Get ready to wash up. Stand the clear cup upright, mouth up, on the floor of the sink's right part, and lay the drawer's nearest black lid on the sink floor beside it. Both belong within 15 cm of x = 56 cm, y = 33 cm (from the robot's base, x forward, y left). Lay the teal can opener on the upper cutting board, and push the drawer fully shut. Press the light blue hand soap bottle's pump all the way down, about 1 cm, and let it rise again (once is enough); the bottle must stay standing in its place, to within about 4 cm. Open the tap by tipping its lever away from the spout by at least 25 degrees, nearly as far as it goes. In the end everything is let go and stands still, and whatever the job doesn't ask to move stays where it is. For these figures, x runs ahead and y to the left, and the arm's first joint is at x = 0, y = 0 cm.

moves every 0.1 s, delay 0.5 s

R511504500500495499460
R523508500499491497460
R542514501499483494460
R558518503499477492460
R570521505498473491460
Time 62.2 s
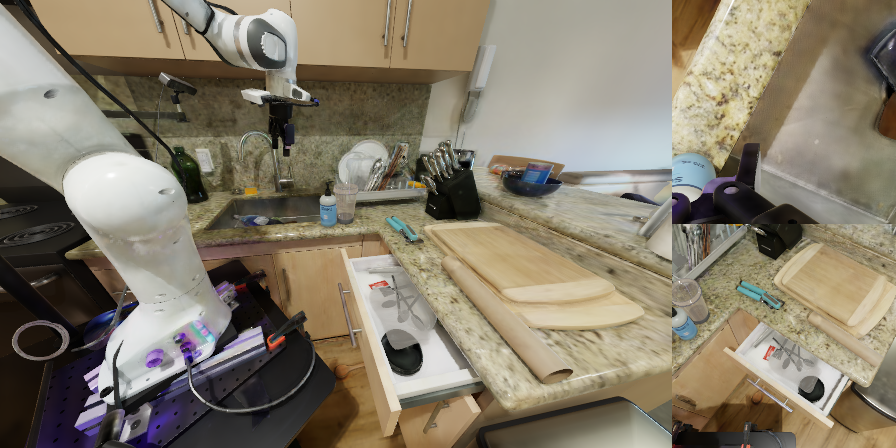C527 R447522430483598510439482577089e407438317

R576522507498470491460
R573521508498471492462
R568519509498473492476
R557515508498477493491
R548511507498480493500
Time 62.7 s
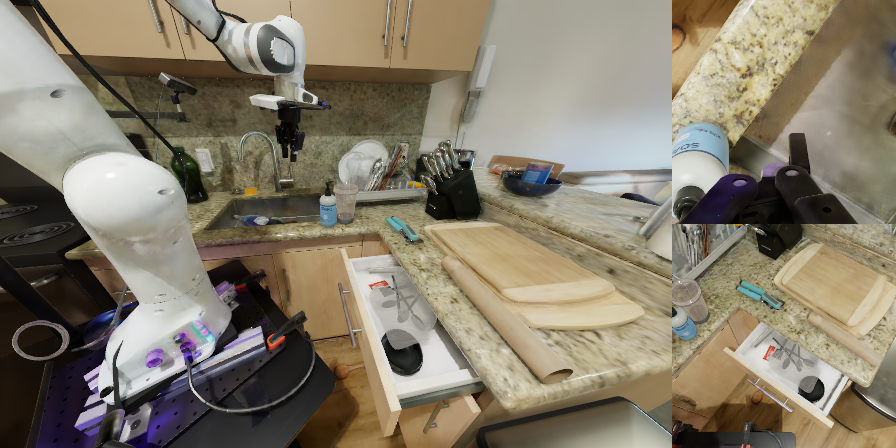C527 R459527428488599506424487563039e411438321

R536506506499485494500
R528503505499488495500
R518499503499492497500
R512497502499495498500
R508496502500497498500
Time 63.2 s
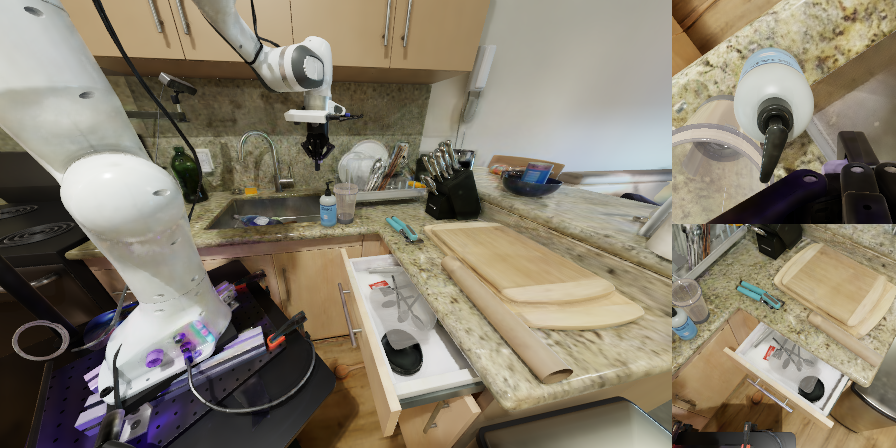C527 R481535429495600502408495538001e420438331

R507496501
R507496500
R507497500
R506497500
R504498500
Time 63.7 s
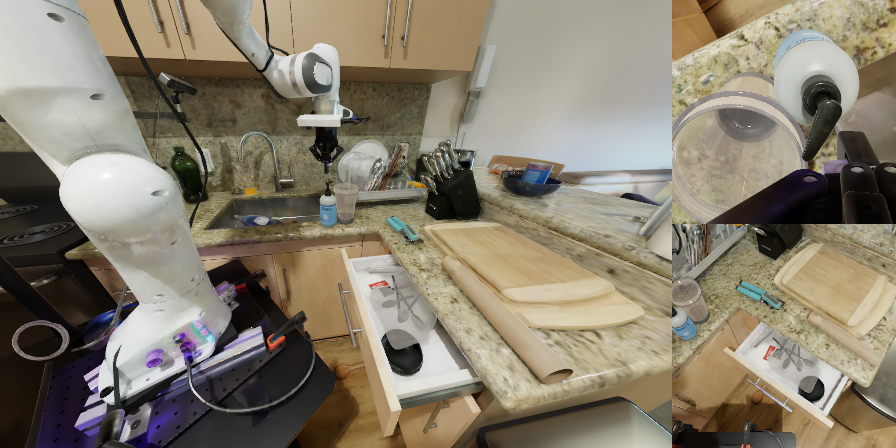C527 R488537431498600501404498528001e423439334

R502499500
hold
hold
hold
R498506495
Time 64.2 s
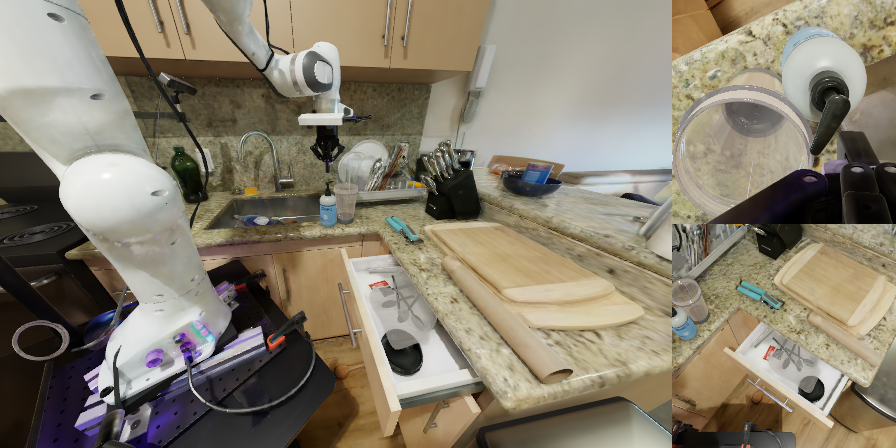C527 R490536431500600501404500526001e424439335

R496511489
R496515488
R496517489
R496516491
R496515494
R497515495
R497515496
R497514495
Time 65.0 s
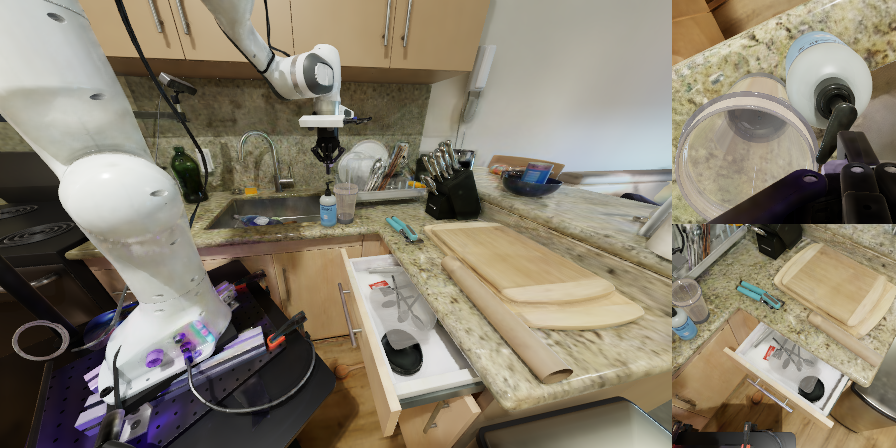C527 R490539429500600500403500526001e424439335

R496513495
R496510495
R497506496
R497504495
R496505495
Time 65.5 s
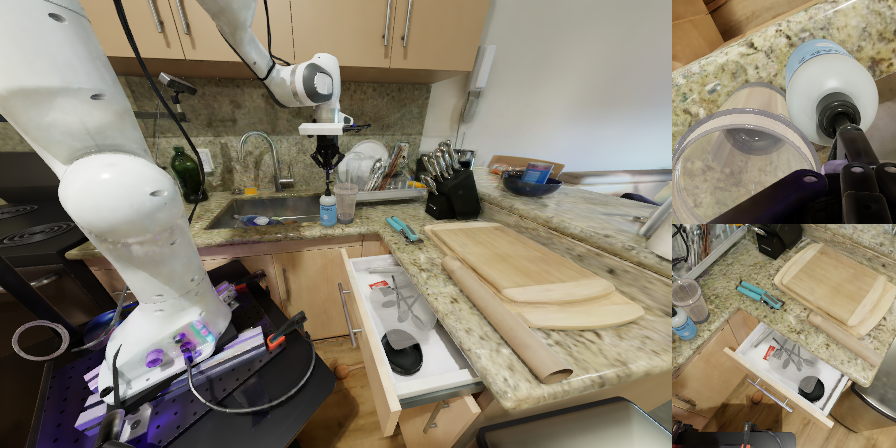C527 R489543428500600500403500526001e424439335

R496505495
R496505495
R496505495
R496504495
R496504495
R496504495
R497504496
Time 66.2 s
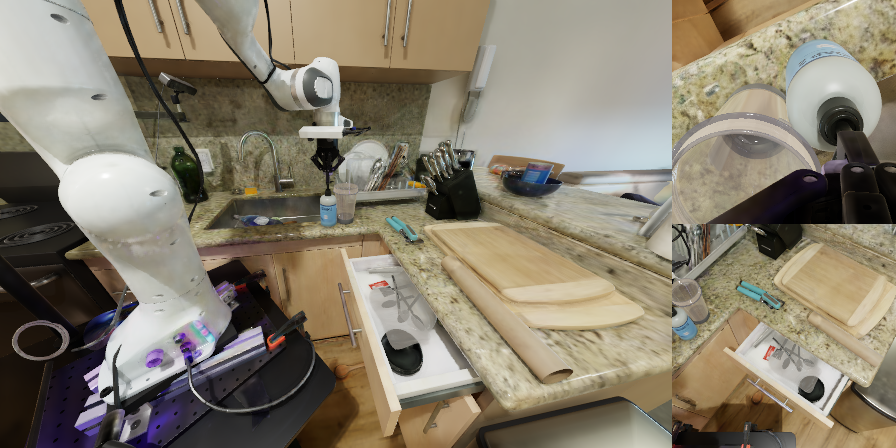C527 R490545428500600500403500526001e424439335

R497504496
R497504496
R497504496
R497504496
R497504496
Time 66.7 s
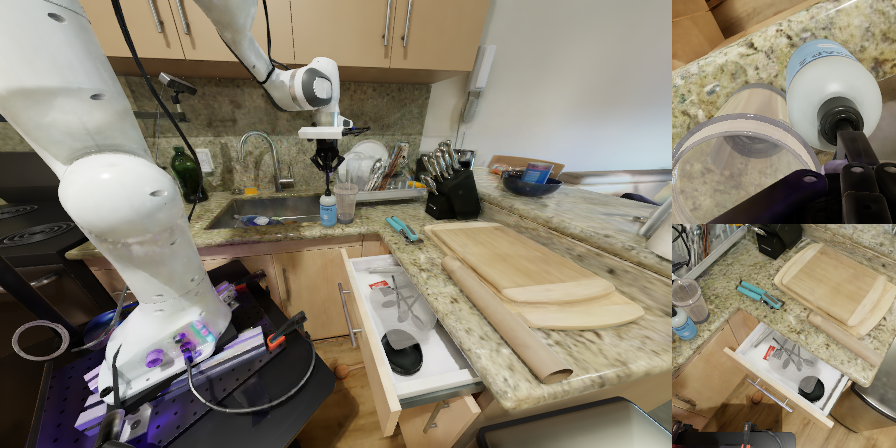C527 R489545428500600501403500526001e424439335

R497504496
R497504496
R497504496
R497504496
R496506496
R496508495
R496509495
R496511495
R495513495
R495514494
R495515494
R495515494
R495516494
R494517494
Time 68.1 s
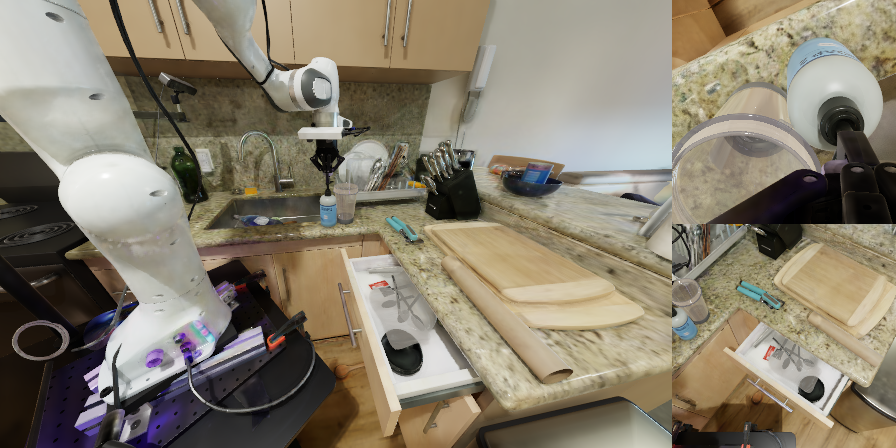C527 R489545428501600502403501526001e424439334

R494517493498500502500
R494518493497500502500
R494516494497500502500
R495515494497500502500
R495514494497500502500
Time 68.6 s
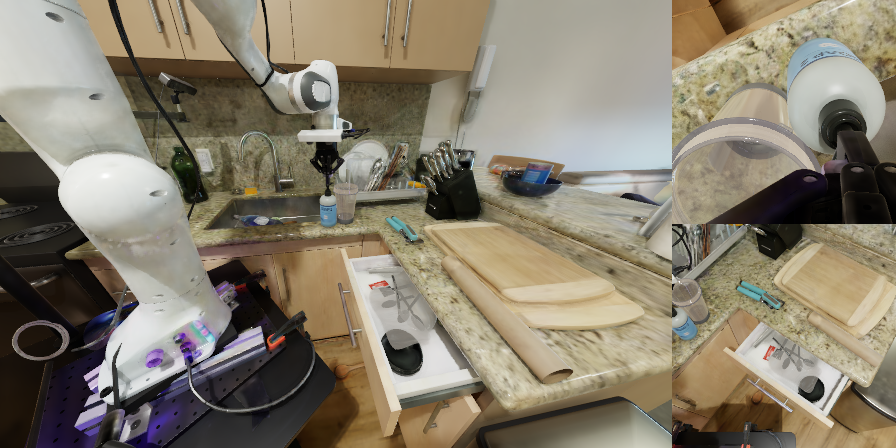C527 R489547428502600502403501526001e424439334

R495514495497500502500
R495514495497500502500
R495514495497500502500
R495514495497500502500
R495514495497500502500
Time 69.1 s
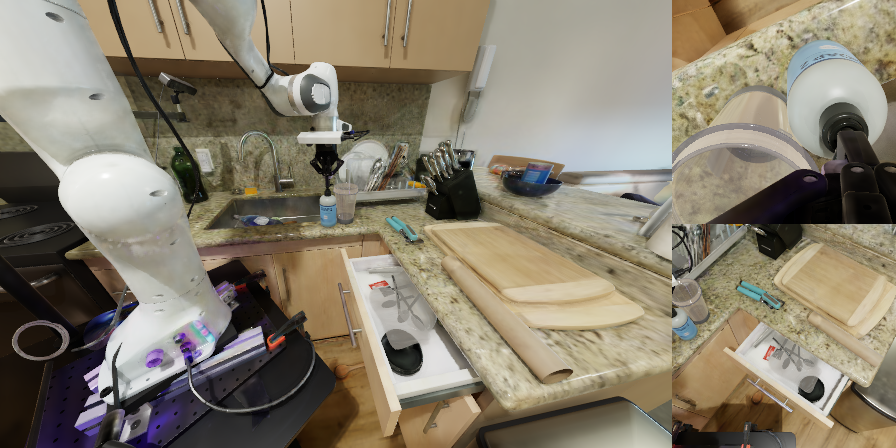C527 R489548427502600503403501526001e423439334

R495514495497500502500
R495514495497500502500
R495514495497500502500
R495514495497500502500
R495514495497500502500
R496508496497500502500
R497502497497500502500
R497496498497500502500
R498491499497500502500
R499482499497500502500
R499475500497500502500
R508466497499498502540
R517459494501496501540
R545468489506490501540
R567479483510485501540
R582492479513481502540
R590502481515480502540
R593509486515479502536
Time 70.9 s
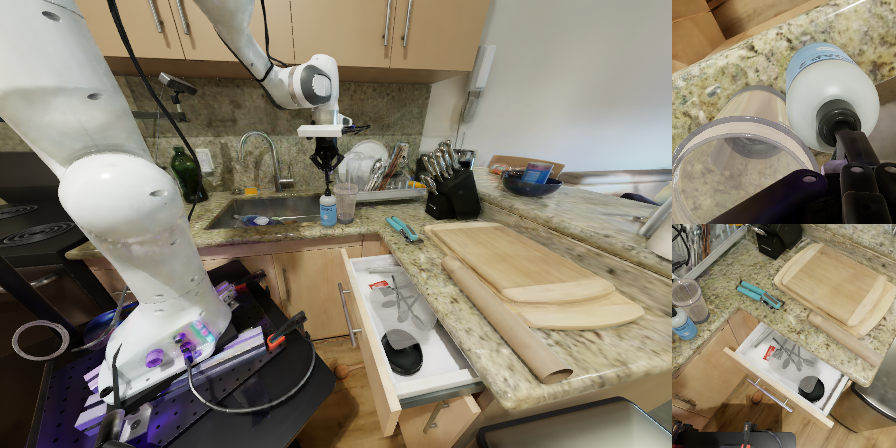C527 R490543427501600501403500525007e423439333

R594513492515479502525
R593522498514481502513
R593530501514482502500
R584544507511486502500
R576555511509490501500
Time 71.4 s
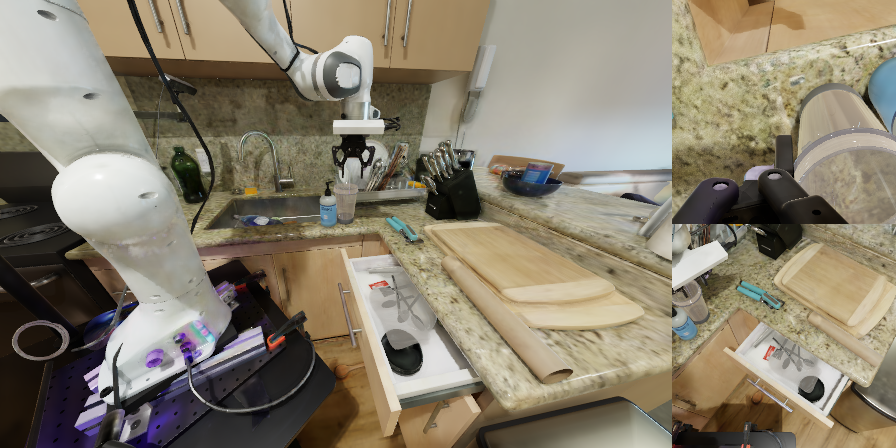C527 R518540414499599514400500500073e430440333

R561559517506494501500
R549558521505497501500
R538548523505499501500
R532537522505499501500
R526523520505500501500
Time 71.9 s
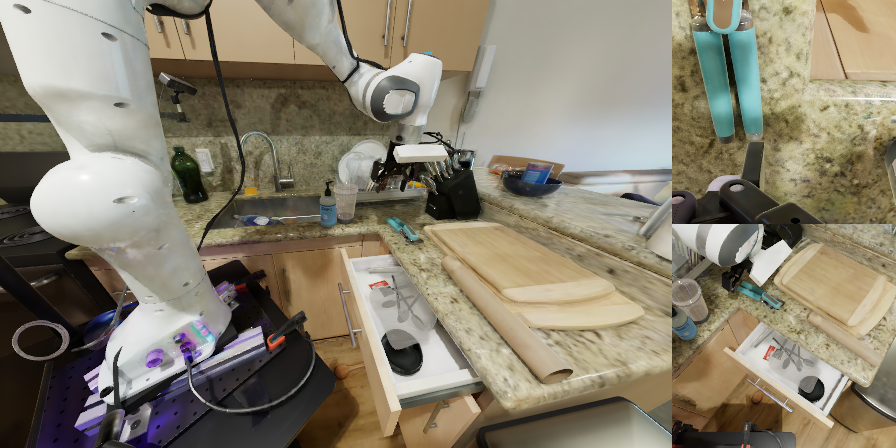C527 R545552406494597525402500479086e447447341

R522512518505500500500
R517501517506501500500
R513494517506501500500
R509491516506501500500
R508490516505500501500
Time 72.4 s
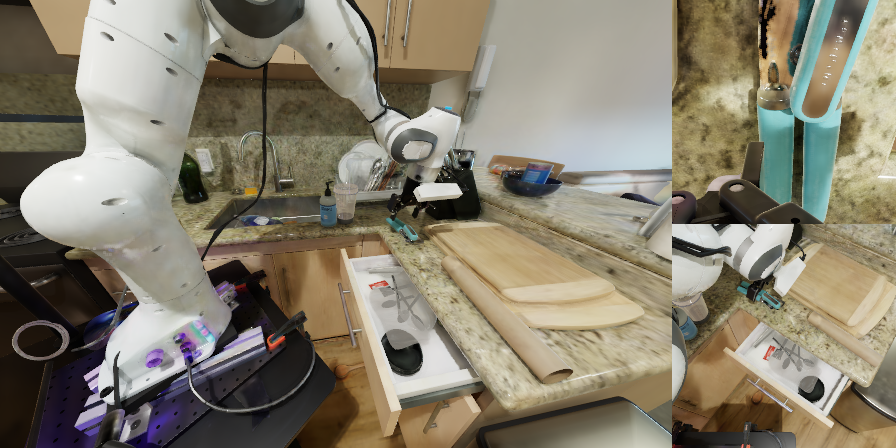C527 R560578407492596525403498474086e464460349

R507491515505500501500
R507491515505500501500
R506493512504500501500
R503497508
R502500504
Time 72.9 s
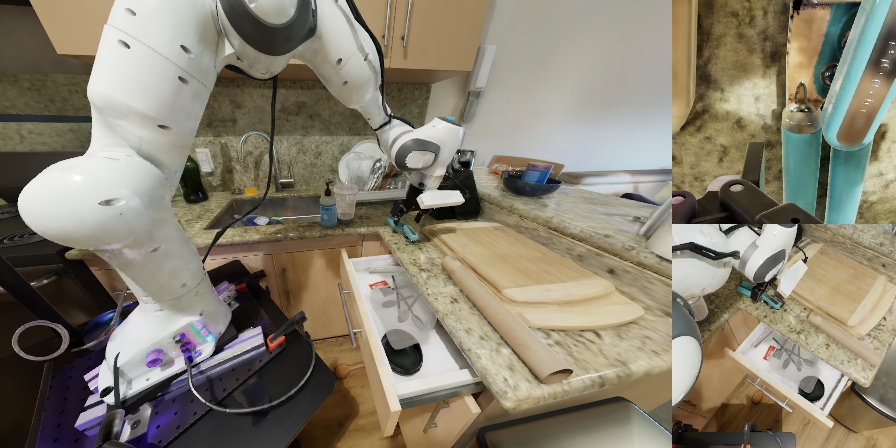C527 R562580407492596526403499475086e468463351

hold
hold
hold
R498499499
R498498499
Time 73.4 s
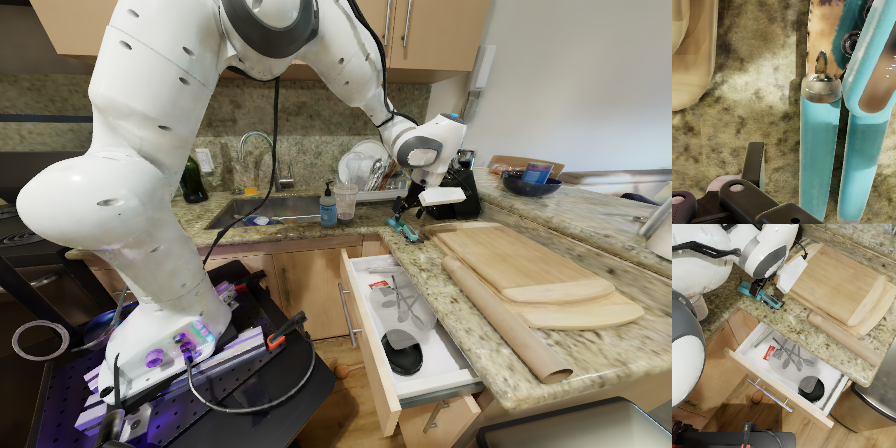C527 R564578411492595530403500475086e468464351

R498498499
R498498499
R498498499
R498498499
R498498499
R498507500
R497516501500499500500
R496523503
R497529505
R499530506
R501528506
R503521504
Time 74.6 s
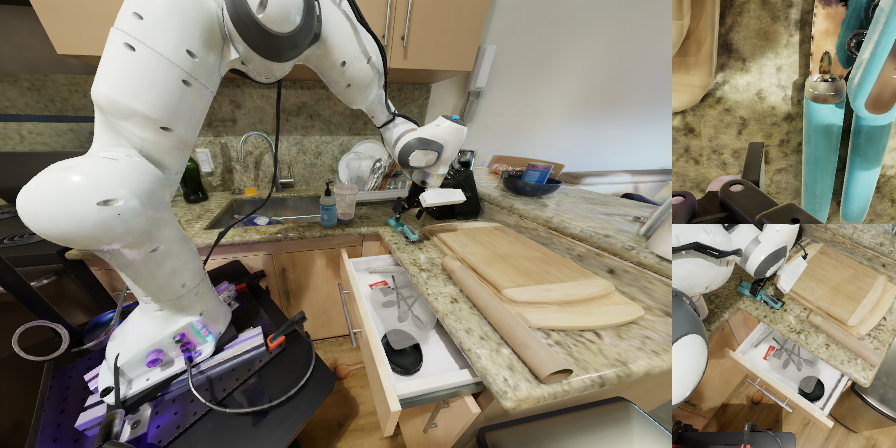C527 R564579411491595530403499474086e469465351

R504513502
R505507501500501498460
R505504501500501498460
R505504501500501498460
R504504501500500498460
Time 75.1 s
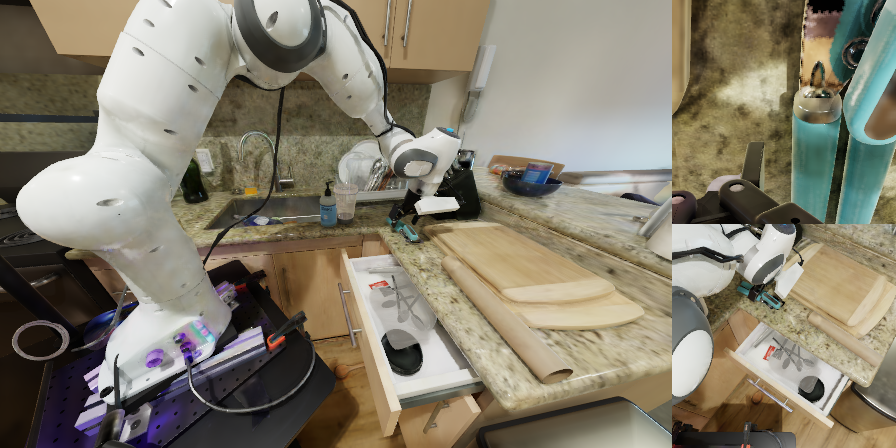C527 R562586413490595530404498473086e471467352

R503504501500500499460
R502504501500500499460
R502504501500500499460
R501504501500500499460
R500504500
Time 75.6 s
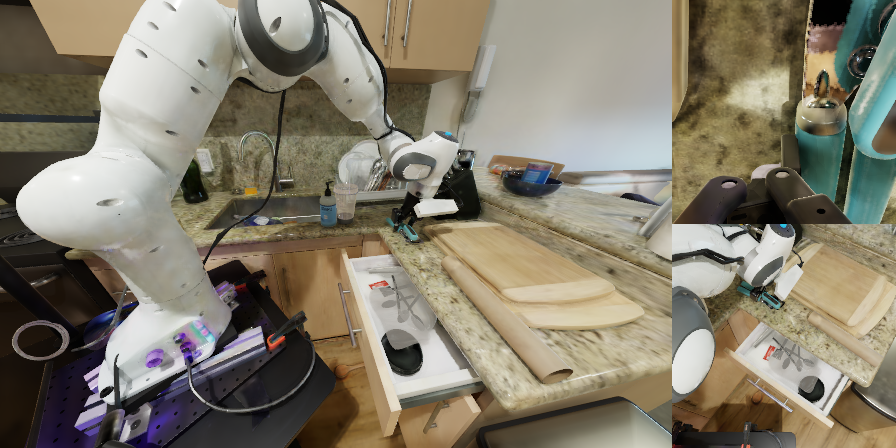C527 R562588413491595530404499474053e471468353

R500504500
R499504499
R499504499
R500490499
R500477499
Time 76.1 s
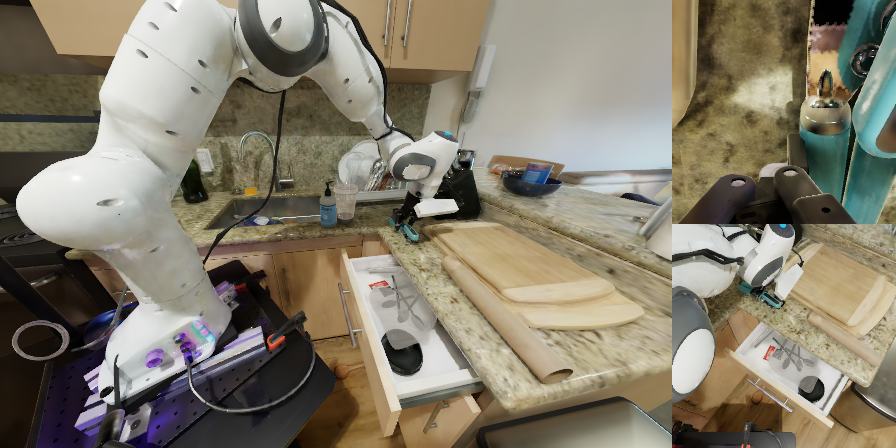C527 R563587414492595530404500474050e471468353

R507459496
R514442493
R519433489
R522431484
R518441483
R514454484497501502490
R507469487496501502490
R502479490495501502490
R499484492495501502490
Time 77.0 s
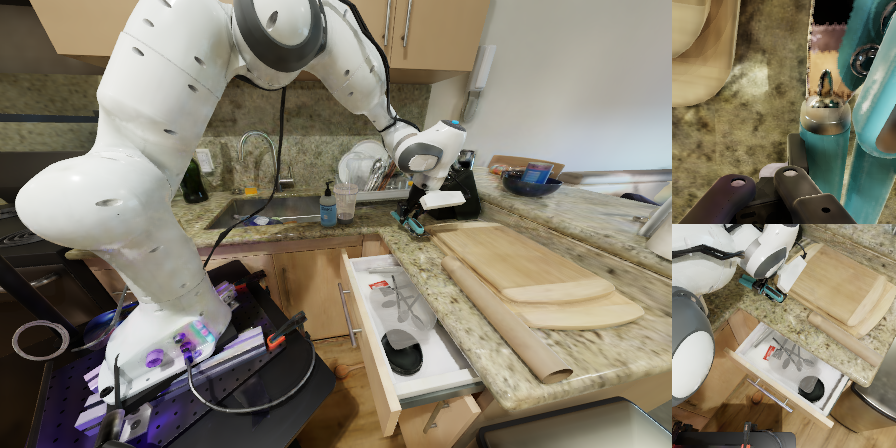C527 R567579414493594532404502473050e471467352

R499485493495501502490
R499485493496501501490
R500485493496501501490
R500485494497501501490
R499488495
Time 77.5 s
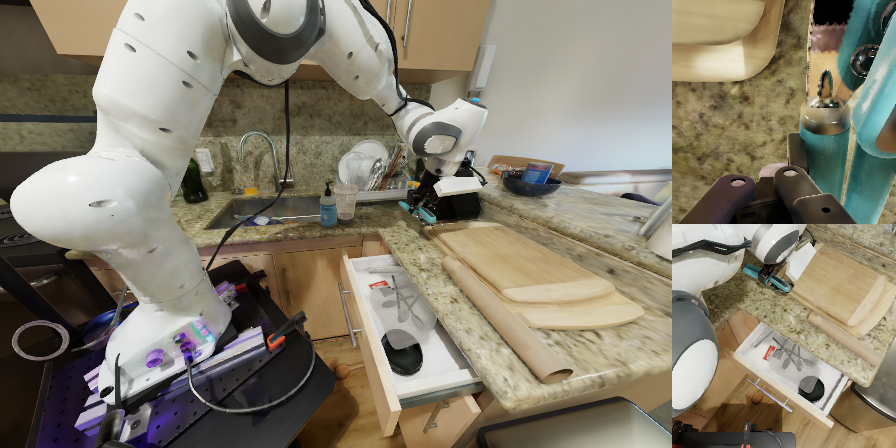C527 R572569411492594533404502473050e471466349

R499492496
R498496497
R498499498
R498501499
R498502499
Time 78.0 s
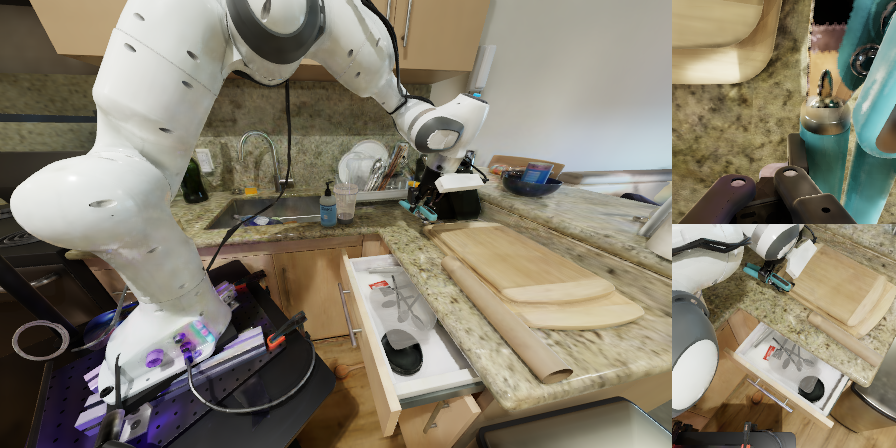C527 R572566410492595530404500473050e471466349

R498502499
R498502499
R498501500
hold
hold
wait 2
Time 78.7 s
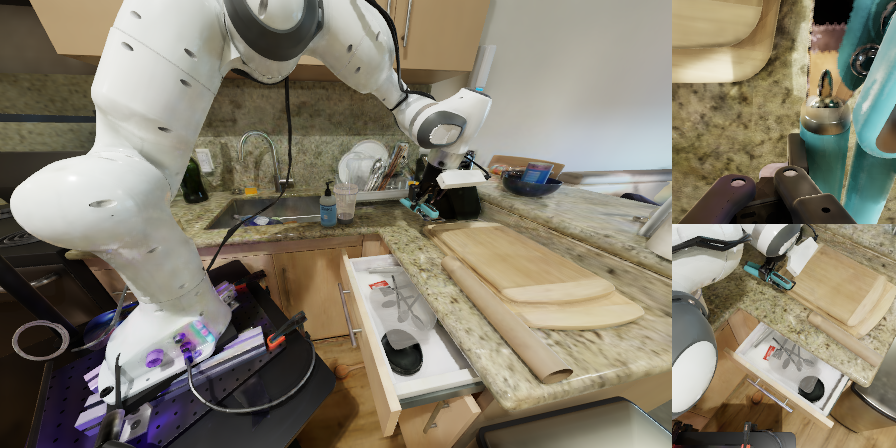C527 R572565409491595530404499474050e471465349

R510499491500505499490
R519499481500511499490
R536500464500520499490
R548500451500527500490
R561500441501533500490
R569501438501538500490
R576502439502540500490
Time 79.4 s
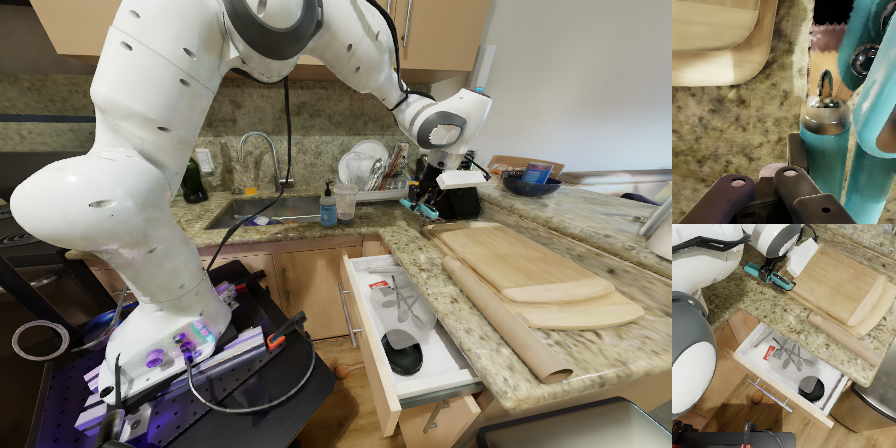C527 R573565408492595530403499476050e471465348

R580504442503541499490
R579508449503537499490
R576512454503534499490
R564523467503525499490
R553532477503518499490
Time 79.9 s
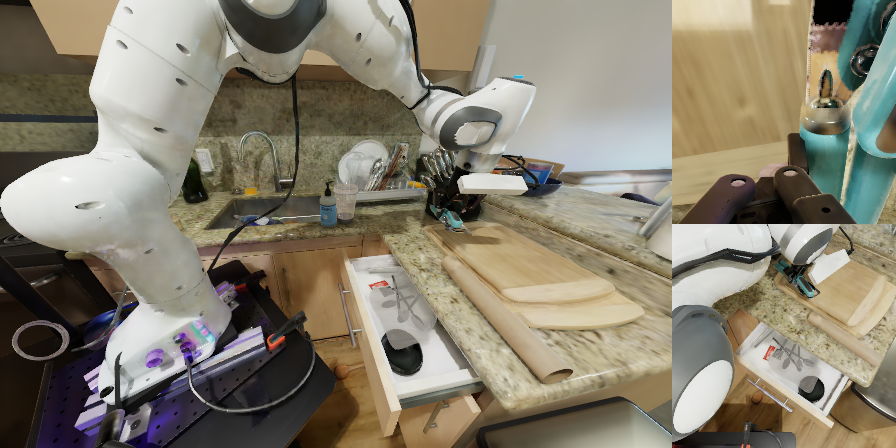C527 R591563383505596528402500519050e475468343

R538537492503510499490
R527537501502505499490
R520532507502502499490
R516526510503501498490
R513521511503501498490
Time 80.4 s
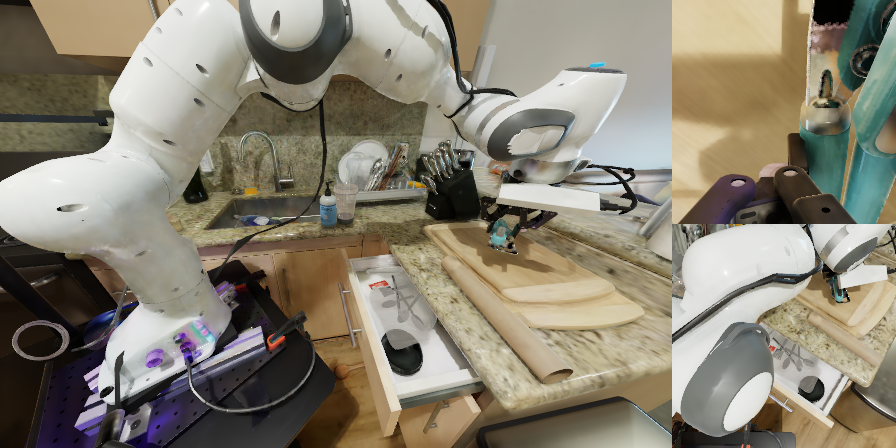C527 R612565362516596524416501555050e483477338

R512518510503500498490
R510513510503500499490
R510509511503500498490
R510507511503500498526
R509507510503500499526
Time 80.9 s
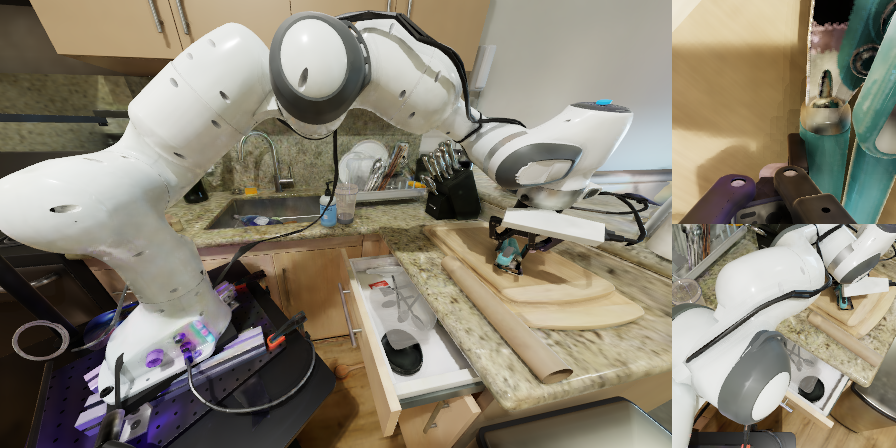C527 R618576358517596522420500560050e489487337

R509507510503500499526
R508507510503500499521
R507508508502499499508
R505508505
R503505502
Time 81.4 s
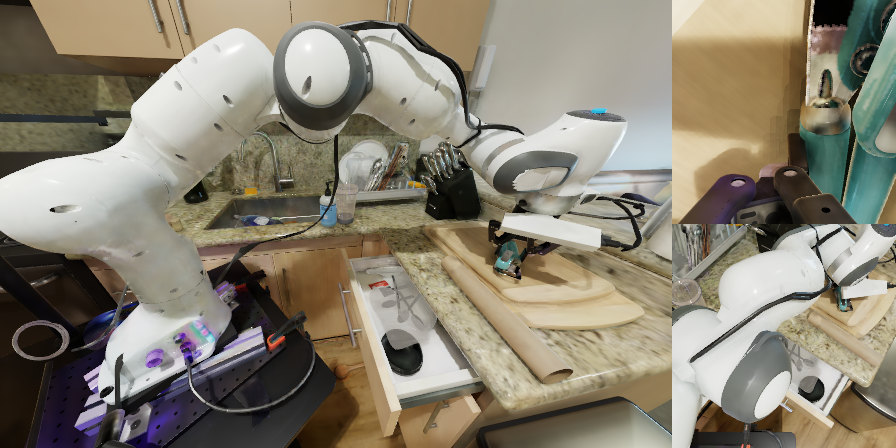C527 R618579358518596522420501560052e490489338

R502502500
R500498499
R499497498
R498497498
R498498498
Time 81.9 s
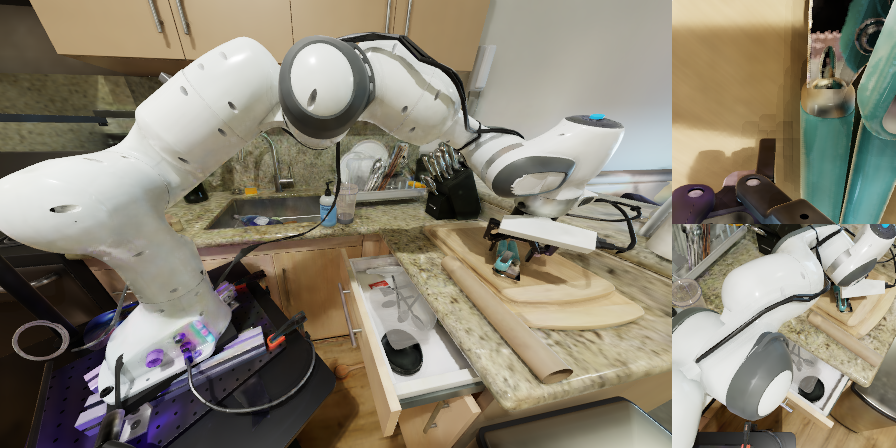C527 R620581361518595525421500561075e491492338

R497498499
R497498500
R497499500
R497499500
R497499500
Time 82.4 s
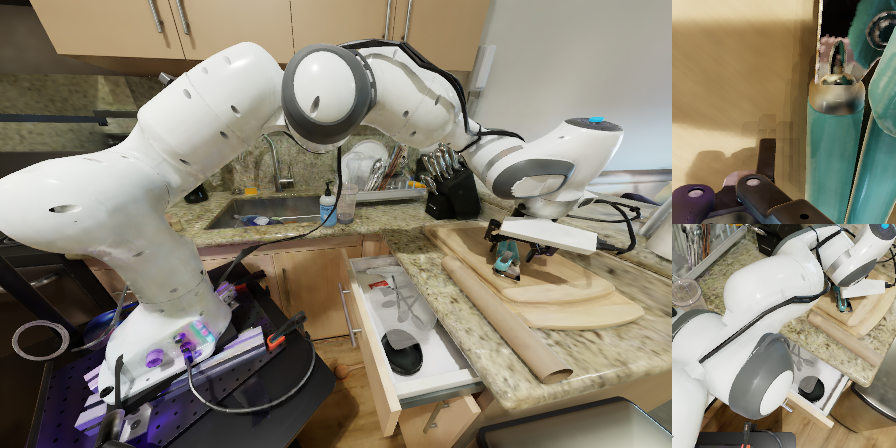C527 R621581360519595525420501560075e491493338

R497499500
R497499500
R496500500
R497501500
R497501500
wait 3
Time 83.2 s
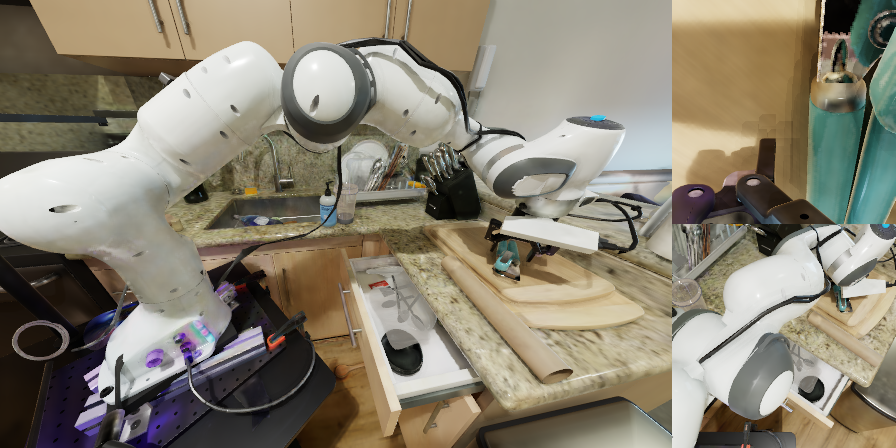C527 R621580360519595525420501560075e491493338

hold
hold
hold
hold
hold
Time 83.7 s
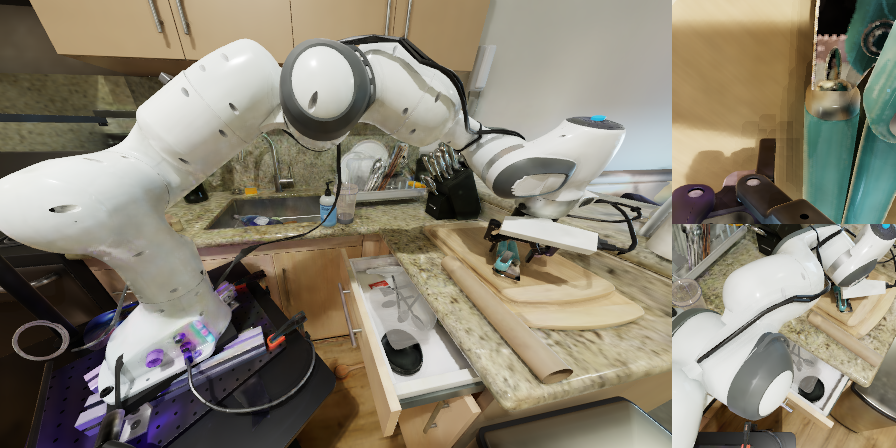C527 R620580360518595525420500560075e491492338

R500487498
R499473496
R492451491500502500500
R483434487
R458441479498508504460
R457460481498508505460
R435476476496512506460
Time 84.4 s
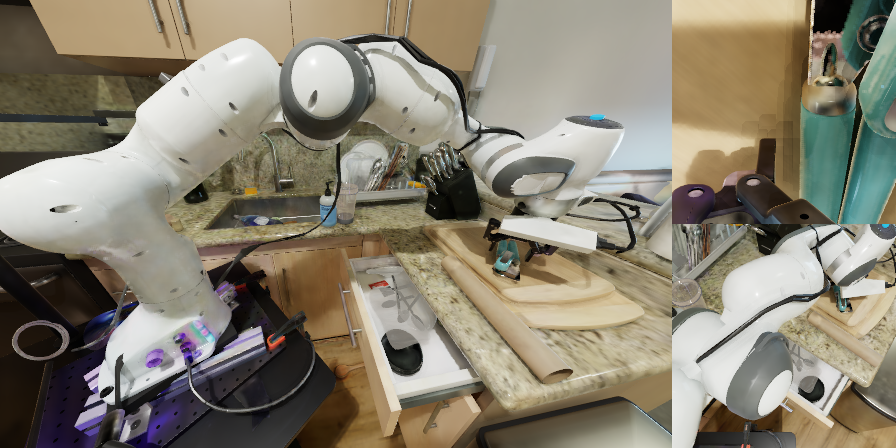C527 R620578361519595525420500560075e489489338

R419493472494516507471
R405502467493520508486
R395504465493522508500
R391502465493522507500
R391499465493522506500
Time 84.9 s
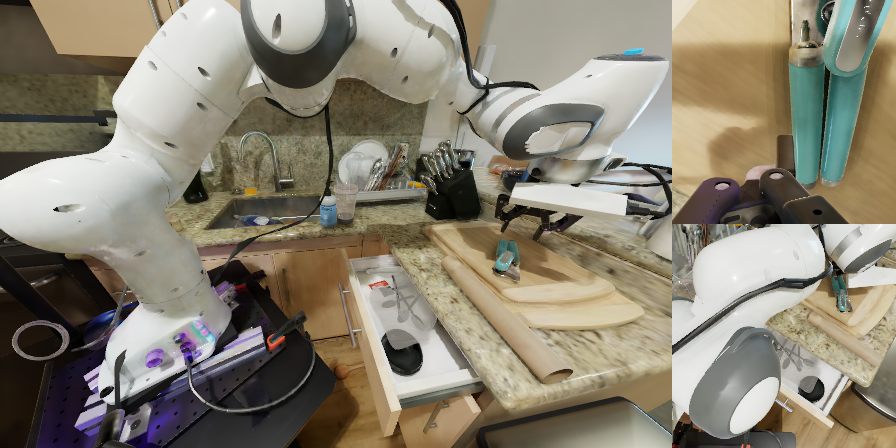C527 R612559356519595525423498564045e480473337

R393497466494522506500
R397498468495522505500
R401499468495522504500
R413517471495520503500
R423534474496517502500
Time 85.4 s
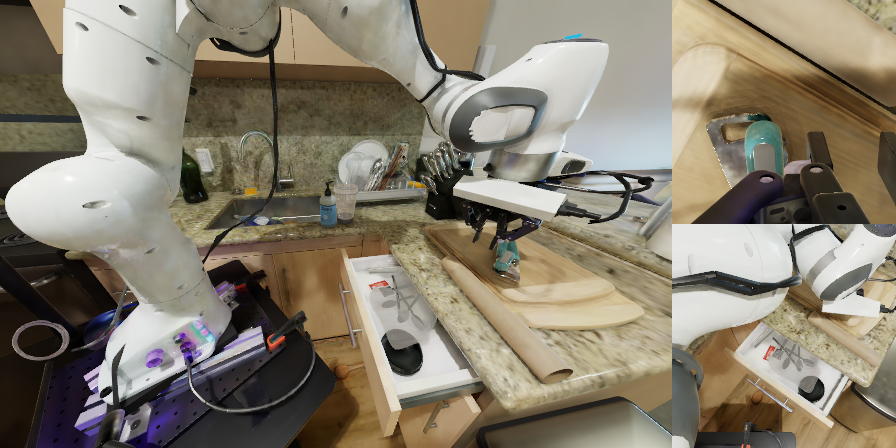C527 R582561344514598515440497580031e462454335

R450557482497512500500
R473574486496508499500
R495577490496505498500
R510578493496503498500
R519570494495501498500
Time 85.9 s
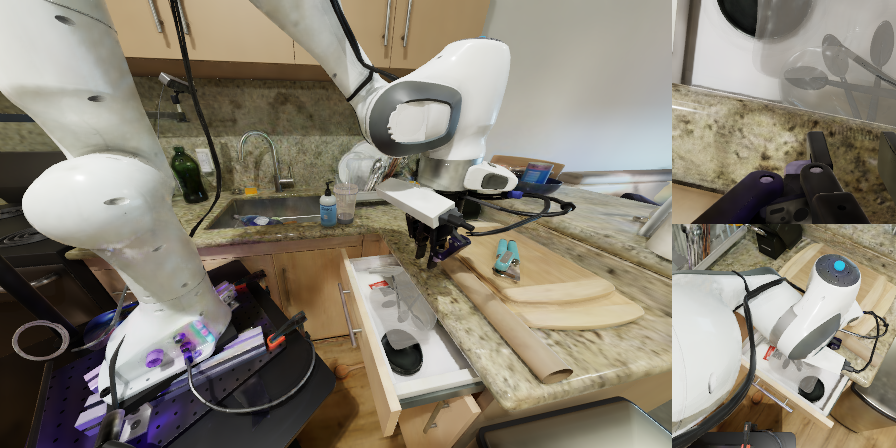C527 R543565332506600506464497593031e439441325

R522562495495501499500
R524546496497500499500
R525532498
R526516499
R524505500
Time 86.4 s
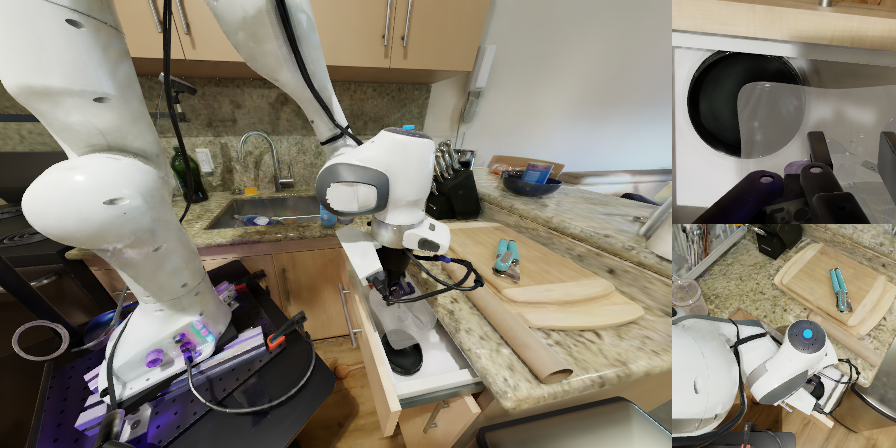C527 R527593329506600505473497596031e444443328

R522500501500500497500
R521498502500500497500
R520498502500500497500
R519499502
R516500501
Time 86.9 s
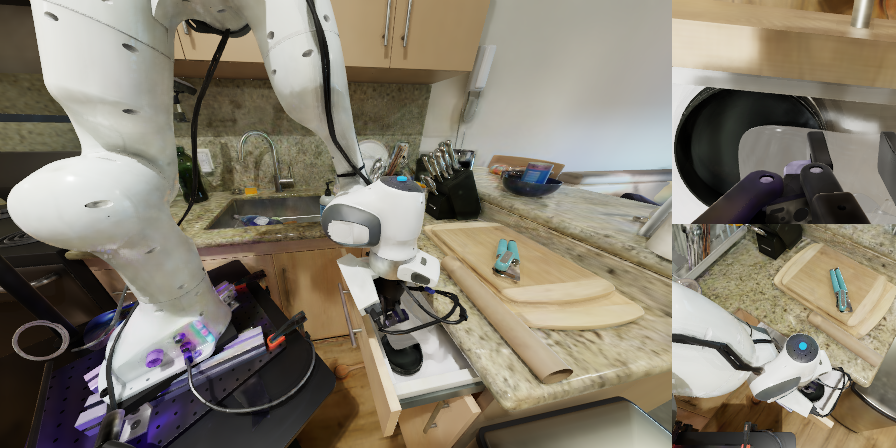C527 R528606328504600502473499596031e457450335

R511502500
R506504499
R502504499
R500502499
hold
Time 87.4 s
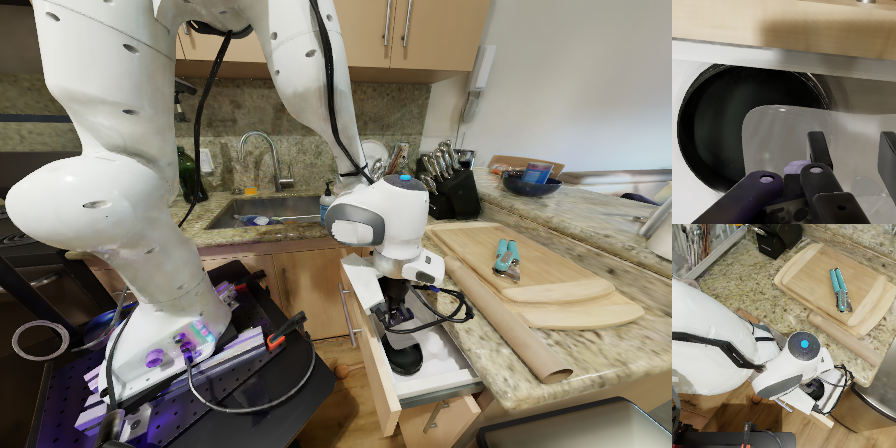C527 R532605328506600502473499596031e458451335

hold
R499497501
R499497501
R499498501
R499498501
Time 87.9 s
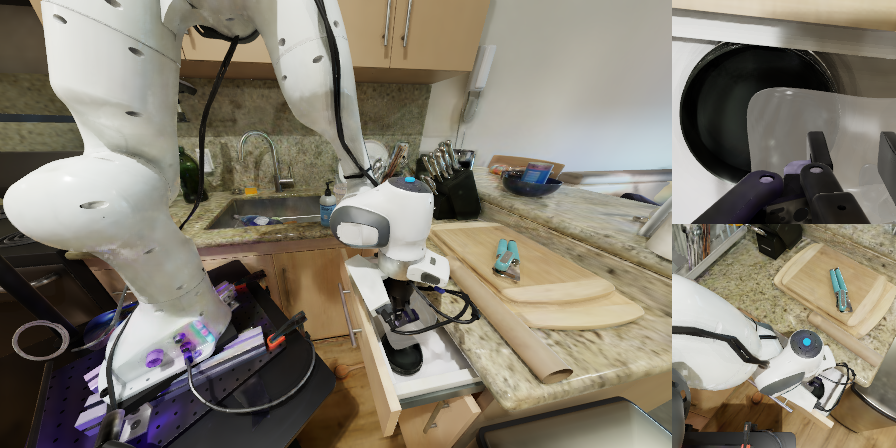C527 R533607328507600502473500596031e460452336

R499498501
R499498501
R499498501
R500507501
R501517500
R502525500
R502532497
R502535496
R503535496
R504532497
R504528498
R504520498
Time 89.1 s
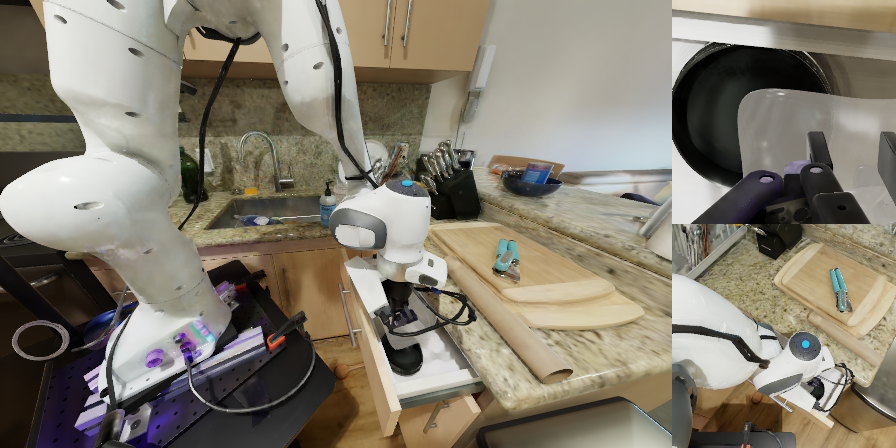C527 R533609329508600503473499596031e462453336

R504514499
R503509499500500500470
R503507499500500500470
R502506499500500500470
R501506499500501501486
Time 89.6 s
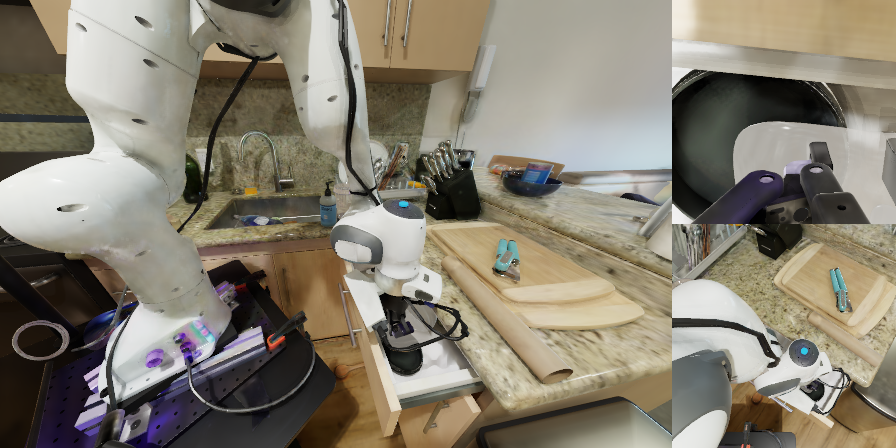C527 R533618328507600502473500596031e469459336

R500507499500501501493
R500506499500500501494
R500506499500500501494
R499506499
R499506499
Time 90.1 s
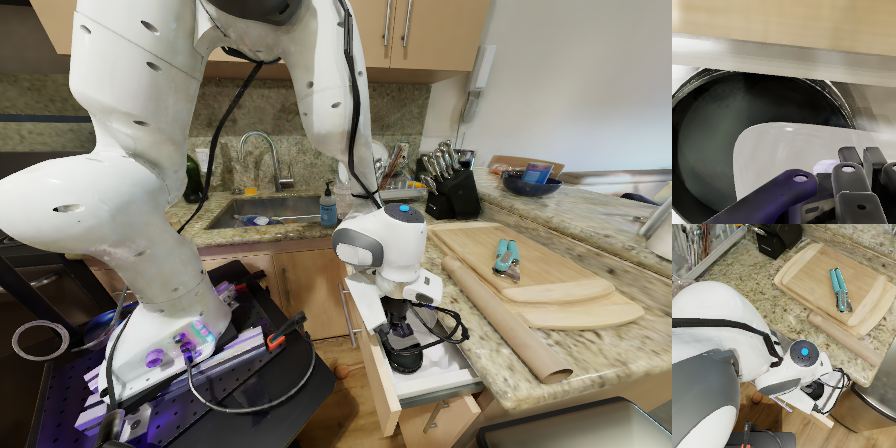C527 R534619328507600502473500596007e470460335

R499506499
R498506500
R500499500
R502491501
R502482502
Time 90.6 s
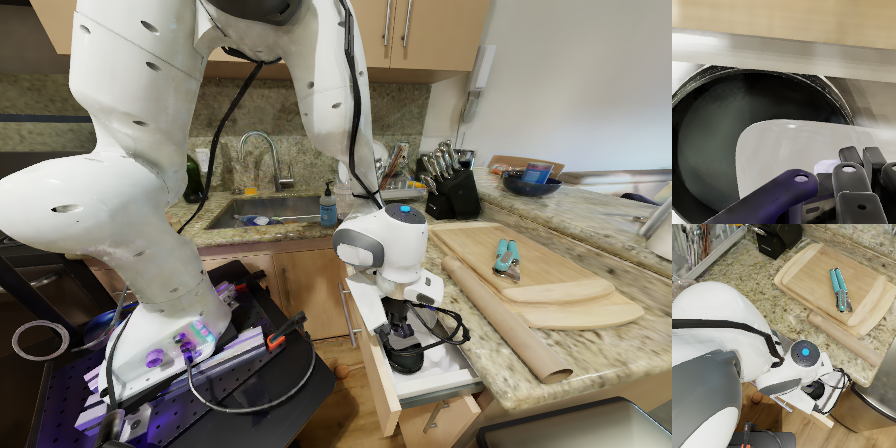C527 R534619328508600503473500596007e470460335

R502474502
R499462504
R496452506
R492445508
R486442508
R477436510
R470432512
R465428515
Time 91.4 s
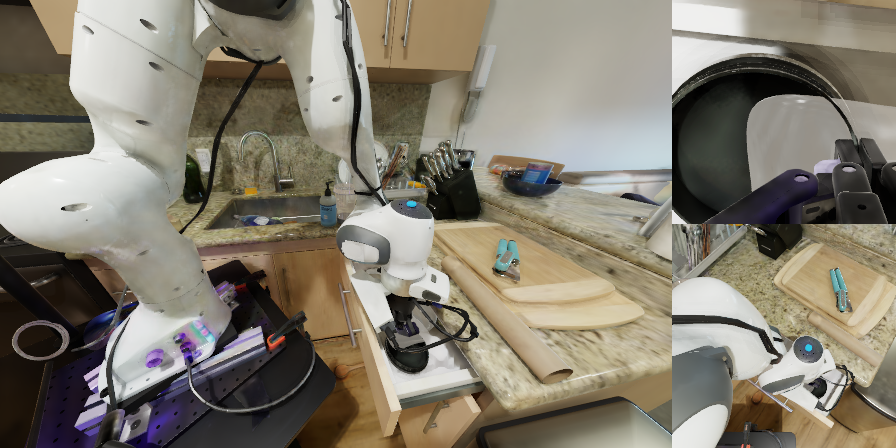C527 R537616328507600502472500596007e468458336

R462426517
R462433517
R464441514
R469455510
R473467507
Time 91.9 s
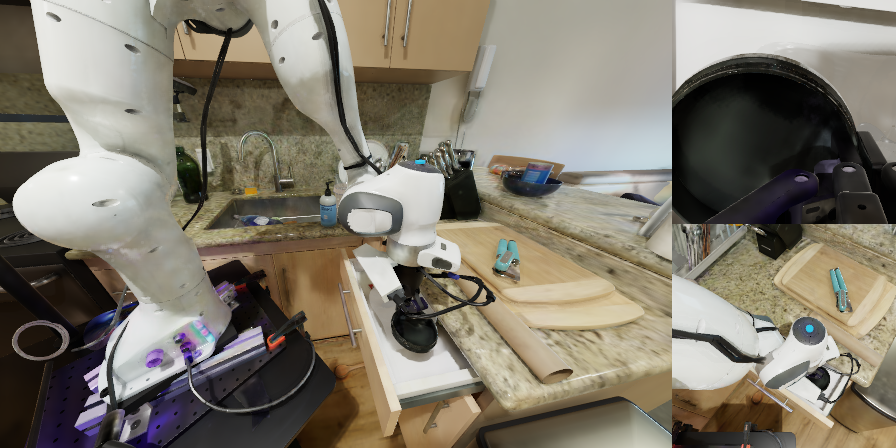C527 R537595330507600500472502596007e452448333

R479480503
R483489501
R485495499
R487496499
R487496499
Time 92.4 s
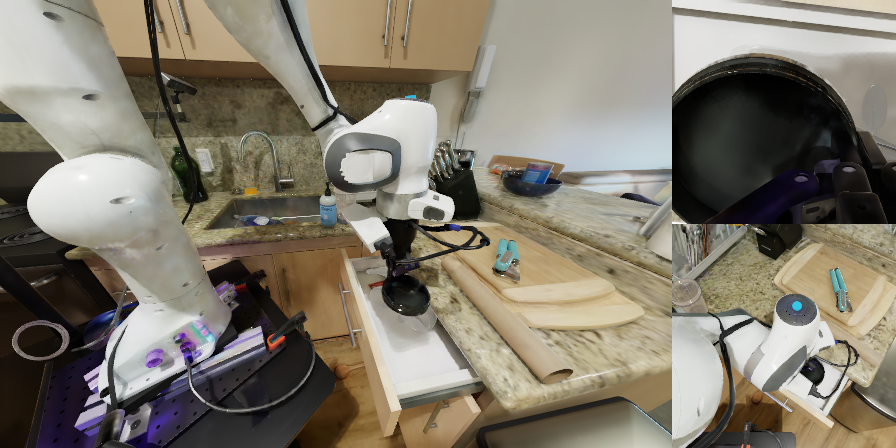C527 R531577335507600502472500596007e435440323

R488495499
R489495500
R491494501
R494495501
R498497500
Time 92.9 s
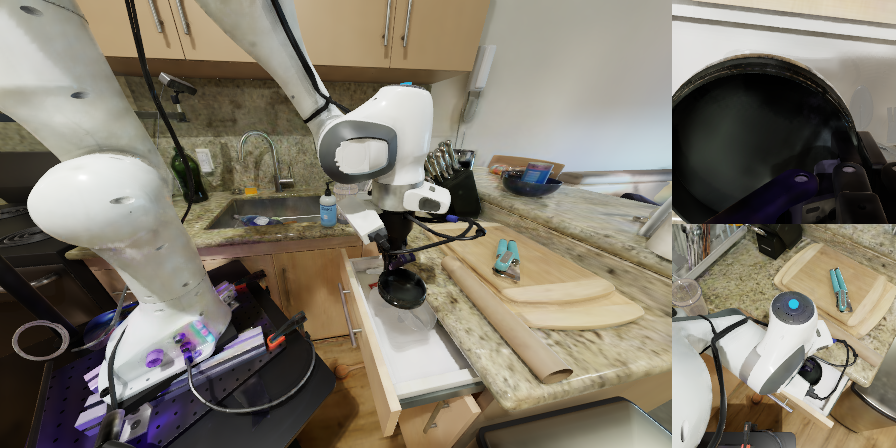C527 R529574335507600503472499596007e430439320

hold
R502501499
R502503500
R502503500
R502503500
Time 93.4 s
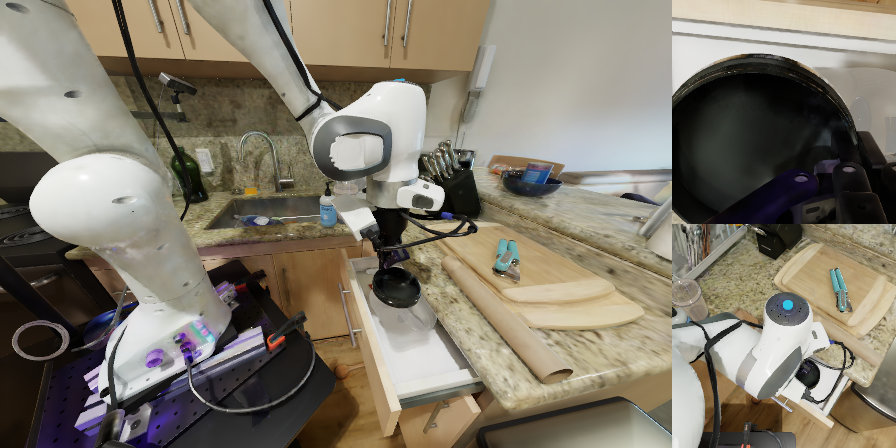C527 R525573335507600503473499596007e428438318

R502503499
R502503499
R502503499
R503502499
R503502499
R503501499
R504499500
R504499500
R504498500
R502499500
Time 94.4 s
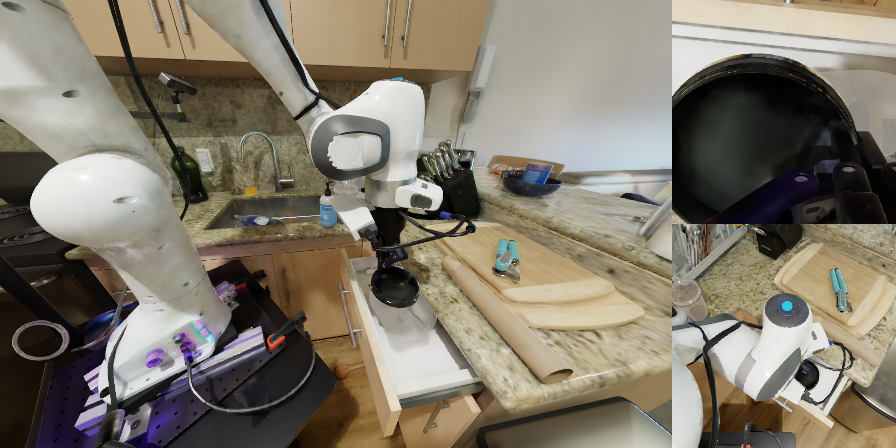C527 R525573335506600503473499596007e427438318

hold
hold
hold
R491500510
R483500520500501500494
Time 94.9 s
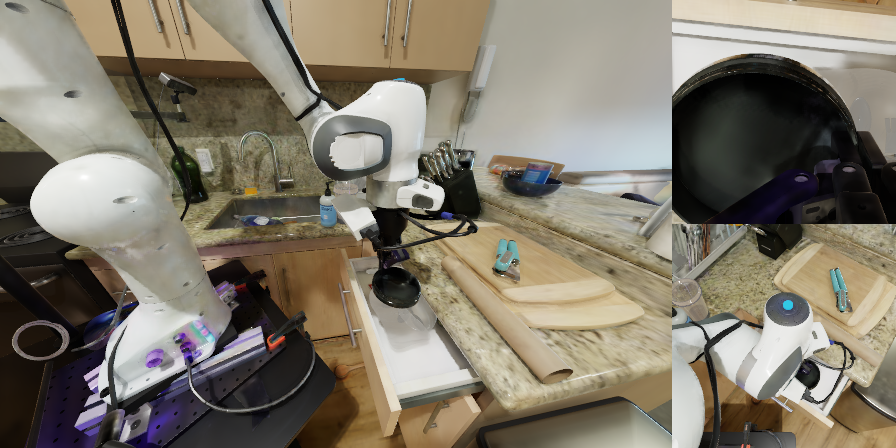C527 R526573335507600502473500596007e428438318

R468499536500503500494
R455498548500503500494
R442496561501504499494
R433492568502504499494
R429490570503504498494
R427490568503504498494
R428490565502504499494
R429491564502505499494
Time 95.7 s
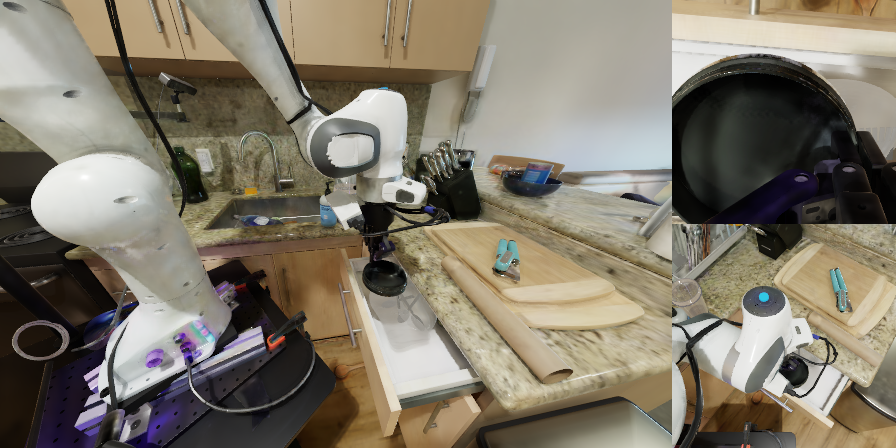C527 R520574345506600499476502597007e426438319

R430492564502505500494
R430493564502506501494
R432494565502506502494
R434493566502506502494
R442493571501506502494
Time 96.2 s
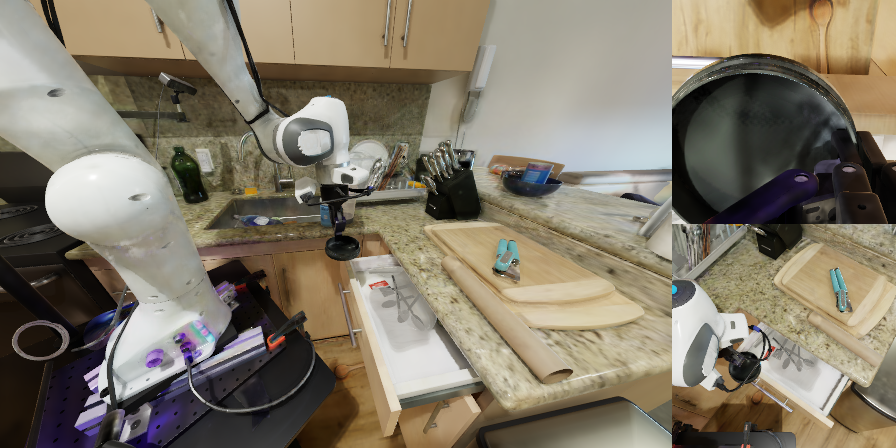C527 R497573374508600500480502598007e417437319

R448495576500505503494
R457499583500504504494
R464503588499504505494
R475506593499503505494
R484508595498503504494
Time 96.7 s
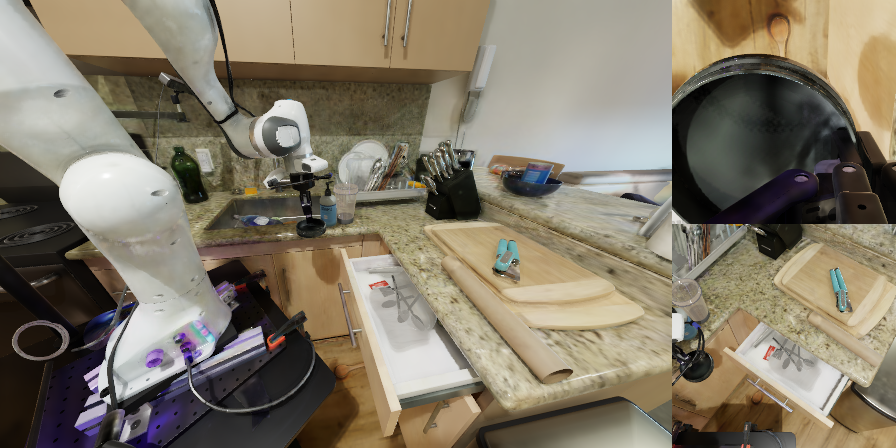C527 R470571403510599501486500599007e414438323

R495510596497502503494
R503511597497501502494
R511520594497501502494
R516528592
R516552571
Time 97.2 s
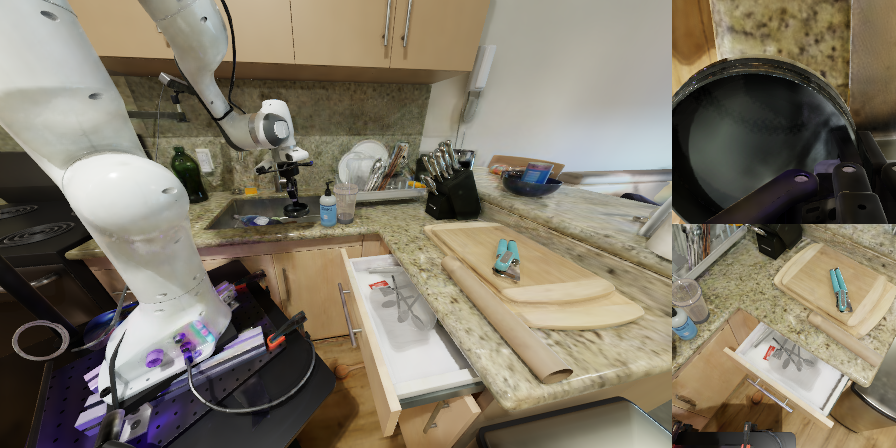C527 R456569431509600503489498599007e419439336

R514573551
R510586528
R506590515
R504579507
R504567504
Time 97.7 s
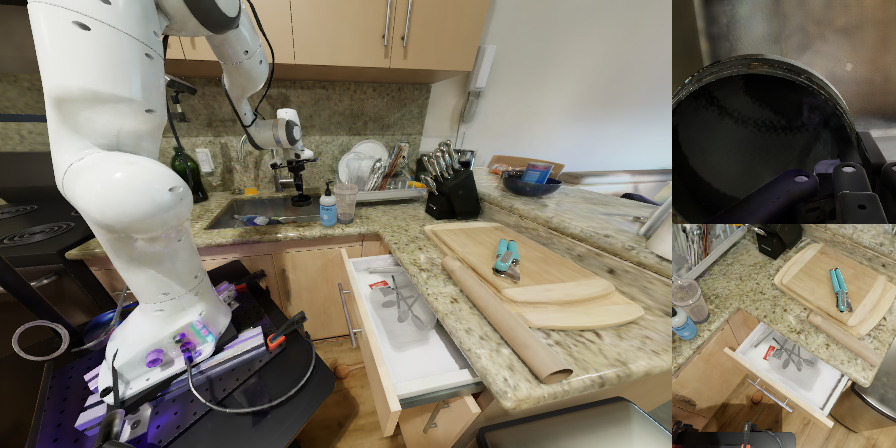C527 R457576468507600503490498599007e433452363

R504551504
R505539504
R505528504
R505520504
R504516503
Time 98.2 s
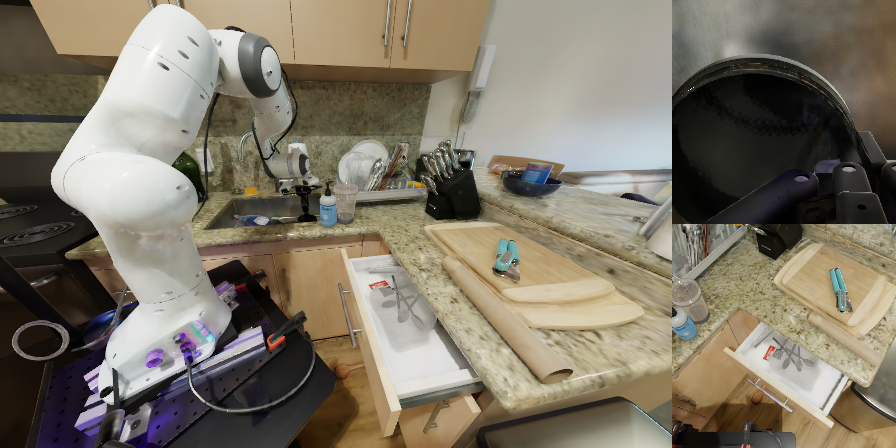C527 R458609474505600500490500600007e441470381

R504515502
R504515502
R504515501
R504510501
R504506501
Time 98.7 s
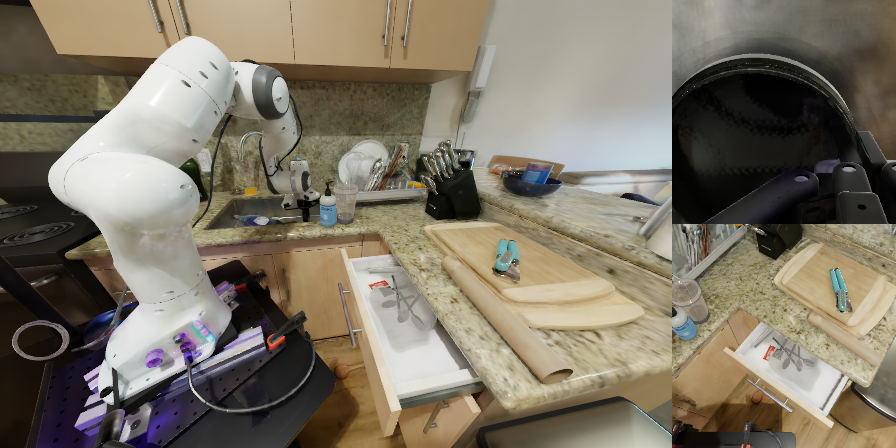C527 R459622475505600500490500600007e443480387

R504501501500500498524
R504501500500500498524
R504501500500500498524
R504501500500500498513
R503500500
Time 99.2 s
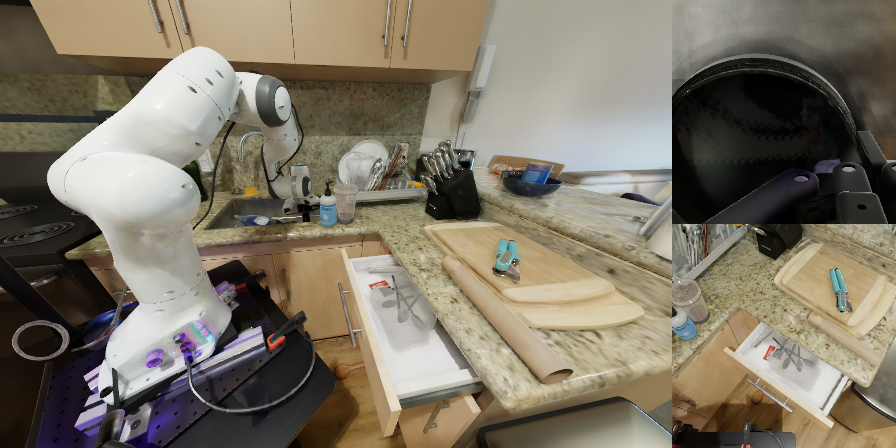C527 R459627475505600500490500600007e443483389

hold
hold
hold
hold
hold
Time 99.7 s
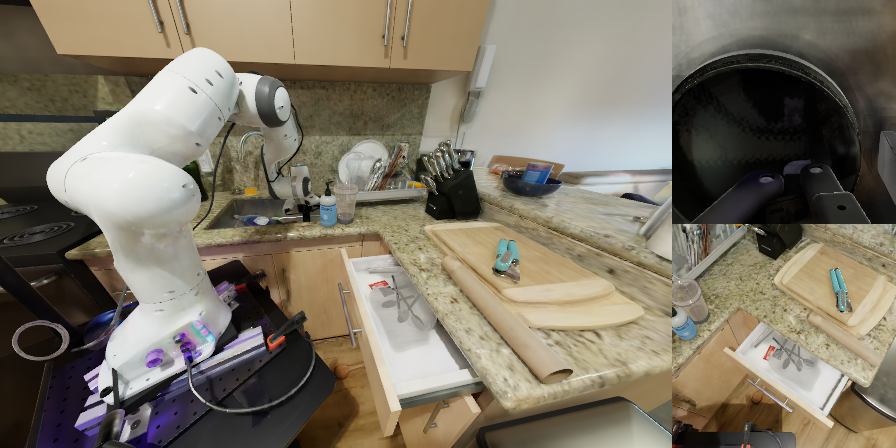C527 R459627475507600500490500600031e442483389

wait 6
R499486500
R498473499
R496449499
R493428496
R489409490
R486397485498500502500
R486395471498500503500
R486398460498500504500
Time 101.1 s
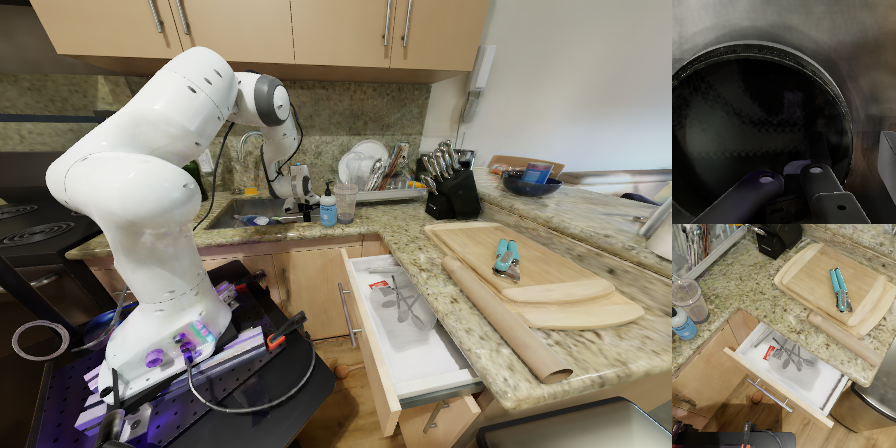C527 R460625477508600502490499600031e441481389

R490422433498499504500
R494445412498499504500
R498472393498498504500
R500489384498499504500
R501496383499499504500
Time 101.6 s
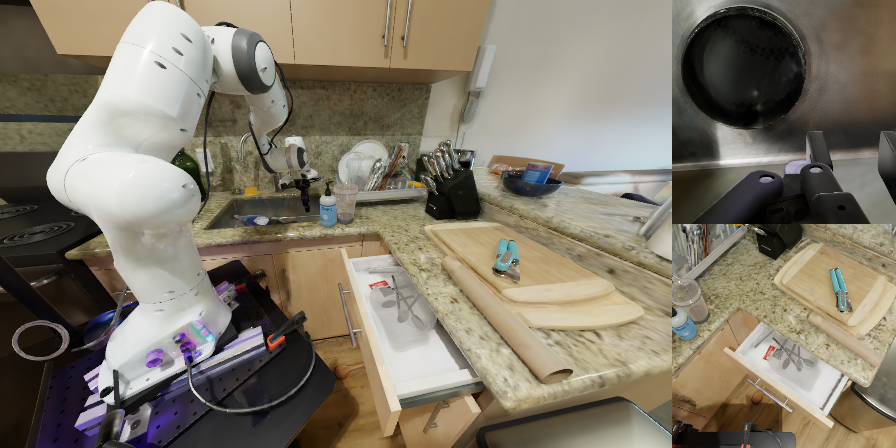C527 R459589478511599502491499600031e436463376

R502498384500499503500
R506497387501498503500
R509497390502498503500
R515501394502498503500
R520506397503498503500
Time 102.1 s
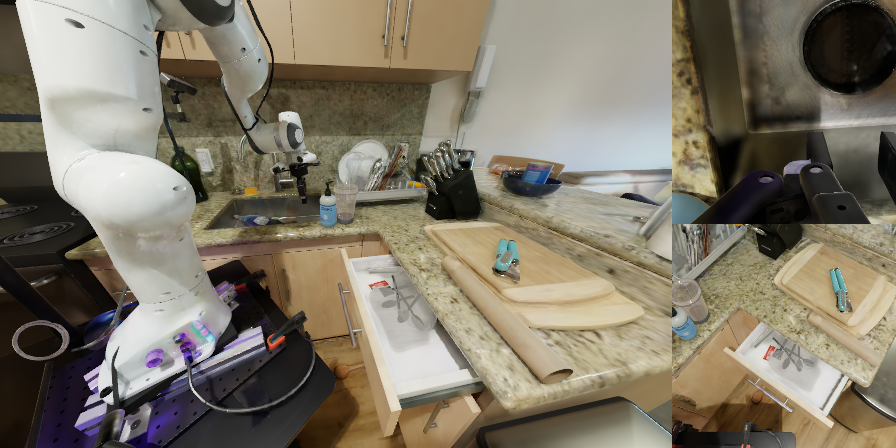C527 R461576451510600500491501600031e430446355

R525514403503498505500
R529520408502497506500
R532525412502497507500
R535528417502496507500
R535531422502496507500
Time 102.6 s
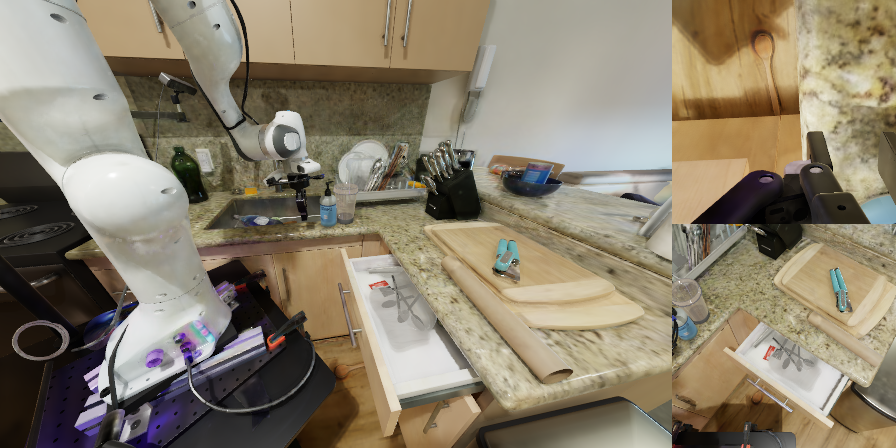C527 R469578408507600498490503599031e421438333

R534534426502497506500
R528543440501497506500
R522551451501498505500
R514559467500498504500
R510564477499498502500
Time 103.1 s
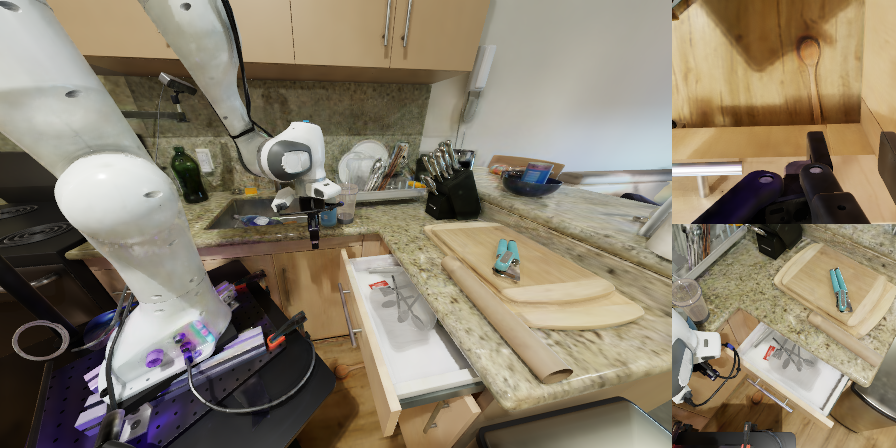C527 R482586377501600498486502599031e421438325

R510560485
R510554490
R514539495499499499500
R519525499501500498500
R523512502502500496500
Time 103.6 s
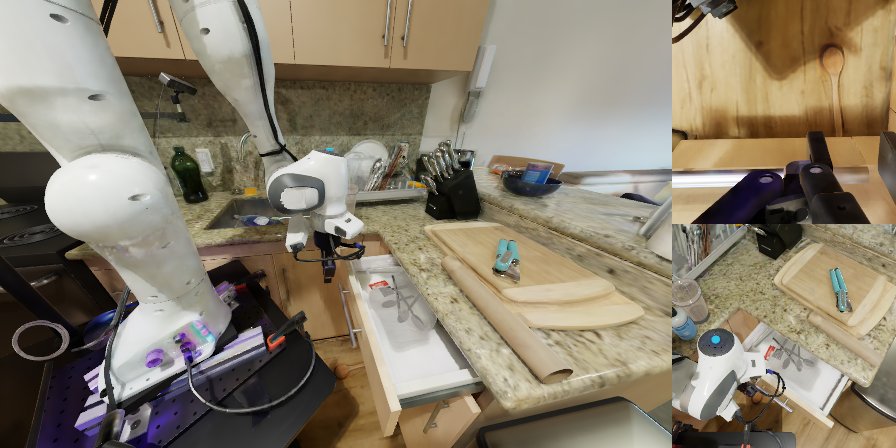C527 R491600356496600501485498599031e435441331

R524504503502500495500
R527500504503500493500
R532499505503500491500
R543499507503500488500
R552499508503500486500
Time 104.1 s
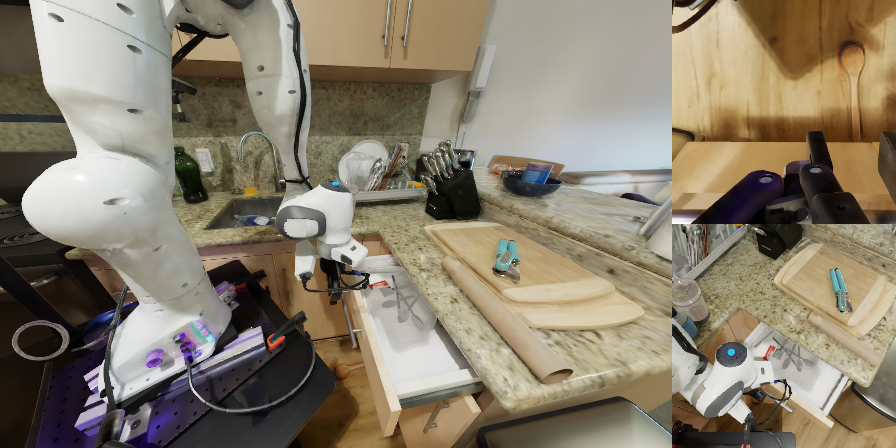C527 R495617353498600498483501599031e453450344

R558499509503500484500
R561500509503500483500
R561500509503500483500
R561501509503499484500
R559501508503499484500
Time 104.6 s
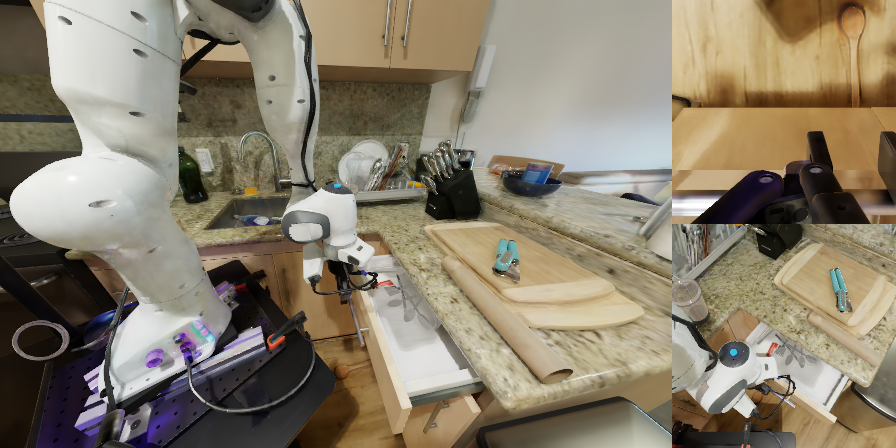C527 R504617354507600501483501599031e458453343

R559501508503499484500
R554501507503499486500
R548502506502499487500
R539502505502499490500
R531502504501499492500
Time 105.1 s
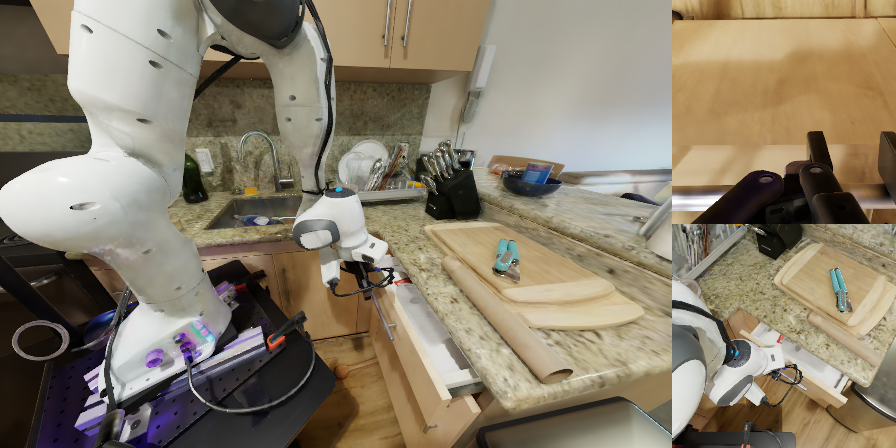C527 R526617358529596504484500599031e467460343

R524502503501499494500
R521502502501499495500
R517502500500499497500
R514503499
R512503499
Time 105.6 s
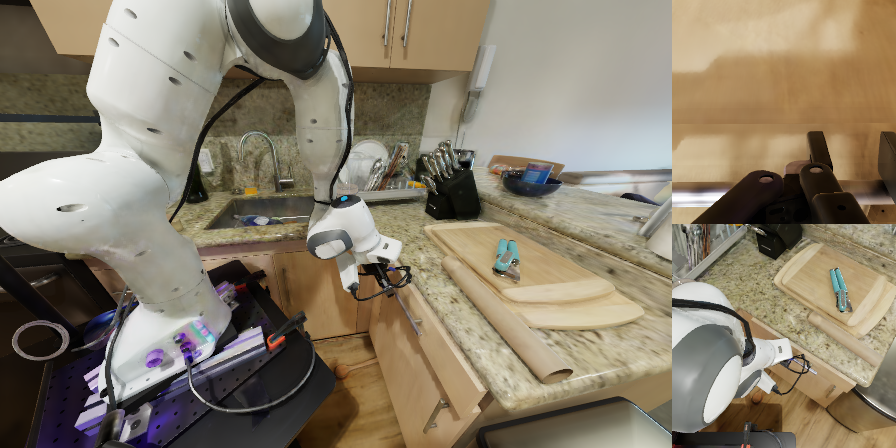C527 R542616361544589507484500599031e474467343

R510503498
R510503497
R509504496
R509502496
R508501496
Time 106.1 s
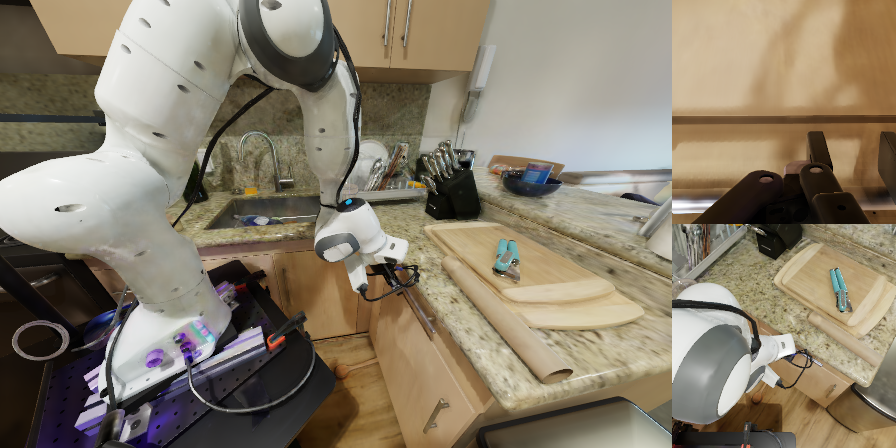C527 R549616363548587508484500599031e477470343

R508500496
R507499496
R507499496
R507499496
R507499496
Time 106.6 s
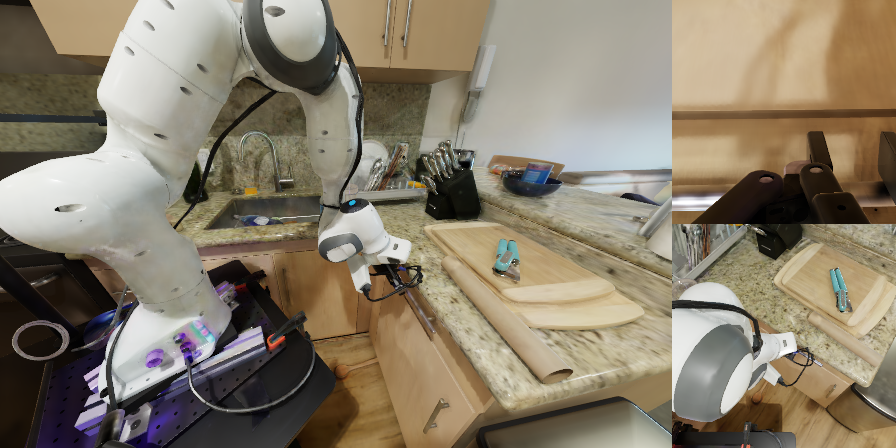C527 R550617363548587509484499599031e478471343

R507499497
R506498497
R506497498
R505497499
R505496500
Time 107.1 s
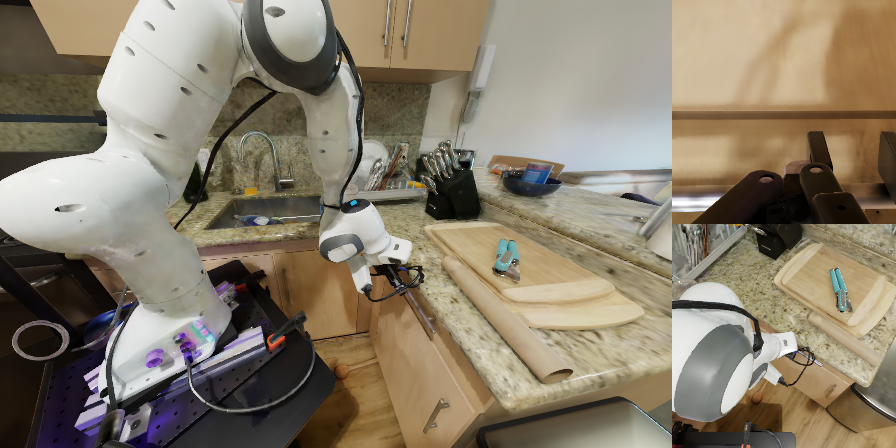C527 R550618363547588508483500599031e478471343

R505496500
R505496500
R505496500
R505496500
R505496500
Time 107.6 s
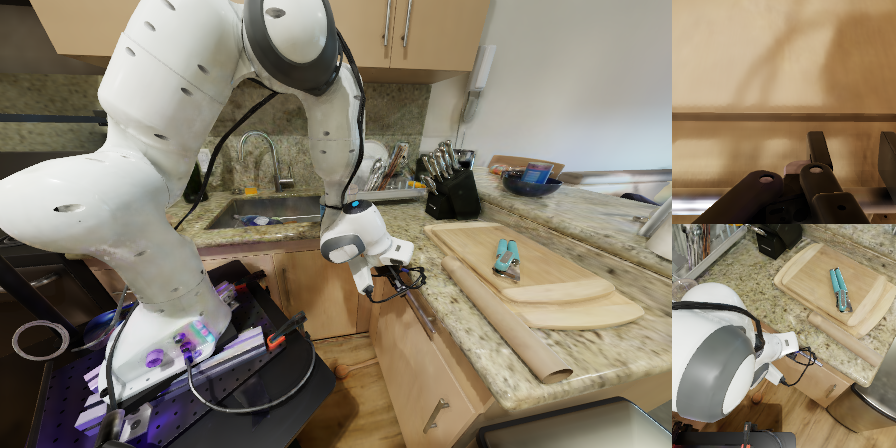C527 R551618362547588508482500598031e477470343

R505496500
R493490498500501501500
R482485496500501503500
R466471495499501508510
R449457494498501513510
R447436501497500515509
R450441505498500513500
R454442511499500512500
R455453512500501511500
R461458509499502511500
R464465508500503511500
R466453513499503513500
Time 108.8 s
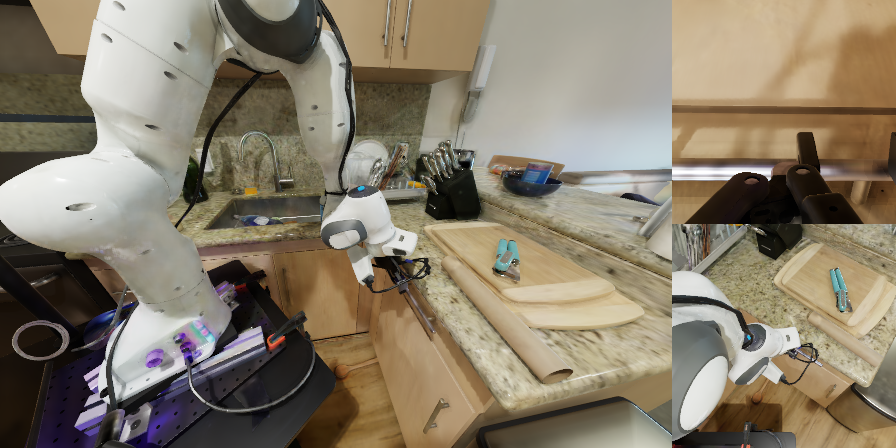C527 R548609361539592505483502598041e468462344

R467440516499503515500
R468426520499504517500
R468417527501504518500
R468415531501503517500
R465423539501502516500
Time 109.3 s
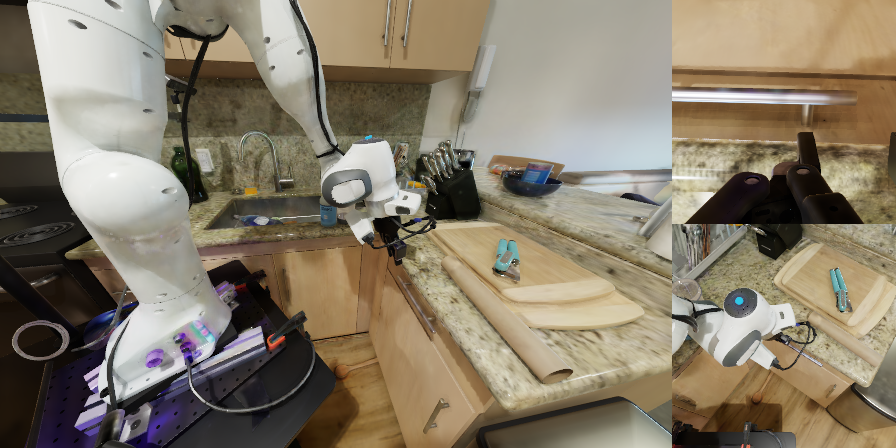C527 R543587367530595504480502598040e445447346

R462433548499502514500
R456455562497502511500
R451473573495502509500
R448495578496503506500
R448510577496503505500
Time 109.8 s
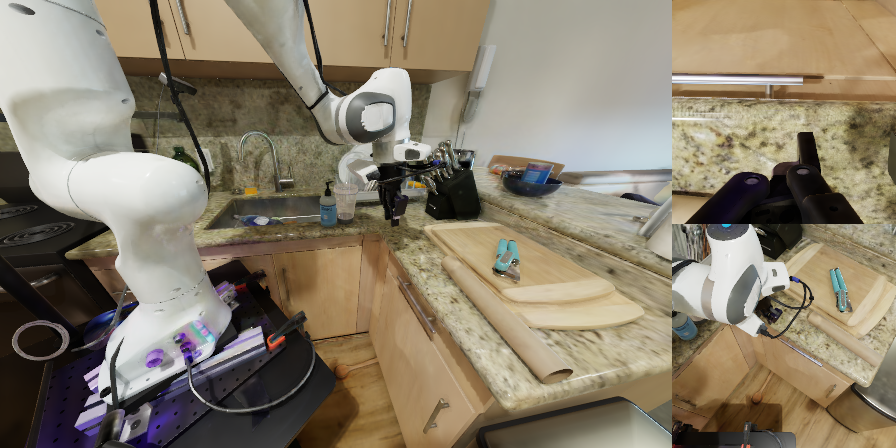C527 R537553377511599503482499598040e434440329

R454520568496503504500
R459523559495504504500
R467521548496504503500
R471518540496504503500
R476515529497504503500
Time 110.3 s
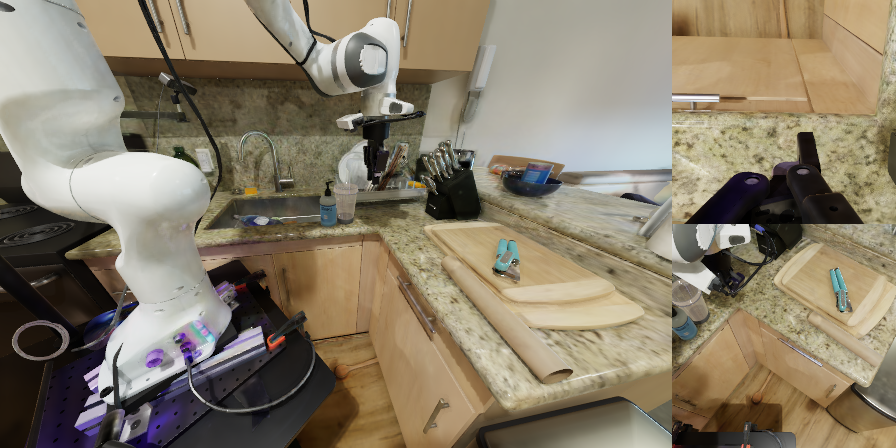C527 R525537400504600504480497598040e431439327

R479513521497504503500
R483511511498504503500
R485510505498504504500
R486510501498504504500
R486511499498504504500
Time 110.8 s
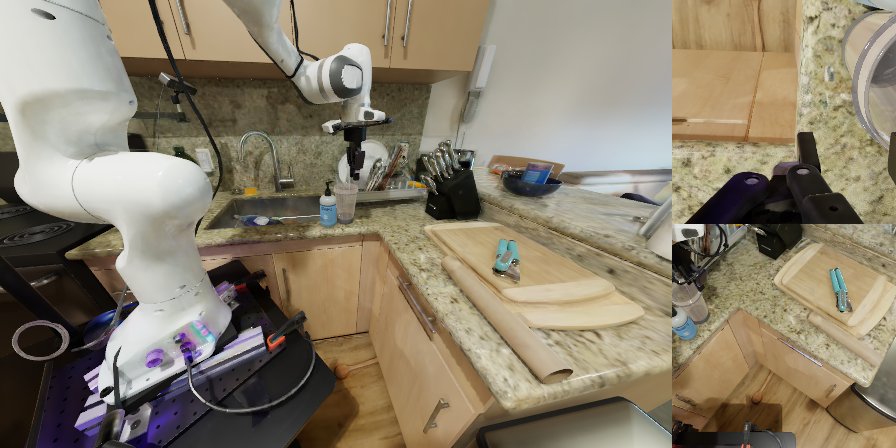C527 R513540423503600502480499598040e430441339

R487511499498504504500
R487512498497504504500
R489511499498503503500
R492508500498502501500
R494505501
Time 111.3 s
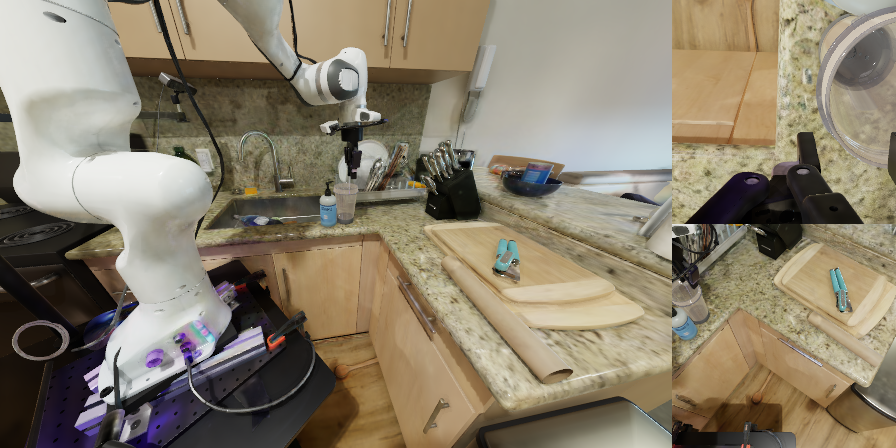C527 R512540427504600502480499598040e430441342

R496502500
R498500498
R500499497
R500499497
R500499497
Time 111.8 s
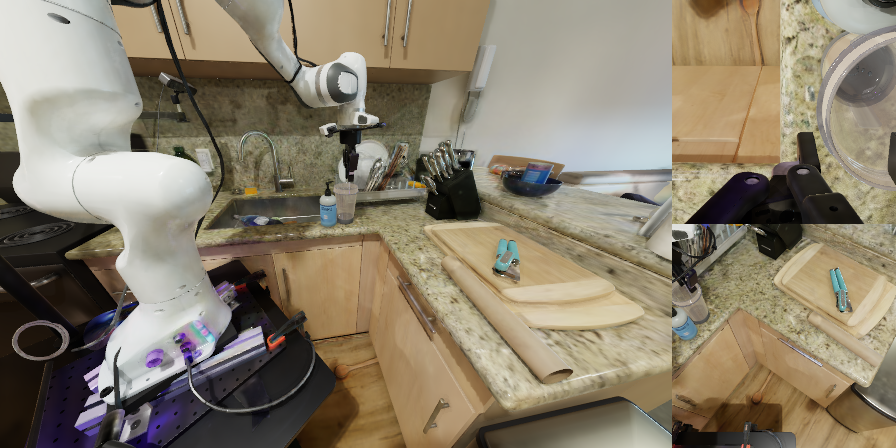C527 R509543427501600500483501599040e430442343

R500498497
R501498498
R501498498
R501498498
R500498498
R500499498
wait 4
R502500500
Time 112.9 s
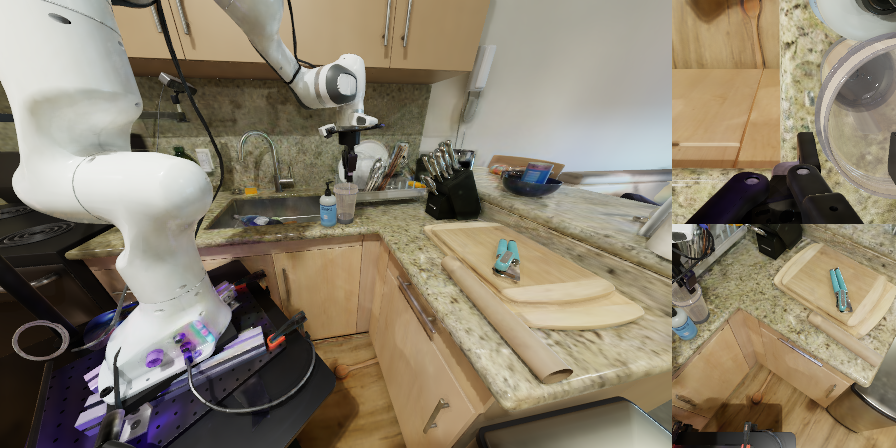C527 R508543426500600500484500599040e430442343

R502500501
hold
hold
hold
hold
R500510497
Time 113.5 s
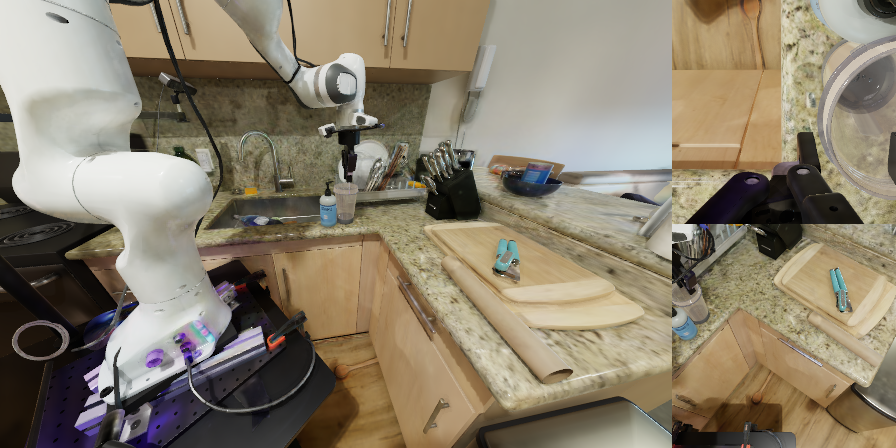C527 R508543426500600500483500599040e430441342

R501519494
R501526493
R501530494
R501528497
R502526500
R502519503
R502512504
R502507504501500502460
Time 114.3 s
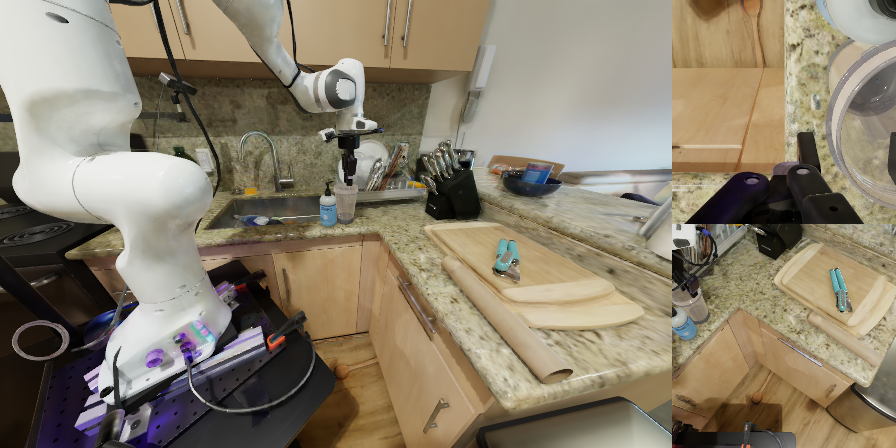C527 R508547425501600500483500599040e430441342

R502504504501500502460
R502504504501500502461
R501504505501500502476
R501503505501501502491
R501504504
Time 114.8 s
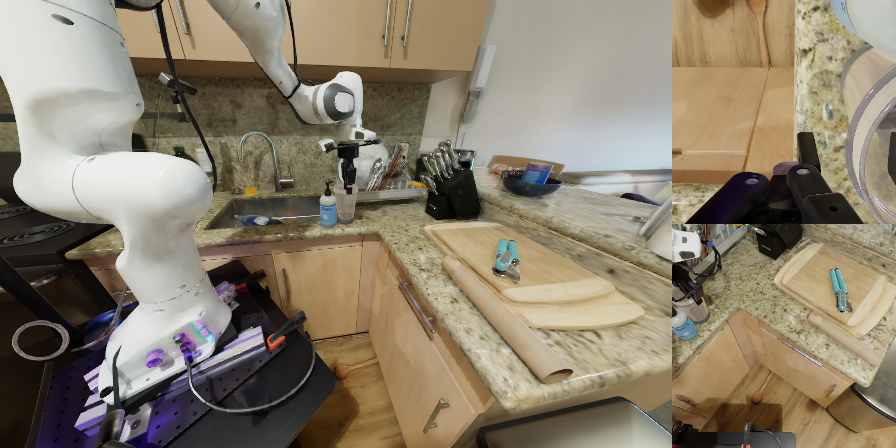C527 R508553423502600499483502599040e430442344

R501504503
R500504502
R500504501
R499504500
R499504498
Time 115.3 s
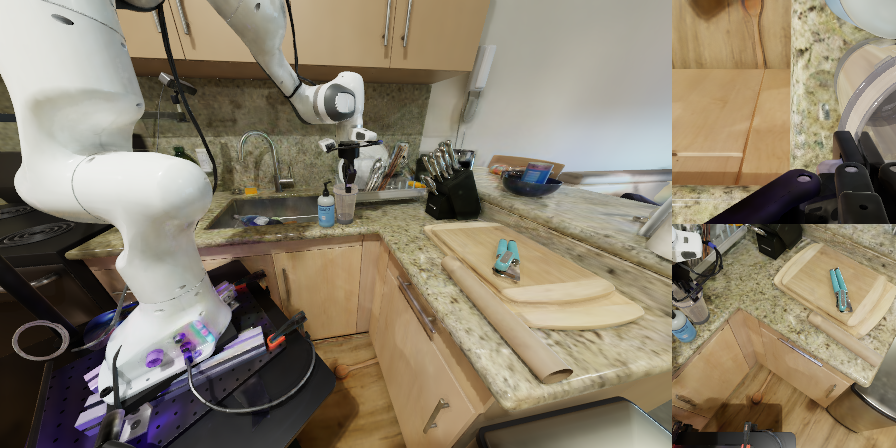C527 R509553424501600501483500599005e430442344

R498504498
R503500500
R508496502
R512486505
R516476507
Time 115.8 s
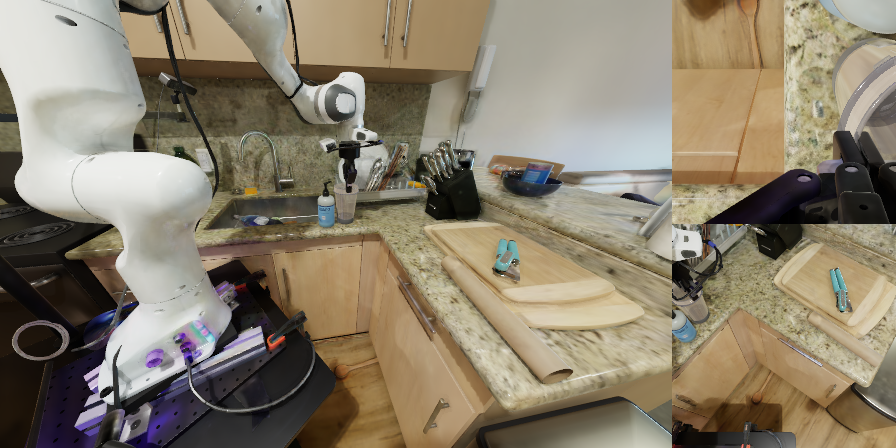C527 R509553425501600501483499599005e431443346

R514460510
R510446512
R505440513
R502440511
R500449506
R499457502
R499469498
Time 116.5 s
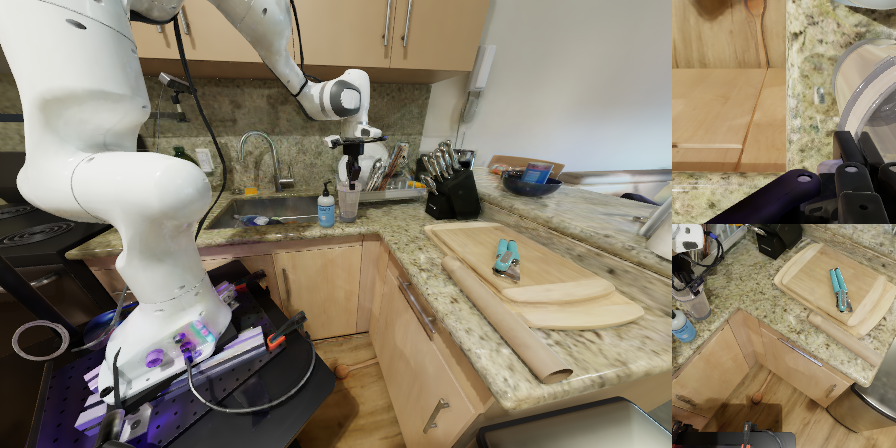C527 R513548427500600498483502599005e431444349

R499476495
R499481494
R499482493
R498482494
R498482494
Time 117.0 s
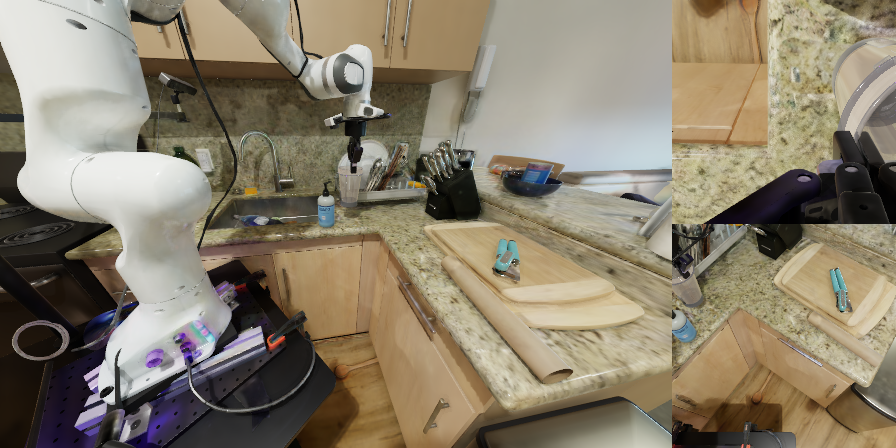C527 R513536432499600499482501598005e431444349

R498483494
R499487494
R500493495
R500499497
R500505498
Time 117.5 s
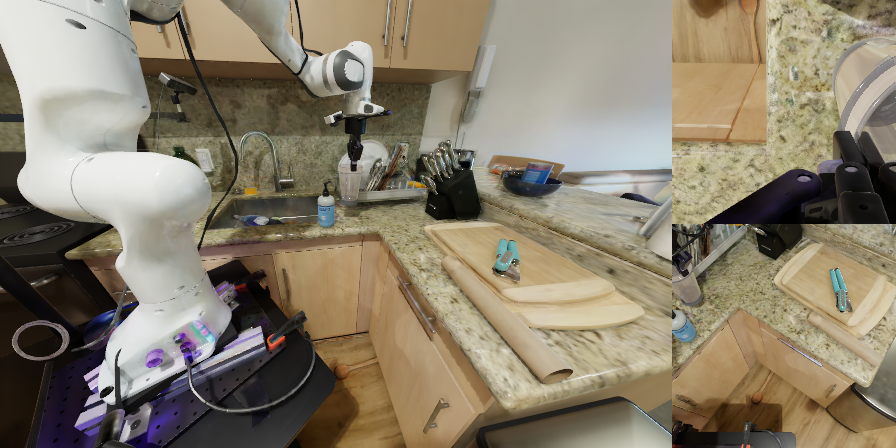C527 R513535432499600499482501598005e431444348

R499507499
R500506500
R501503501
R503501502
R503500503
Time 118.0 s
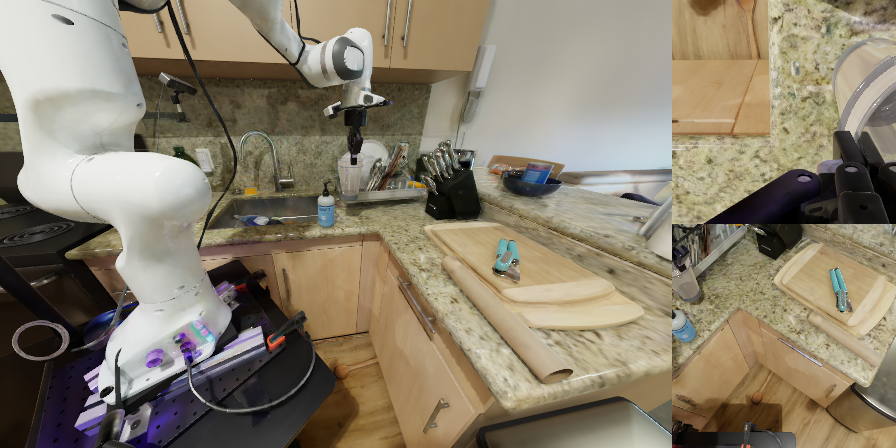C527 R513529430500600500484500599005e431442345

R503500502
R502500502
R502501501
hold
hold
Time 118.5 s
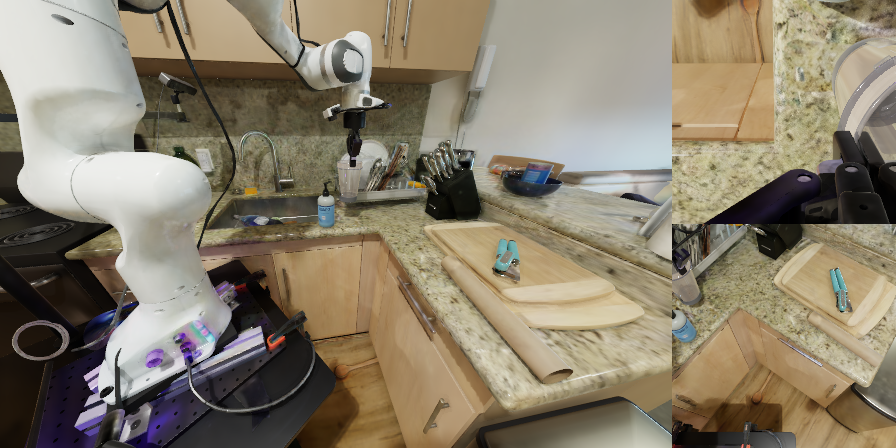C527 R512531430500600499484501599005e431442345

hold
R493499510
R484497520
R469495536
R457492549
R441496554
R430502553
R423512548
R423520543
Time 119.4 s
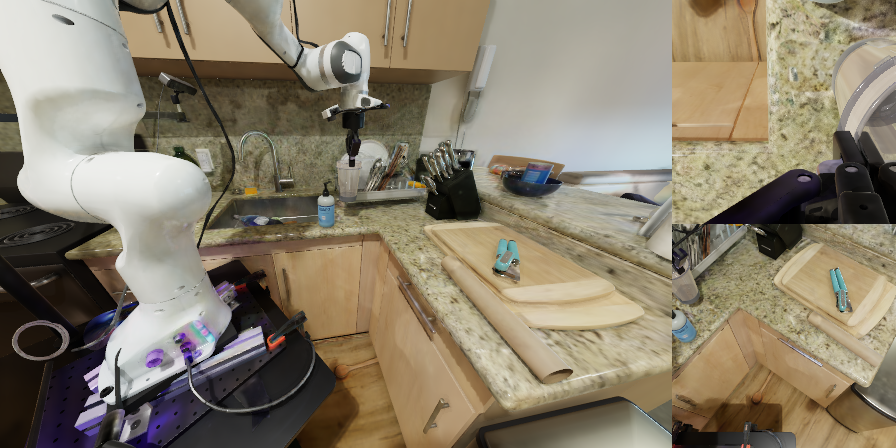C527 R509531433500600500484500599005e430442346

R433535543
R443549543
R459564544
R470575547
R477580547
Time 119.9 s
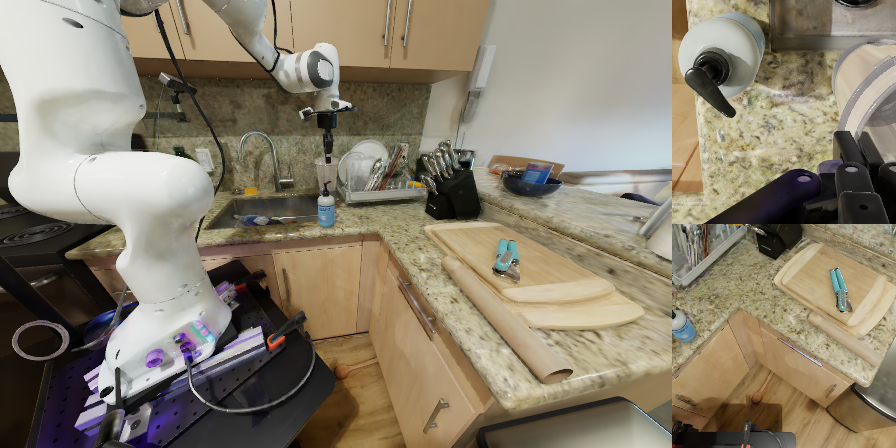C527 R486532451500600500483500599005e426443350

R482580548
R486573543
R490566539501501503496
R494555530501501503496
R497545522501502503496
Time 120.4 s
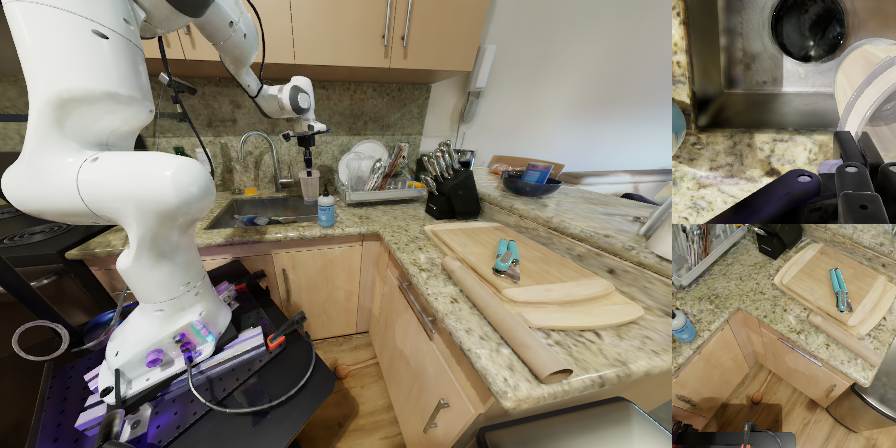C527 R466551467503600500482501598005e422448361

R498533516501502503496
R498524512502502504496
R497518509502501504496
R497515507502501504496
R497514506501501504496
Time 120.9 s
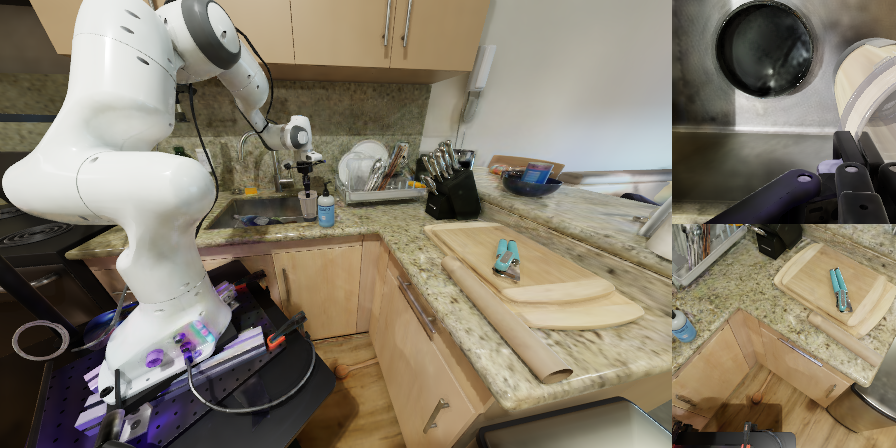C527 R461580479503600498482502598005e421461379

R497514506501501504496
R497510506501501504496
R497506507502501503496
R497503506502500503531
R496503505501500503531
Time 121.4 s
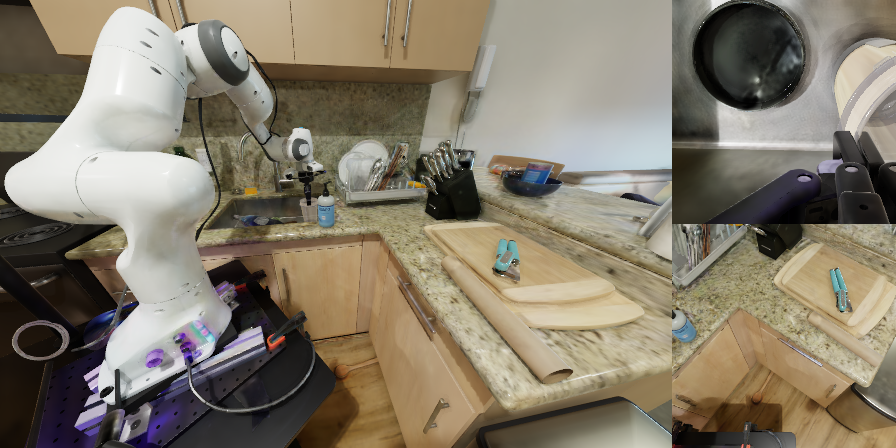C527 R461590481504600499483502598005e422467384

R496503504501500504531
R496503504501500504519
R498502503501500503507
R499502502
hold
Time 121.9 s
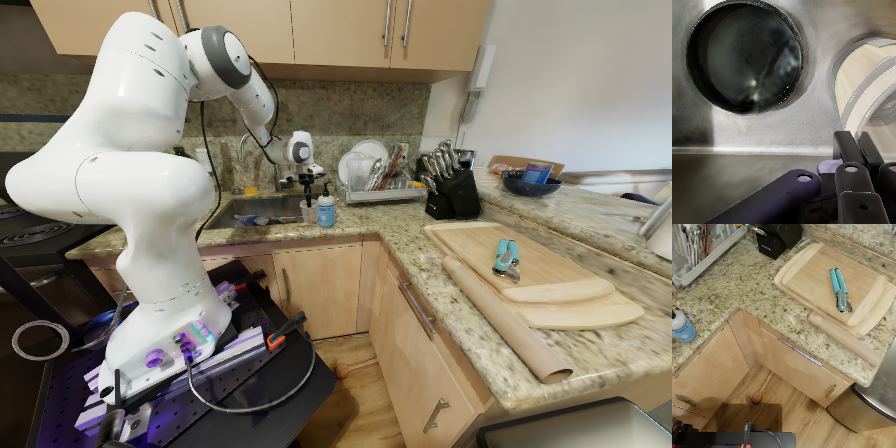C527 R461592482504600499483502598016e422469385

hold
hold
hold
hold
hold
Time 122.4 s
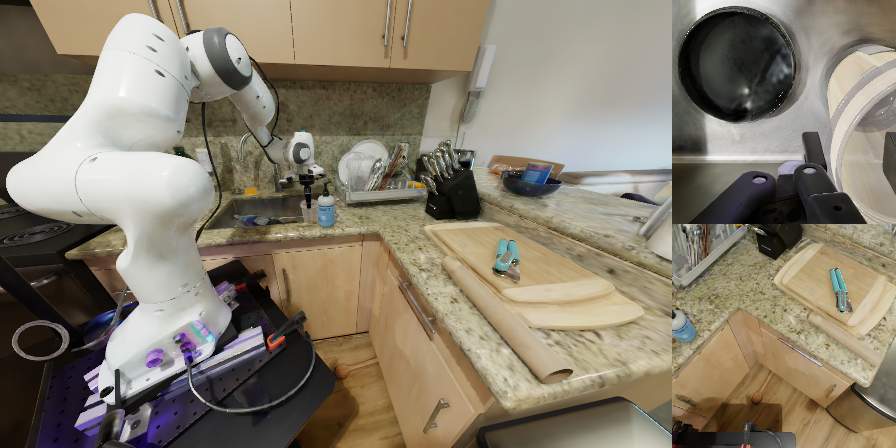C527 R461593482501600500484500599036e423469385

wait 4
R500486499
R500473499
R500450499
R500430498500499499500
R494423506505490495500
R488424513509481490500
R480444518513474486500
R475465520515470484500
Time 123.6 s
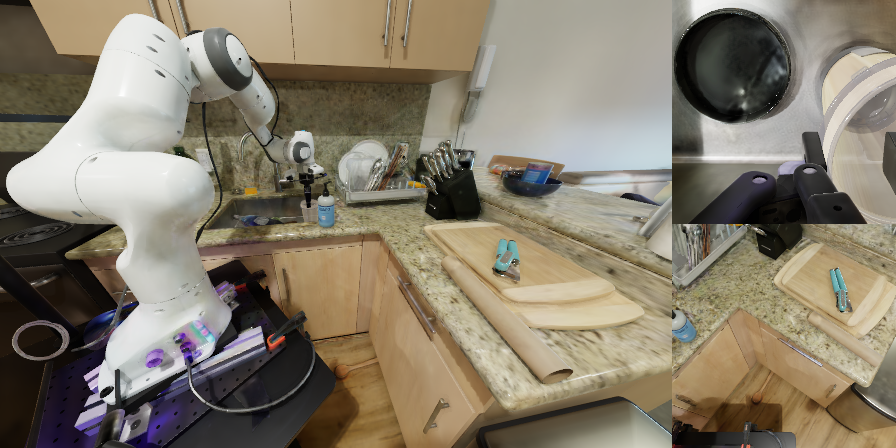C527 R460589484500600500483499599036e422467384

R474482521517468484500
R476490520517467483500
R478490519518467483500
R478486519518467483500
R477483518518467484500
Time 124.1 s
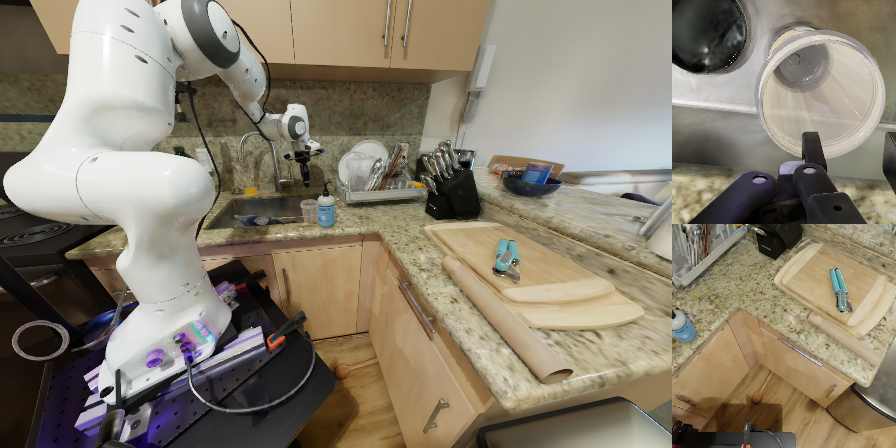C527 R456563493506599515462489592036e420459377

R476481518517467484500
R476480519518467484500
R476479520518466484500
R475480520518467485500
R475482522517468485500
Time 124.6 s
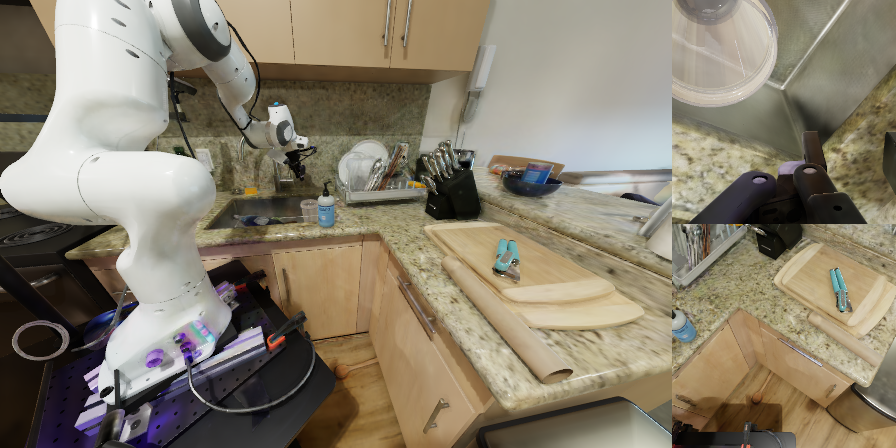C527 R448561505512591540428480567036e418457374

R477485522516471486500
R478489523515473487500
R479492522513477490500
R481493521512481492500
R484494519510485494500
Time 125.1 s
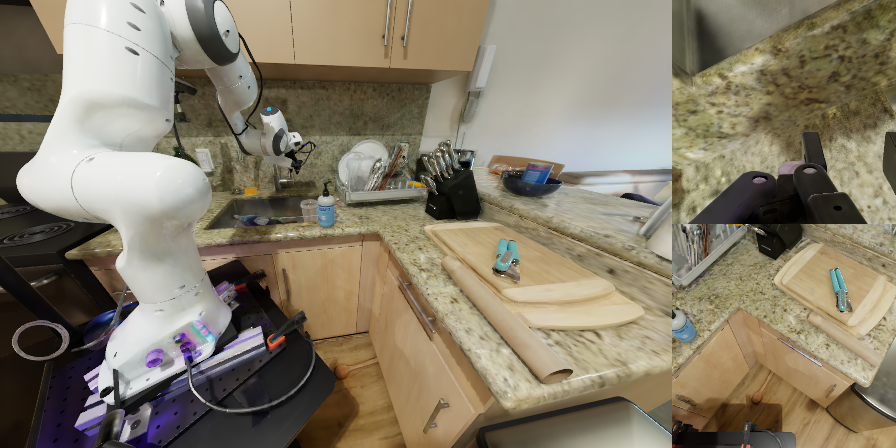C527 R438553516504575566404486522036e424457374

R485495517508488495500
R486496512506492497500
R488497508504495498500
R489498505503496499500
R489498503502497499500
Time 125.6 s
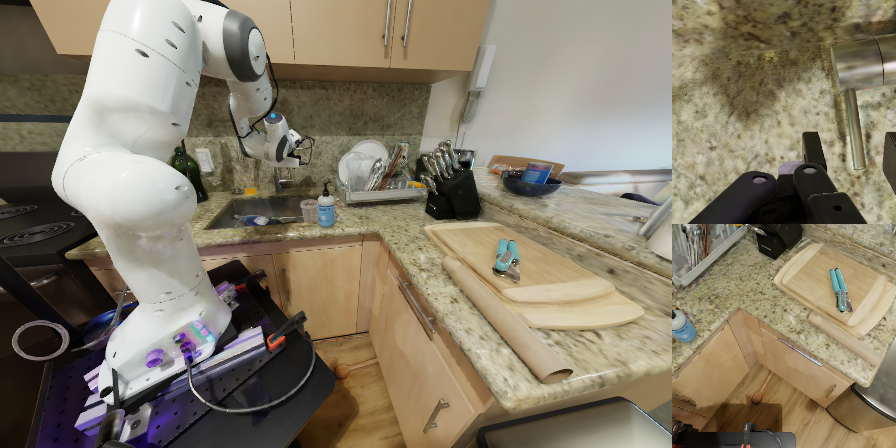C527 R433549522493565576400497494036e435461375

R490498502502497499500
R491499502502497499500
R492500502
R495501501
R498501500
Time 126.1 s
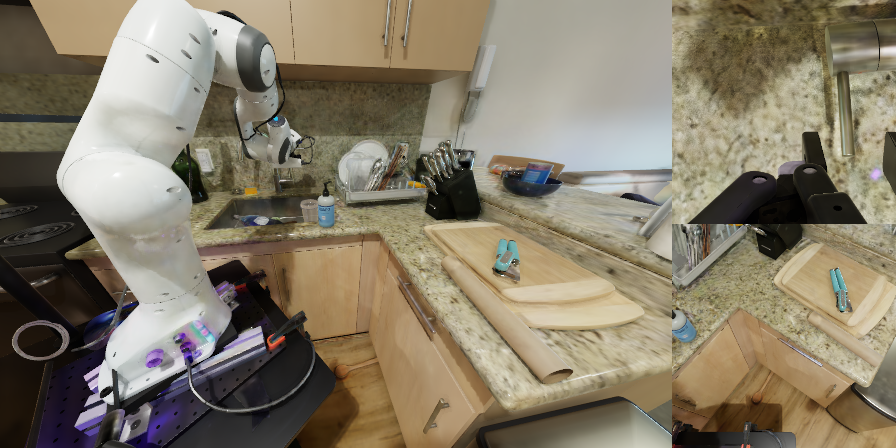C527 R432548525491563577401499489036e439464376

hold
hold
hold
hold
hold
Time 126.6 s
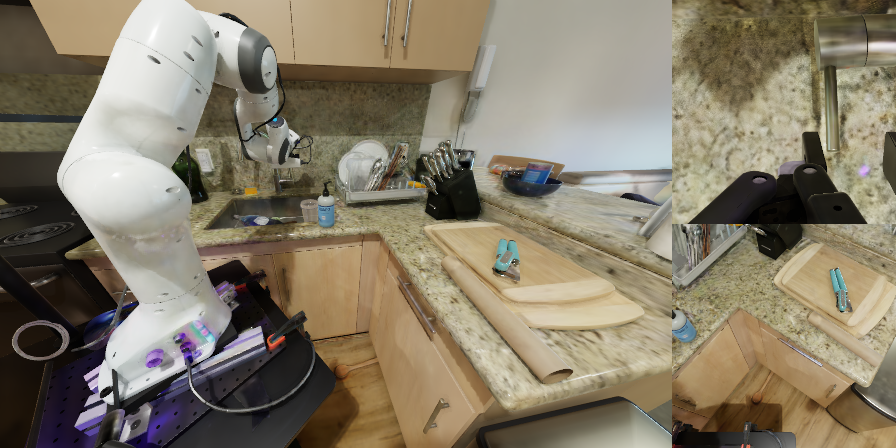C527 R429548525489562578401501486036e439464377

hold
hold
R499505511502500500500
R497510522505500501500
R495515535508500501500
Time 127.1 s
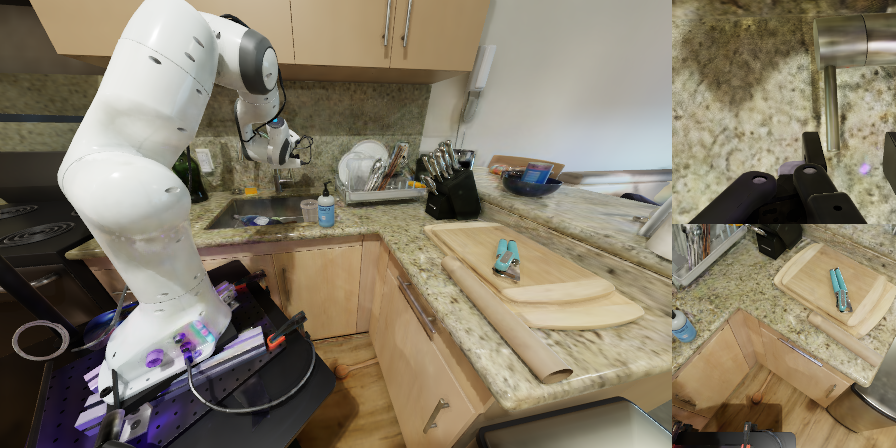C527 R430548525489561578401500486036e440465378

R494522544509500501500
R495524545508500500500
R496523543506500499500
R497519540504500498500
R498514538503499498500
R500511533502499497500
R502511529501499497500
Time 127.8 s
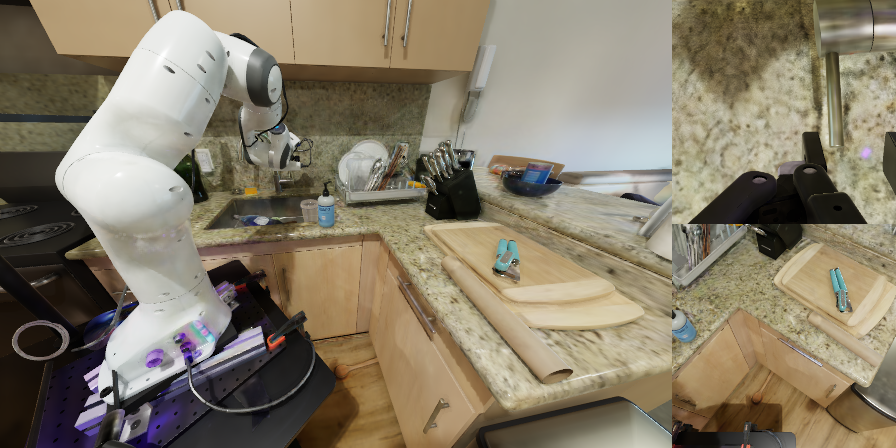C527 R428551534488556582401498487036e440472383

R507510521500499497500
R510510514500498497500
R512509509500498496500
R513508505500498497500
R516508504499499497500
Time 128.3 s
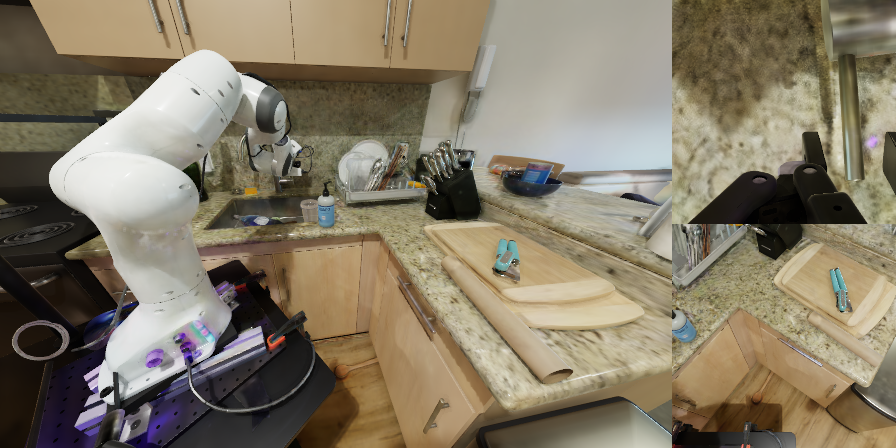C527 R427557545488553584401497488036e439484391

R517508503
R518508502499499497500
R517508502500499497500
R517508502500499497500
R517508502
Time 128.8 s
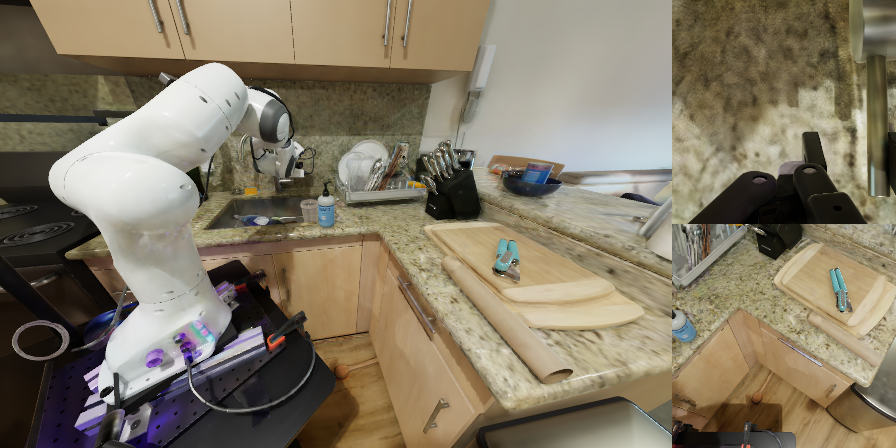C527 R430559548488552584401498488036e440489393

R517508502500499497500
R516508502500498497500
R513507502500498498500
R510506502
R508506502
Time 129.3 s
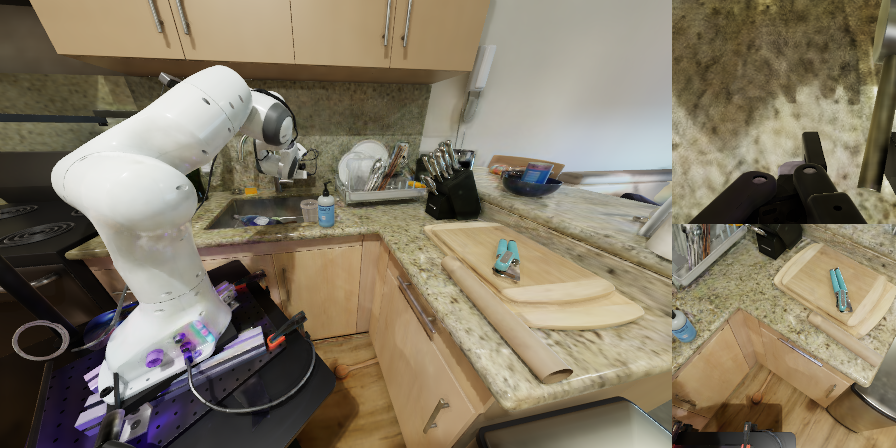C527 R434561547489553584401498488036e443490393

R508506502499499497500
R508506501499499497500
R508506501
R508506501
R508506500
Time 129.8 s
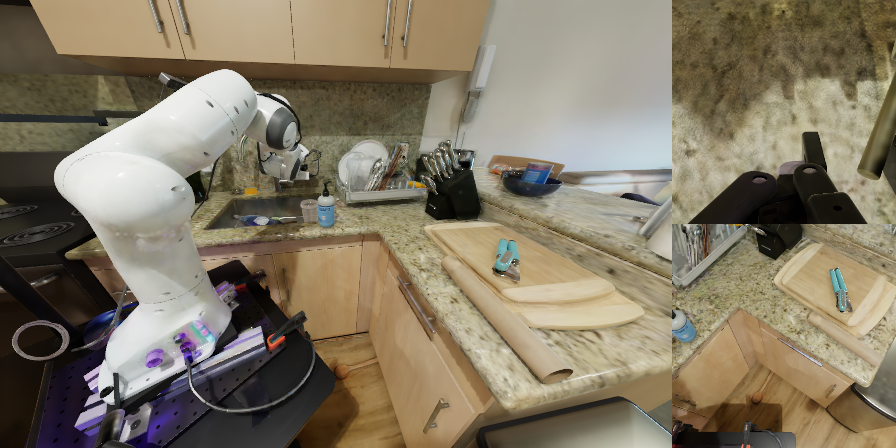C527 R436562547488552584401497488036e445492392

R508506500
R508506500
R508506500
R508506499
R507506499
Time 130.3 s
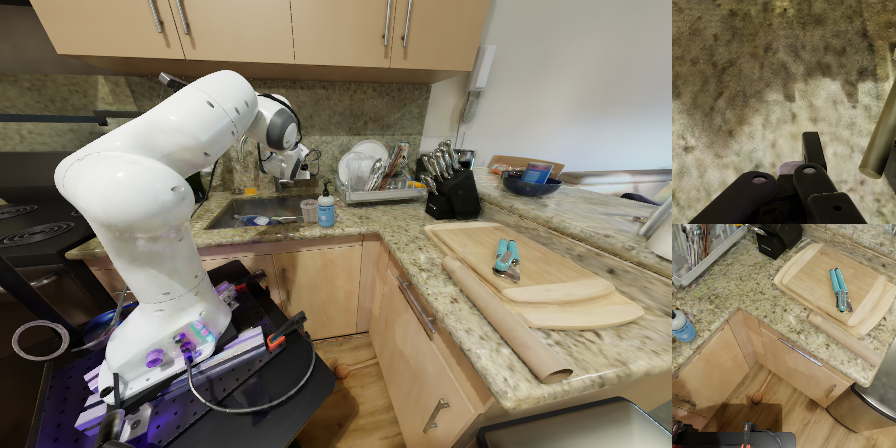C527 R436562548488553584401499486036e445492392

R507506499500501499520
R507506499500501499520
R507506499500501499519
R502505498499500500508
R498504497
R498504497
R498504497
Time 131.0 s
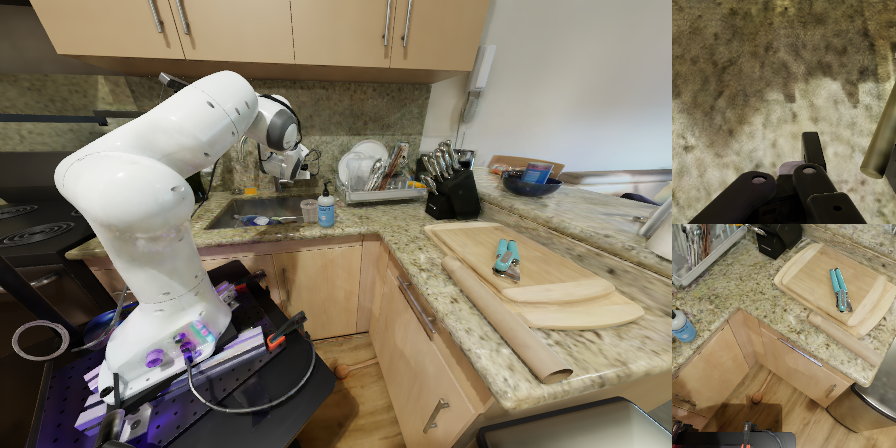C527 R437562548488553584401500486042e445493393

R498504497
R498504497
R498504497
R498504497
R497500491
R496496485
R496492478
R495488472
R495483465499500500534
R495480459498500499534
R494475450498500500533
R490470442498499500521
R484468440498499501509
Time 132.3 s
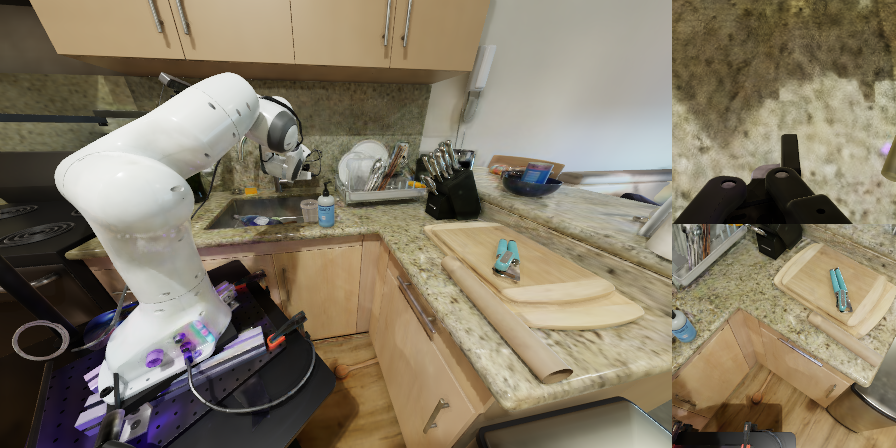C527 R438562548489552585401500487056e446492392

R480469440497499501500
R478475448497499501500
R478480456498499502500
R479486467
R480491476
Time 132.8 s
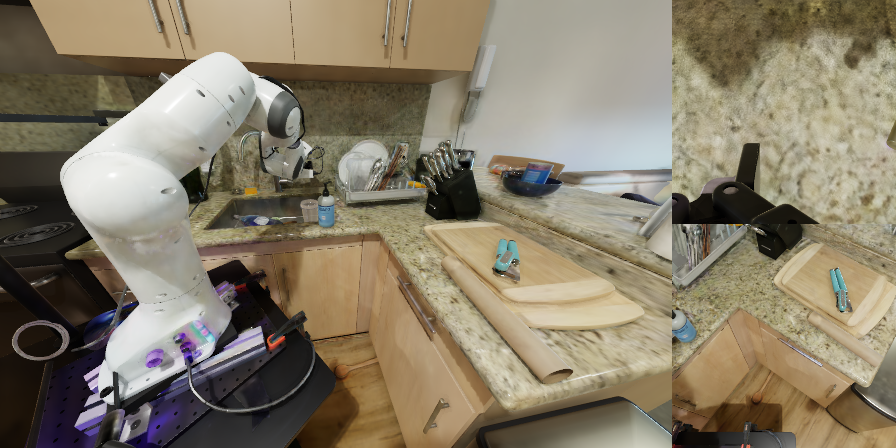C527 R443557539490551585401501488089e449483386

R480493482
R480493486
R480492487
R480491488
R482493488
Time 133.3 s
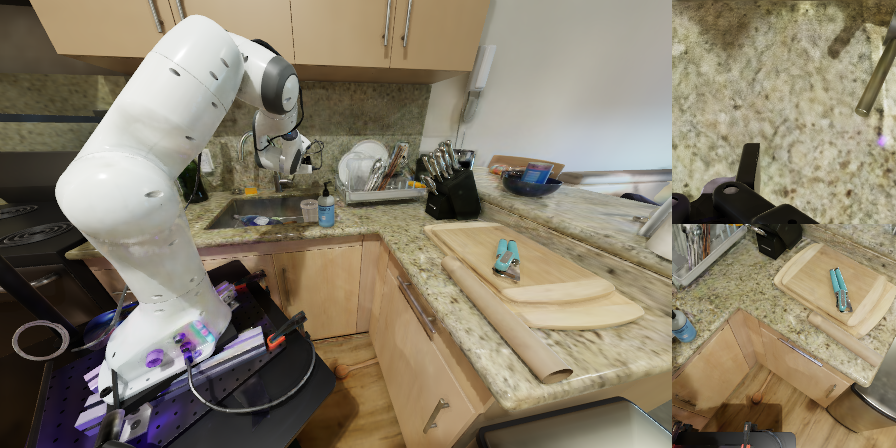C527 R443550527490553584401502487089e451472378

R487496489
R493500491
R498502495
R502503499
R504503502
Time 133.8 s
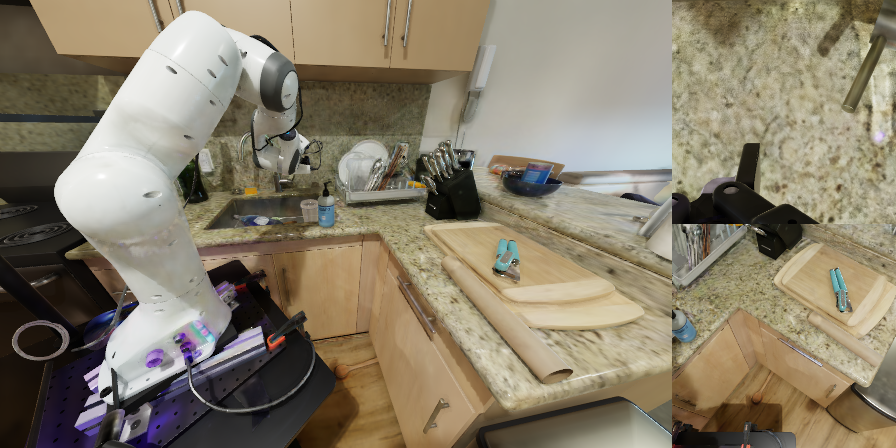C527 R440549525489552585401500487089e450470377

R504502503
R502501504
R500501504
R499500504
R499500504
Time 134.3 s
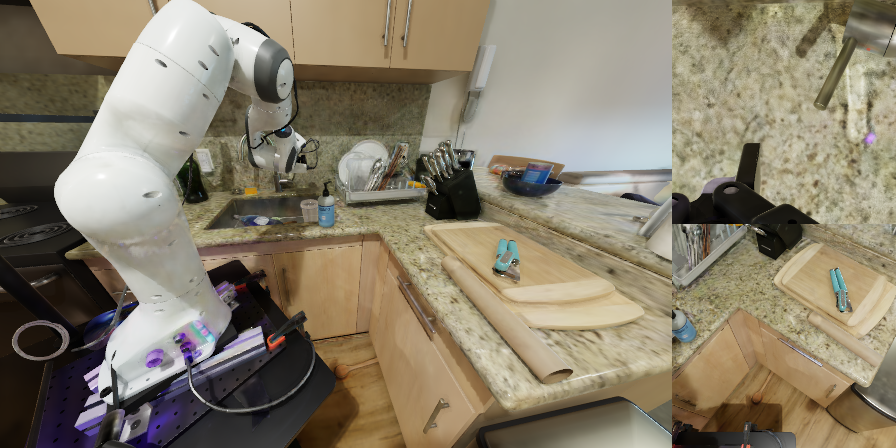C527 R437548522488553584401500487089e449467375

R499500504
R499500504
R499501504
R499501504
R499500503
R499500503
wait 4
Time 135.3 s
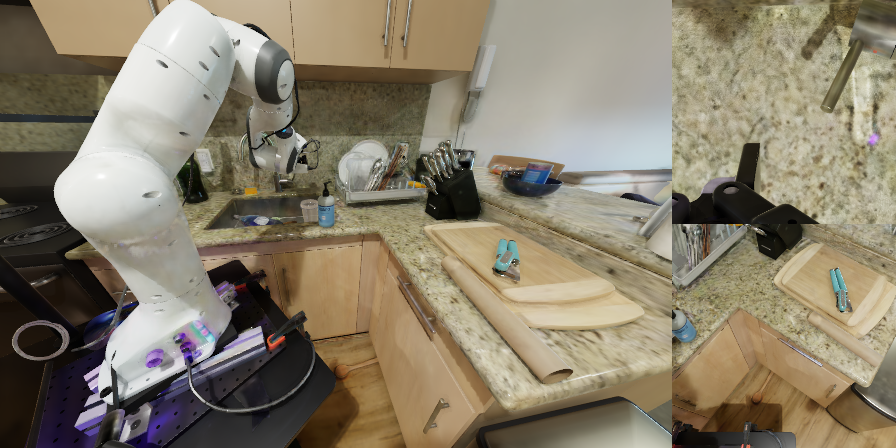C527 R438549523489553584401500487089e449468375

hold
hold
hold
hold
hold
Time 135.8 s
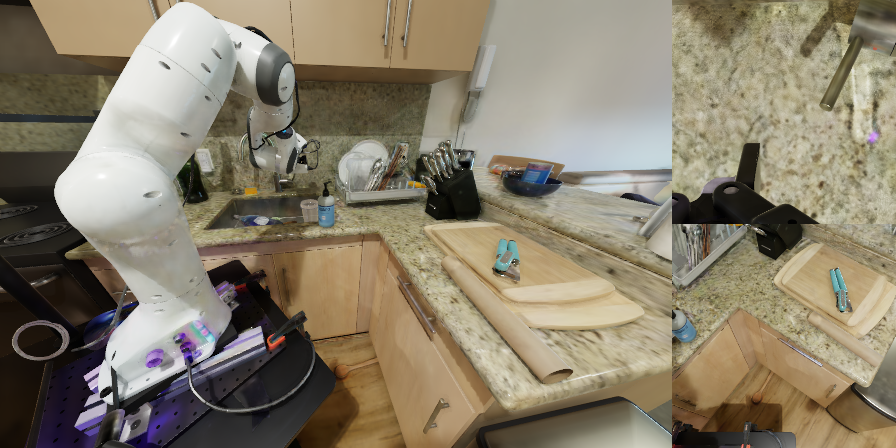C527 R438548523488552584401499487089e449468376

done
